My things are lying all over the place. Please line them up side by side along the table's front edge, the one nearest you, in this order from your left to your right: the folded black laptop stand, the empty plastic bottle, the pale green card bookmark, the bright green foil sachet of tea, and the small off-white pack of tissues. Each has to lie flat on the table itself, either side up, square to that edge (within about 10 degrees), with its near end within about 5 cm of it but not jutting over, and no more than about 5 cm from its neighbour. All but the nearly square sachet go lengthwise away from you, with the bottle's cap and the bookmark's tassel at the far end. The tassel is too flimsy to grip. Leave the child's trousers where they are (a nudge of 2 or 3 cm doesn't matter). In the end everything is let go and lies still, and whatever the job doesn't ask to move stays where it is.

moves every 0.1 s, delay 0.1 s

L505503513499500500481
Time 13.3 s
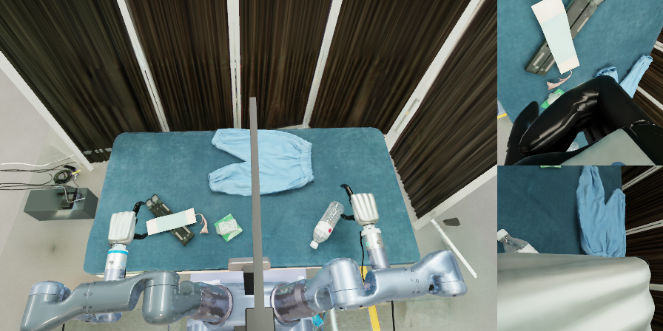C559 R587752360445569547493440580098e622693284 L410752343536579549494450586097e387685272

L510506525498500501481
L515507531497500501492
L515508531496500500500
L517509530496500500500
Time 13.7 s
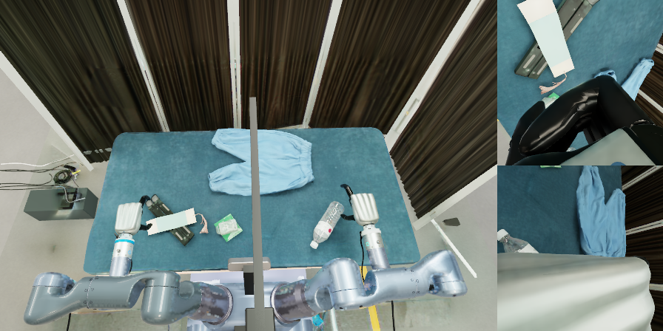C559 R587752360445569547493440580098e622693284 L414755354534582545494453588080e387686278

L517509529496500501500
L519510528496500500500
L518510528496500500500
L520511527496500500500
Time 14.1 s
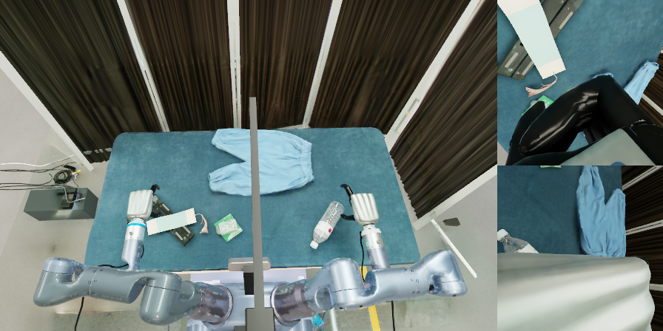C559 R587752360445569547493440580098e622693284 L420759366533585541495459591080e388689288

L521511527496500501500
L522513525495500501500
L522513524495500501500
L523514522494500501500
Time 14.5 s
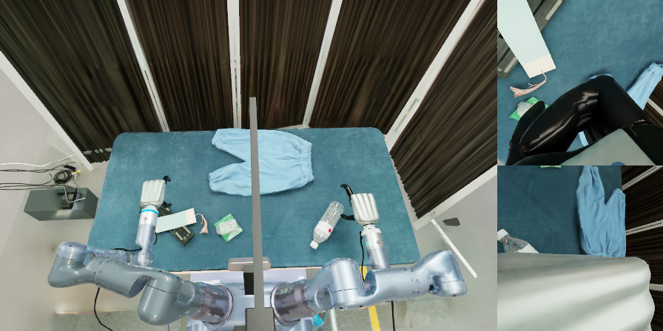C559 R587752360445569547493440580098e622693284 L427764377530589535496464593080e392693298

L525514521494500501500
L527515518494500501500
L527516516494500501500
L528518512493500501500
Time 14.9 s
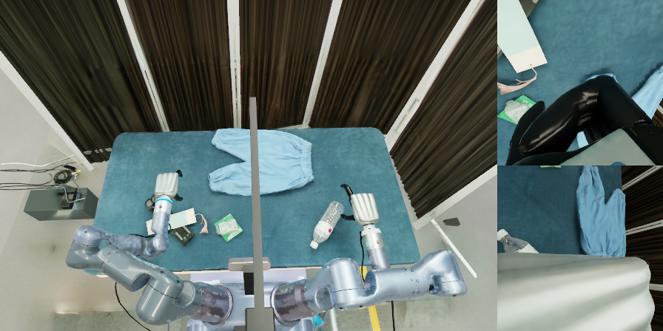C559 R587752360445569547493440580098e622693284 L437771384528592527496473596080e398697309

L529518509493500502500
L530519505493500502500
L529518502493500502500
L528518496493500502500
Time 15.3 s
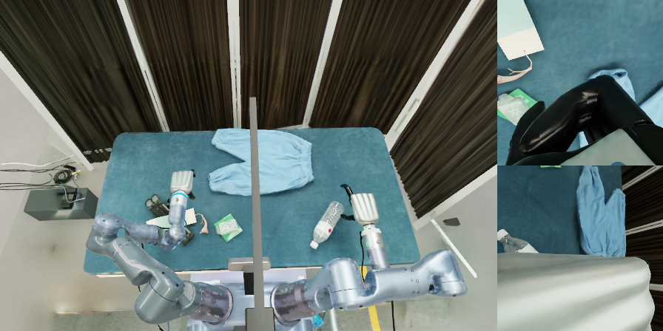C559 R587752360445569547493440580098e622693284 L448778387525595517497483598080e406701319

L529518493494500501500
L527519488494499501500
L525518485494499502500
L524517482494500502500
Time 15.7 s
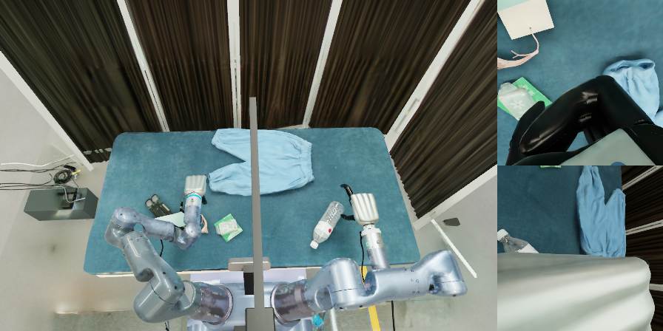C559 R587752360445569547493440580098e622693284 L459786383523597509497492600080e415707325

L523516481494500502500
L521515479495500502500
L521514477495500501500
L519515475495500501500
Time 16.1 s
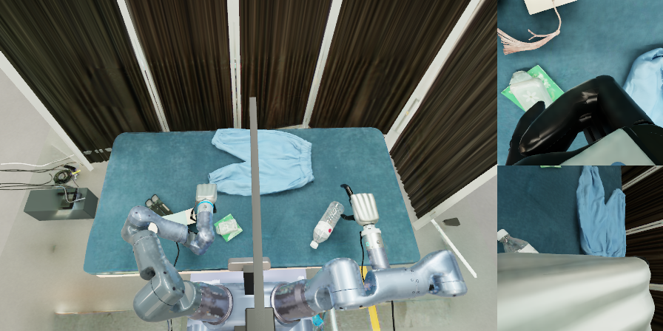C559 R587752360445569547493440580098e622693284 L468792375520598501497499600080e423713327

L518515474495499502500
L516514474496500502500
L514511477497500501500
L508508483
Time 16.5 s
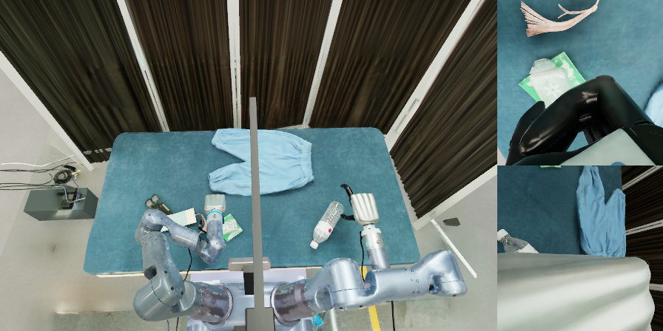C559 R587752360445569547493440580098e622693284 L475798365519598496497505600080e430720327

L507507486498500501500
L505507488
L505507489
L503505491499500501500
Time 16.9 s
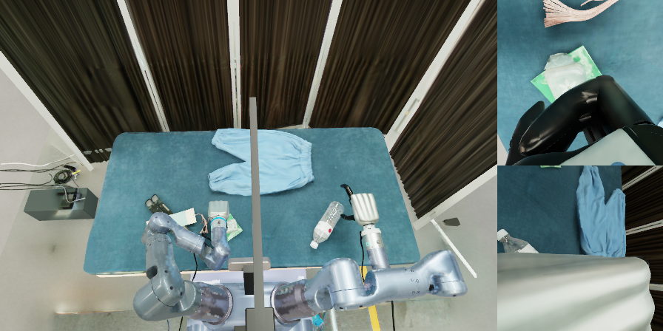C559 R587752360445569547493440580098e622693284 L478800360518598494497507600080e433723327

L503504493
L503503494
L502503495
L502504496
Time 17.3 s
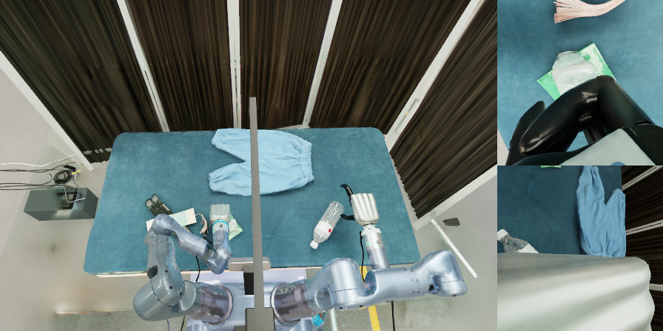C559 R587752360445569547493440580098e622693284 L479802358518598493497508600080e435725326

L501505496499500500500e505499502
L501504496e505498503
L500502498
hold
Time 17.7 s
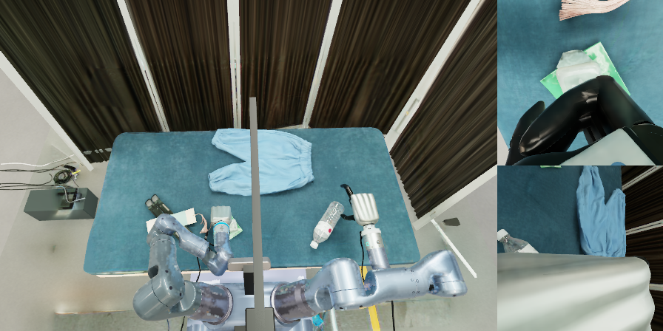C559 R587752360445569547493440580098e622693284 L480803357518598492497509600080e436725326

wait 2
L500503499
L500506499
L500507499
L500507499
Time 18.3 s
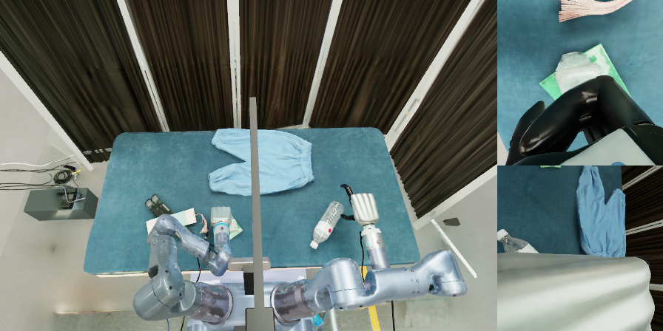C559 R587752360445569547493440580098e622693284 L479805356518598492497509600080e437726326

L501508499
L501508499500499500500
L501507499
L500507499e506499502
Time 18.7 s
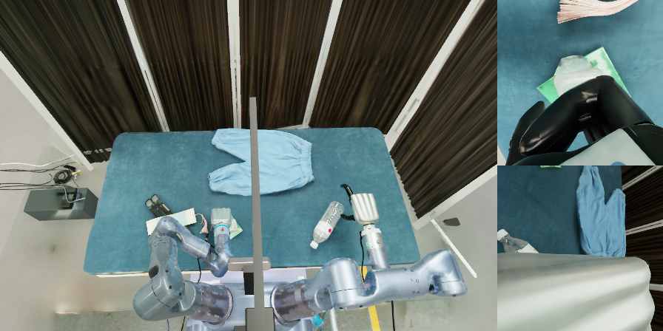C559 R587752360445569547493440580098e622693284 L479808356518598492496509600080e438727325

L500506499e506498503
L500504500
L500503500
L501503499
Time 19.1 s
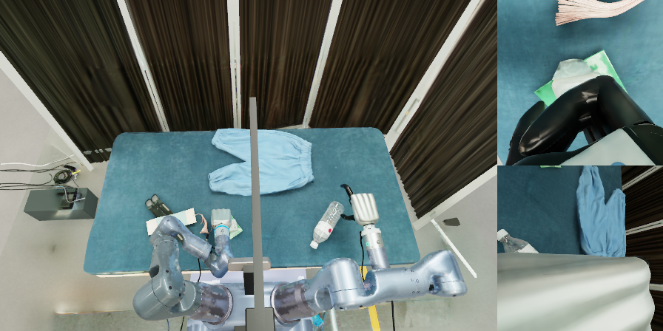C559 R587752360445569547493440580098e622693284 L479809356518598492495508600080e439727326

L501503499
L501502500
L501502500
hold
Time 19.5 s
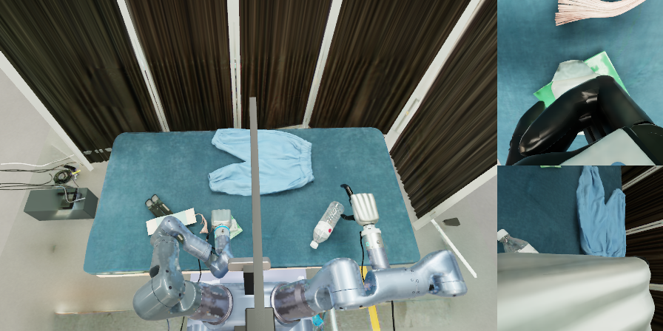C559 R587752360445569547493440580098e622693284 L479810356518598492496509600080e440727326

Le503497503
Le503497503
hold
L499500500500500500460
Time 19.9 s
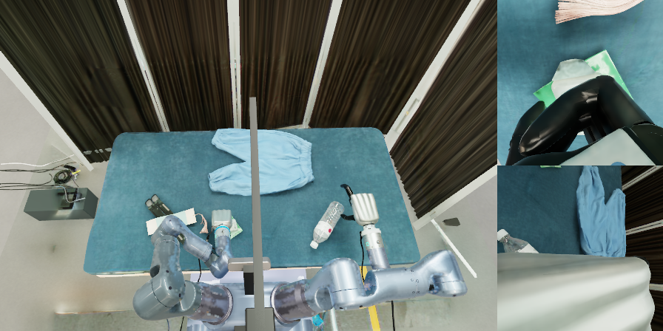C559 R587752360445569547493440580098e622693284 L480811356518598492496509600080e440727326

L500500500500500500460
L500500500500500500472
L500500500500500500485
L500500500500500500485
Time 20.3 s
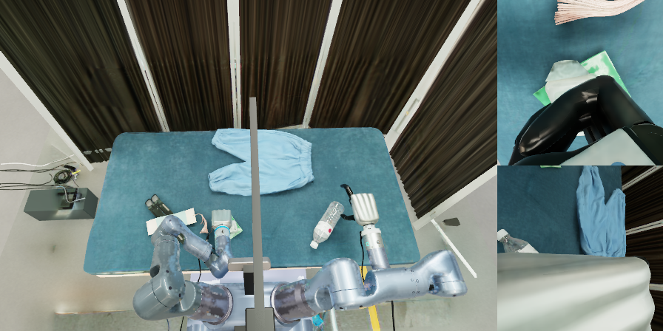C559 R587752360445569547493440580098e622693284 L479811356518598492496509600047e440726326

L500500500500500500485
L500486500
L500472500
L500479502
L500493502
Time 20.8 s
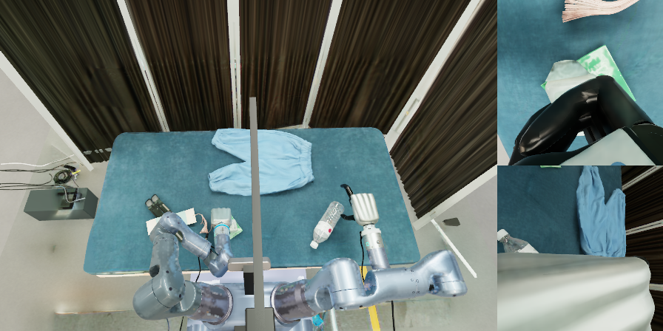C559 R587752360445569547493440580098e622693284 L479804356518598492496508600047e439724328

hold
hold
hold
L502497501
L503494502500502500490
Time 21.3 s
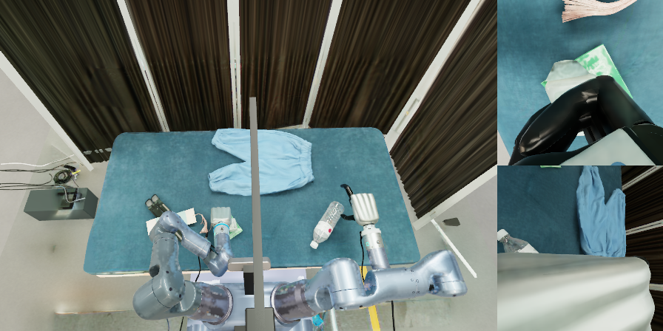C559 R587752360445569547493440580098e622693284 L480803356517598492496509600047e439723329

L512492505500510500490
L520492508500516500490
L525494507500519499490
L525496505500520500490
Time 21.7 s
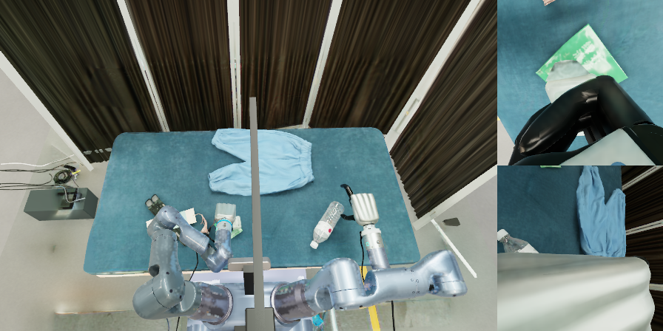C559 R587752360445569547493440580098e622693284 L486800359516598489514509599047e438717331

L525498503500520500490
L525498502500520500490
L523499500500520500490
L524500499500519500490
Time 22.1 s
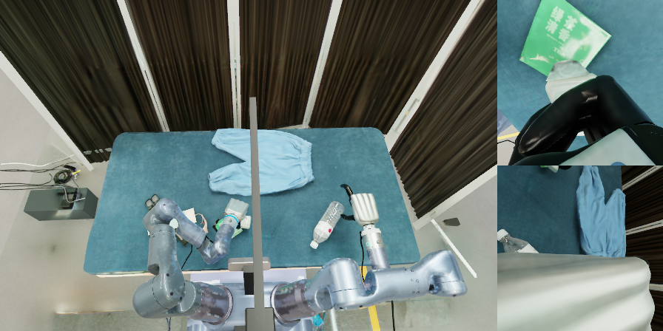C559 R587752360445569547493440580098e622693284 L496800360512598485542509590047e438711334

L524501498500519500490
L524501497500520500490
L523501495501520500490
L523501493501520500490
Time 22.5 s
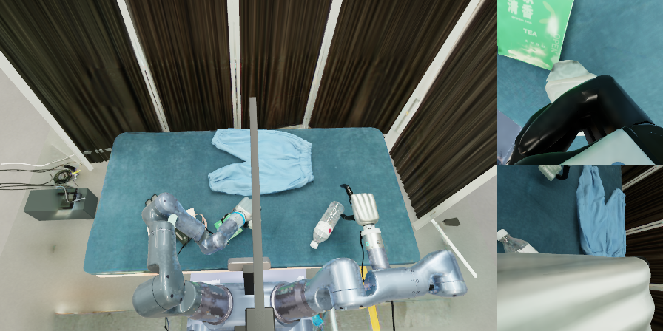C559 R587752360445569547493440580098e622693284 L506800359508598482565509576047e439706336

L524502491500520500490
L524502492500520500490
L523502490500520501490
L523502488500520501490
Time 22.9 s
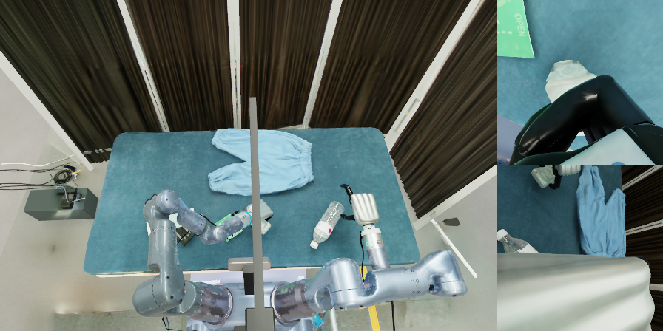C559 R587752360445569547493440580098e622693284 L516801356502598481583509555047e441703337

L524502486500520500490
L525503486500520500490
L525504483500520500490
L525504482500520500490
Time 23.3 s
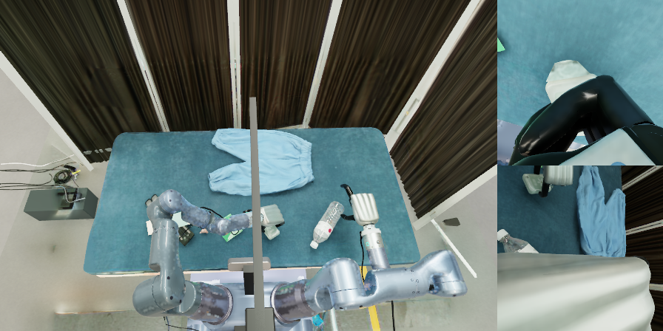C559 R587752360445569547493440580098e622693284 L526801351497598481595509529047e443706337

L524505480500520500490
L524505479500520500490
L523506477500519500490
L522506477499518500490
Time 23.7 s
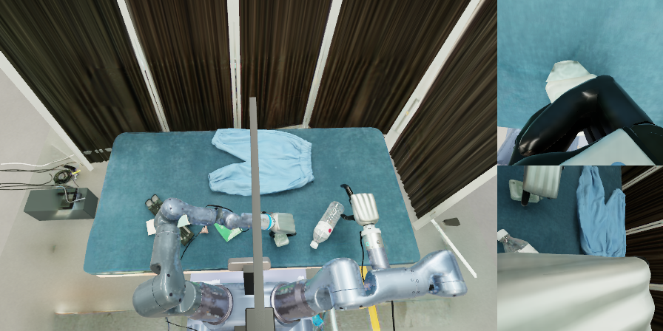C559 R587752360445569547493440580098e622693284 L537803343491598484600509501047e444716333

L514504485498511500490e507525487
L511504486498508499490
L510507488500508500490
L511506484498508500490
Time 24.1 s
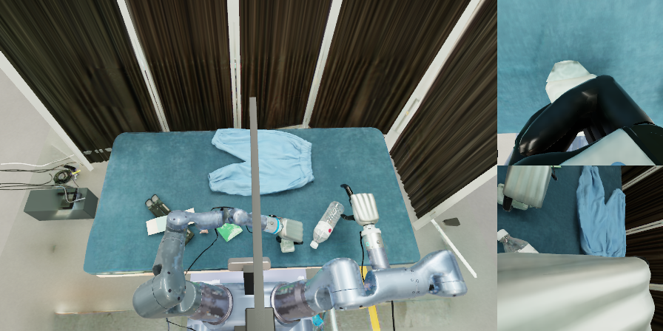C559 R587752360445569547493440580098e622693284 L542806337489598485599509485047e448725328

L509504488499507500490
L506504492499504500490
L504505495
L502506497
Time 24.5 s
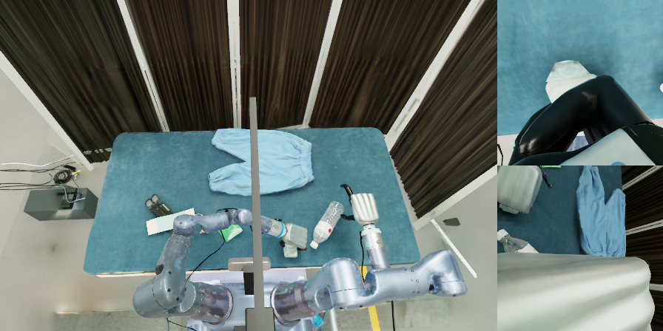C559 R587752360445569547493440580098e622693284 L545808334488598485597509479047e452728327

L501507498e505500500
L501507499e505499500
L500508500
L500508500
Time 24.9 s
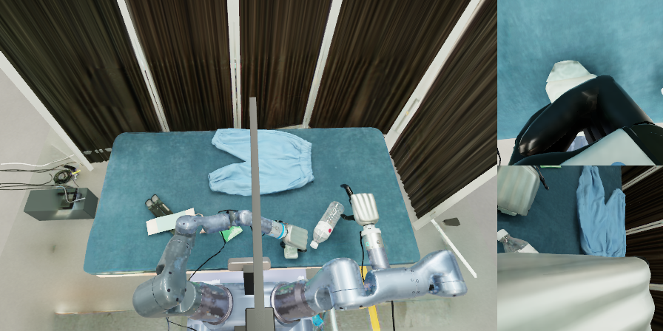C559 R587752360445569547493440580098e622693284 L545811334488598485597509479047e453728326

L500504498
hold
hold
hold
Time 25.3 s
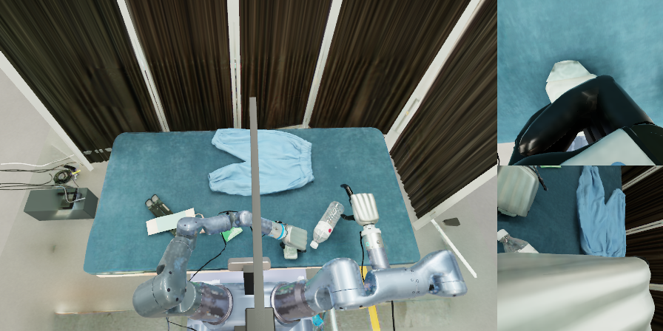C559 R587752360445569547493440580098e622693284 L545811334488598485597509479047e454729325

R500500500500500500494 L500500500500500500527
R500500500500500500494 L500500500500500500527
L500500500500500500516
L500500500500500500506
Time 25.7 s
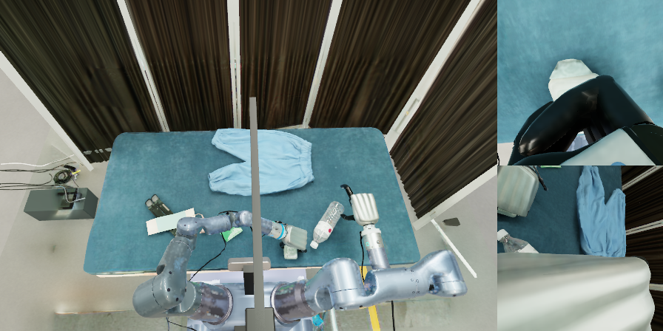C559 R587752360445569547493440580096e622693284 L545812334488598485597509479060e453729326

hold
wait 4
L500486500
L500472500
L498478503
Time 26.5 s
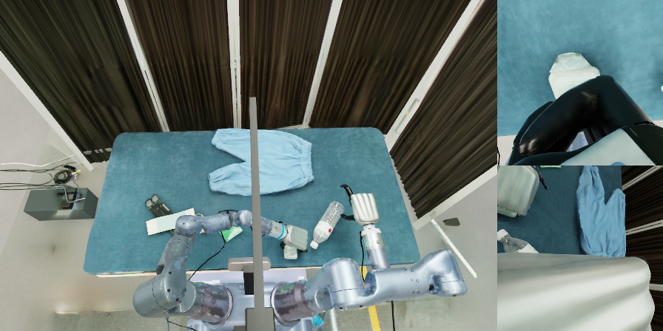C559 R587752360445569547493440580096e622693284 L545806333488598483597508479060e452726327

L496491504
R499508501496496494500 L484493505503498500500
R498515502493492489500 L474490508504495499500
R498519502491490487500 L468492512505495499500
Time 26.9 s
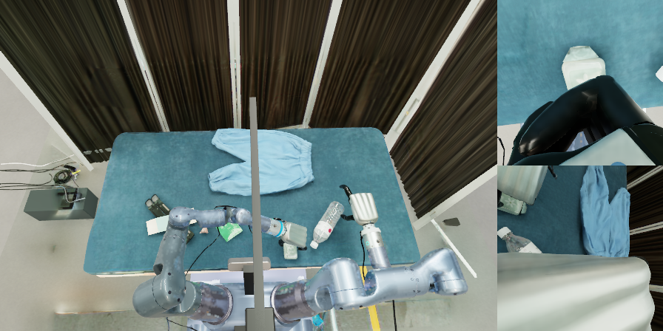C559 R587754360448575541485445582096e622690286 L540801334490598486598508482060e445720331

R498519502491490486500 L468493512505495499500
R498519502491490486500 L467494511505494499500
R497519502491489486500 L467495511505494499500
R498520502491490486500 L467495511505494499500
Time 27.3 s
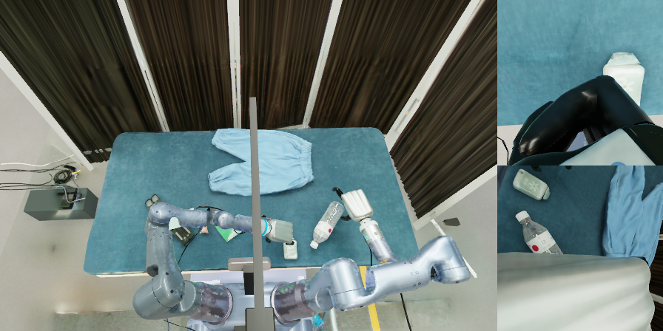C559 R585762361460588525464460584096e620684292 L527798338492599492599507490060e431714331

R498520502491490486500 L467495511505494499500
R498520501491490486500 L467496511505494499500
R499520502491490486500 L467496511504494499500
R499520502491490486500 L466496510504494499500
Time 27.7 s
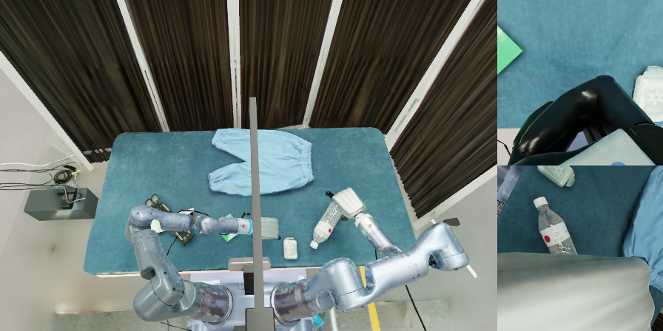C559 R584770362476597509446479581096e618679298 L514796341494600497600506499060e419712325

R499520502491490486500 L467495511504494499500
R499521501491490487500 L468495510504495499500
R499521502491490487500 L468496510504495499500
R500521501491490486500 L467496509504494499500
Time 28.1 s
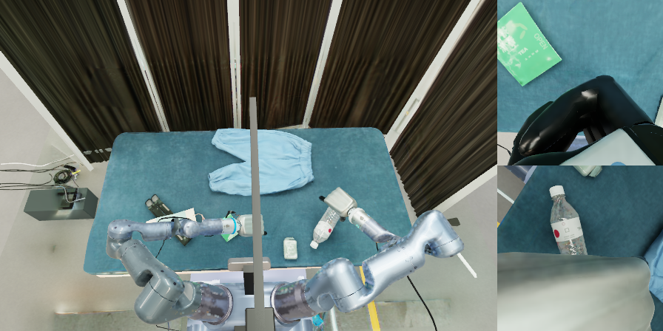C559 R583779363495600495432500574096e614675305 L501794345496600503600504507060e407714313

R499521502491490486500 L467496509504494499500
R500523501491491486500 L468496510504495499500
R499524501491490486500 L469496509503495499500
R500525499492492489500 L471497507502495498500
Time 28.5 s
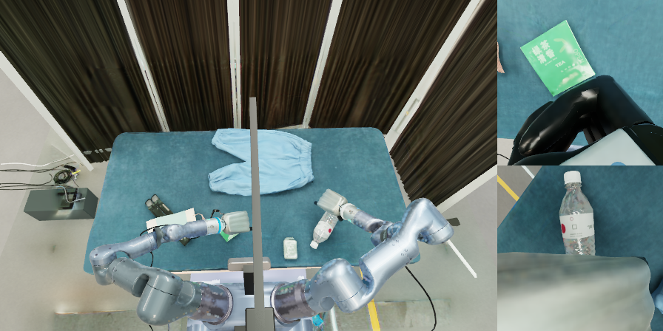C559 R583788363517597485425523562096e610675312 L487792349496599510599503514060e399719297

R501522499494494491500 L476498506502495498500
R502520498495495493500 L480498505501496499500
R500511499497497496500 L489499503
R500504499 L491500503500499500500
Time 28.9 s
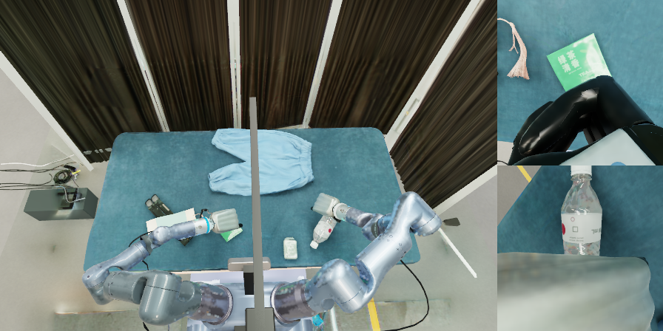C559 R584795363528594481424534555096e607677317 L479791350497599512598501519060e397722287

L490500503500499500500
L489500503501498499500
L492500502
L493500501
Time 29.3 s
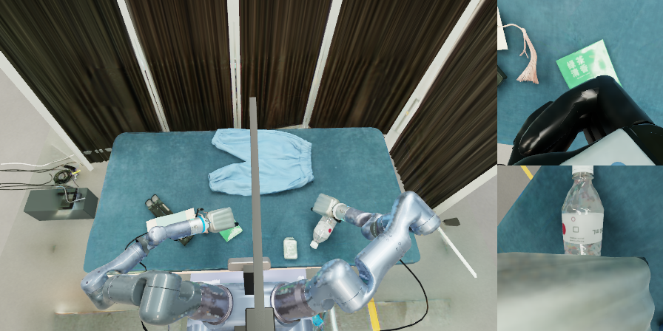C559 R584795363528594480424534555096e607678317 L476791351497599513598500520061e397723284

L493499502
L493500502500499500500
L493500502
L495500502
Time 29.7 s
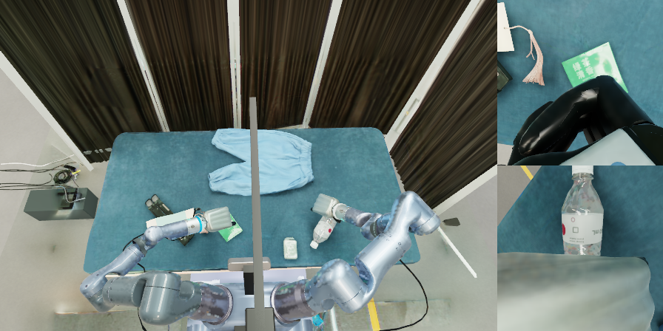C559 R584795363528594480424534555096e607678317 L473791352497599513598500521061e397723282

L498500501
hold
hold
R501503500
R502506499
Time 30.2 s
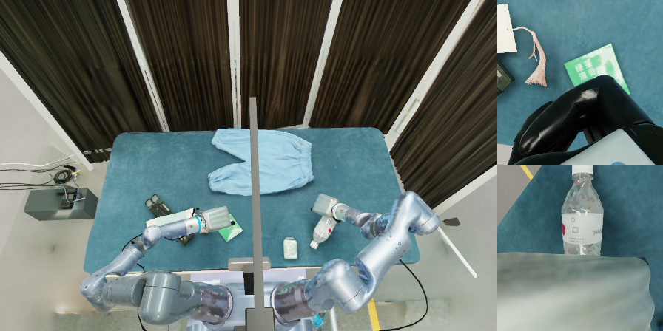C559 R583796363528594480424534555096e607678317 L473791352497599513598500521061e397723282

R503507498
R503507497
R503507498
R503508498
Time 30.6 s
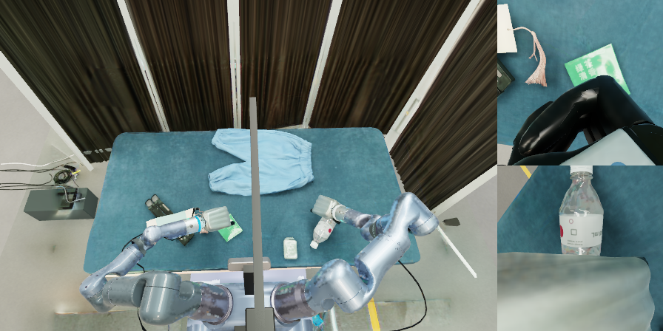C559 R584798363528594480424534555096e608681318 L473791352497599513598500521061e397723282

R504508497
R504508497
R504507498
R503507498
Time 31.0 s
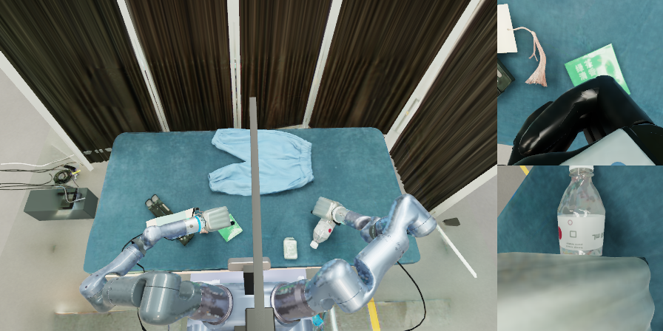C559 R585801362528594480424534555096e608683318 L473791352497599513598500521061e397723282

R503507497
R503508497
R503508497
R503507497
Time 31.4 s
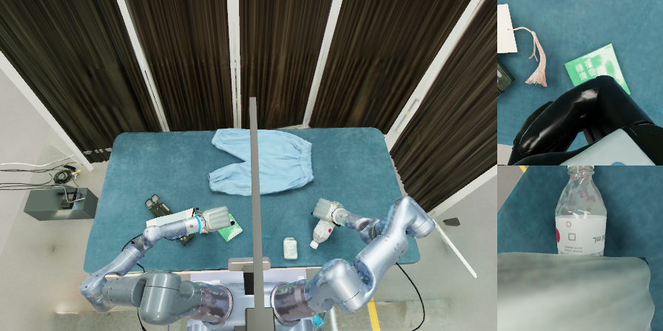C559 R585804361528594480424534555096e608686318 L473791352497599513598500521061e397723282

R503504498
R502502499
hold
hold
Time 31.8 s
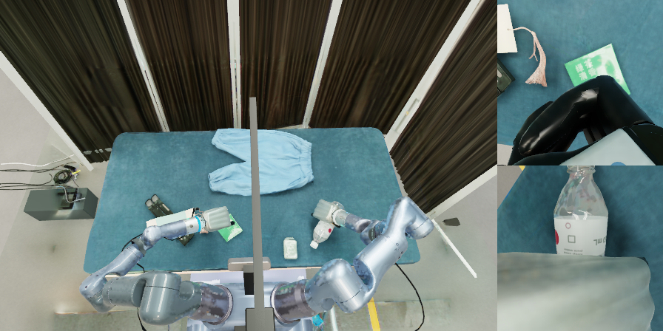C559 R586805361528594480424534555095e608687318 L473791352497599513598500521061e397723282

R502500499
R502500499
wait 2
R501500500500500501460
R501500500500500501460
R501500500500500500470
R500500500500500500482
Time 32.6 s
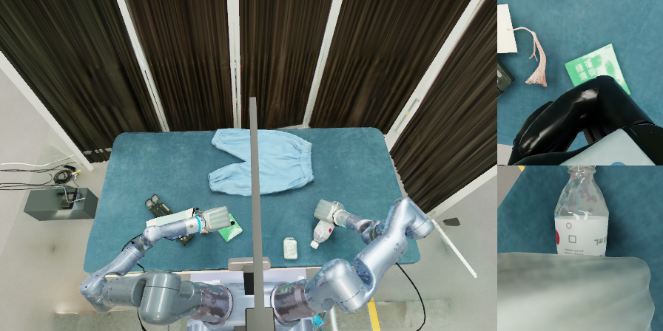C559 R586805361528594481423534555061e608687317 L473791352497599513598500521061e397723282

R500500500500500500482
R500500500500500500482
R500486500
R500472500
R499478503
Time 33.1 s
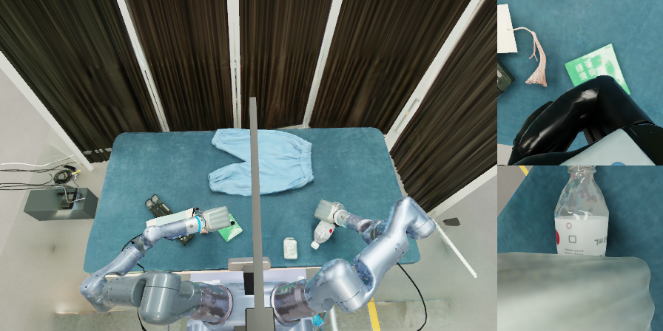C559 R586800360527594480424534555061e609684317 L473791352497599513598500521061e397723282

R499492502
hold
R500499502
R500499502
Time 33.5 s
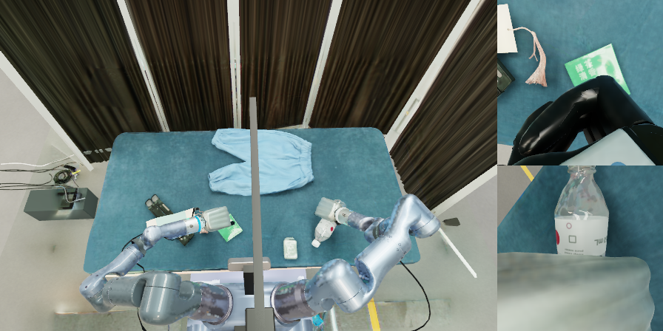C559 R586798360528594480424534555061e608680317 L473791352497599513598500521061e397723282

R499499502
R499499501
hold
hold
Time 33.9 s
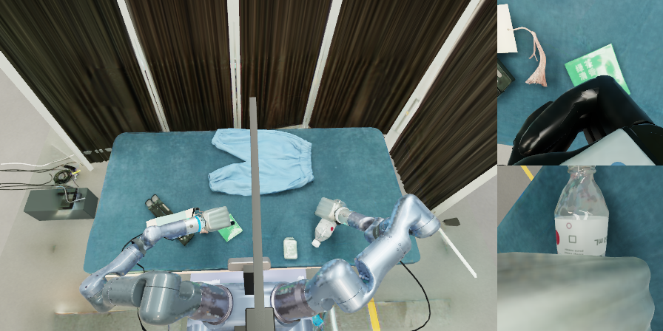C559 R586798361528594480424534555061e608680316 L473791352497599513598500521061e397723282

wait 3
R498498501500501500490
R497495501500502500490
R487493503500509500490
R479493506499516500490
R469495503498521503490
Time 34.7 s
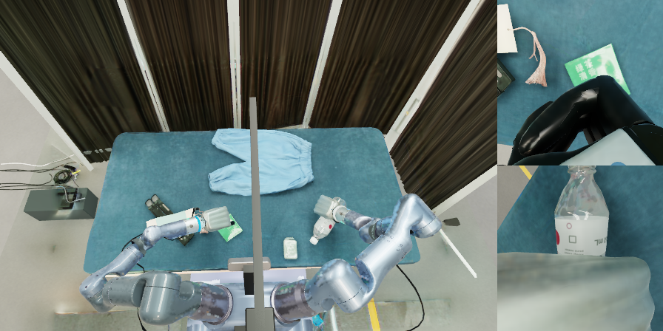C559 R582795363527594479430535563061e606679319 L473791352497599513598500521061e397723282

R469497504499521503490
R469500503499521502490
R471501504499521501490
R470501504499520501490
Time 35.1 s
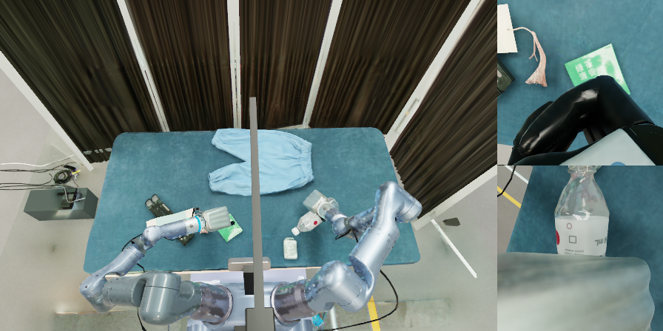C559 R570794365517594471451533581061e595680329 L473791352497599513598500521061e397723282

R471501505499519500490
R470501506499519500490
R469501506500519500490
R470502506500519500490
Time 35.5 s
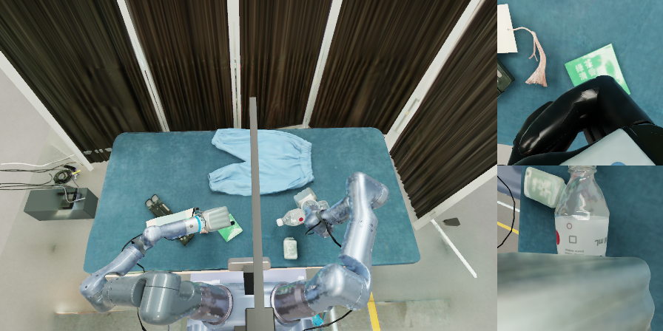C559 R559794367509594467476534591061e578683338 L473791352497599513598500521061e397723282

R470503506500519500490
R470503507500519501490
R469503507500519501490
R469503506500520500490
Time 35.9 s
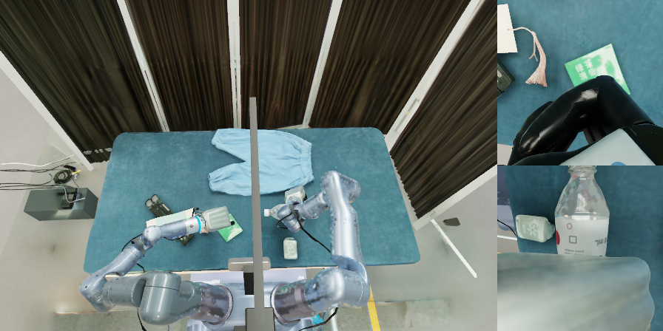C559 R548795369499594466502534594061e562687341 L473791352497599513598500521061e397723282

R469504506500520500490
R469506505500519501490
R470507505500519501490
R482505502499512501490
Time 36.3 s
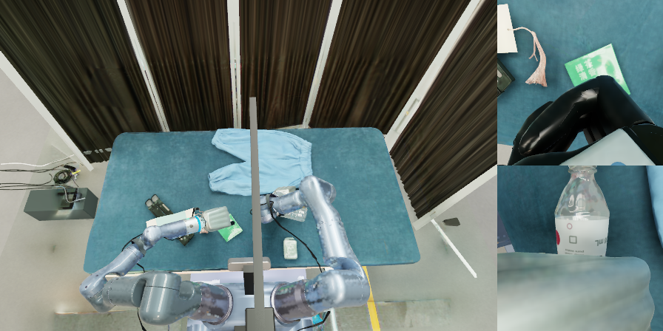C559 R536797372490594468528534590061e549693341 L473791352497599513598500521061e397723282

R485505502500510501490
R485507503500512500490
R481508503500511500490
R488506501499507500490
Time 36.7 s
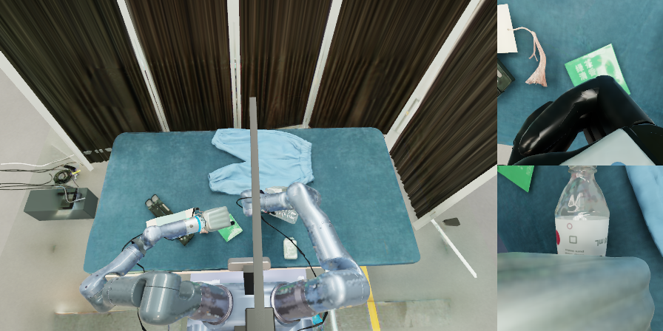C559 R530799373485594470541534585061e541699339 L473791352497599513598500521061e397723282

R493506500499505500490
R495507500500504500490
R496506499
R498506498
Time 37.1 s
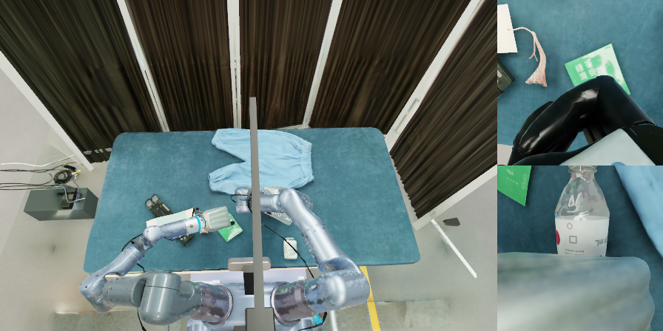C559 R528801374484594470545534583061e536703336 L473791352497599513598500521061e397723282

R499507499
R499508499
R499509500
R500508499
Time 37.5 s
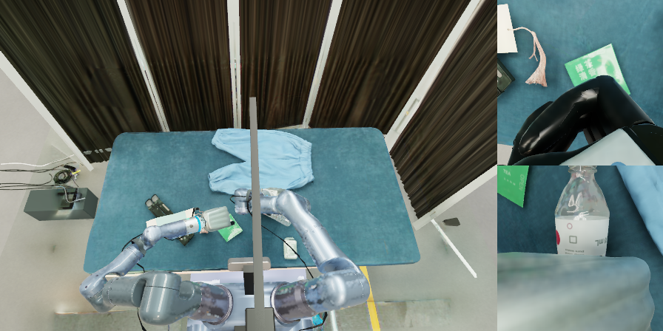C559 R527803373484594470545534583061e535704336 L473791352497599513598500521061e397723282

R501505499
R501503500
hold
hold
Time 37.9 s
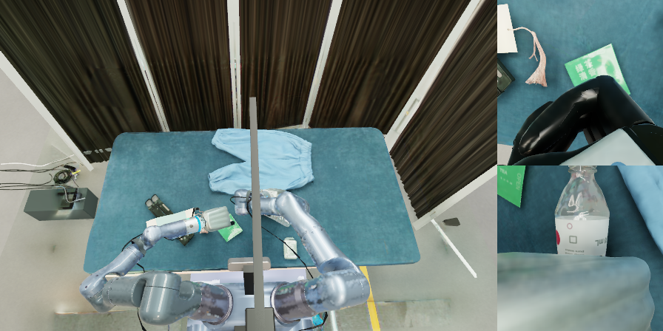C559 R527804373484594470545534582061e535706335 L473791352497599513598500521061e397723282

hold
hold
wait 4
R500500500500500500529 L500500500500499500533
R500500500500500500529 L500500500500499500533
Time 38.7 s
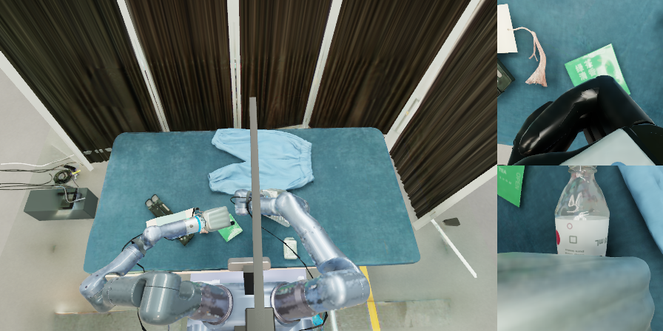C559 R527805373484594470545534583062e535706335 L473791352497599513598500522075e397723282

R500500500500500500516 L500500499500500500517
R500500500500500500506 L500500499500500500506
hold
hold
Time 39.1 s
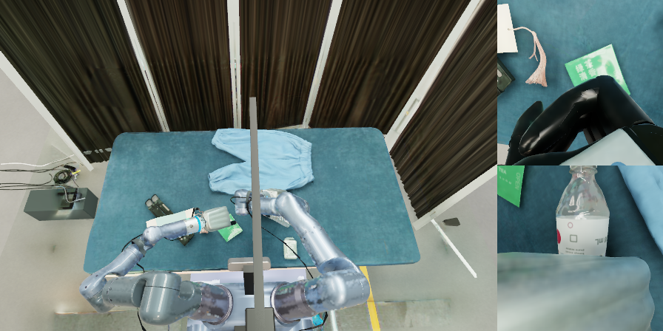C559 R527804373484594470545534583076e536705336 L473791352497599513598500522090e397723282

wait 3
R502490503
R504480506
R505474509
R505475508
R507481505501499500500
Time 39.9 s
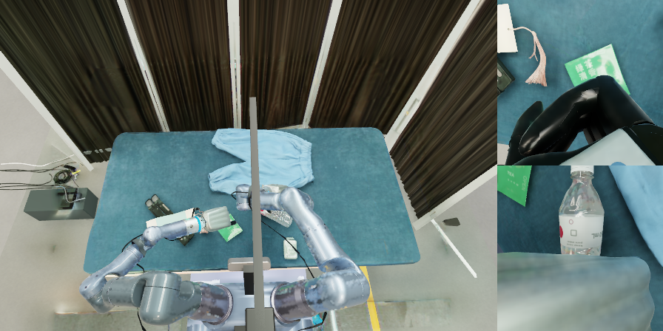C559 R529796376484594470544534583076e539700338 L473791352497599513598500522090e397723282

R509486504502498499500
R520490505505493496500 L503507502498494500500
R530491507508488494500 L507513505496487500500
R537494505508486492500 L509516506496485500500
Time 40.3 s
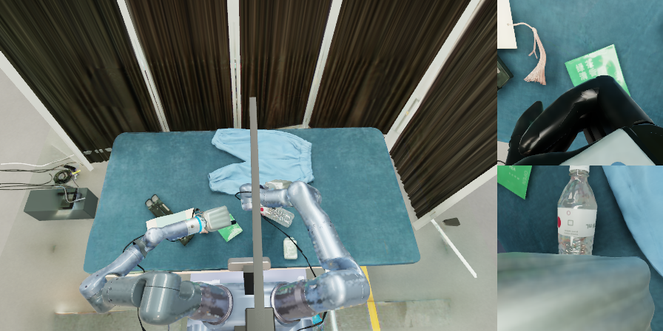C559 R536792379490597476537526589076e544695340 L474794353497600508595500531090e397722285

R537495505508486492500 L508517507497485500500
R536497505508487492500 L507519507496485500500
R536498505508487492500 L508520507496486500500
R522499502504492495500 L504512505498492501500
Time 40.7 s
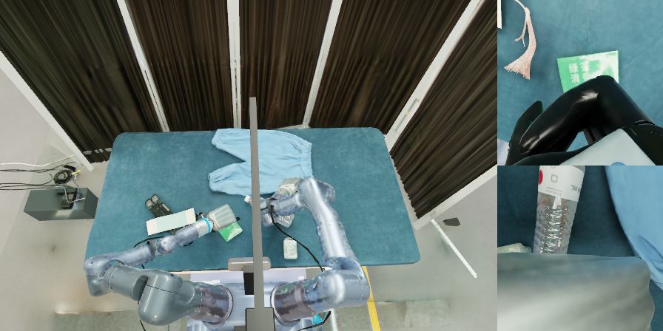C559 R550791381503599487521512597076e552694341 L477801355497600502586502551090e398719295

R520499502504494495500 L502514503498494500500
R520498505505493496500 L503517503498493500500
R525500502504493495500 L504518502497493500500e512512507
R514499501503496497500 L504510501498496500500
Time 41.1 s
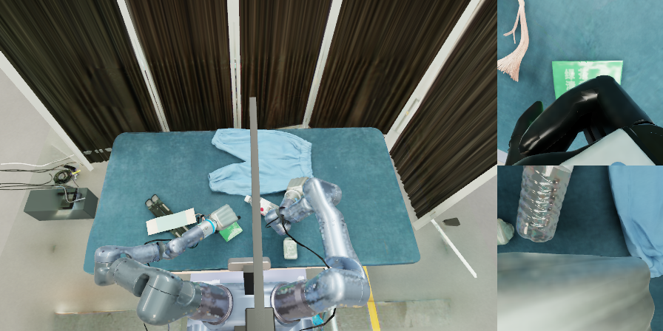C559 R557791383510599494512505599076e556695341 L478807356497600498581504558090e401721301

R511499501502498498500 L501504501
R510499503502498499500
R512500502501498499500
R510499502501498499500
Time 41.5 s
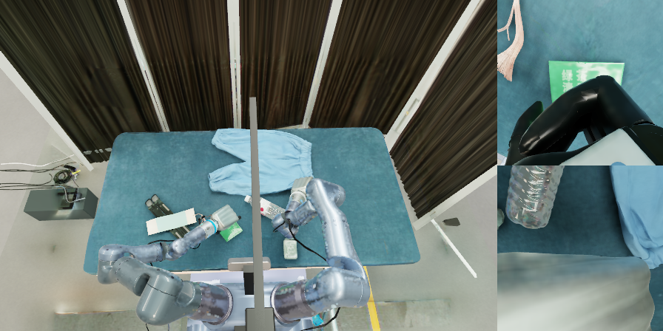C559 R562791383512599496509502600076e559696341 L478808356497600498580504559090e403722302

R508499501501498499500
R507499501
R508499502502499499500
R508499502
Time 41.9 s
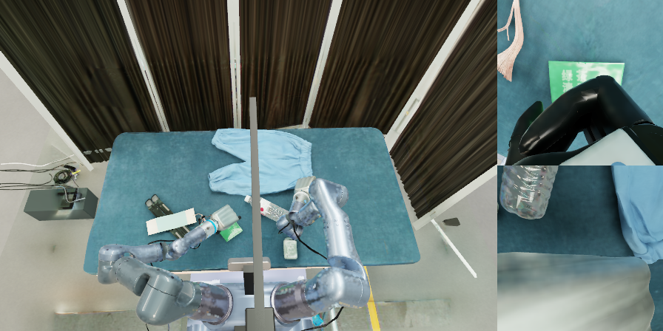C559 R564791384513599498507501600076e561696341 L478808357497600498580504560090e403722302

R505500501
R502500500
hold
hold
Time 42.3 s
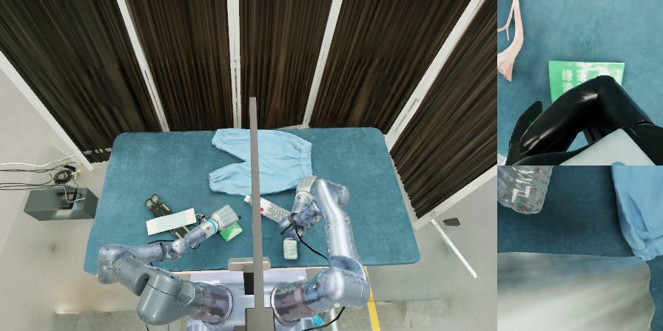C559 R566791384514599499507500600076e562696341 L478808356497600497580504559090e403722302

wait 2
L501503500
L501505500
L500506500
L499507501
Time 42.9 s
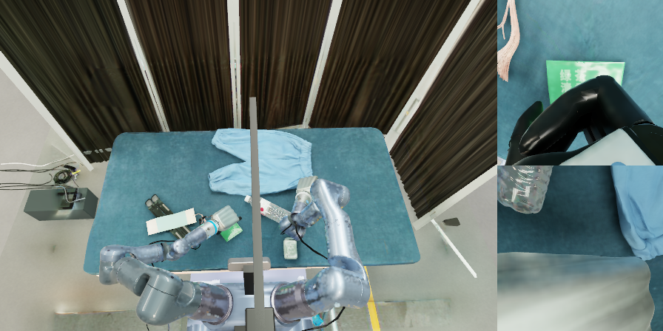C559 R566791384513599499507500600076e562696341 L479810356496600497580504559090e403723301

L500505501
L500502501
L500502501
L499502500
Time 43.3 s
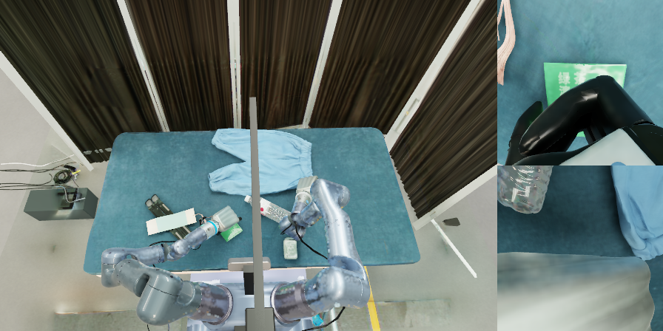C559 R566791384513599499507500600076e562696341 L479812357496600498580504559090e404725300

L500502500
L500502500
L500502500
L499503500
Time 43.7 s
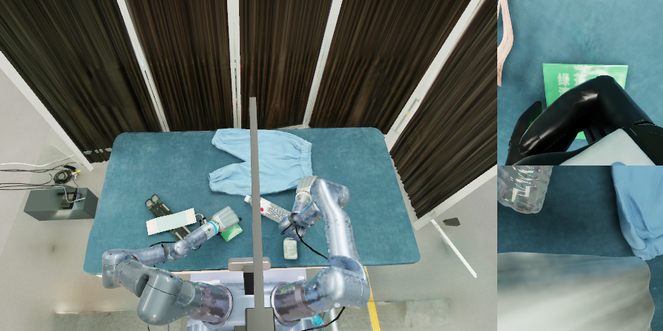C559 R566791384513599499507500600076e562696341 L479813356496600497581504559090e404726299

L499503501
L500503501
L500500500
L500500500
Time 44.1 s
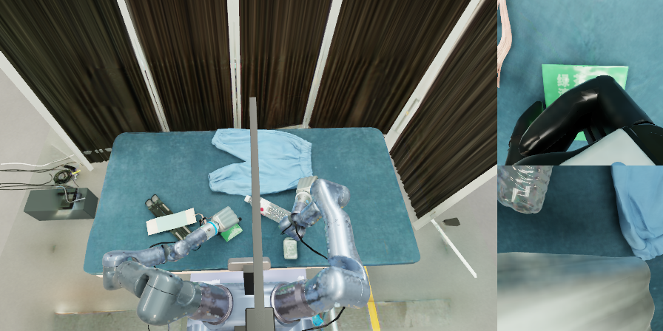C559 R566791384513599499507500600076e562696341 L479813357497600498580504559090e405727299

hold
hold
hold
L499501500500500500463
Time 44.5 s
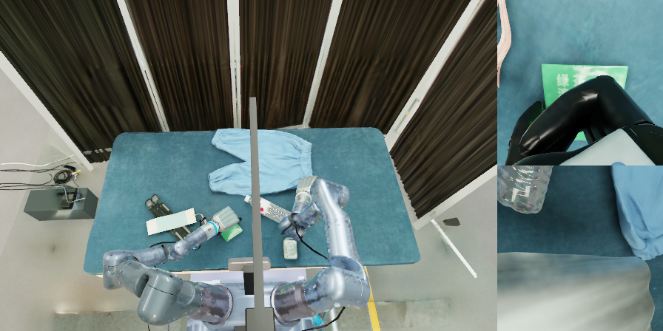C559 R566791384513599499507500600076e562696341 L479813357497600498580504559090e405726299

L499501500500500500463
L499501500500500500481
L499501500500500500482
L500501500500500500482
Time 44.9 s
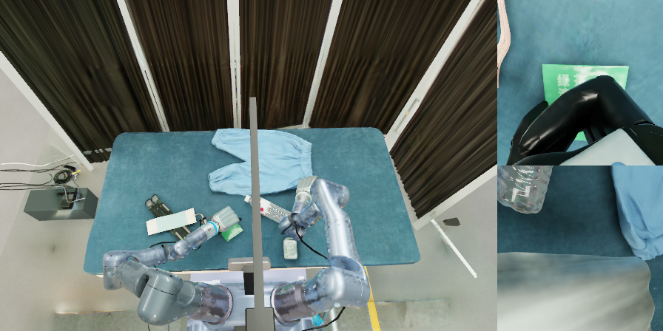C559 R566791384513599499507500600076e562696341 L479813357497600498581504559080e404726299

L500501500500500500483
L500486500
L499472500
L501478501
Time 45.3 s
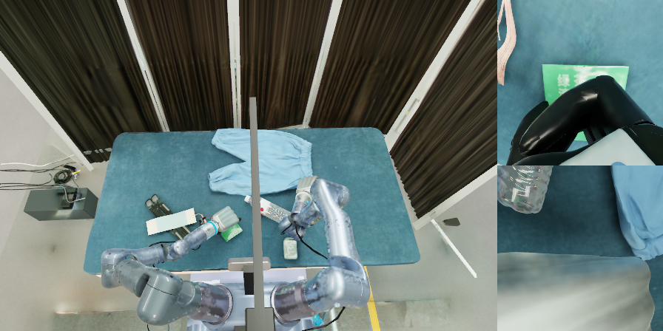C559 R566791384513599499507500600076e562696341 L479807357497600498581504559080e403724301

L500493500
hold
hold
hold
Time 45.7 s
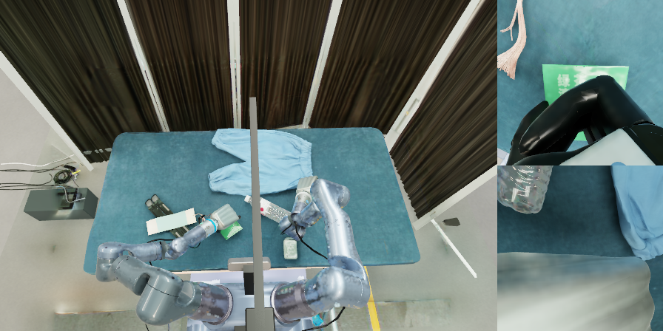C559 R566791384513599499507500600077e562696341 L479806357497600498580504559080e402720303

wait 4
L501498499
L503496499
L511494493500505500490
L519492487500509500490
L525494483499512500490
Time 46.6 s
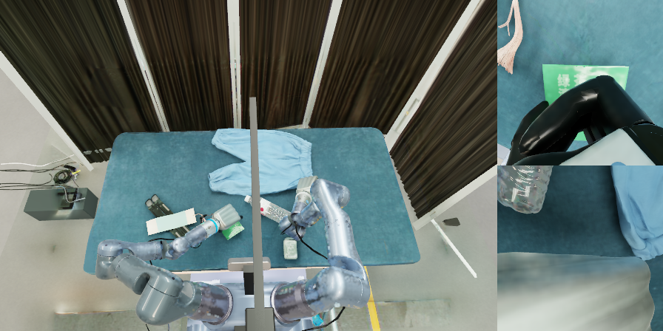C559 R566791384513599499507500600077e562696341 L483803355496600499584504554080e403719306

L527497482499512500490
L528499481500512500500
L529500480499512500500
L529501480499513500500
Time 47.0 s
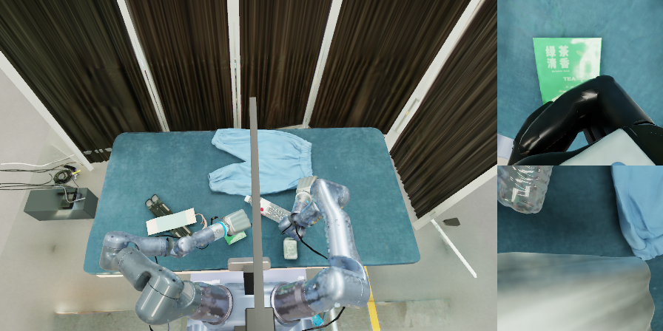C559 R566791384513599499507500600077e562696341 L494802348496600499592504539057e406718311

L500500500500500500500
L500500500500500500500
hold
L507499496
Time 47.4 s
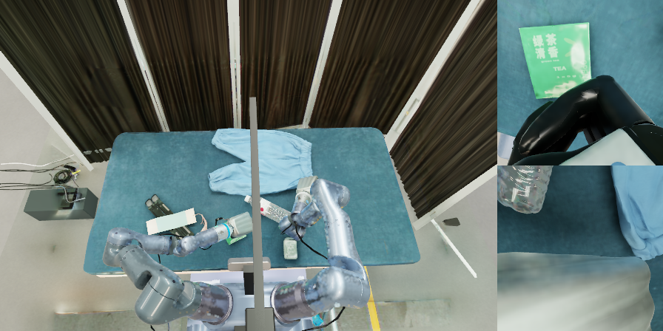C559 R566791384513599499507500600077e562696341 L497802346496600499594504535057e408717313

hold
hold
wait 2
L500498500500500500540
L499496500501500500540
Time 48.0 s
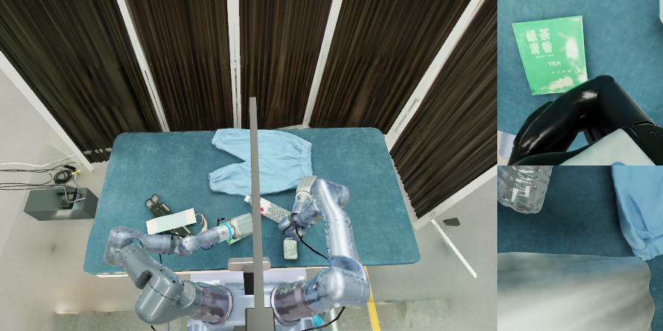C559 R566791384513599499507500600077e562696341 L497802346496600499594504535071e408717314

L495496503503499501521
L492497504504498502506
L483501508508496503500
L479505510510495504500
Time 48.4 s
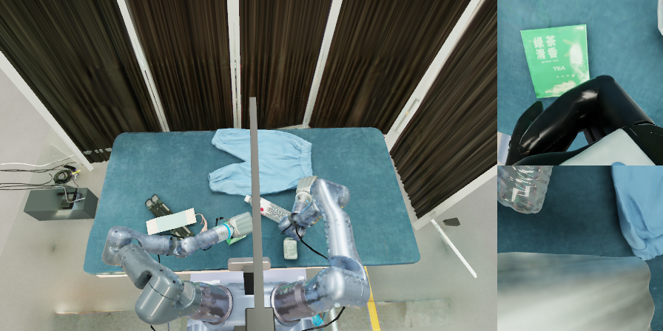C559 R566791384513599499507500600077e562696341 L493801349493600507593504537089e407717312

L485505507507496503500
L490506505505497502500
L489508506505498502500
L488509505505498502500
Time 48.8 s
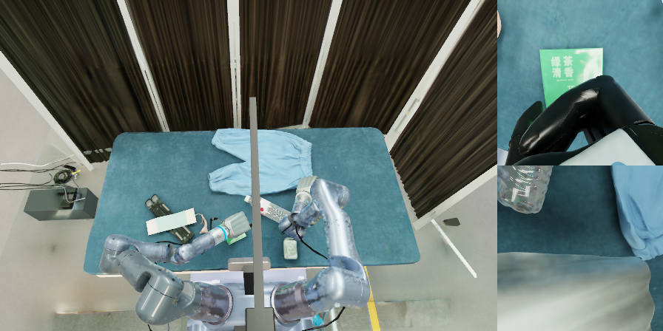C559 R566791384513599499507500600077e562696341 L488803351488598515591504542089e405721307

L491506504504498501500
L495504501503498501500
L496505501
L497506501
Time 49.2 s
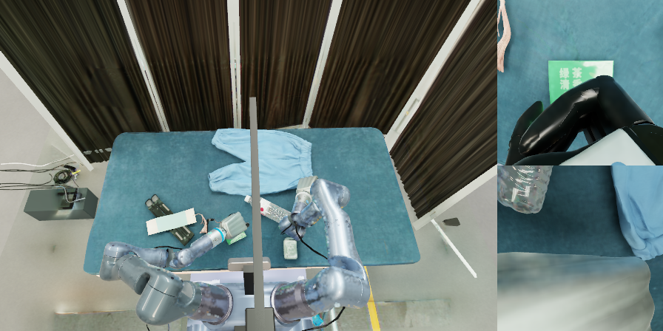C559 R566791384513599499507500600077e562696341 L485805352486597519590504544089e405723304

L497507501502500501500
L498506501
L498506501
L498504500
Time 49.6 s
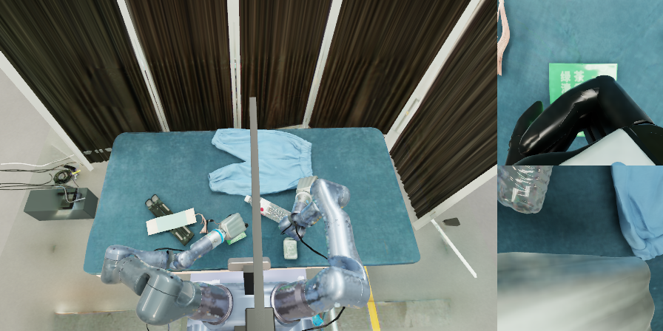C559 R566791384513599499507500600077e562696341 L484808353485597521589504545089e405725302

hold
hold
hold
L501502500
L501505500
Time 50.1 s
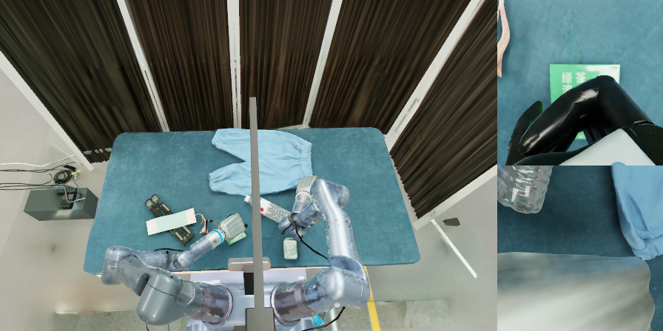C559 R566791384513599499507500600077e562696341 L484809353486597521589504544090e406726302

L500507500501499500500
L500507500
L500507500
L500505500
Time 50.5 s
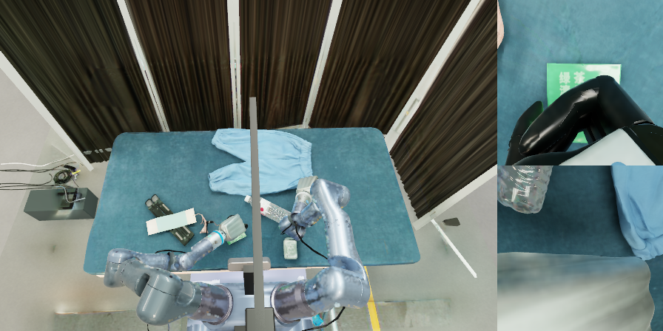C559 R566791384513599499507500600077e562696341 L484811353486597522589503545090e407728301

L500503500
L500503499
L499503499
L500503499
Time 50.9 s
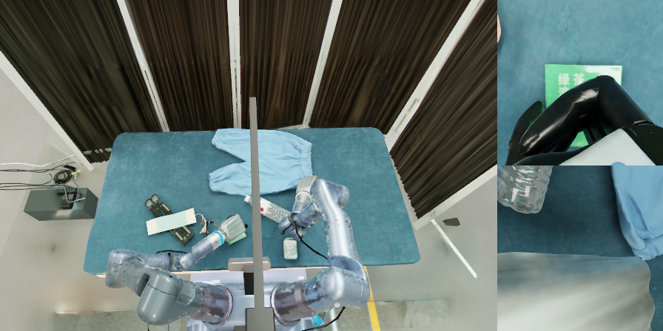C559 R566791384513599499507500600077e562696341 L484812353485596522589503545090e407729300

L500503499
L500503499
L500503499
L500503499
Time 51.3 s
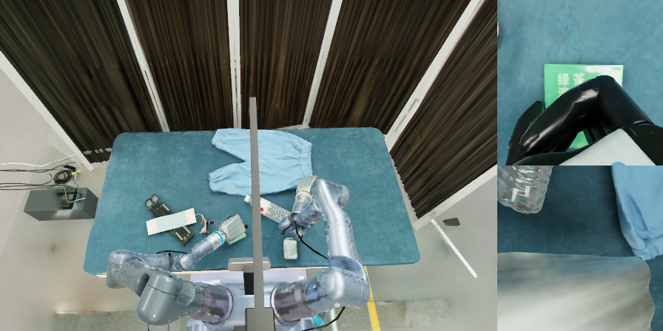C559 R566791384513599499507500600077e562696341 L484813353485596522589503545090e407729300

L500500500
hold
hold
hold
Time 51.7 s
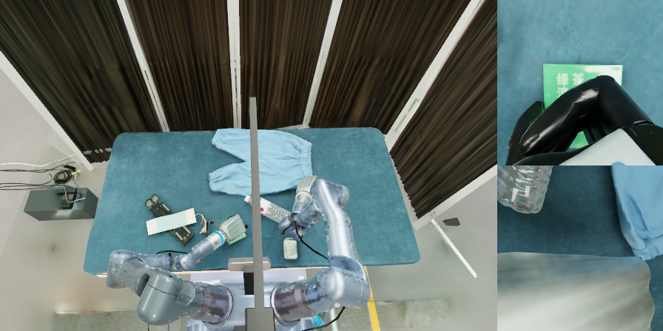C559 R566791384513599499507500600077e562696341 L484813353485596522589503545090e408729300

L500501500500500500463
L500501500500500500463
L499501500500500500480
L500500500500500500482
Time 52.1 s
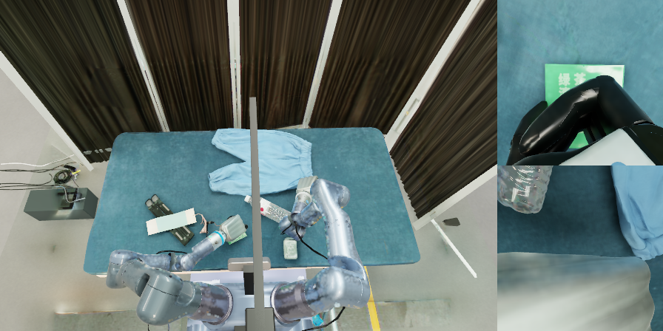C559 R566791384513599499507500600077e562696341 L484813353486597522589503545080e408729300

L500500500500500500482
L500501500500500500482
L500487500
L499472500
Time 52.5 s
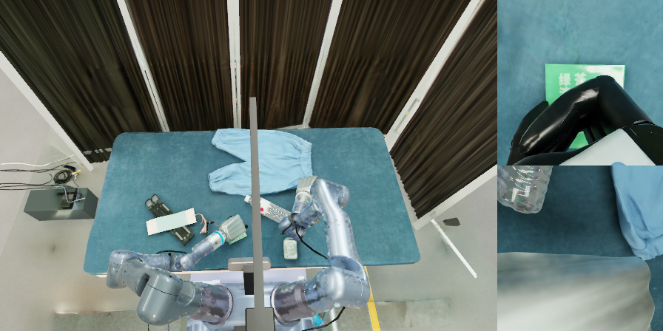C559 R566791384513599499507500600077e562696341 L484812353485596522589504545080e407728300

L501478501
L500492502
hold
hold
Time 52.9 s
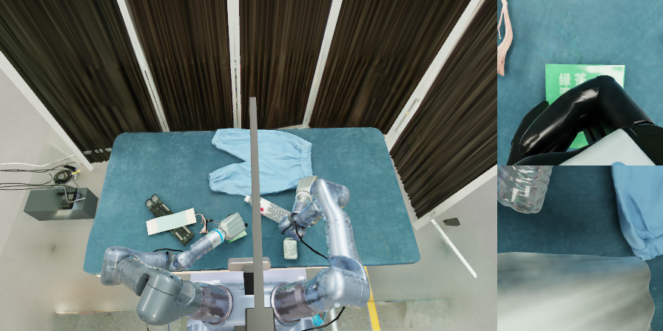C559 R566791384513599499507500600077e562696341 L484806353485597522589503545080e405725302

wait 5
L502497500
L503495499
L512493492500504500490
L520493486500508500490
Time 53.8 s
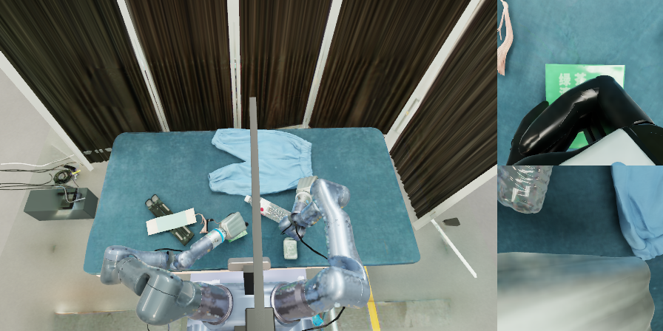C559 R566791384513599499507500600077e562696341 L486804352485596523590503544080e405725303

L526494483499510499490
L527497482499510500490
L529500481499510500490
L530501480499510499490
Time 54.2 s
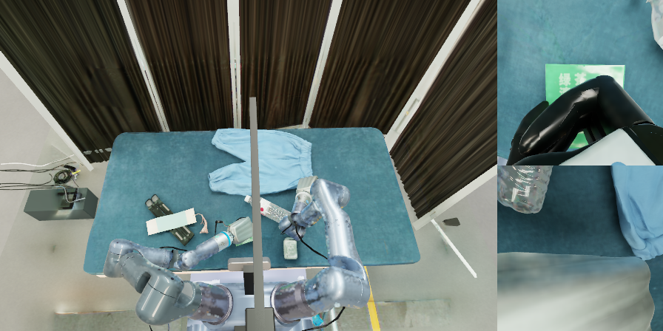C559 R566791384513599499507500600077e562696341 L497802346489596525595503530080e409724308

L529503481500511500490
L528504481500511500490e518503516
L528505481499510500490
L527506483500510500490
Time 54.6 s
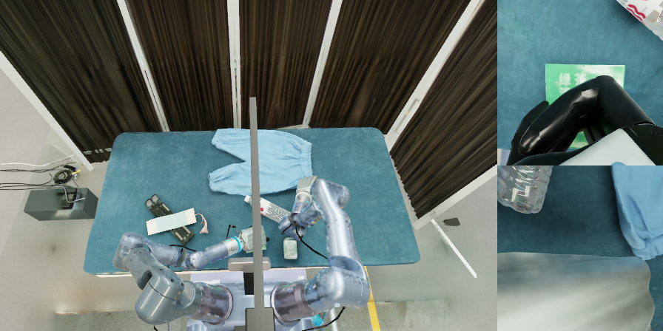C559 R566791384513599499507500600077e562696341 L508803339493596526599503516080e415726313

L517505489499506500490
L514506490500505500490
L514508490500505500490
L516508488499506500490
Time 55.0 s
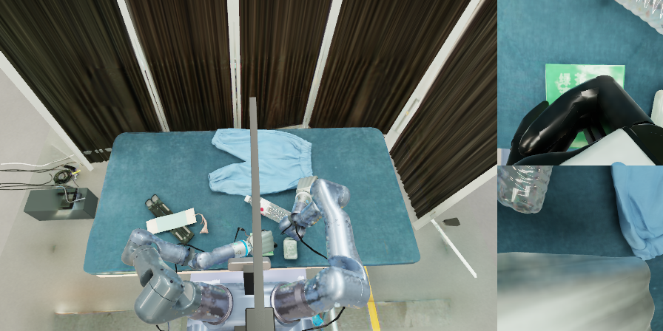C559 R566791384513599499507500600077e562696341 L515806335495596526600503508080e419728315

L510506493500504500490
L507506496500503500490
L505508497
L504506498
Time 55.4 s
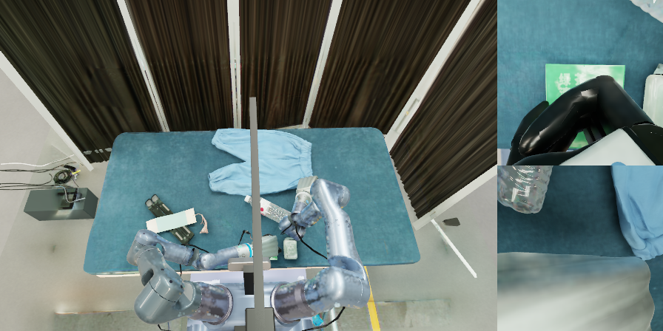C559 R566791384513599499507500600077e562696341 L518809333496596526600503503080e422730315

L502505499
L501506500
L500507500
L501507500
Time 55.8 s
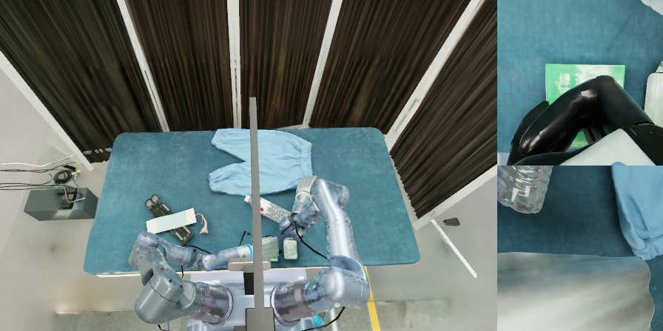C559 R566791384513599499507500600077e562696341 L519811333496596526600503503080e423732314

L501507500e504501501
L501504500e504499503
hold
hold
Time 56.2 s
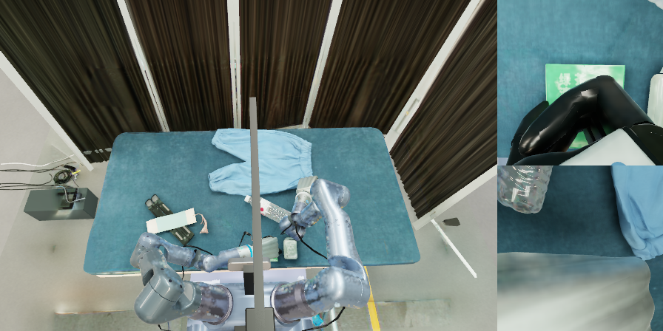C559 R566791384513599499507500600077e562696341 L519813333496596526600503503080e424732314

hold
L500500499500500500523
L500500500500500500523
L500500500500500500514
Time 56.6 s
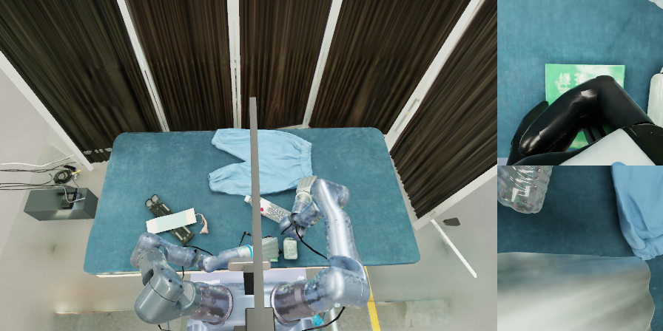C559 R566791384513599499507500600077e562696341 L519813333496596526600503503088e424732314

L500500500500500500506
hold
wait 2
L500490500
L500481500
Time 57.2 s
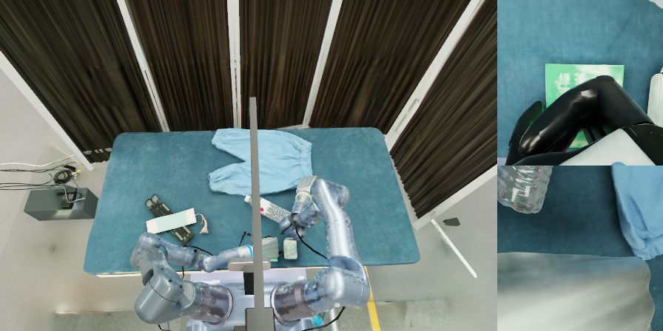C559 R566791384513599499507500600077e562696341 L519811333496596527600503503090e424731315

L500475506498497499500
L500472512497493499500
L501474523497488498500
L502479528496485498500
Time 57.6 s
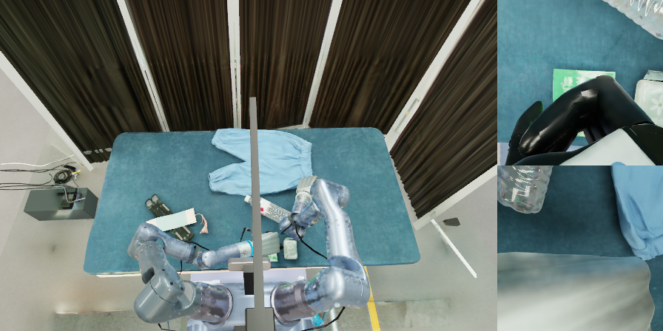C559 R566791384513599499507500600078e562696341 L519801337496597523599501511090e424726320

L501483533495483498500
L502484533495482497500
L502487534495481497500
L503489533495481496500
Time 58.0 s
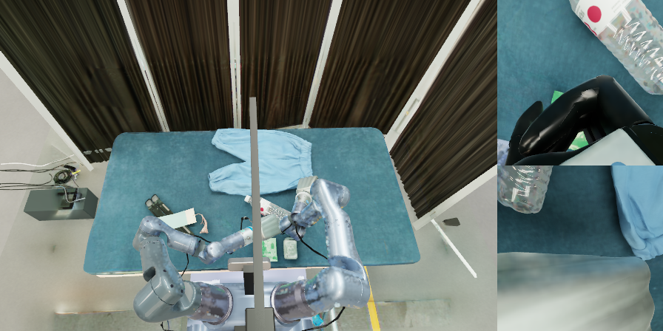C559 R566791384513599499507500600078e562696341 L519795350495599515593499535090e428723325

L503492534495481496500
L502494535495481497500e520496510
L503496533495482497500e522494510
L502497529496484498500
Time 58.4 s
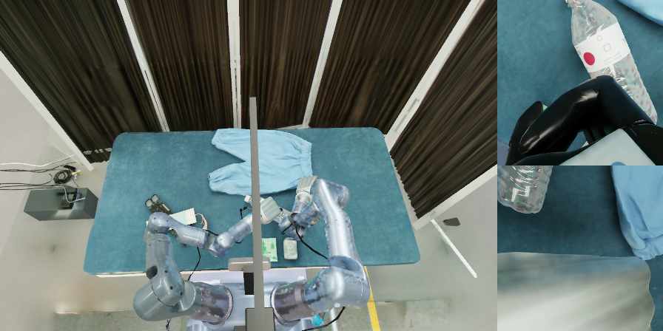C559 R566791384513599499507500600078e562696341 L520792364497600507581498559090e434723327

L501499521496488498500
L502500517497490498500
L501502514498492499500
L501502511498493499500
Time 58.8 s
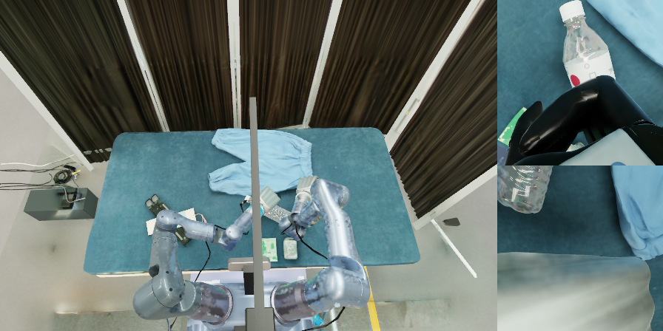C559 R566791384513599499507500600078e562696341 L520792372498600503571499570090e439722329

L501502510498494499500
L501501509499496499500e508494505
L501501507499496499500e508493505
L499501505
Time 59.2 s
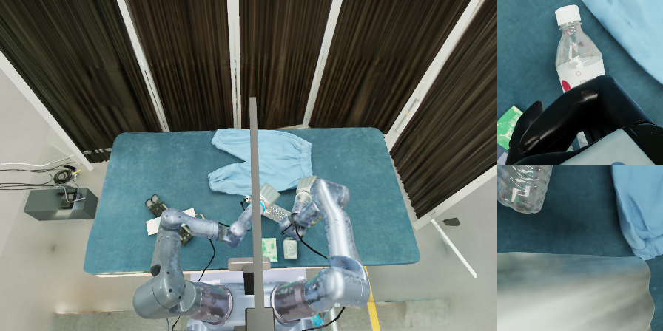C559 R566791384513599499507500600078e562696341 L521793375500600501566499575090e442722330

L499503504499498500500
L500505503
L501504503499498499500
L501502501
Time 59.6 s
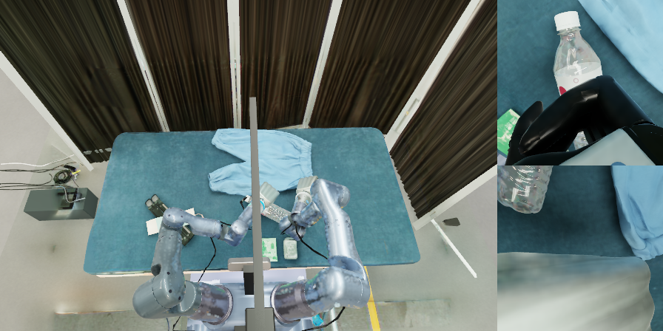C559 R566791384513599499507500600078e562696341 L520795376500600500564500577090e444722330

Le503496502
Le503495503
L499499502
L499500501
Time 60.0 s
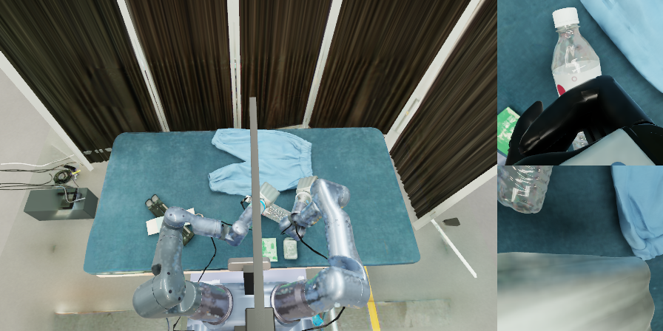C559 R566791384513599499507500600078e562696341 L521795376500600500564500577090e444721331

hold
hold
L499508501500500500496
L499515501
L500517498
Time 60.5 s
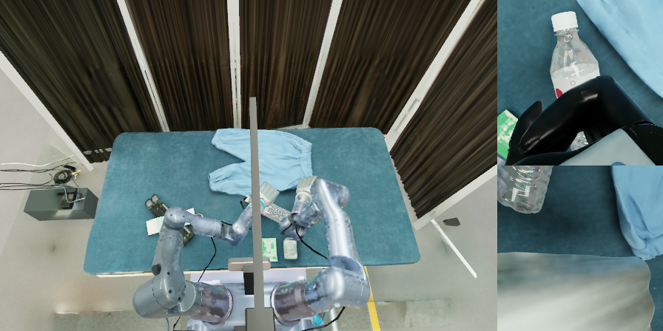C559 R566791384513599499507500600078e562696341 L520797377500600500563500577090e445722330

L501514497
L501511498e507499501
L501509498e508497502
L500507500
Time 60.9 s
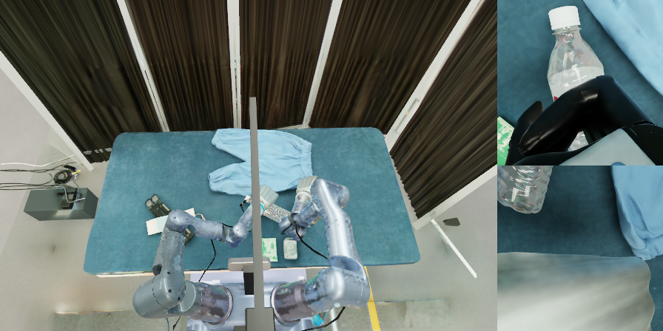C559 R566791384513599499507500600078e562696341 L520802377501600499564500577090e446724329

L500507500
L501508498
L501508498
L500505498e505497502
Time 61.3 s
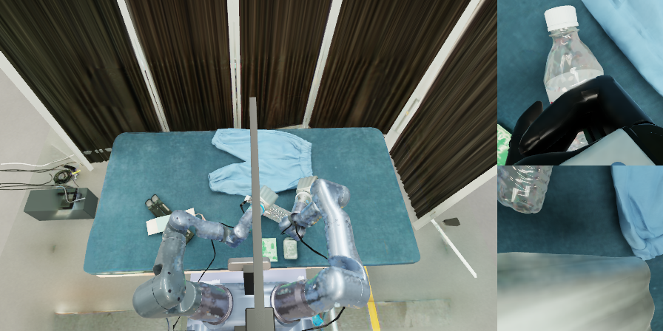C559 R566791384513599499507500600078e562696341 L520805377500600500564500577090e448724329

L501502498e505496503
hold
hold
hold
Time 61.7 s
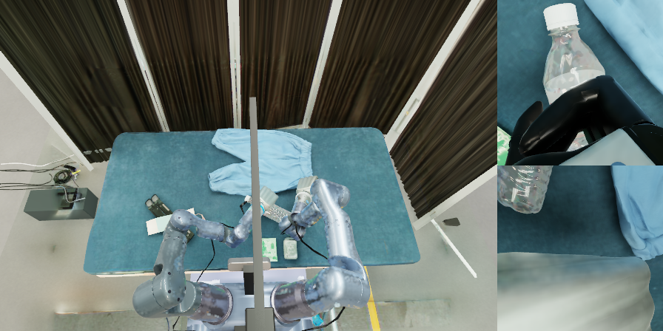C559 R566791384513599499507500600078e562696341 L520805377501600500564500577090e448724329

L500501499501500501460
L500500499501500501460
L500500499500500500472
L500500500500500500481
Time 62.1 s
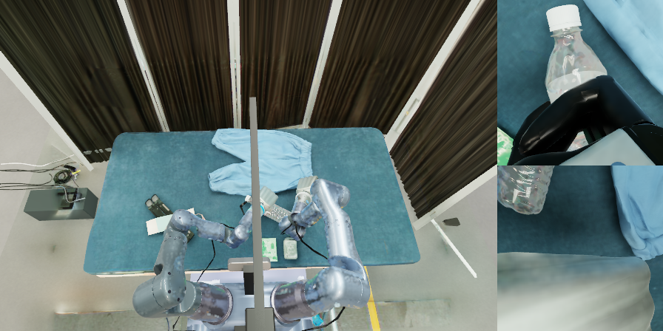C559 R566791384513599499507500600078e562696341 L520805377500600500564500577063e449723330

L500500500500500500481
L500500500500500500481
L500486500
L500472499
L501478502
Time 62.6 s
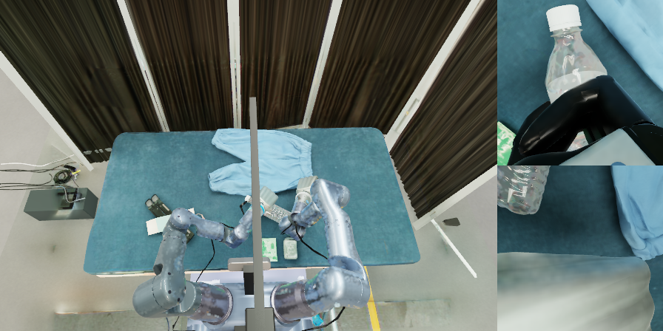C559 R566791384513599499507500600078e562696341 L520800376499600500564500577063e448722331

L500493502
hold
hold
hold
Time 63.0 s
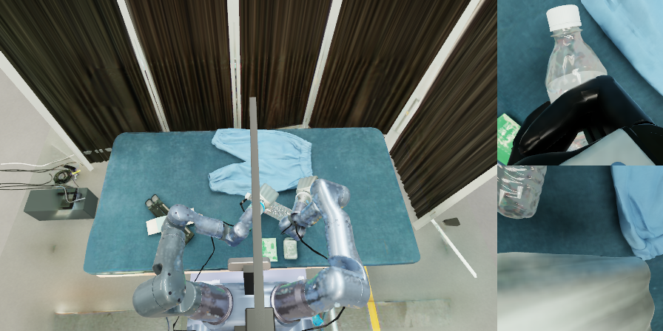C559 R566791384513599499507500600078e562696341 L520798377500600500564500577062e446719332

L499498500500501500490
L498496499
L487493495500507500490
L477493491500512500490
L469495491500514500490
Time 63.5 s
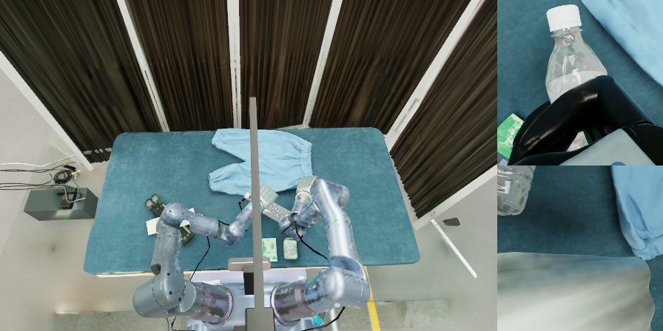C559 R566791384513599499507500600078e562696341 L516796375500600500571500571062e439716332

L469496489500516500490
L468498488500516501490
L467499488500516501490
L468501487500517501490
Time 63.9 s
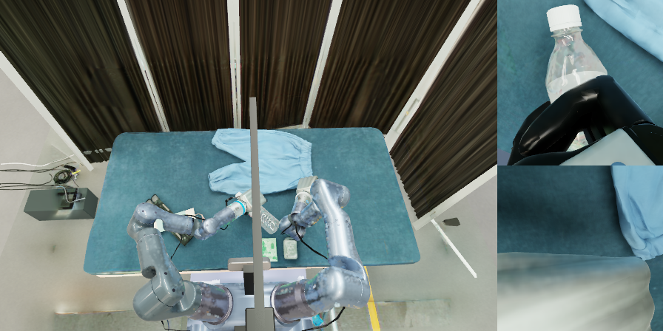C559 R566791384513599499507500600078e562696341 L504795369500600500585500553062e420712326

L468501488501517501490
L467501489501516501490
L466502489500516501490
L466503488500516500490e489548439
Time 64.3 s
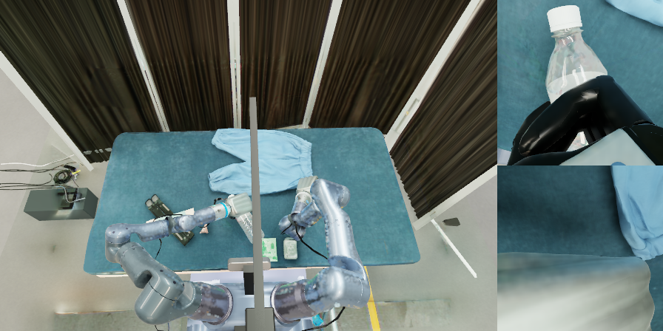C559 R566791384513599499507500600078e562696341 L491795364499600501595501531062e407718311

L468502487499515499490e498530461
L469502485497515499490
L471501486498515499490
L471503486498515499490
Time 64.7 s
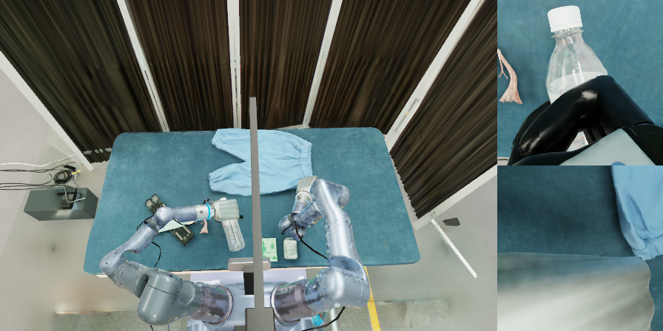C559 R566791384513599499507500600078e562696341 L478796358499600501600501508062e405727299

L471504487498514499490
L483501493499509499490
L487502494499507499490
L486504494500508499490
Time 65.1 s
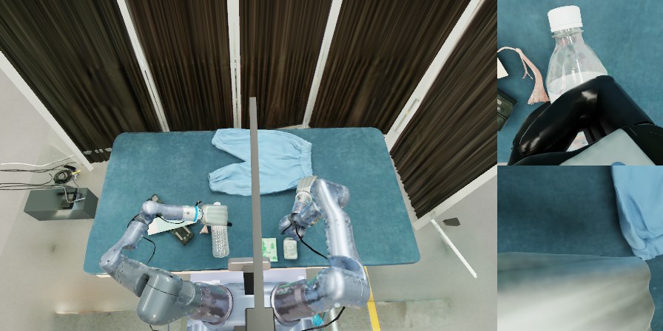C559 R566791384513599499507500600078e562696341 L469798355500600501600500493062e405726301

L485506493499508500490
L491503495499506500490
L495503497499503500490
L497505499500502499490
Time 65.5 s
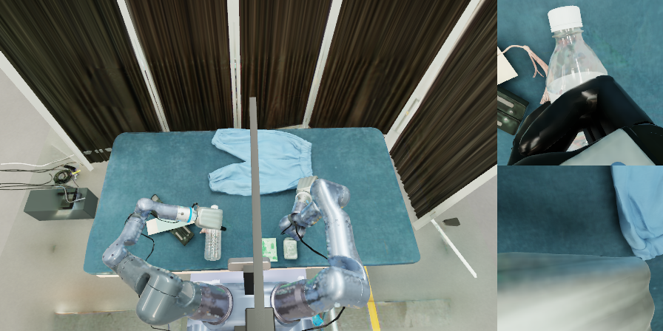C559 R566791384513599499507500600078e562696341 L464800352499600500599501484062e407726304

L499506500
L501506499
L501506500
L501506500
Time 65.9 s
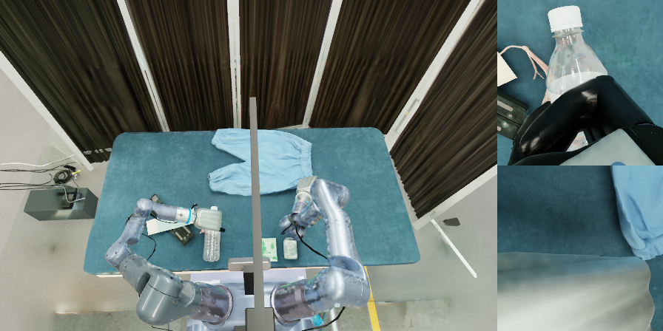C559 R566791384513599499507500600078e562696341 L464803352500600500599500483062e408727305

L501506500
L501503500
hold
hold
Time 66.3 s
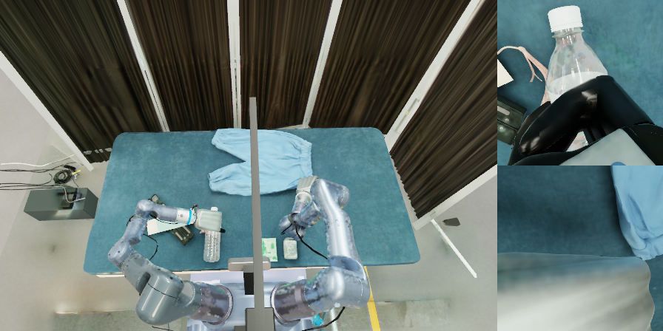C559 R566791384513599499507500600078e562696341 L464805352500600500599500483062e409728305

hold
L501500500500500500533
L501500500500500500533
L500500500500500500520
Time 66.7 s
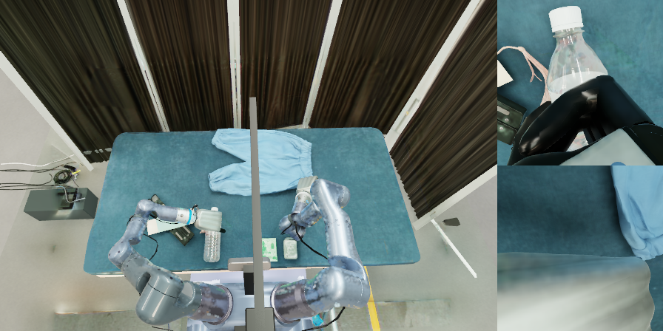C559 R566791384513599499507500600078e562696341 L464805352500600500599500483080e409728305

L500500500500500500506
hold
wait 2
L500490500
L500479500
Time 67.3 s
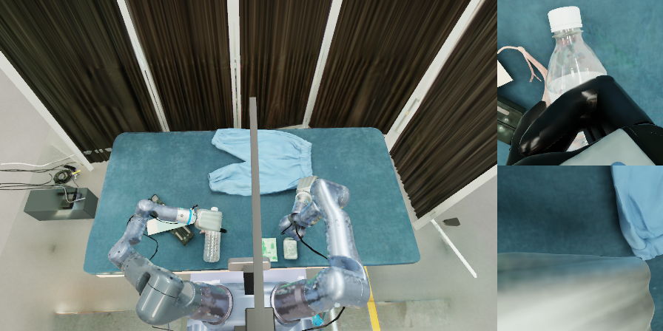C559 R566791384513599499507500600078e562696341 L465803352500600499599500483082e408727305

L498474501
L498475502
L497484502501499500500
L496492502501498500500
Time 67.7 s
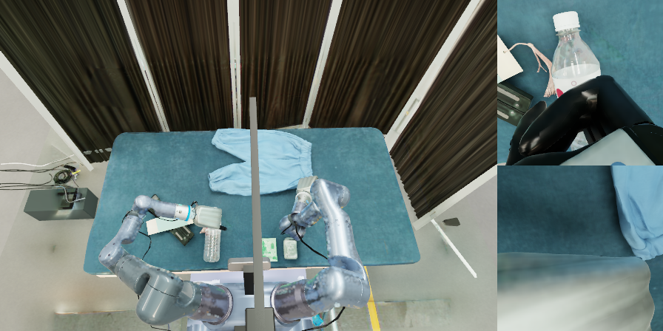C559 R566791384513599499507500600078e562696341 L465794352500600500599500483082e404723302

L489496501500491501500
L483495502500485501500
L477498503500481501500
L477499504500480500500
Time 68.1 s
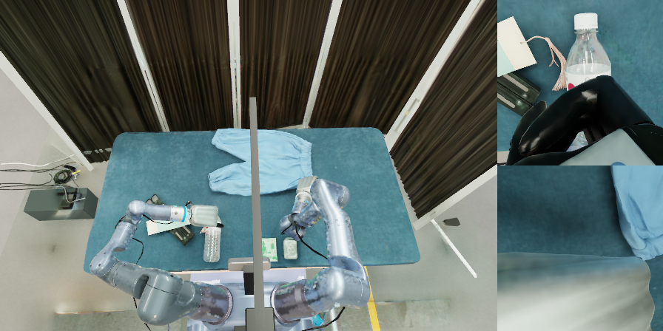C559 R566791384513599499507500600078e562696341 L459792352500600499600500501082e400722293

L476501504500480501500
L476501503500480501500
L477501503500481501500
L477502503500481501500
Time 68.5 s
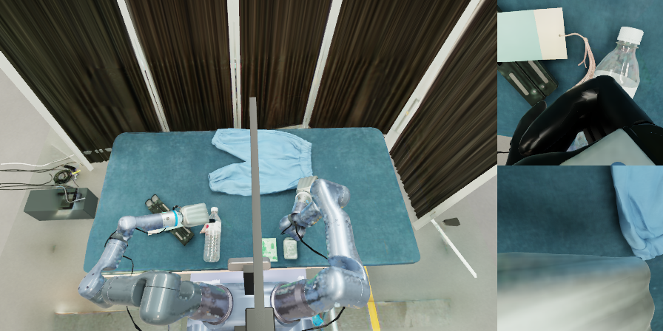C559 R566791384513599499507500600078e562696341 L450792353500600498596500529082e397722280

L477502503500480501500
L476503502500480501500
L477504501500481501500
L477504501500481501500
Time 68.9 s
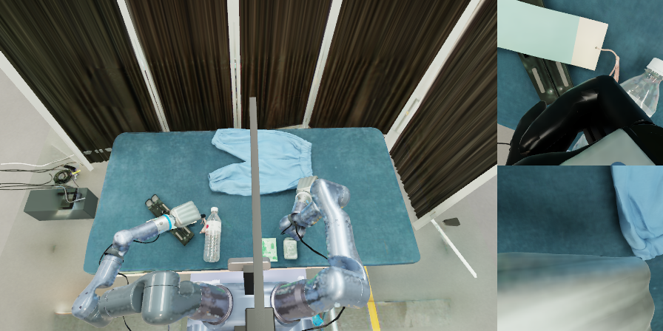C559 R566791384513599499507500600078e562696341 L441793354500600498584501555082e397722268

L478504502500480500500
L478504502500480500500
L478505501500481501500
L478505501500481501500
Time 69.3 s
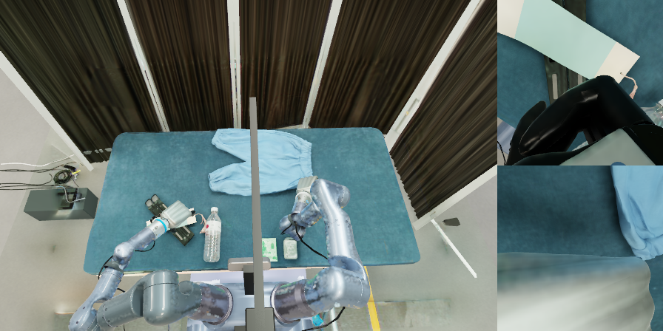C559 R566791384513599499507500600078e562696341 L433794355501600498565501576082e397720261

L477505501499481501500e492485498
L477505501499481501500e488480506
L478505502500481501500
L479505501499480501500
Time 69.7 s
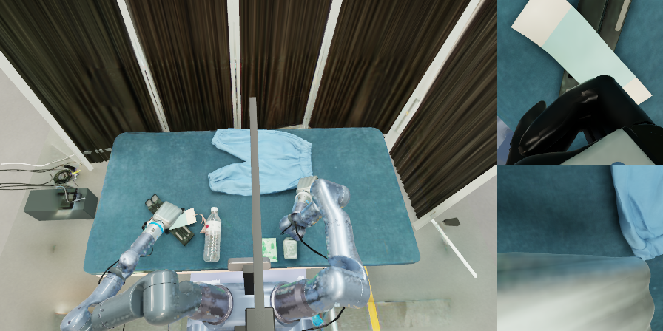C559 R566791384513599499507500600078e562696341 L424796356501600498542501591082e394715261

L478505501499480501500e491487519
L478506501499480500500
L477507501500481501500
L479507501499481500500
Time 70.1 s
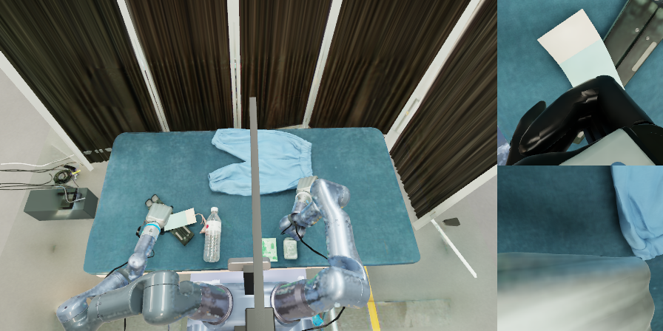C559 R566791384513599499507500600078e562696341 L414798356500600498515502599082e393713266

L480507501499480500500e503510512
L482507501499481500500
L489506500499489500500
L491505500500491500500
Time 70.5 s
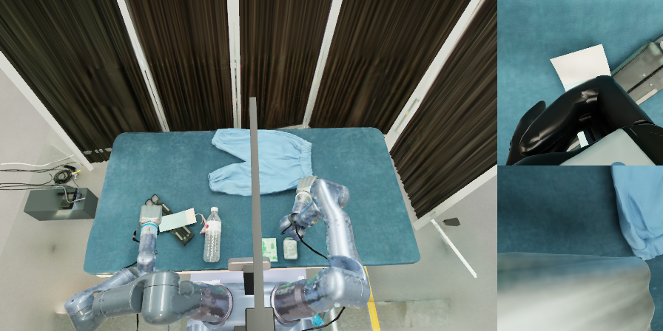C559 R566791384513599499507500600078e562696341 L408800357501600497491503600082e394717270

L489506500500490500500
L489505500500491500500
L491504500500493500500
L493504500499494500500
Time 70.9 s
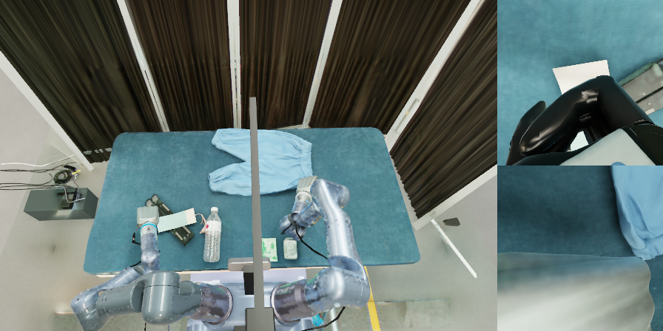C559 R566791384513599499507500600078e562696341 L404802357502600498479503598082e396721271

L494505500499495501500
L495505501500496501500
L495506500500496500500
L496504500
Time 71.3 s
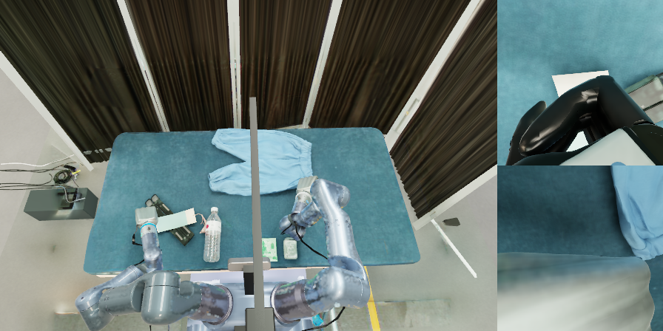C559 R566791384513599499507500600078e562696341 L402804357502600497474503596082e397723272

L498501500
hold
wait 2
L499503500
L499506500
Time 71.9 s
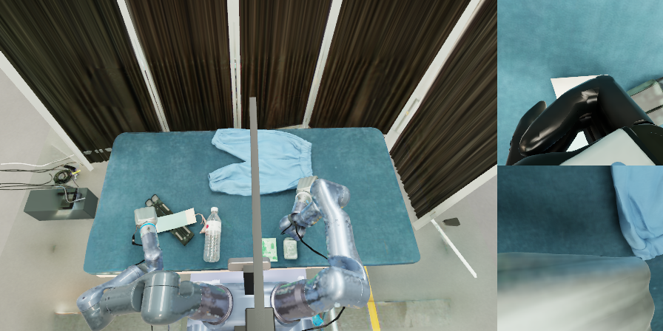C559 R566791384513599499507500600079e562696341 L402805357502600497472503596082e397724272

L500508499
L501508499
L501507499
L500505499
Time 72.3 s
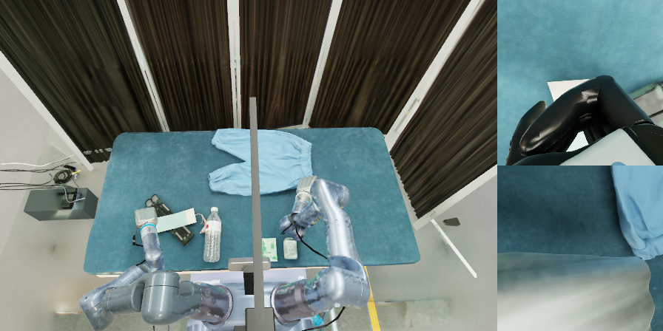C559 R566791384513599499507500600079e562696341 L401807357502600498472503596082e398725272

L500504499
L501504499
L501504499
L501504499
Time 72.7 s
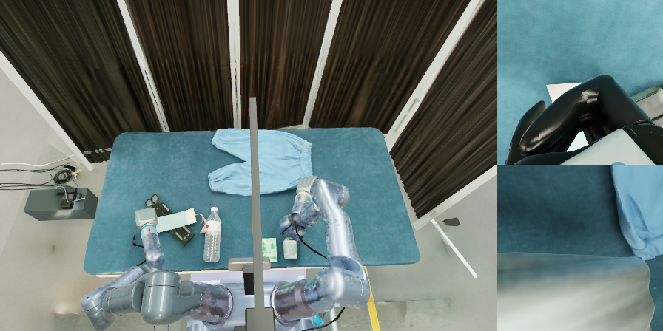C559 R566791384513599499507500600079e562696341 L401808357502600498472503596082e399726272

L501504499
L501504499
L501504499
L501504499
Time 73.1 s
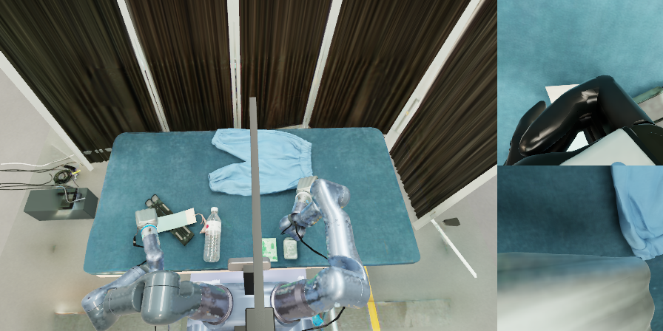C559 R566791384513599499507500600079e562696341 L401809357502600498472503596082e399727272

L501504499
L501503499
hold
hold
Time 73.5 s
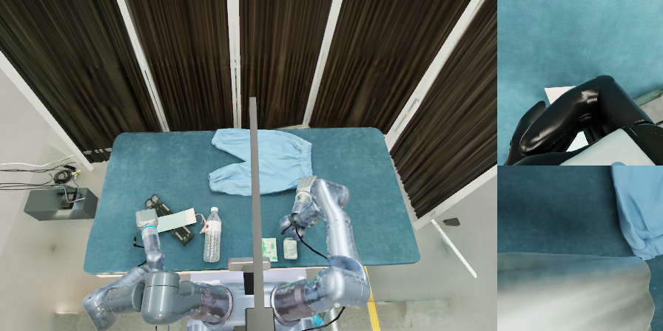C559 R566791384513599499507500600079e562696341 L401810357501600498472503596082e400727272

hold
L501501499500500500460
L501501499500500500460
L500500500500500500476
L499500500500500500484
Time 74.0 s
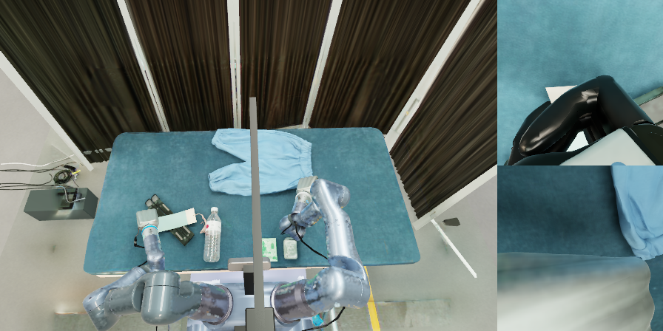C559 R566791384513599499507500600079e562696341 L402810357502600497473503596063e399727272

L499500500500500500484
L499500500500500500484
L493486500
L486472500
L488478502
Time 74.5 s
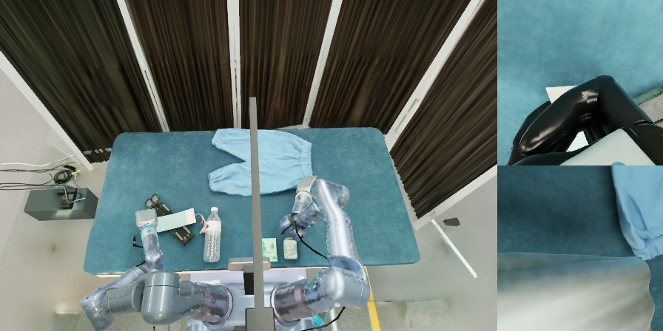C559 R566791384513599499507500600079e562696341 L400805357502600497473503596063e398725272

L495492501
hold
hold
hold
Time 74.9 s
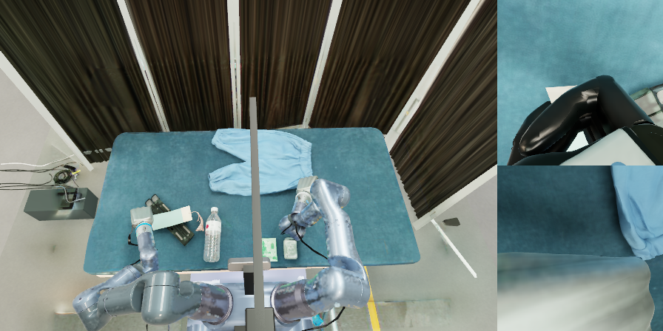C559 R566791384513599499507500600079e562696341 L398803357502600497473503596063e396721273

hold
L503491504
L506483509
L513480519
L518483524
L523486526
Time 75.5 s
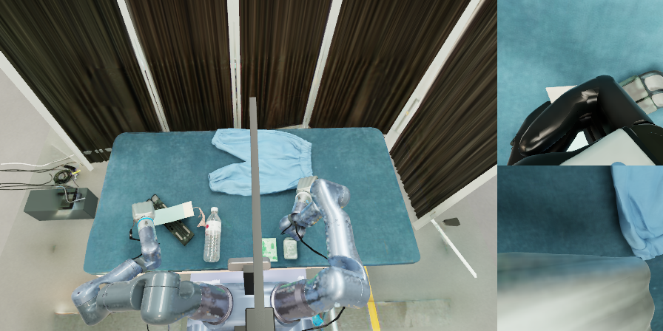C559 R566791384513599499507500600079e562696341 L403797363501600497473503596063e395720279

L524489526
L527491525500501500490
L527492525
L528494523
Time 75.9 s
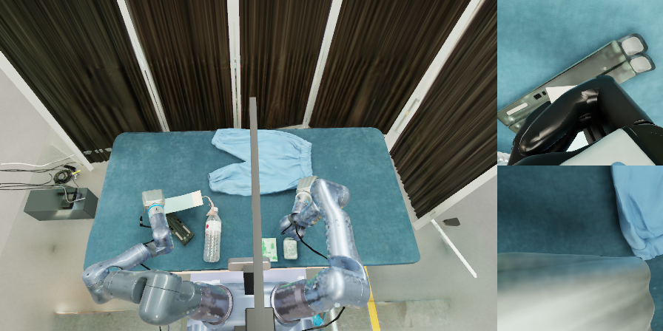C559 R566791384513599499507500600079e562696341 L412793373501600497474503597063e399722291

L529495522
L531497520500501499490
L532497518e519502529
L533498516e521503528
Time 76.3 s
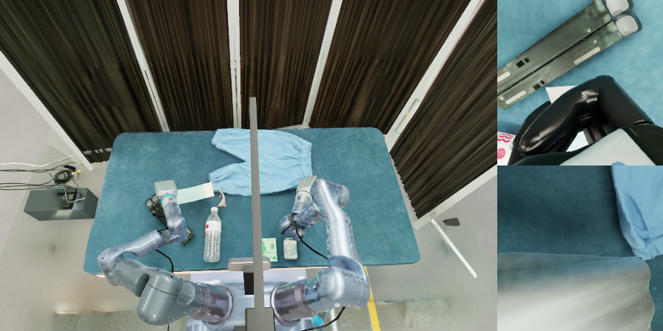C559 R566791384513599499507500600079e562696341 L424791382502600497475503597063e406725303

L534499514
L535501510500501500490
L535500509
L535502507
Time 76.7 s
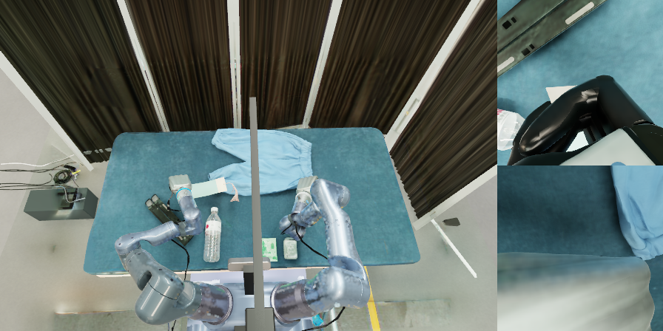C559 R566791384513599499507500600079e562696341 L438791387501600497476503597063e415727312

L536502505500501500490
L537503500
L536504498
L535505494500501500490e528501513
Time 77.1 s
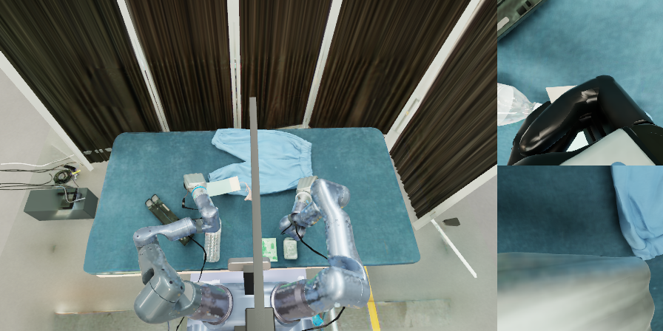C559 R566791384513599499507500600079e562696341 L453793388501600497477503597063e426730318

L535505492e527499513
L533508488
L533509486500501501490
L531510484
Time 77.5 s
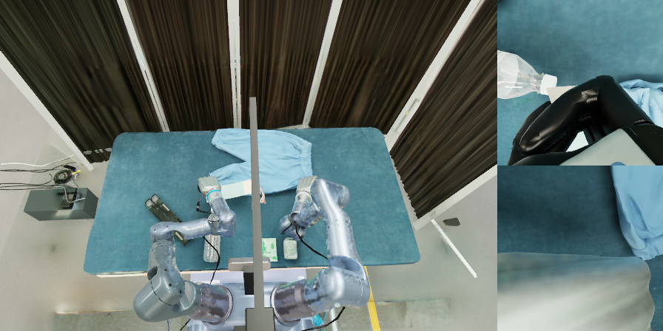C559 R566791384513599499507500600079e562696341 L466795385501600497478503597063e437731322

L530510482500502500490e526499505
L528512480e525497506
L525512479
L523515478
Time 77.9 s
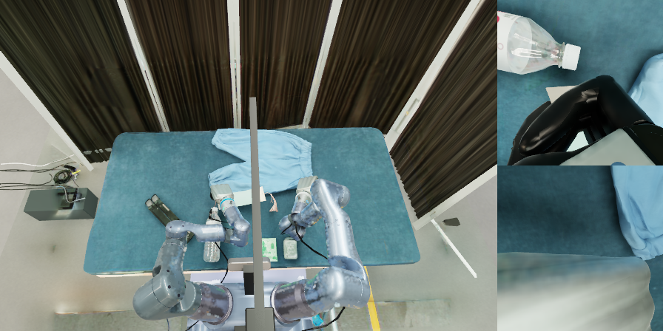C559 R566791384513599499507500600079e562696341 L478800378501600497479503598063e447732323

L520515481
L513511487e518496503
L508511491e516492506
L503512493
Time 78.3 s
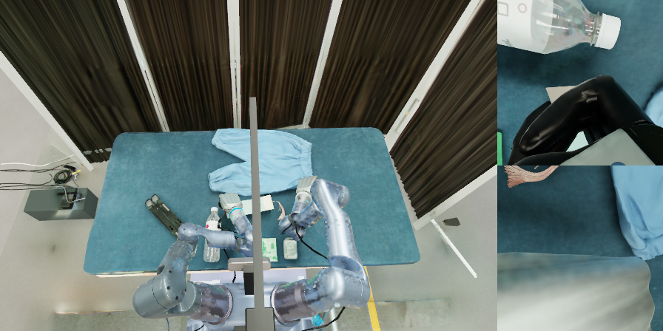C559 R566791384513599499507500600079e562696341 L485805372502600497479503598063e455733322

L503512494
L505511495
L503506497
L502505498
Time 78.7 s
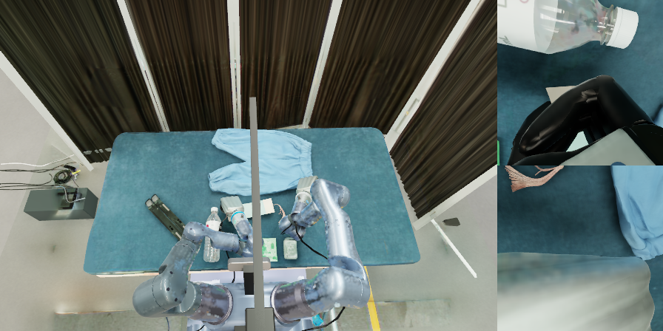C559 R566791384513599499507500600079e562696341 L486809370501600497479503598063e459732323

L501507499e508493504
L500508499e509493504
L499507501
L500506501
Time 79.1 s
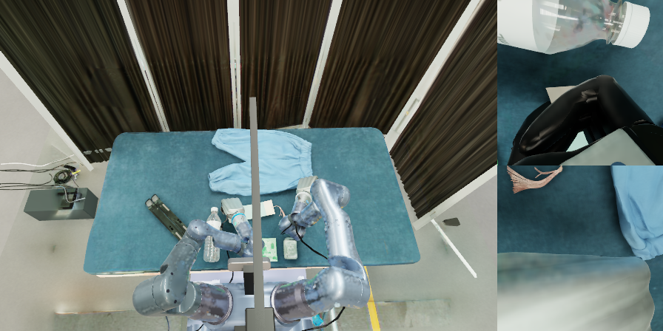C559 R566791384513599499507500600079e562696341 L486812370501600497479503598063e461730324

L501504500
L501502499
hold
Le503497502
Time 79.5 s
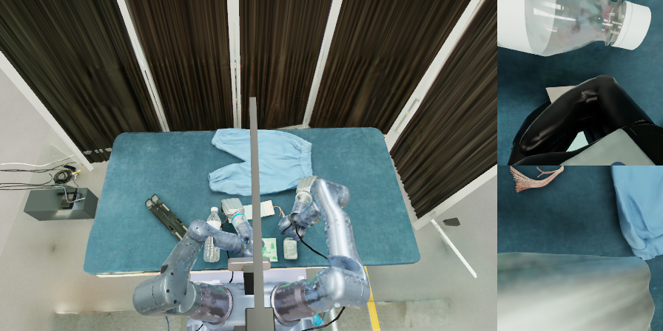C559 R566791384513599499507500600079e562696341 L486812370501600497479503598063e462730323

R500500500500499500508 L501500500501501500525
R500500500500499500508 L501500500500501501525
R500500500500500500506 L501500500500500500514
L501500500500500500505e498503498
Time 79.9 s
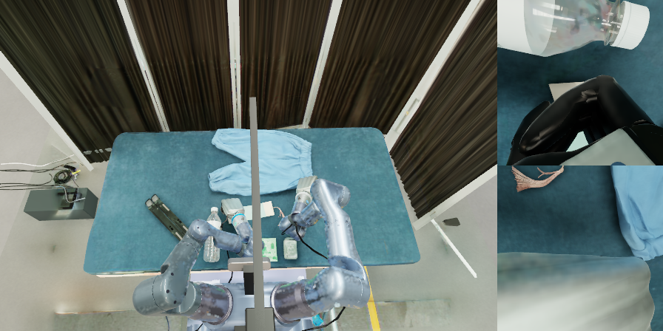C559 R566791384513599499506500600082e562696341 L486812370500600497480503598074e462730324

hold
hold
hold
hold
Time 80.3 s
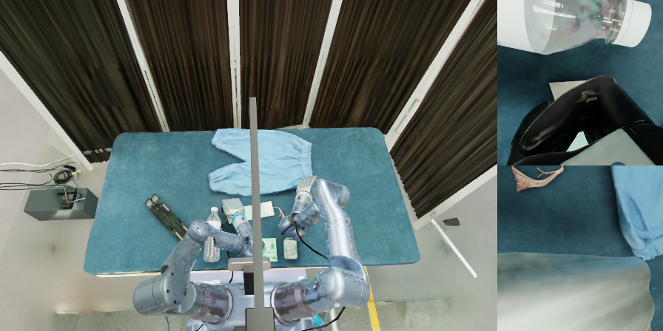C559 R566791384513599499506500600082e561697341 L486813370500600497480503598074e462730324

hold
R486503499500497501500 L500490500
R472506497500494502500 L500479500
R463508497500493503500 L494471501501502500500
R464507497500493504500 L489468500501504501500
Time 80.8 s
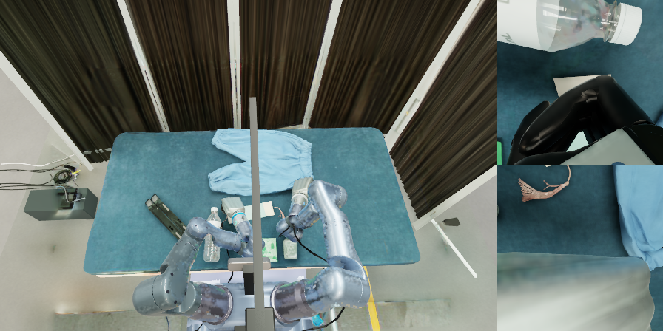C559 R558793383511599499501501600082e559699341 L486806370501600497482503598074e458727327

R464508497501493504500 L478472500501507503500e477475520
R465508497501493503500 L472478500501510504500e473473518
R464509496500493503500 L465484499501512505500
R465509497500493503500 L466486499501512504500
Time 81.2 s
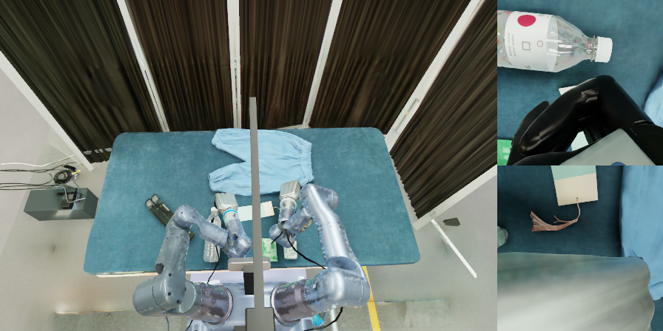C559 R544797381506600500492500600082e554703340 L476796369496600499495501600074e448718332

R465511497500493503500 L465489498501512505500
R465512496500493503500 L466491498501513504500
R468513496500494503500 L468494498501511504500
R474512497500495502500 L472496499501509503500
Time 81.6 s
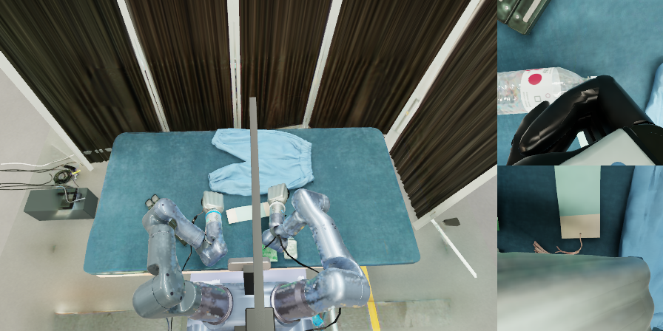C559 R531801379502600501483499599082e549707338 L463792368490599501512500599074e435711334

R479510498500496502500 L479497498500507502500
R487505499 L487498499500504502500
R493504499 L491499499500503501500
R495504500 L490500498500503500500
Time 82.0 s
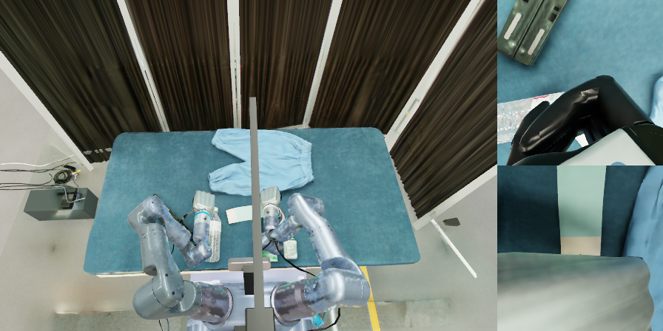C559 R526804379500600501480499598082e546710337 L457791368488599503519500598074e429706333

R495505499 L488500499
R495504499500498500500 L491500499500502501500
R496503499 L493500499
R497503499 L493500498500502500500
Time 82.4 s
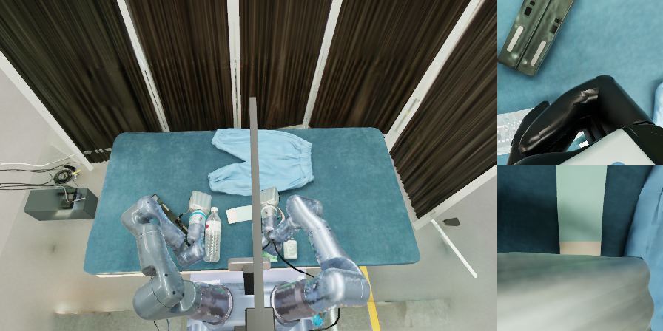C559 R524805379500600501479499598082e545712336 L453791367487599503521500598074e426705332

R498503500 L493500499
R497503499 L493500499500502501500
R498502499 L496500499
L498500498
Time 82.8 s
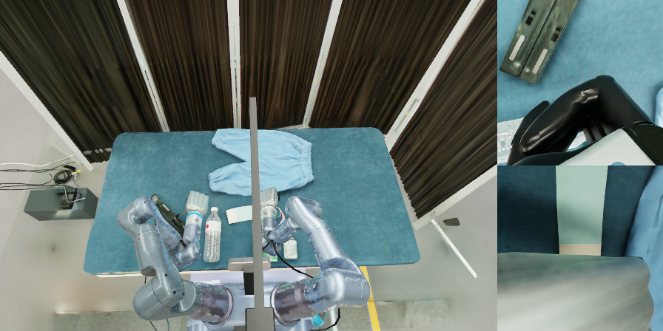C559 R524806378500600501479499598082e545713336 L450791367486599504523499597074e424703332

hold
hold
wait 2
R500503500
R499506500
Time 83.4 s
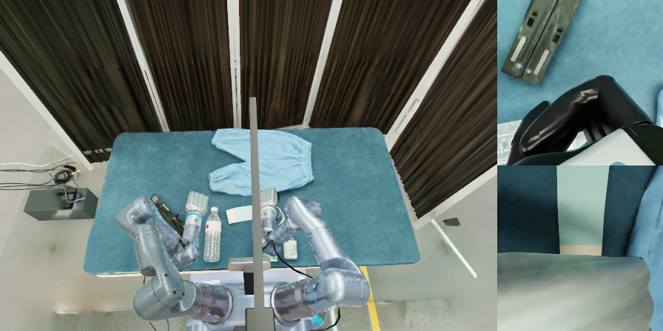C559 R523807378500600501479499598082e545713336 L450791367486599504523500597074e423703332

R500508499
R501508498500501501500
R501508498
R500508499
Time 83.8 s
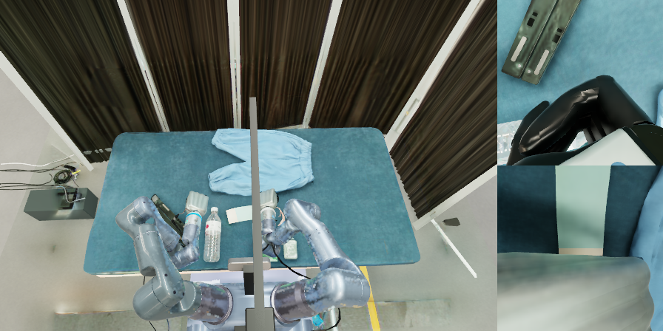C559 R523810378499600501479499598082e544715335 L450791367486599504523500597074e423703331

R500506499
R501504499
R501504499
R501504500
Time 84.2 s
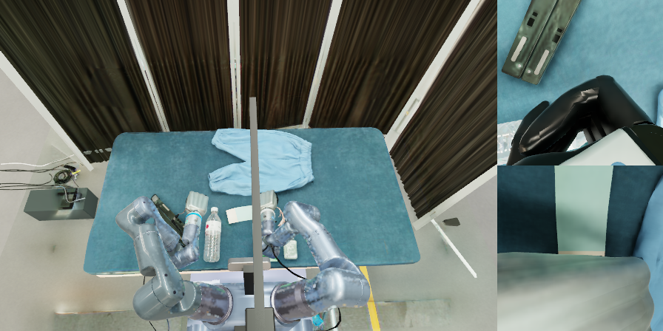C559 R523811378499600501479498598082e544717334 L450791367486599504523500597074e423703331

R501504500
R501503500
R501503499
R501503499
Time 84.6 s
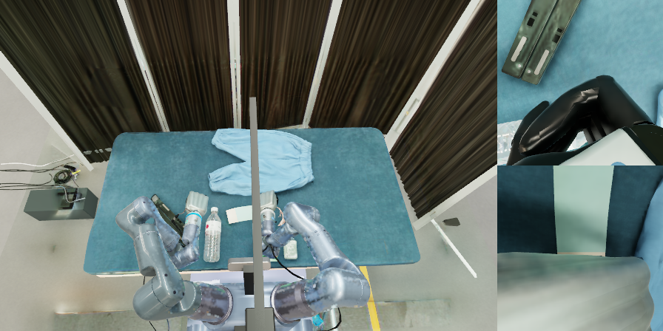C559 R523812378499600501479499598082e544718333 L450791367486599504523500597074e423703331

R501503499
R500500500
hold
R500499499
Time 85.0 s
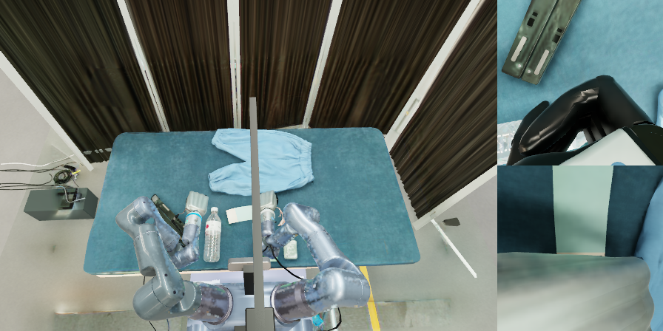C559 R523812378500600502479498598082e544718333 L450791367486599504523500597074e423703331

hold
R500500500500500500460
R501501501501500500460
R501501501501500500477
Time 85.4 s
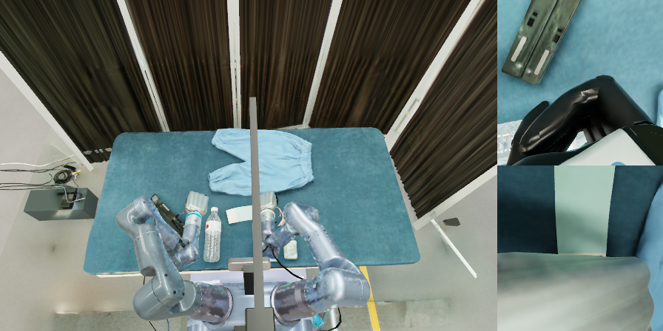C559 R523812378499600502479498598063e544718333 L450791367486599504523500597074e423703331

R501501499500500500484
R501500500500501500484
R501500500500501500484
R501486500
R501471499
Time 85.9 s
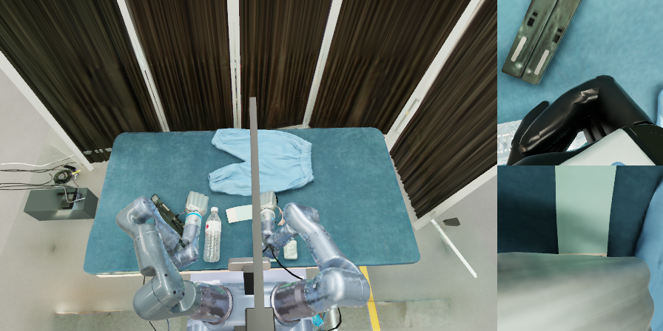C559 R523811377500600501479499598063e544717334 L450791367486599504523500597074e423703331

R500476503
R500491502
hold
hold
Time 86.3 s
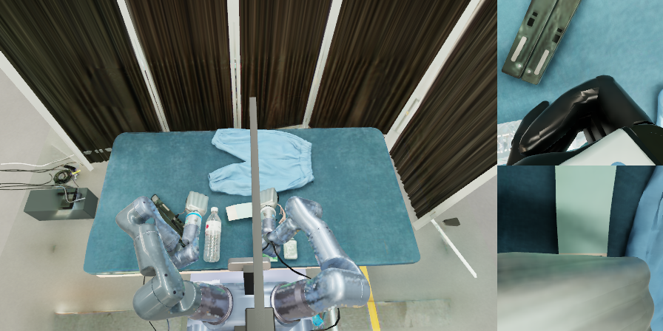C559 R523806378499600502479498598063e546712336 L450791367486599504523500597074e423703331

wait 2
R498486500500497500490
R496472499500495500490
R491467501501490500490
R486471499501484500490
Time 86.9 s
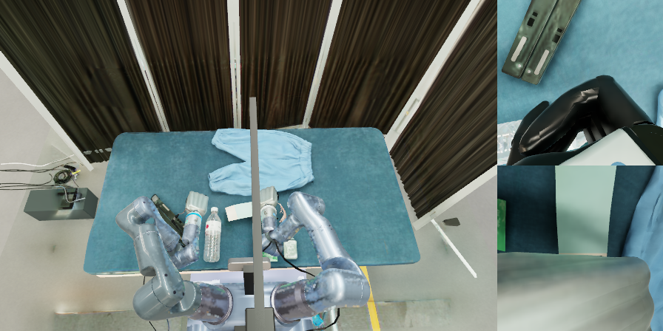C559 R521797377499600502472498596063e547706338 L450791367486599504523500597074e423703331

R485480497500481500490
R485487496500481500490
R485492495500481500490
R485494495500480499490
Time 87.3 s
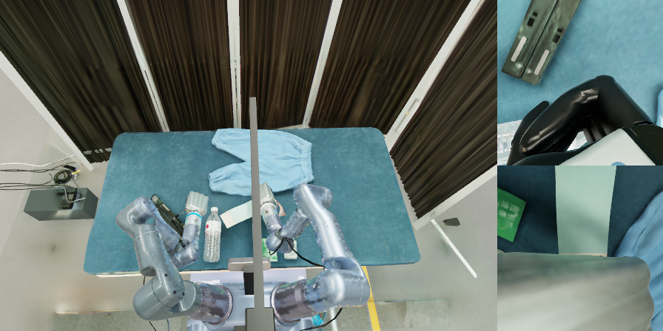C559 R515791375498600502447498585063e551698341 L450791367486599504523500597074e423703331

R486497496500480499490
R486499496500481500490
R486502496500481499490
R487504496500481499490
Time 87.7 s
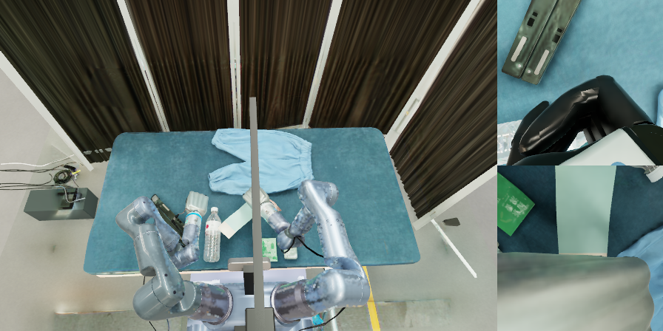C559 R508790373498600501426498567063e554694341 L450791367486599504523500597074e423703331

R487504496500481499490
R488505496500481499490
R488507497500481499490
R488508497501480499490
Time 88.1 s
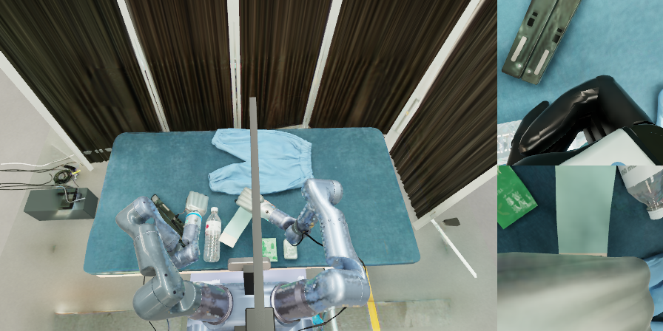C559 R501792371497600500411498545063e556692342 L450791367486599504523500597074e423703331

R488510497501480499490
R488511496501481498490
R488514496501481498490
R487515495500480499490
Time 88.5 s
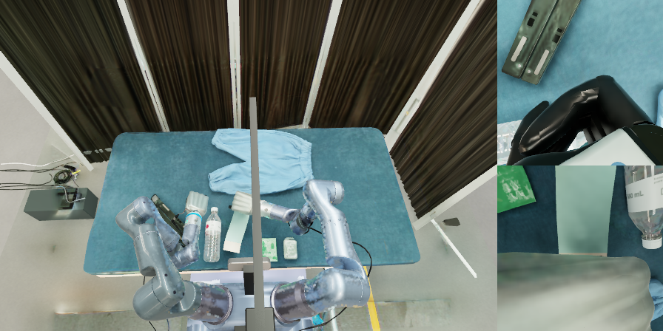C559 R495795369497600499402497519063e556695341 L450791367486599504523500597075e423703331

R488518496501480498490
R488521496502480498490
R493514497502488499490
R497513499502492499490
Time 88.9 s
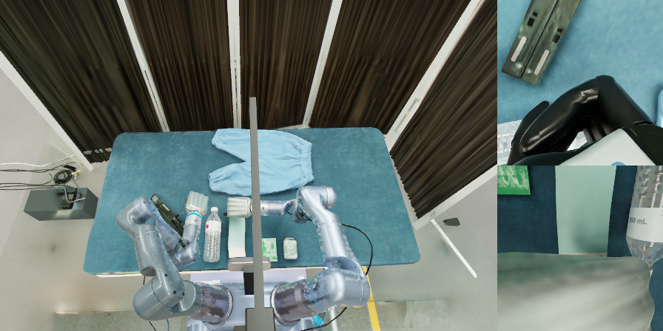C559 R490802367498600500400498495063e553702340 L450791367486599504523500597075e423703331

R497516499500494500490
R497517498500494499490
R498514497500495499490
R498510498501496500490
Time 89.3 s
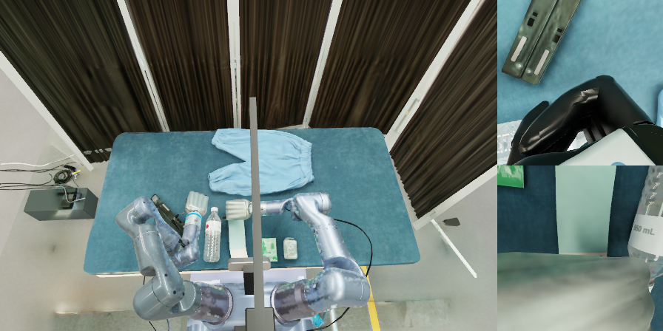C559 R488807367498600500401498488063e551708338 L450791367486599504523500597075e423703331

R500509499
R501509499
R502509499
R501509499
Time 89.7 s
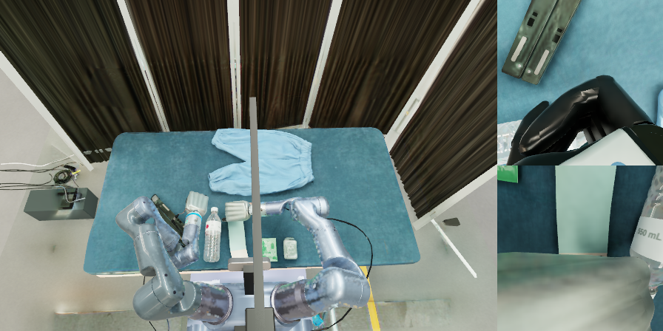C559 R488810367498600500401498486063e551712337 L450791367486599504523500597075e423703331

R501508499
R501505499
R501502498
R501501499
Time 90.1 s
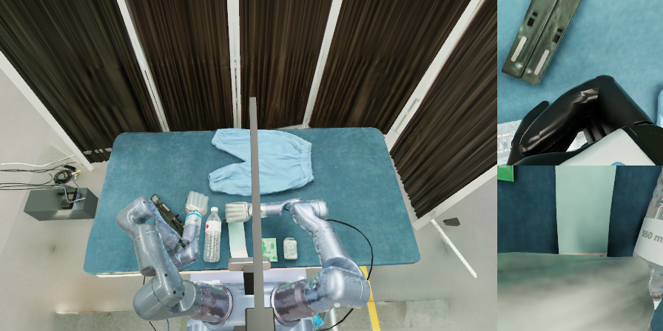C559 R488812367498600500401498486063e551715336 L450791367486599504523500597075e423703331

hold
hold
hold
hold
R501501500500500499520 L500500501500500500511
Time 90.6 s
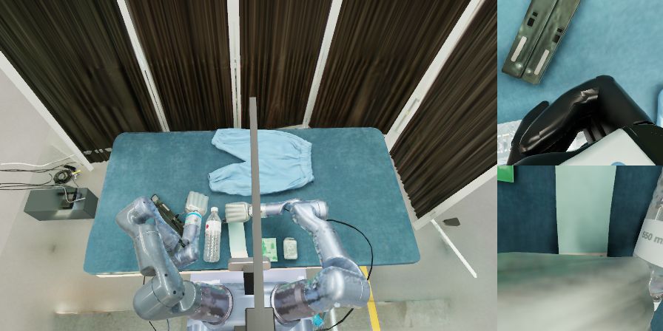C559 R488812366498600500401498486063e551715336 L450791367486599504523500597075e423703331

R501500500500500500520 L500500500500500500511
R501500500500500500512 L500500500500500500508
R500500500500500500505 L500500500500500500505
hold
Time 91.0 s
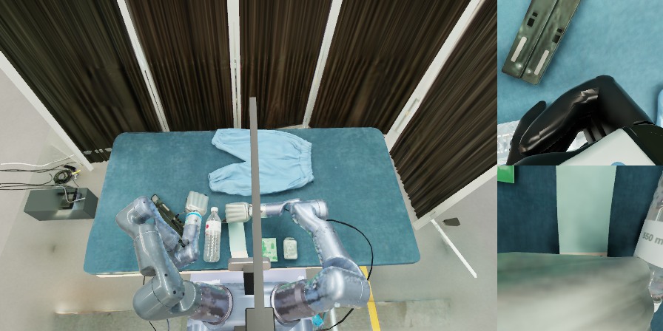C559 R488812366498600500401498486068e551713337 L450791367486599504523500597082e422702331

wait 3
R500489500 L489504498499504499500
R500479500 L477507496498507497500
R503474502 L468509494497508498500
R508477501 L470509494498509498500
R515478498 L471511494498509498500
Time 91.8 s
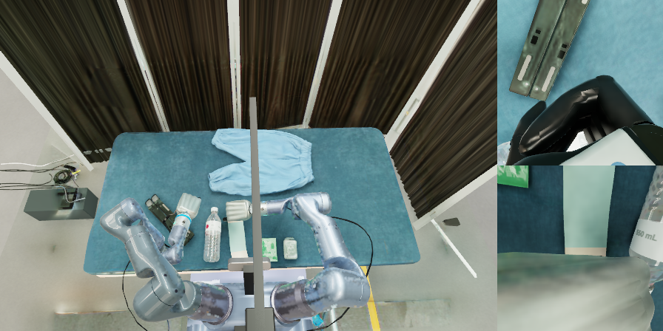C559 R491804366499600500401499486068e553705339 L440794365492600502533500594082e414698327

R520477497 L470512494498509498500
R524478497 L471512494498509498500
R526480497 L471513493498509499500
R528482496 L473515493498509499500
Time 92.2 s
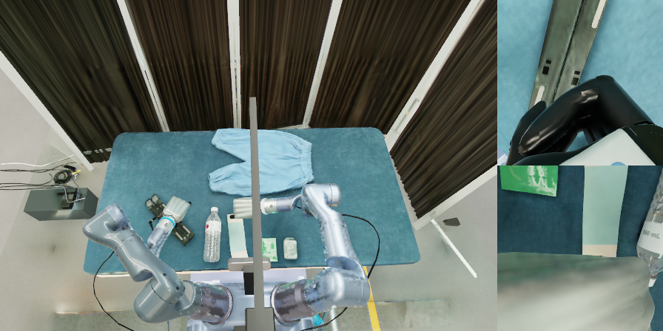C559 R500795365498600500401499486068e558696341 L429799362497600501544501590082e407696321

R528483496 L474516494498509499500
R517490497 L484511496499505500500
R515492498 L493509497499503500500
R517491496 L497509498
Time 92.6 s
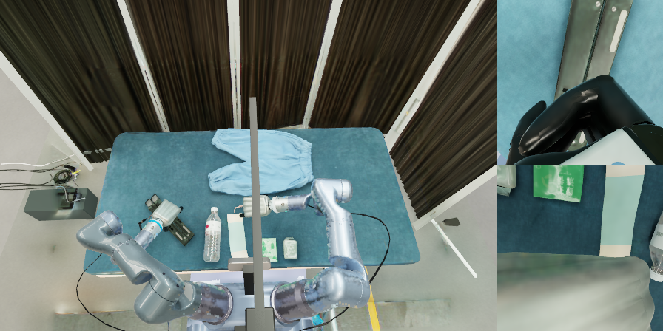C559 R508791364498600500401498486068e563690342 L423803360499600499551501586082e404698318

R519492498 L494510498
R511495498 L497507498499501500500
R509497498 L500503499
R509497498
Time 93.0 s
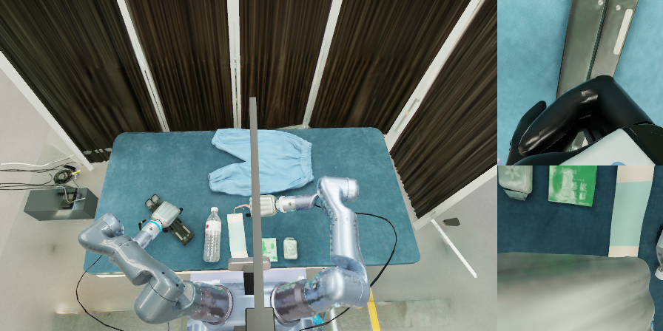C559 R513788364498600500401498486068e566688341 L421806360499600498552502586082e404700317

R510497499
R508497499
R507498498
R507498498
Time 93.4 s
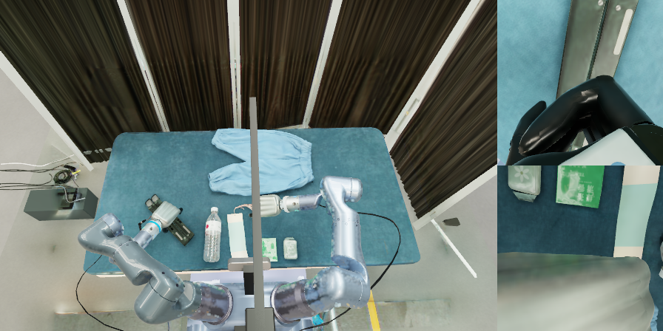C559 R517787363499600500401499486068e568687341 L421806360499600498552502586082e404700317

R507498498
R506498499
R503499499
hold
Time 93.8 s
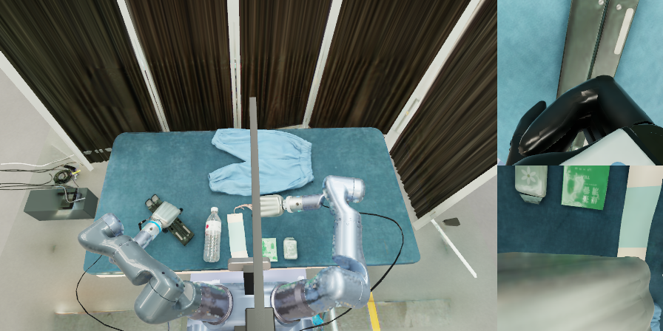C559 R519787363499600500401499486068e569687341 L421806360499600498552502586082e404700317

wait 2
L500503500
L500506500
L500507499
L499507499
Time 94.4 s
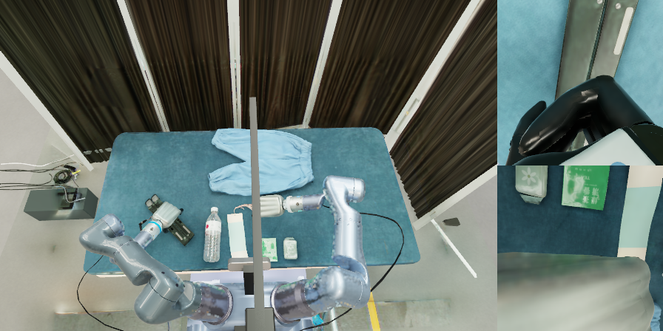C559 R519787363498600500401498486068e570687341 L421808360499600498552502585082e404702317

L499507499
L500507499
L500507499
L500507500
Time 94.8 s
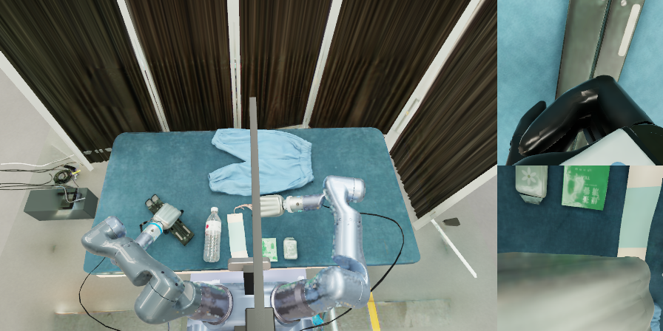C559 R519787363498600500401498486068e570687341 L421811360499600498552502585082e405705317

L500506500
L500504500
L500503500
L500502501
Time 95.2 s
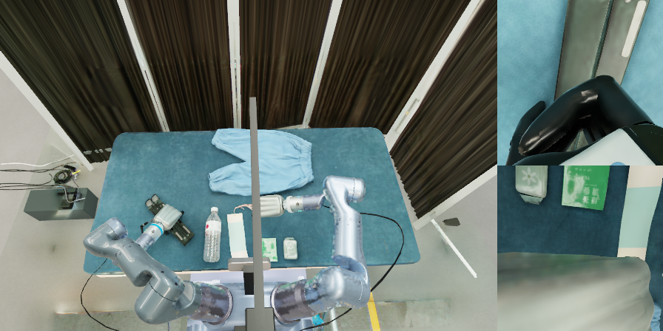C559 R519787363498600500401498486068e570687341 L421812359499600498552502585082e405707316

L500502500
L500500500
hold
L500499500
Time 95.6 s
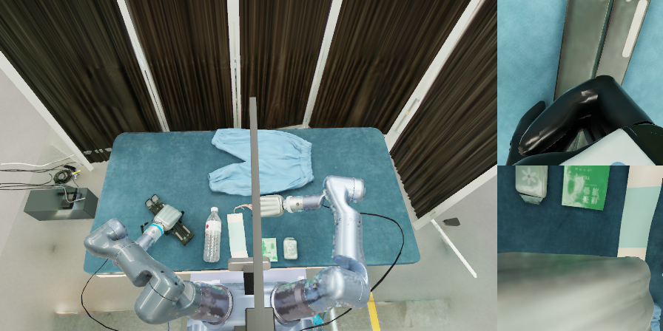C559 R519787363498600500401498486068e570687341 L421813359499600498552502585082e405707316

hold
hold
L500500500500500500460
L500500500500500500460
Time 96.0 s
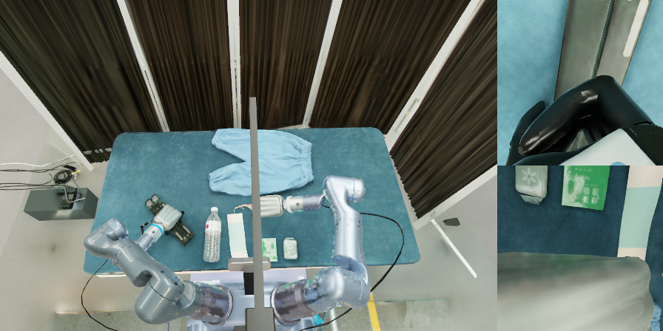C559 R519787363498600500401498486068e570687341 L421813359499600498552502585070e405707316

L499500500500500500475
L499500500500500500480
L500500500500500500480
L500500500500500500480
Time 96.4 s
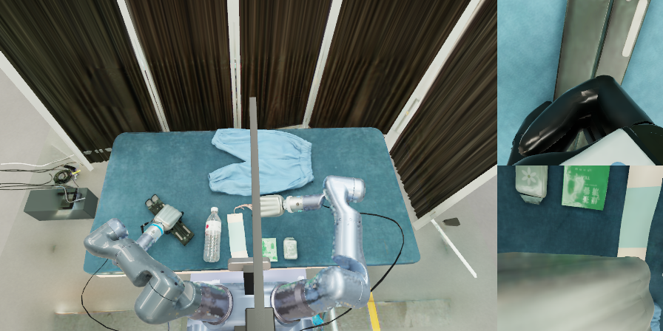C559 R519787363498600500401498486068e570687341 L421813359499600498552502585065e405705316

L500486500
L500472500
L499477503
L500491503
hold
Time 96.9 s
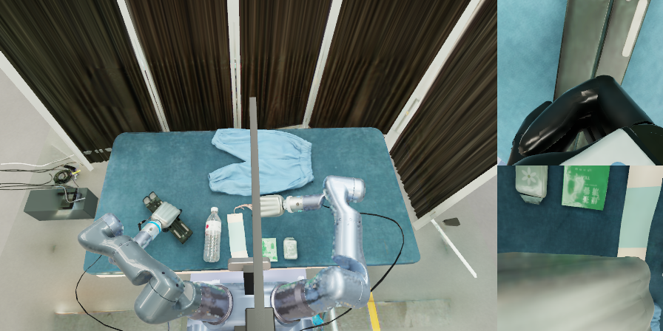C559 R519787363498600500401498486068e570687341 L421806359499600498552502586065e404700317

hold
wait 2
L502496499500503500490
L503492497500505500490
L508491494501511500490
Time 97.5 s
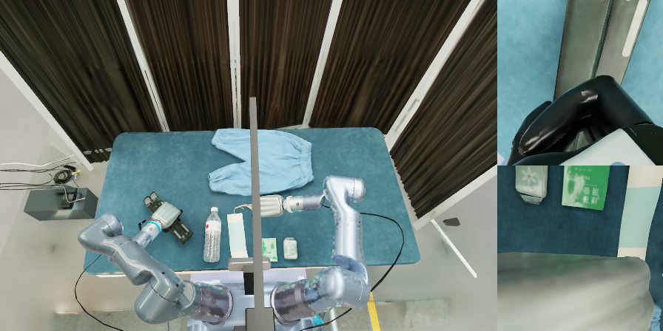C559 R519787363498600500401498486068e570687341 L422804359499600498555503584065e404699318

L512492490501516500490
L514495489500519500490
L513497489500519500490
L514499489501520500490
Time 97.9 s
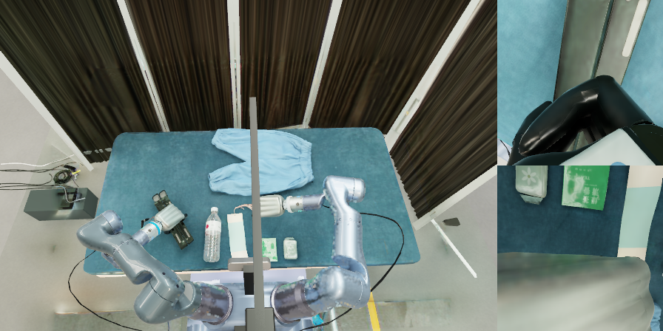C559 R519787363498600500401498486068e570687341 L427802355499600498574502568065e405698319

L515502488500520500490
L515503488500520500490
L515504488500519500490
L515507487500519500490
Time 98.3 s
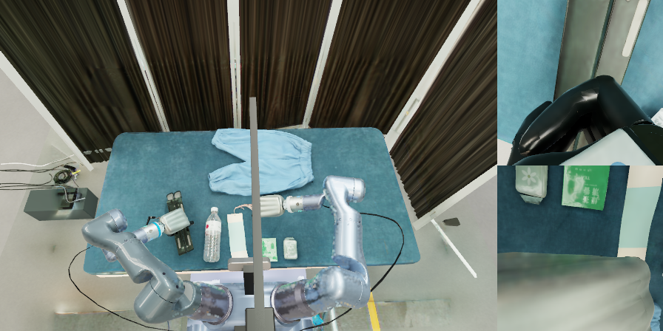C559 R519787363498600500401498486068e570687341 L433803350498600499589502545065e407700321

L515508488500518500490
L509506493500512500490
L506507496500507499490
L504509497501506500490
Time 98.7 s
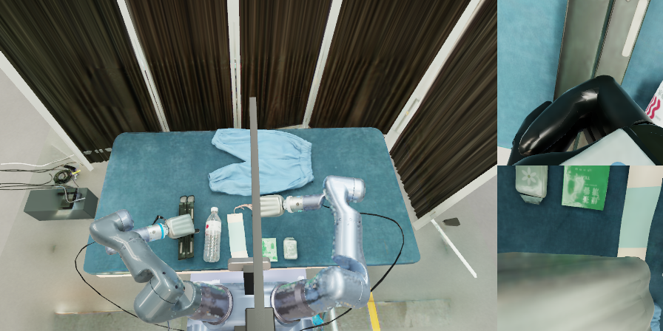C559 R519787363498600500401498486068e570687341 L437806347498600499596502528065e410704322

L505510495500506500490
L503506497500503500490
L501505499
L500506499
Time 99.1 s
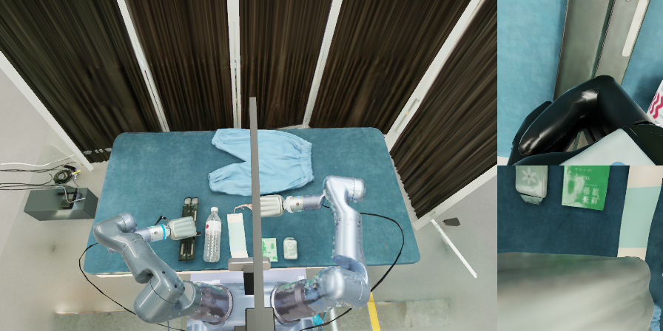C559 R519787363498600500401498486069e570687341 L438809346497600500597503523065e411708322

L501507500
L501507500
L500507500
L500504500
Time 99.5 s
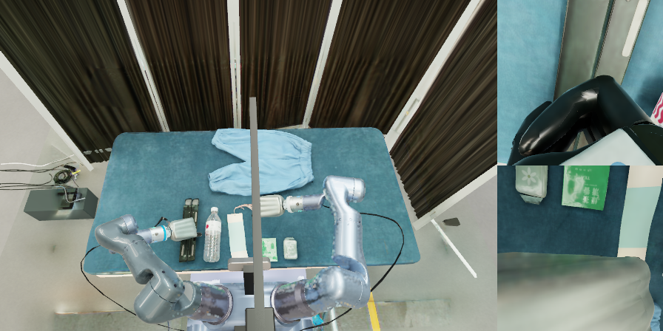C559 R519787363498600500401498486069e570687341 L438812346497600500597503523065e411710321

hold
hold
hold
L500500501500500499523
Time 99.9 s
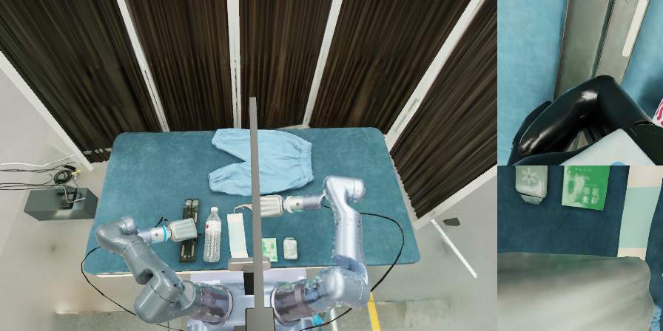C559 R519787363498600500401498486069e570687341 L438812346497600500597503523065e411711320

L500500501500500499523
L500500500500500500514
L500501499500500500505
hold
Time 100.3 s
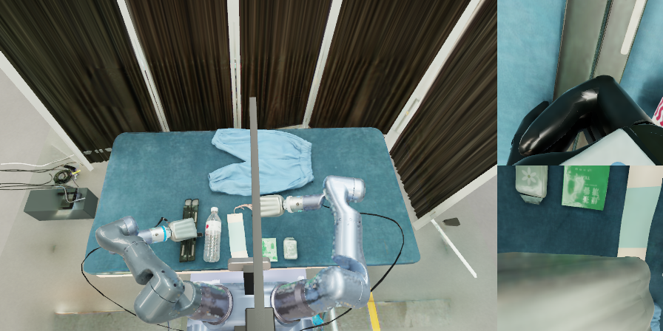C559 R519787363498600500401498486069e570687341 L438812346498600500597502523074e411711320

hold
hold
L500485500
L500471500
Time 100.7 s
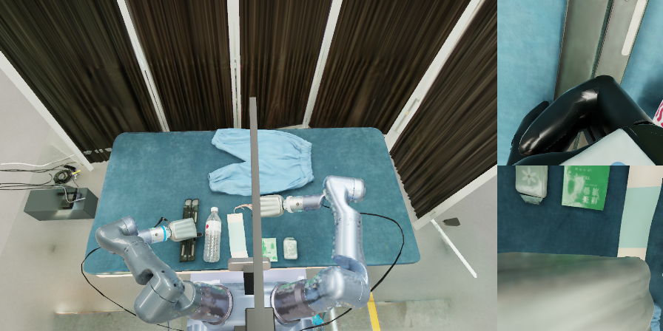C559 R519787363498600500401498486069e570687341 L438811345498600499597502523074e410708321

L497466503502495501500
L495470503503489501500
L492476504504485501500
L492480506505483502500
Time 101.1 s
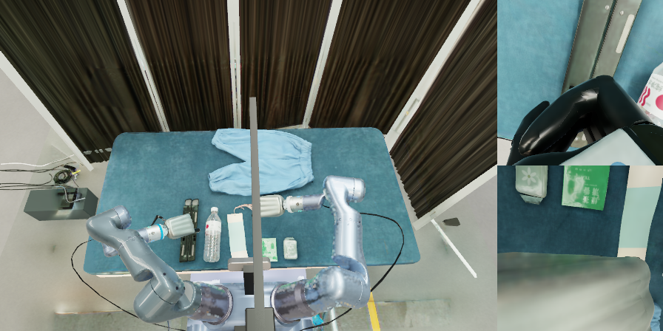C559 R519787363498600500401498486069e570687341 L437798347497600504594502535074e408697322

L489484506504482502500
L488485507504482501500
L488490507504487501500
L490494505502492500500e492496492
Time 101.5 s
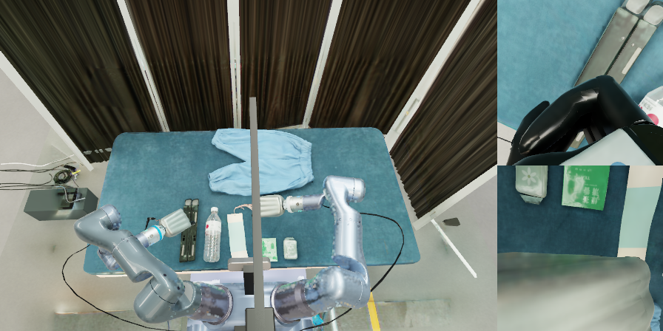C559 R519787363498600500401498486069e570687341 L432793349493599509584501555074e405691320

L492496505501495500500
L493497504501497500500
L494498504501497500500
L493498504501497500500
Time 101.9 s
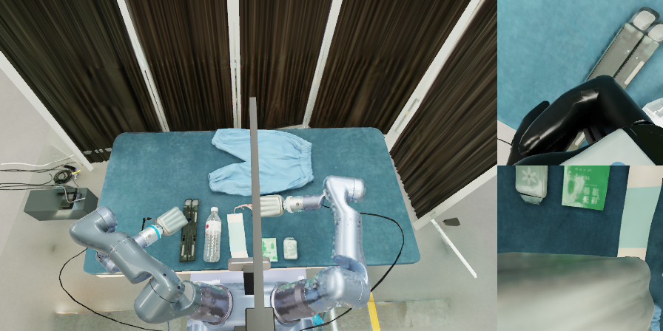C559 R519787363498600500401498486069e570687341 L430791350492599510581500559074e403690318

L494497504501497500500
L496498503
L498498502
hold
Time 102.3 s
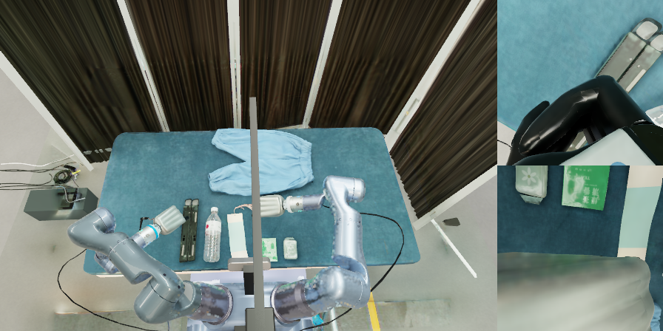C559 R519787363498600500401498486069e570687341 L428791351492599510579500561074e403689317

hold
hold
hold
hold
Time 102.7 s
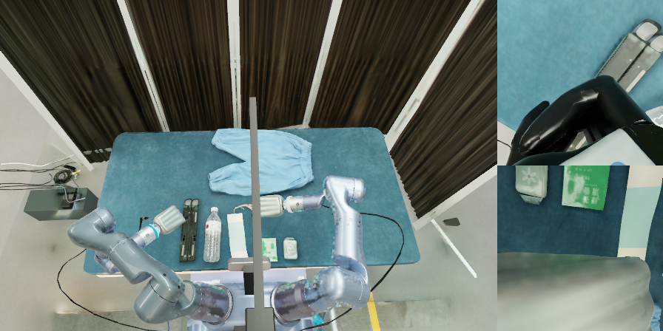C559 R519787363498600500401498486069e570687341 L428791351492599511579500561074e403689317

hold
hold
hold
hold
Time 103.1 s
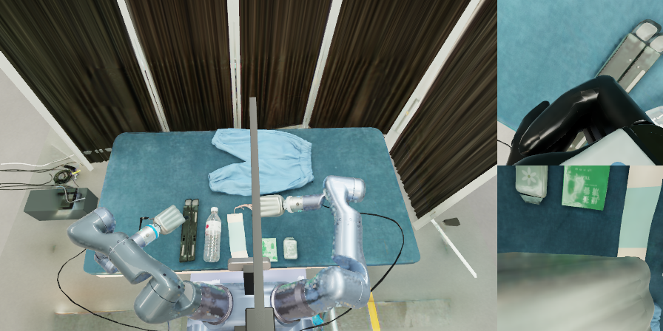C559 R519787363498600500401498486069e570687341 L428791351492599511579500561074e403689317

hold
hold
hold
hold
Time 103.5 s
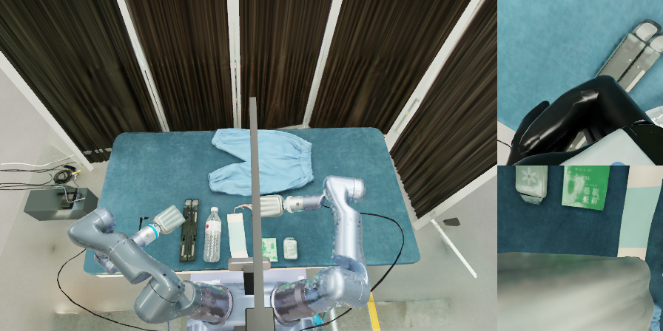C559 R519787363498600500401498486069e570687341 L428791351492599511579500561074e403689317

done
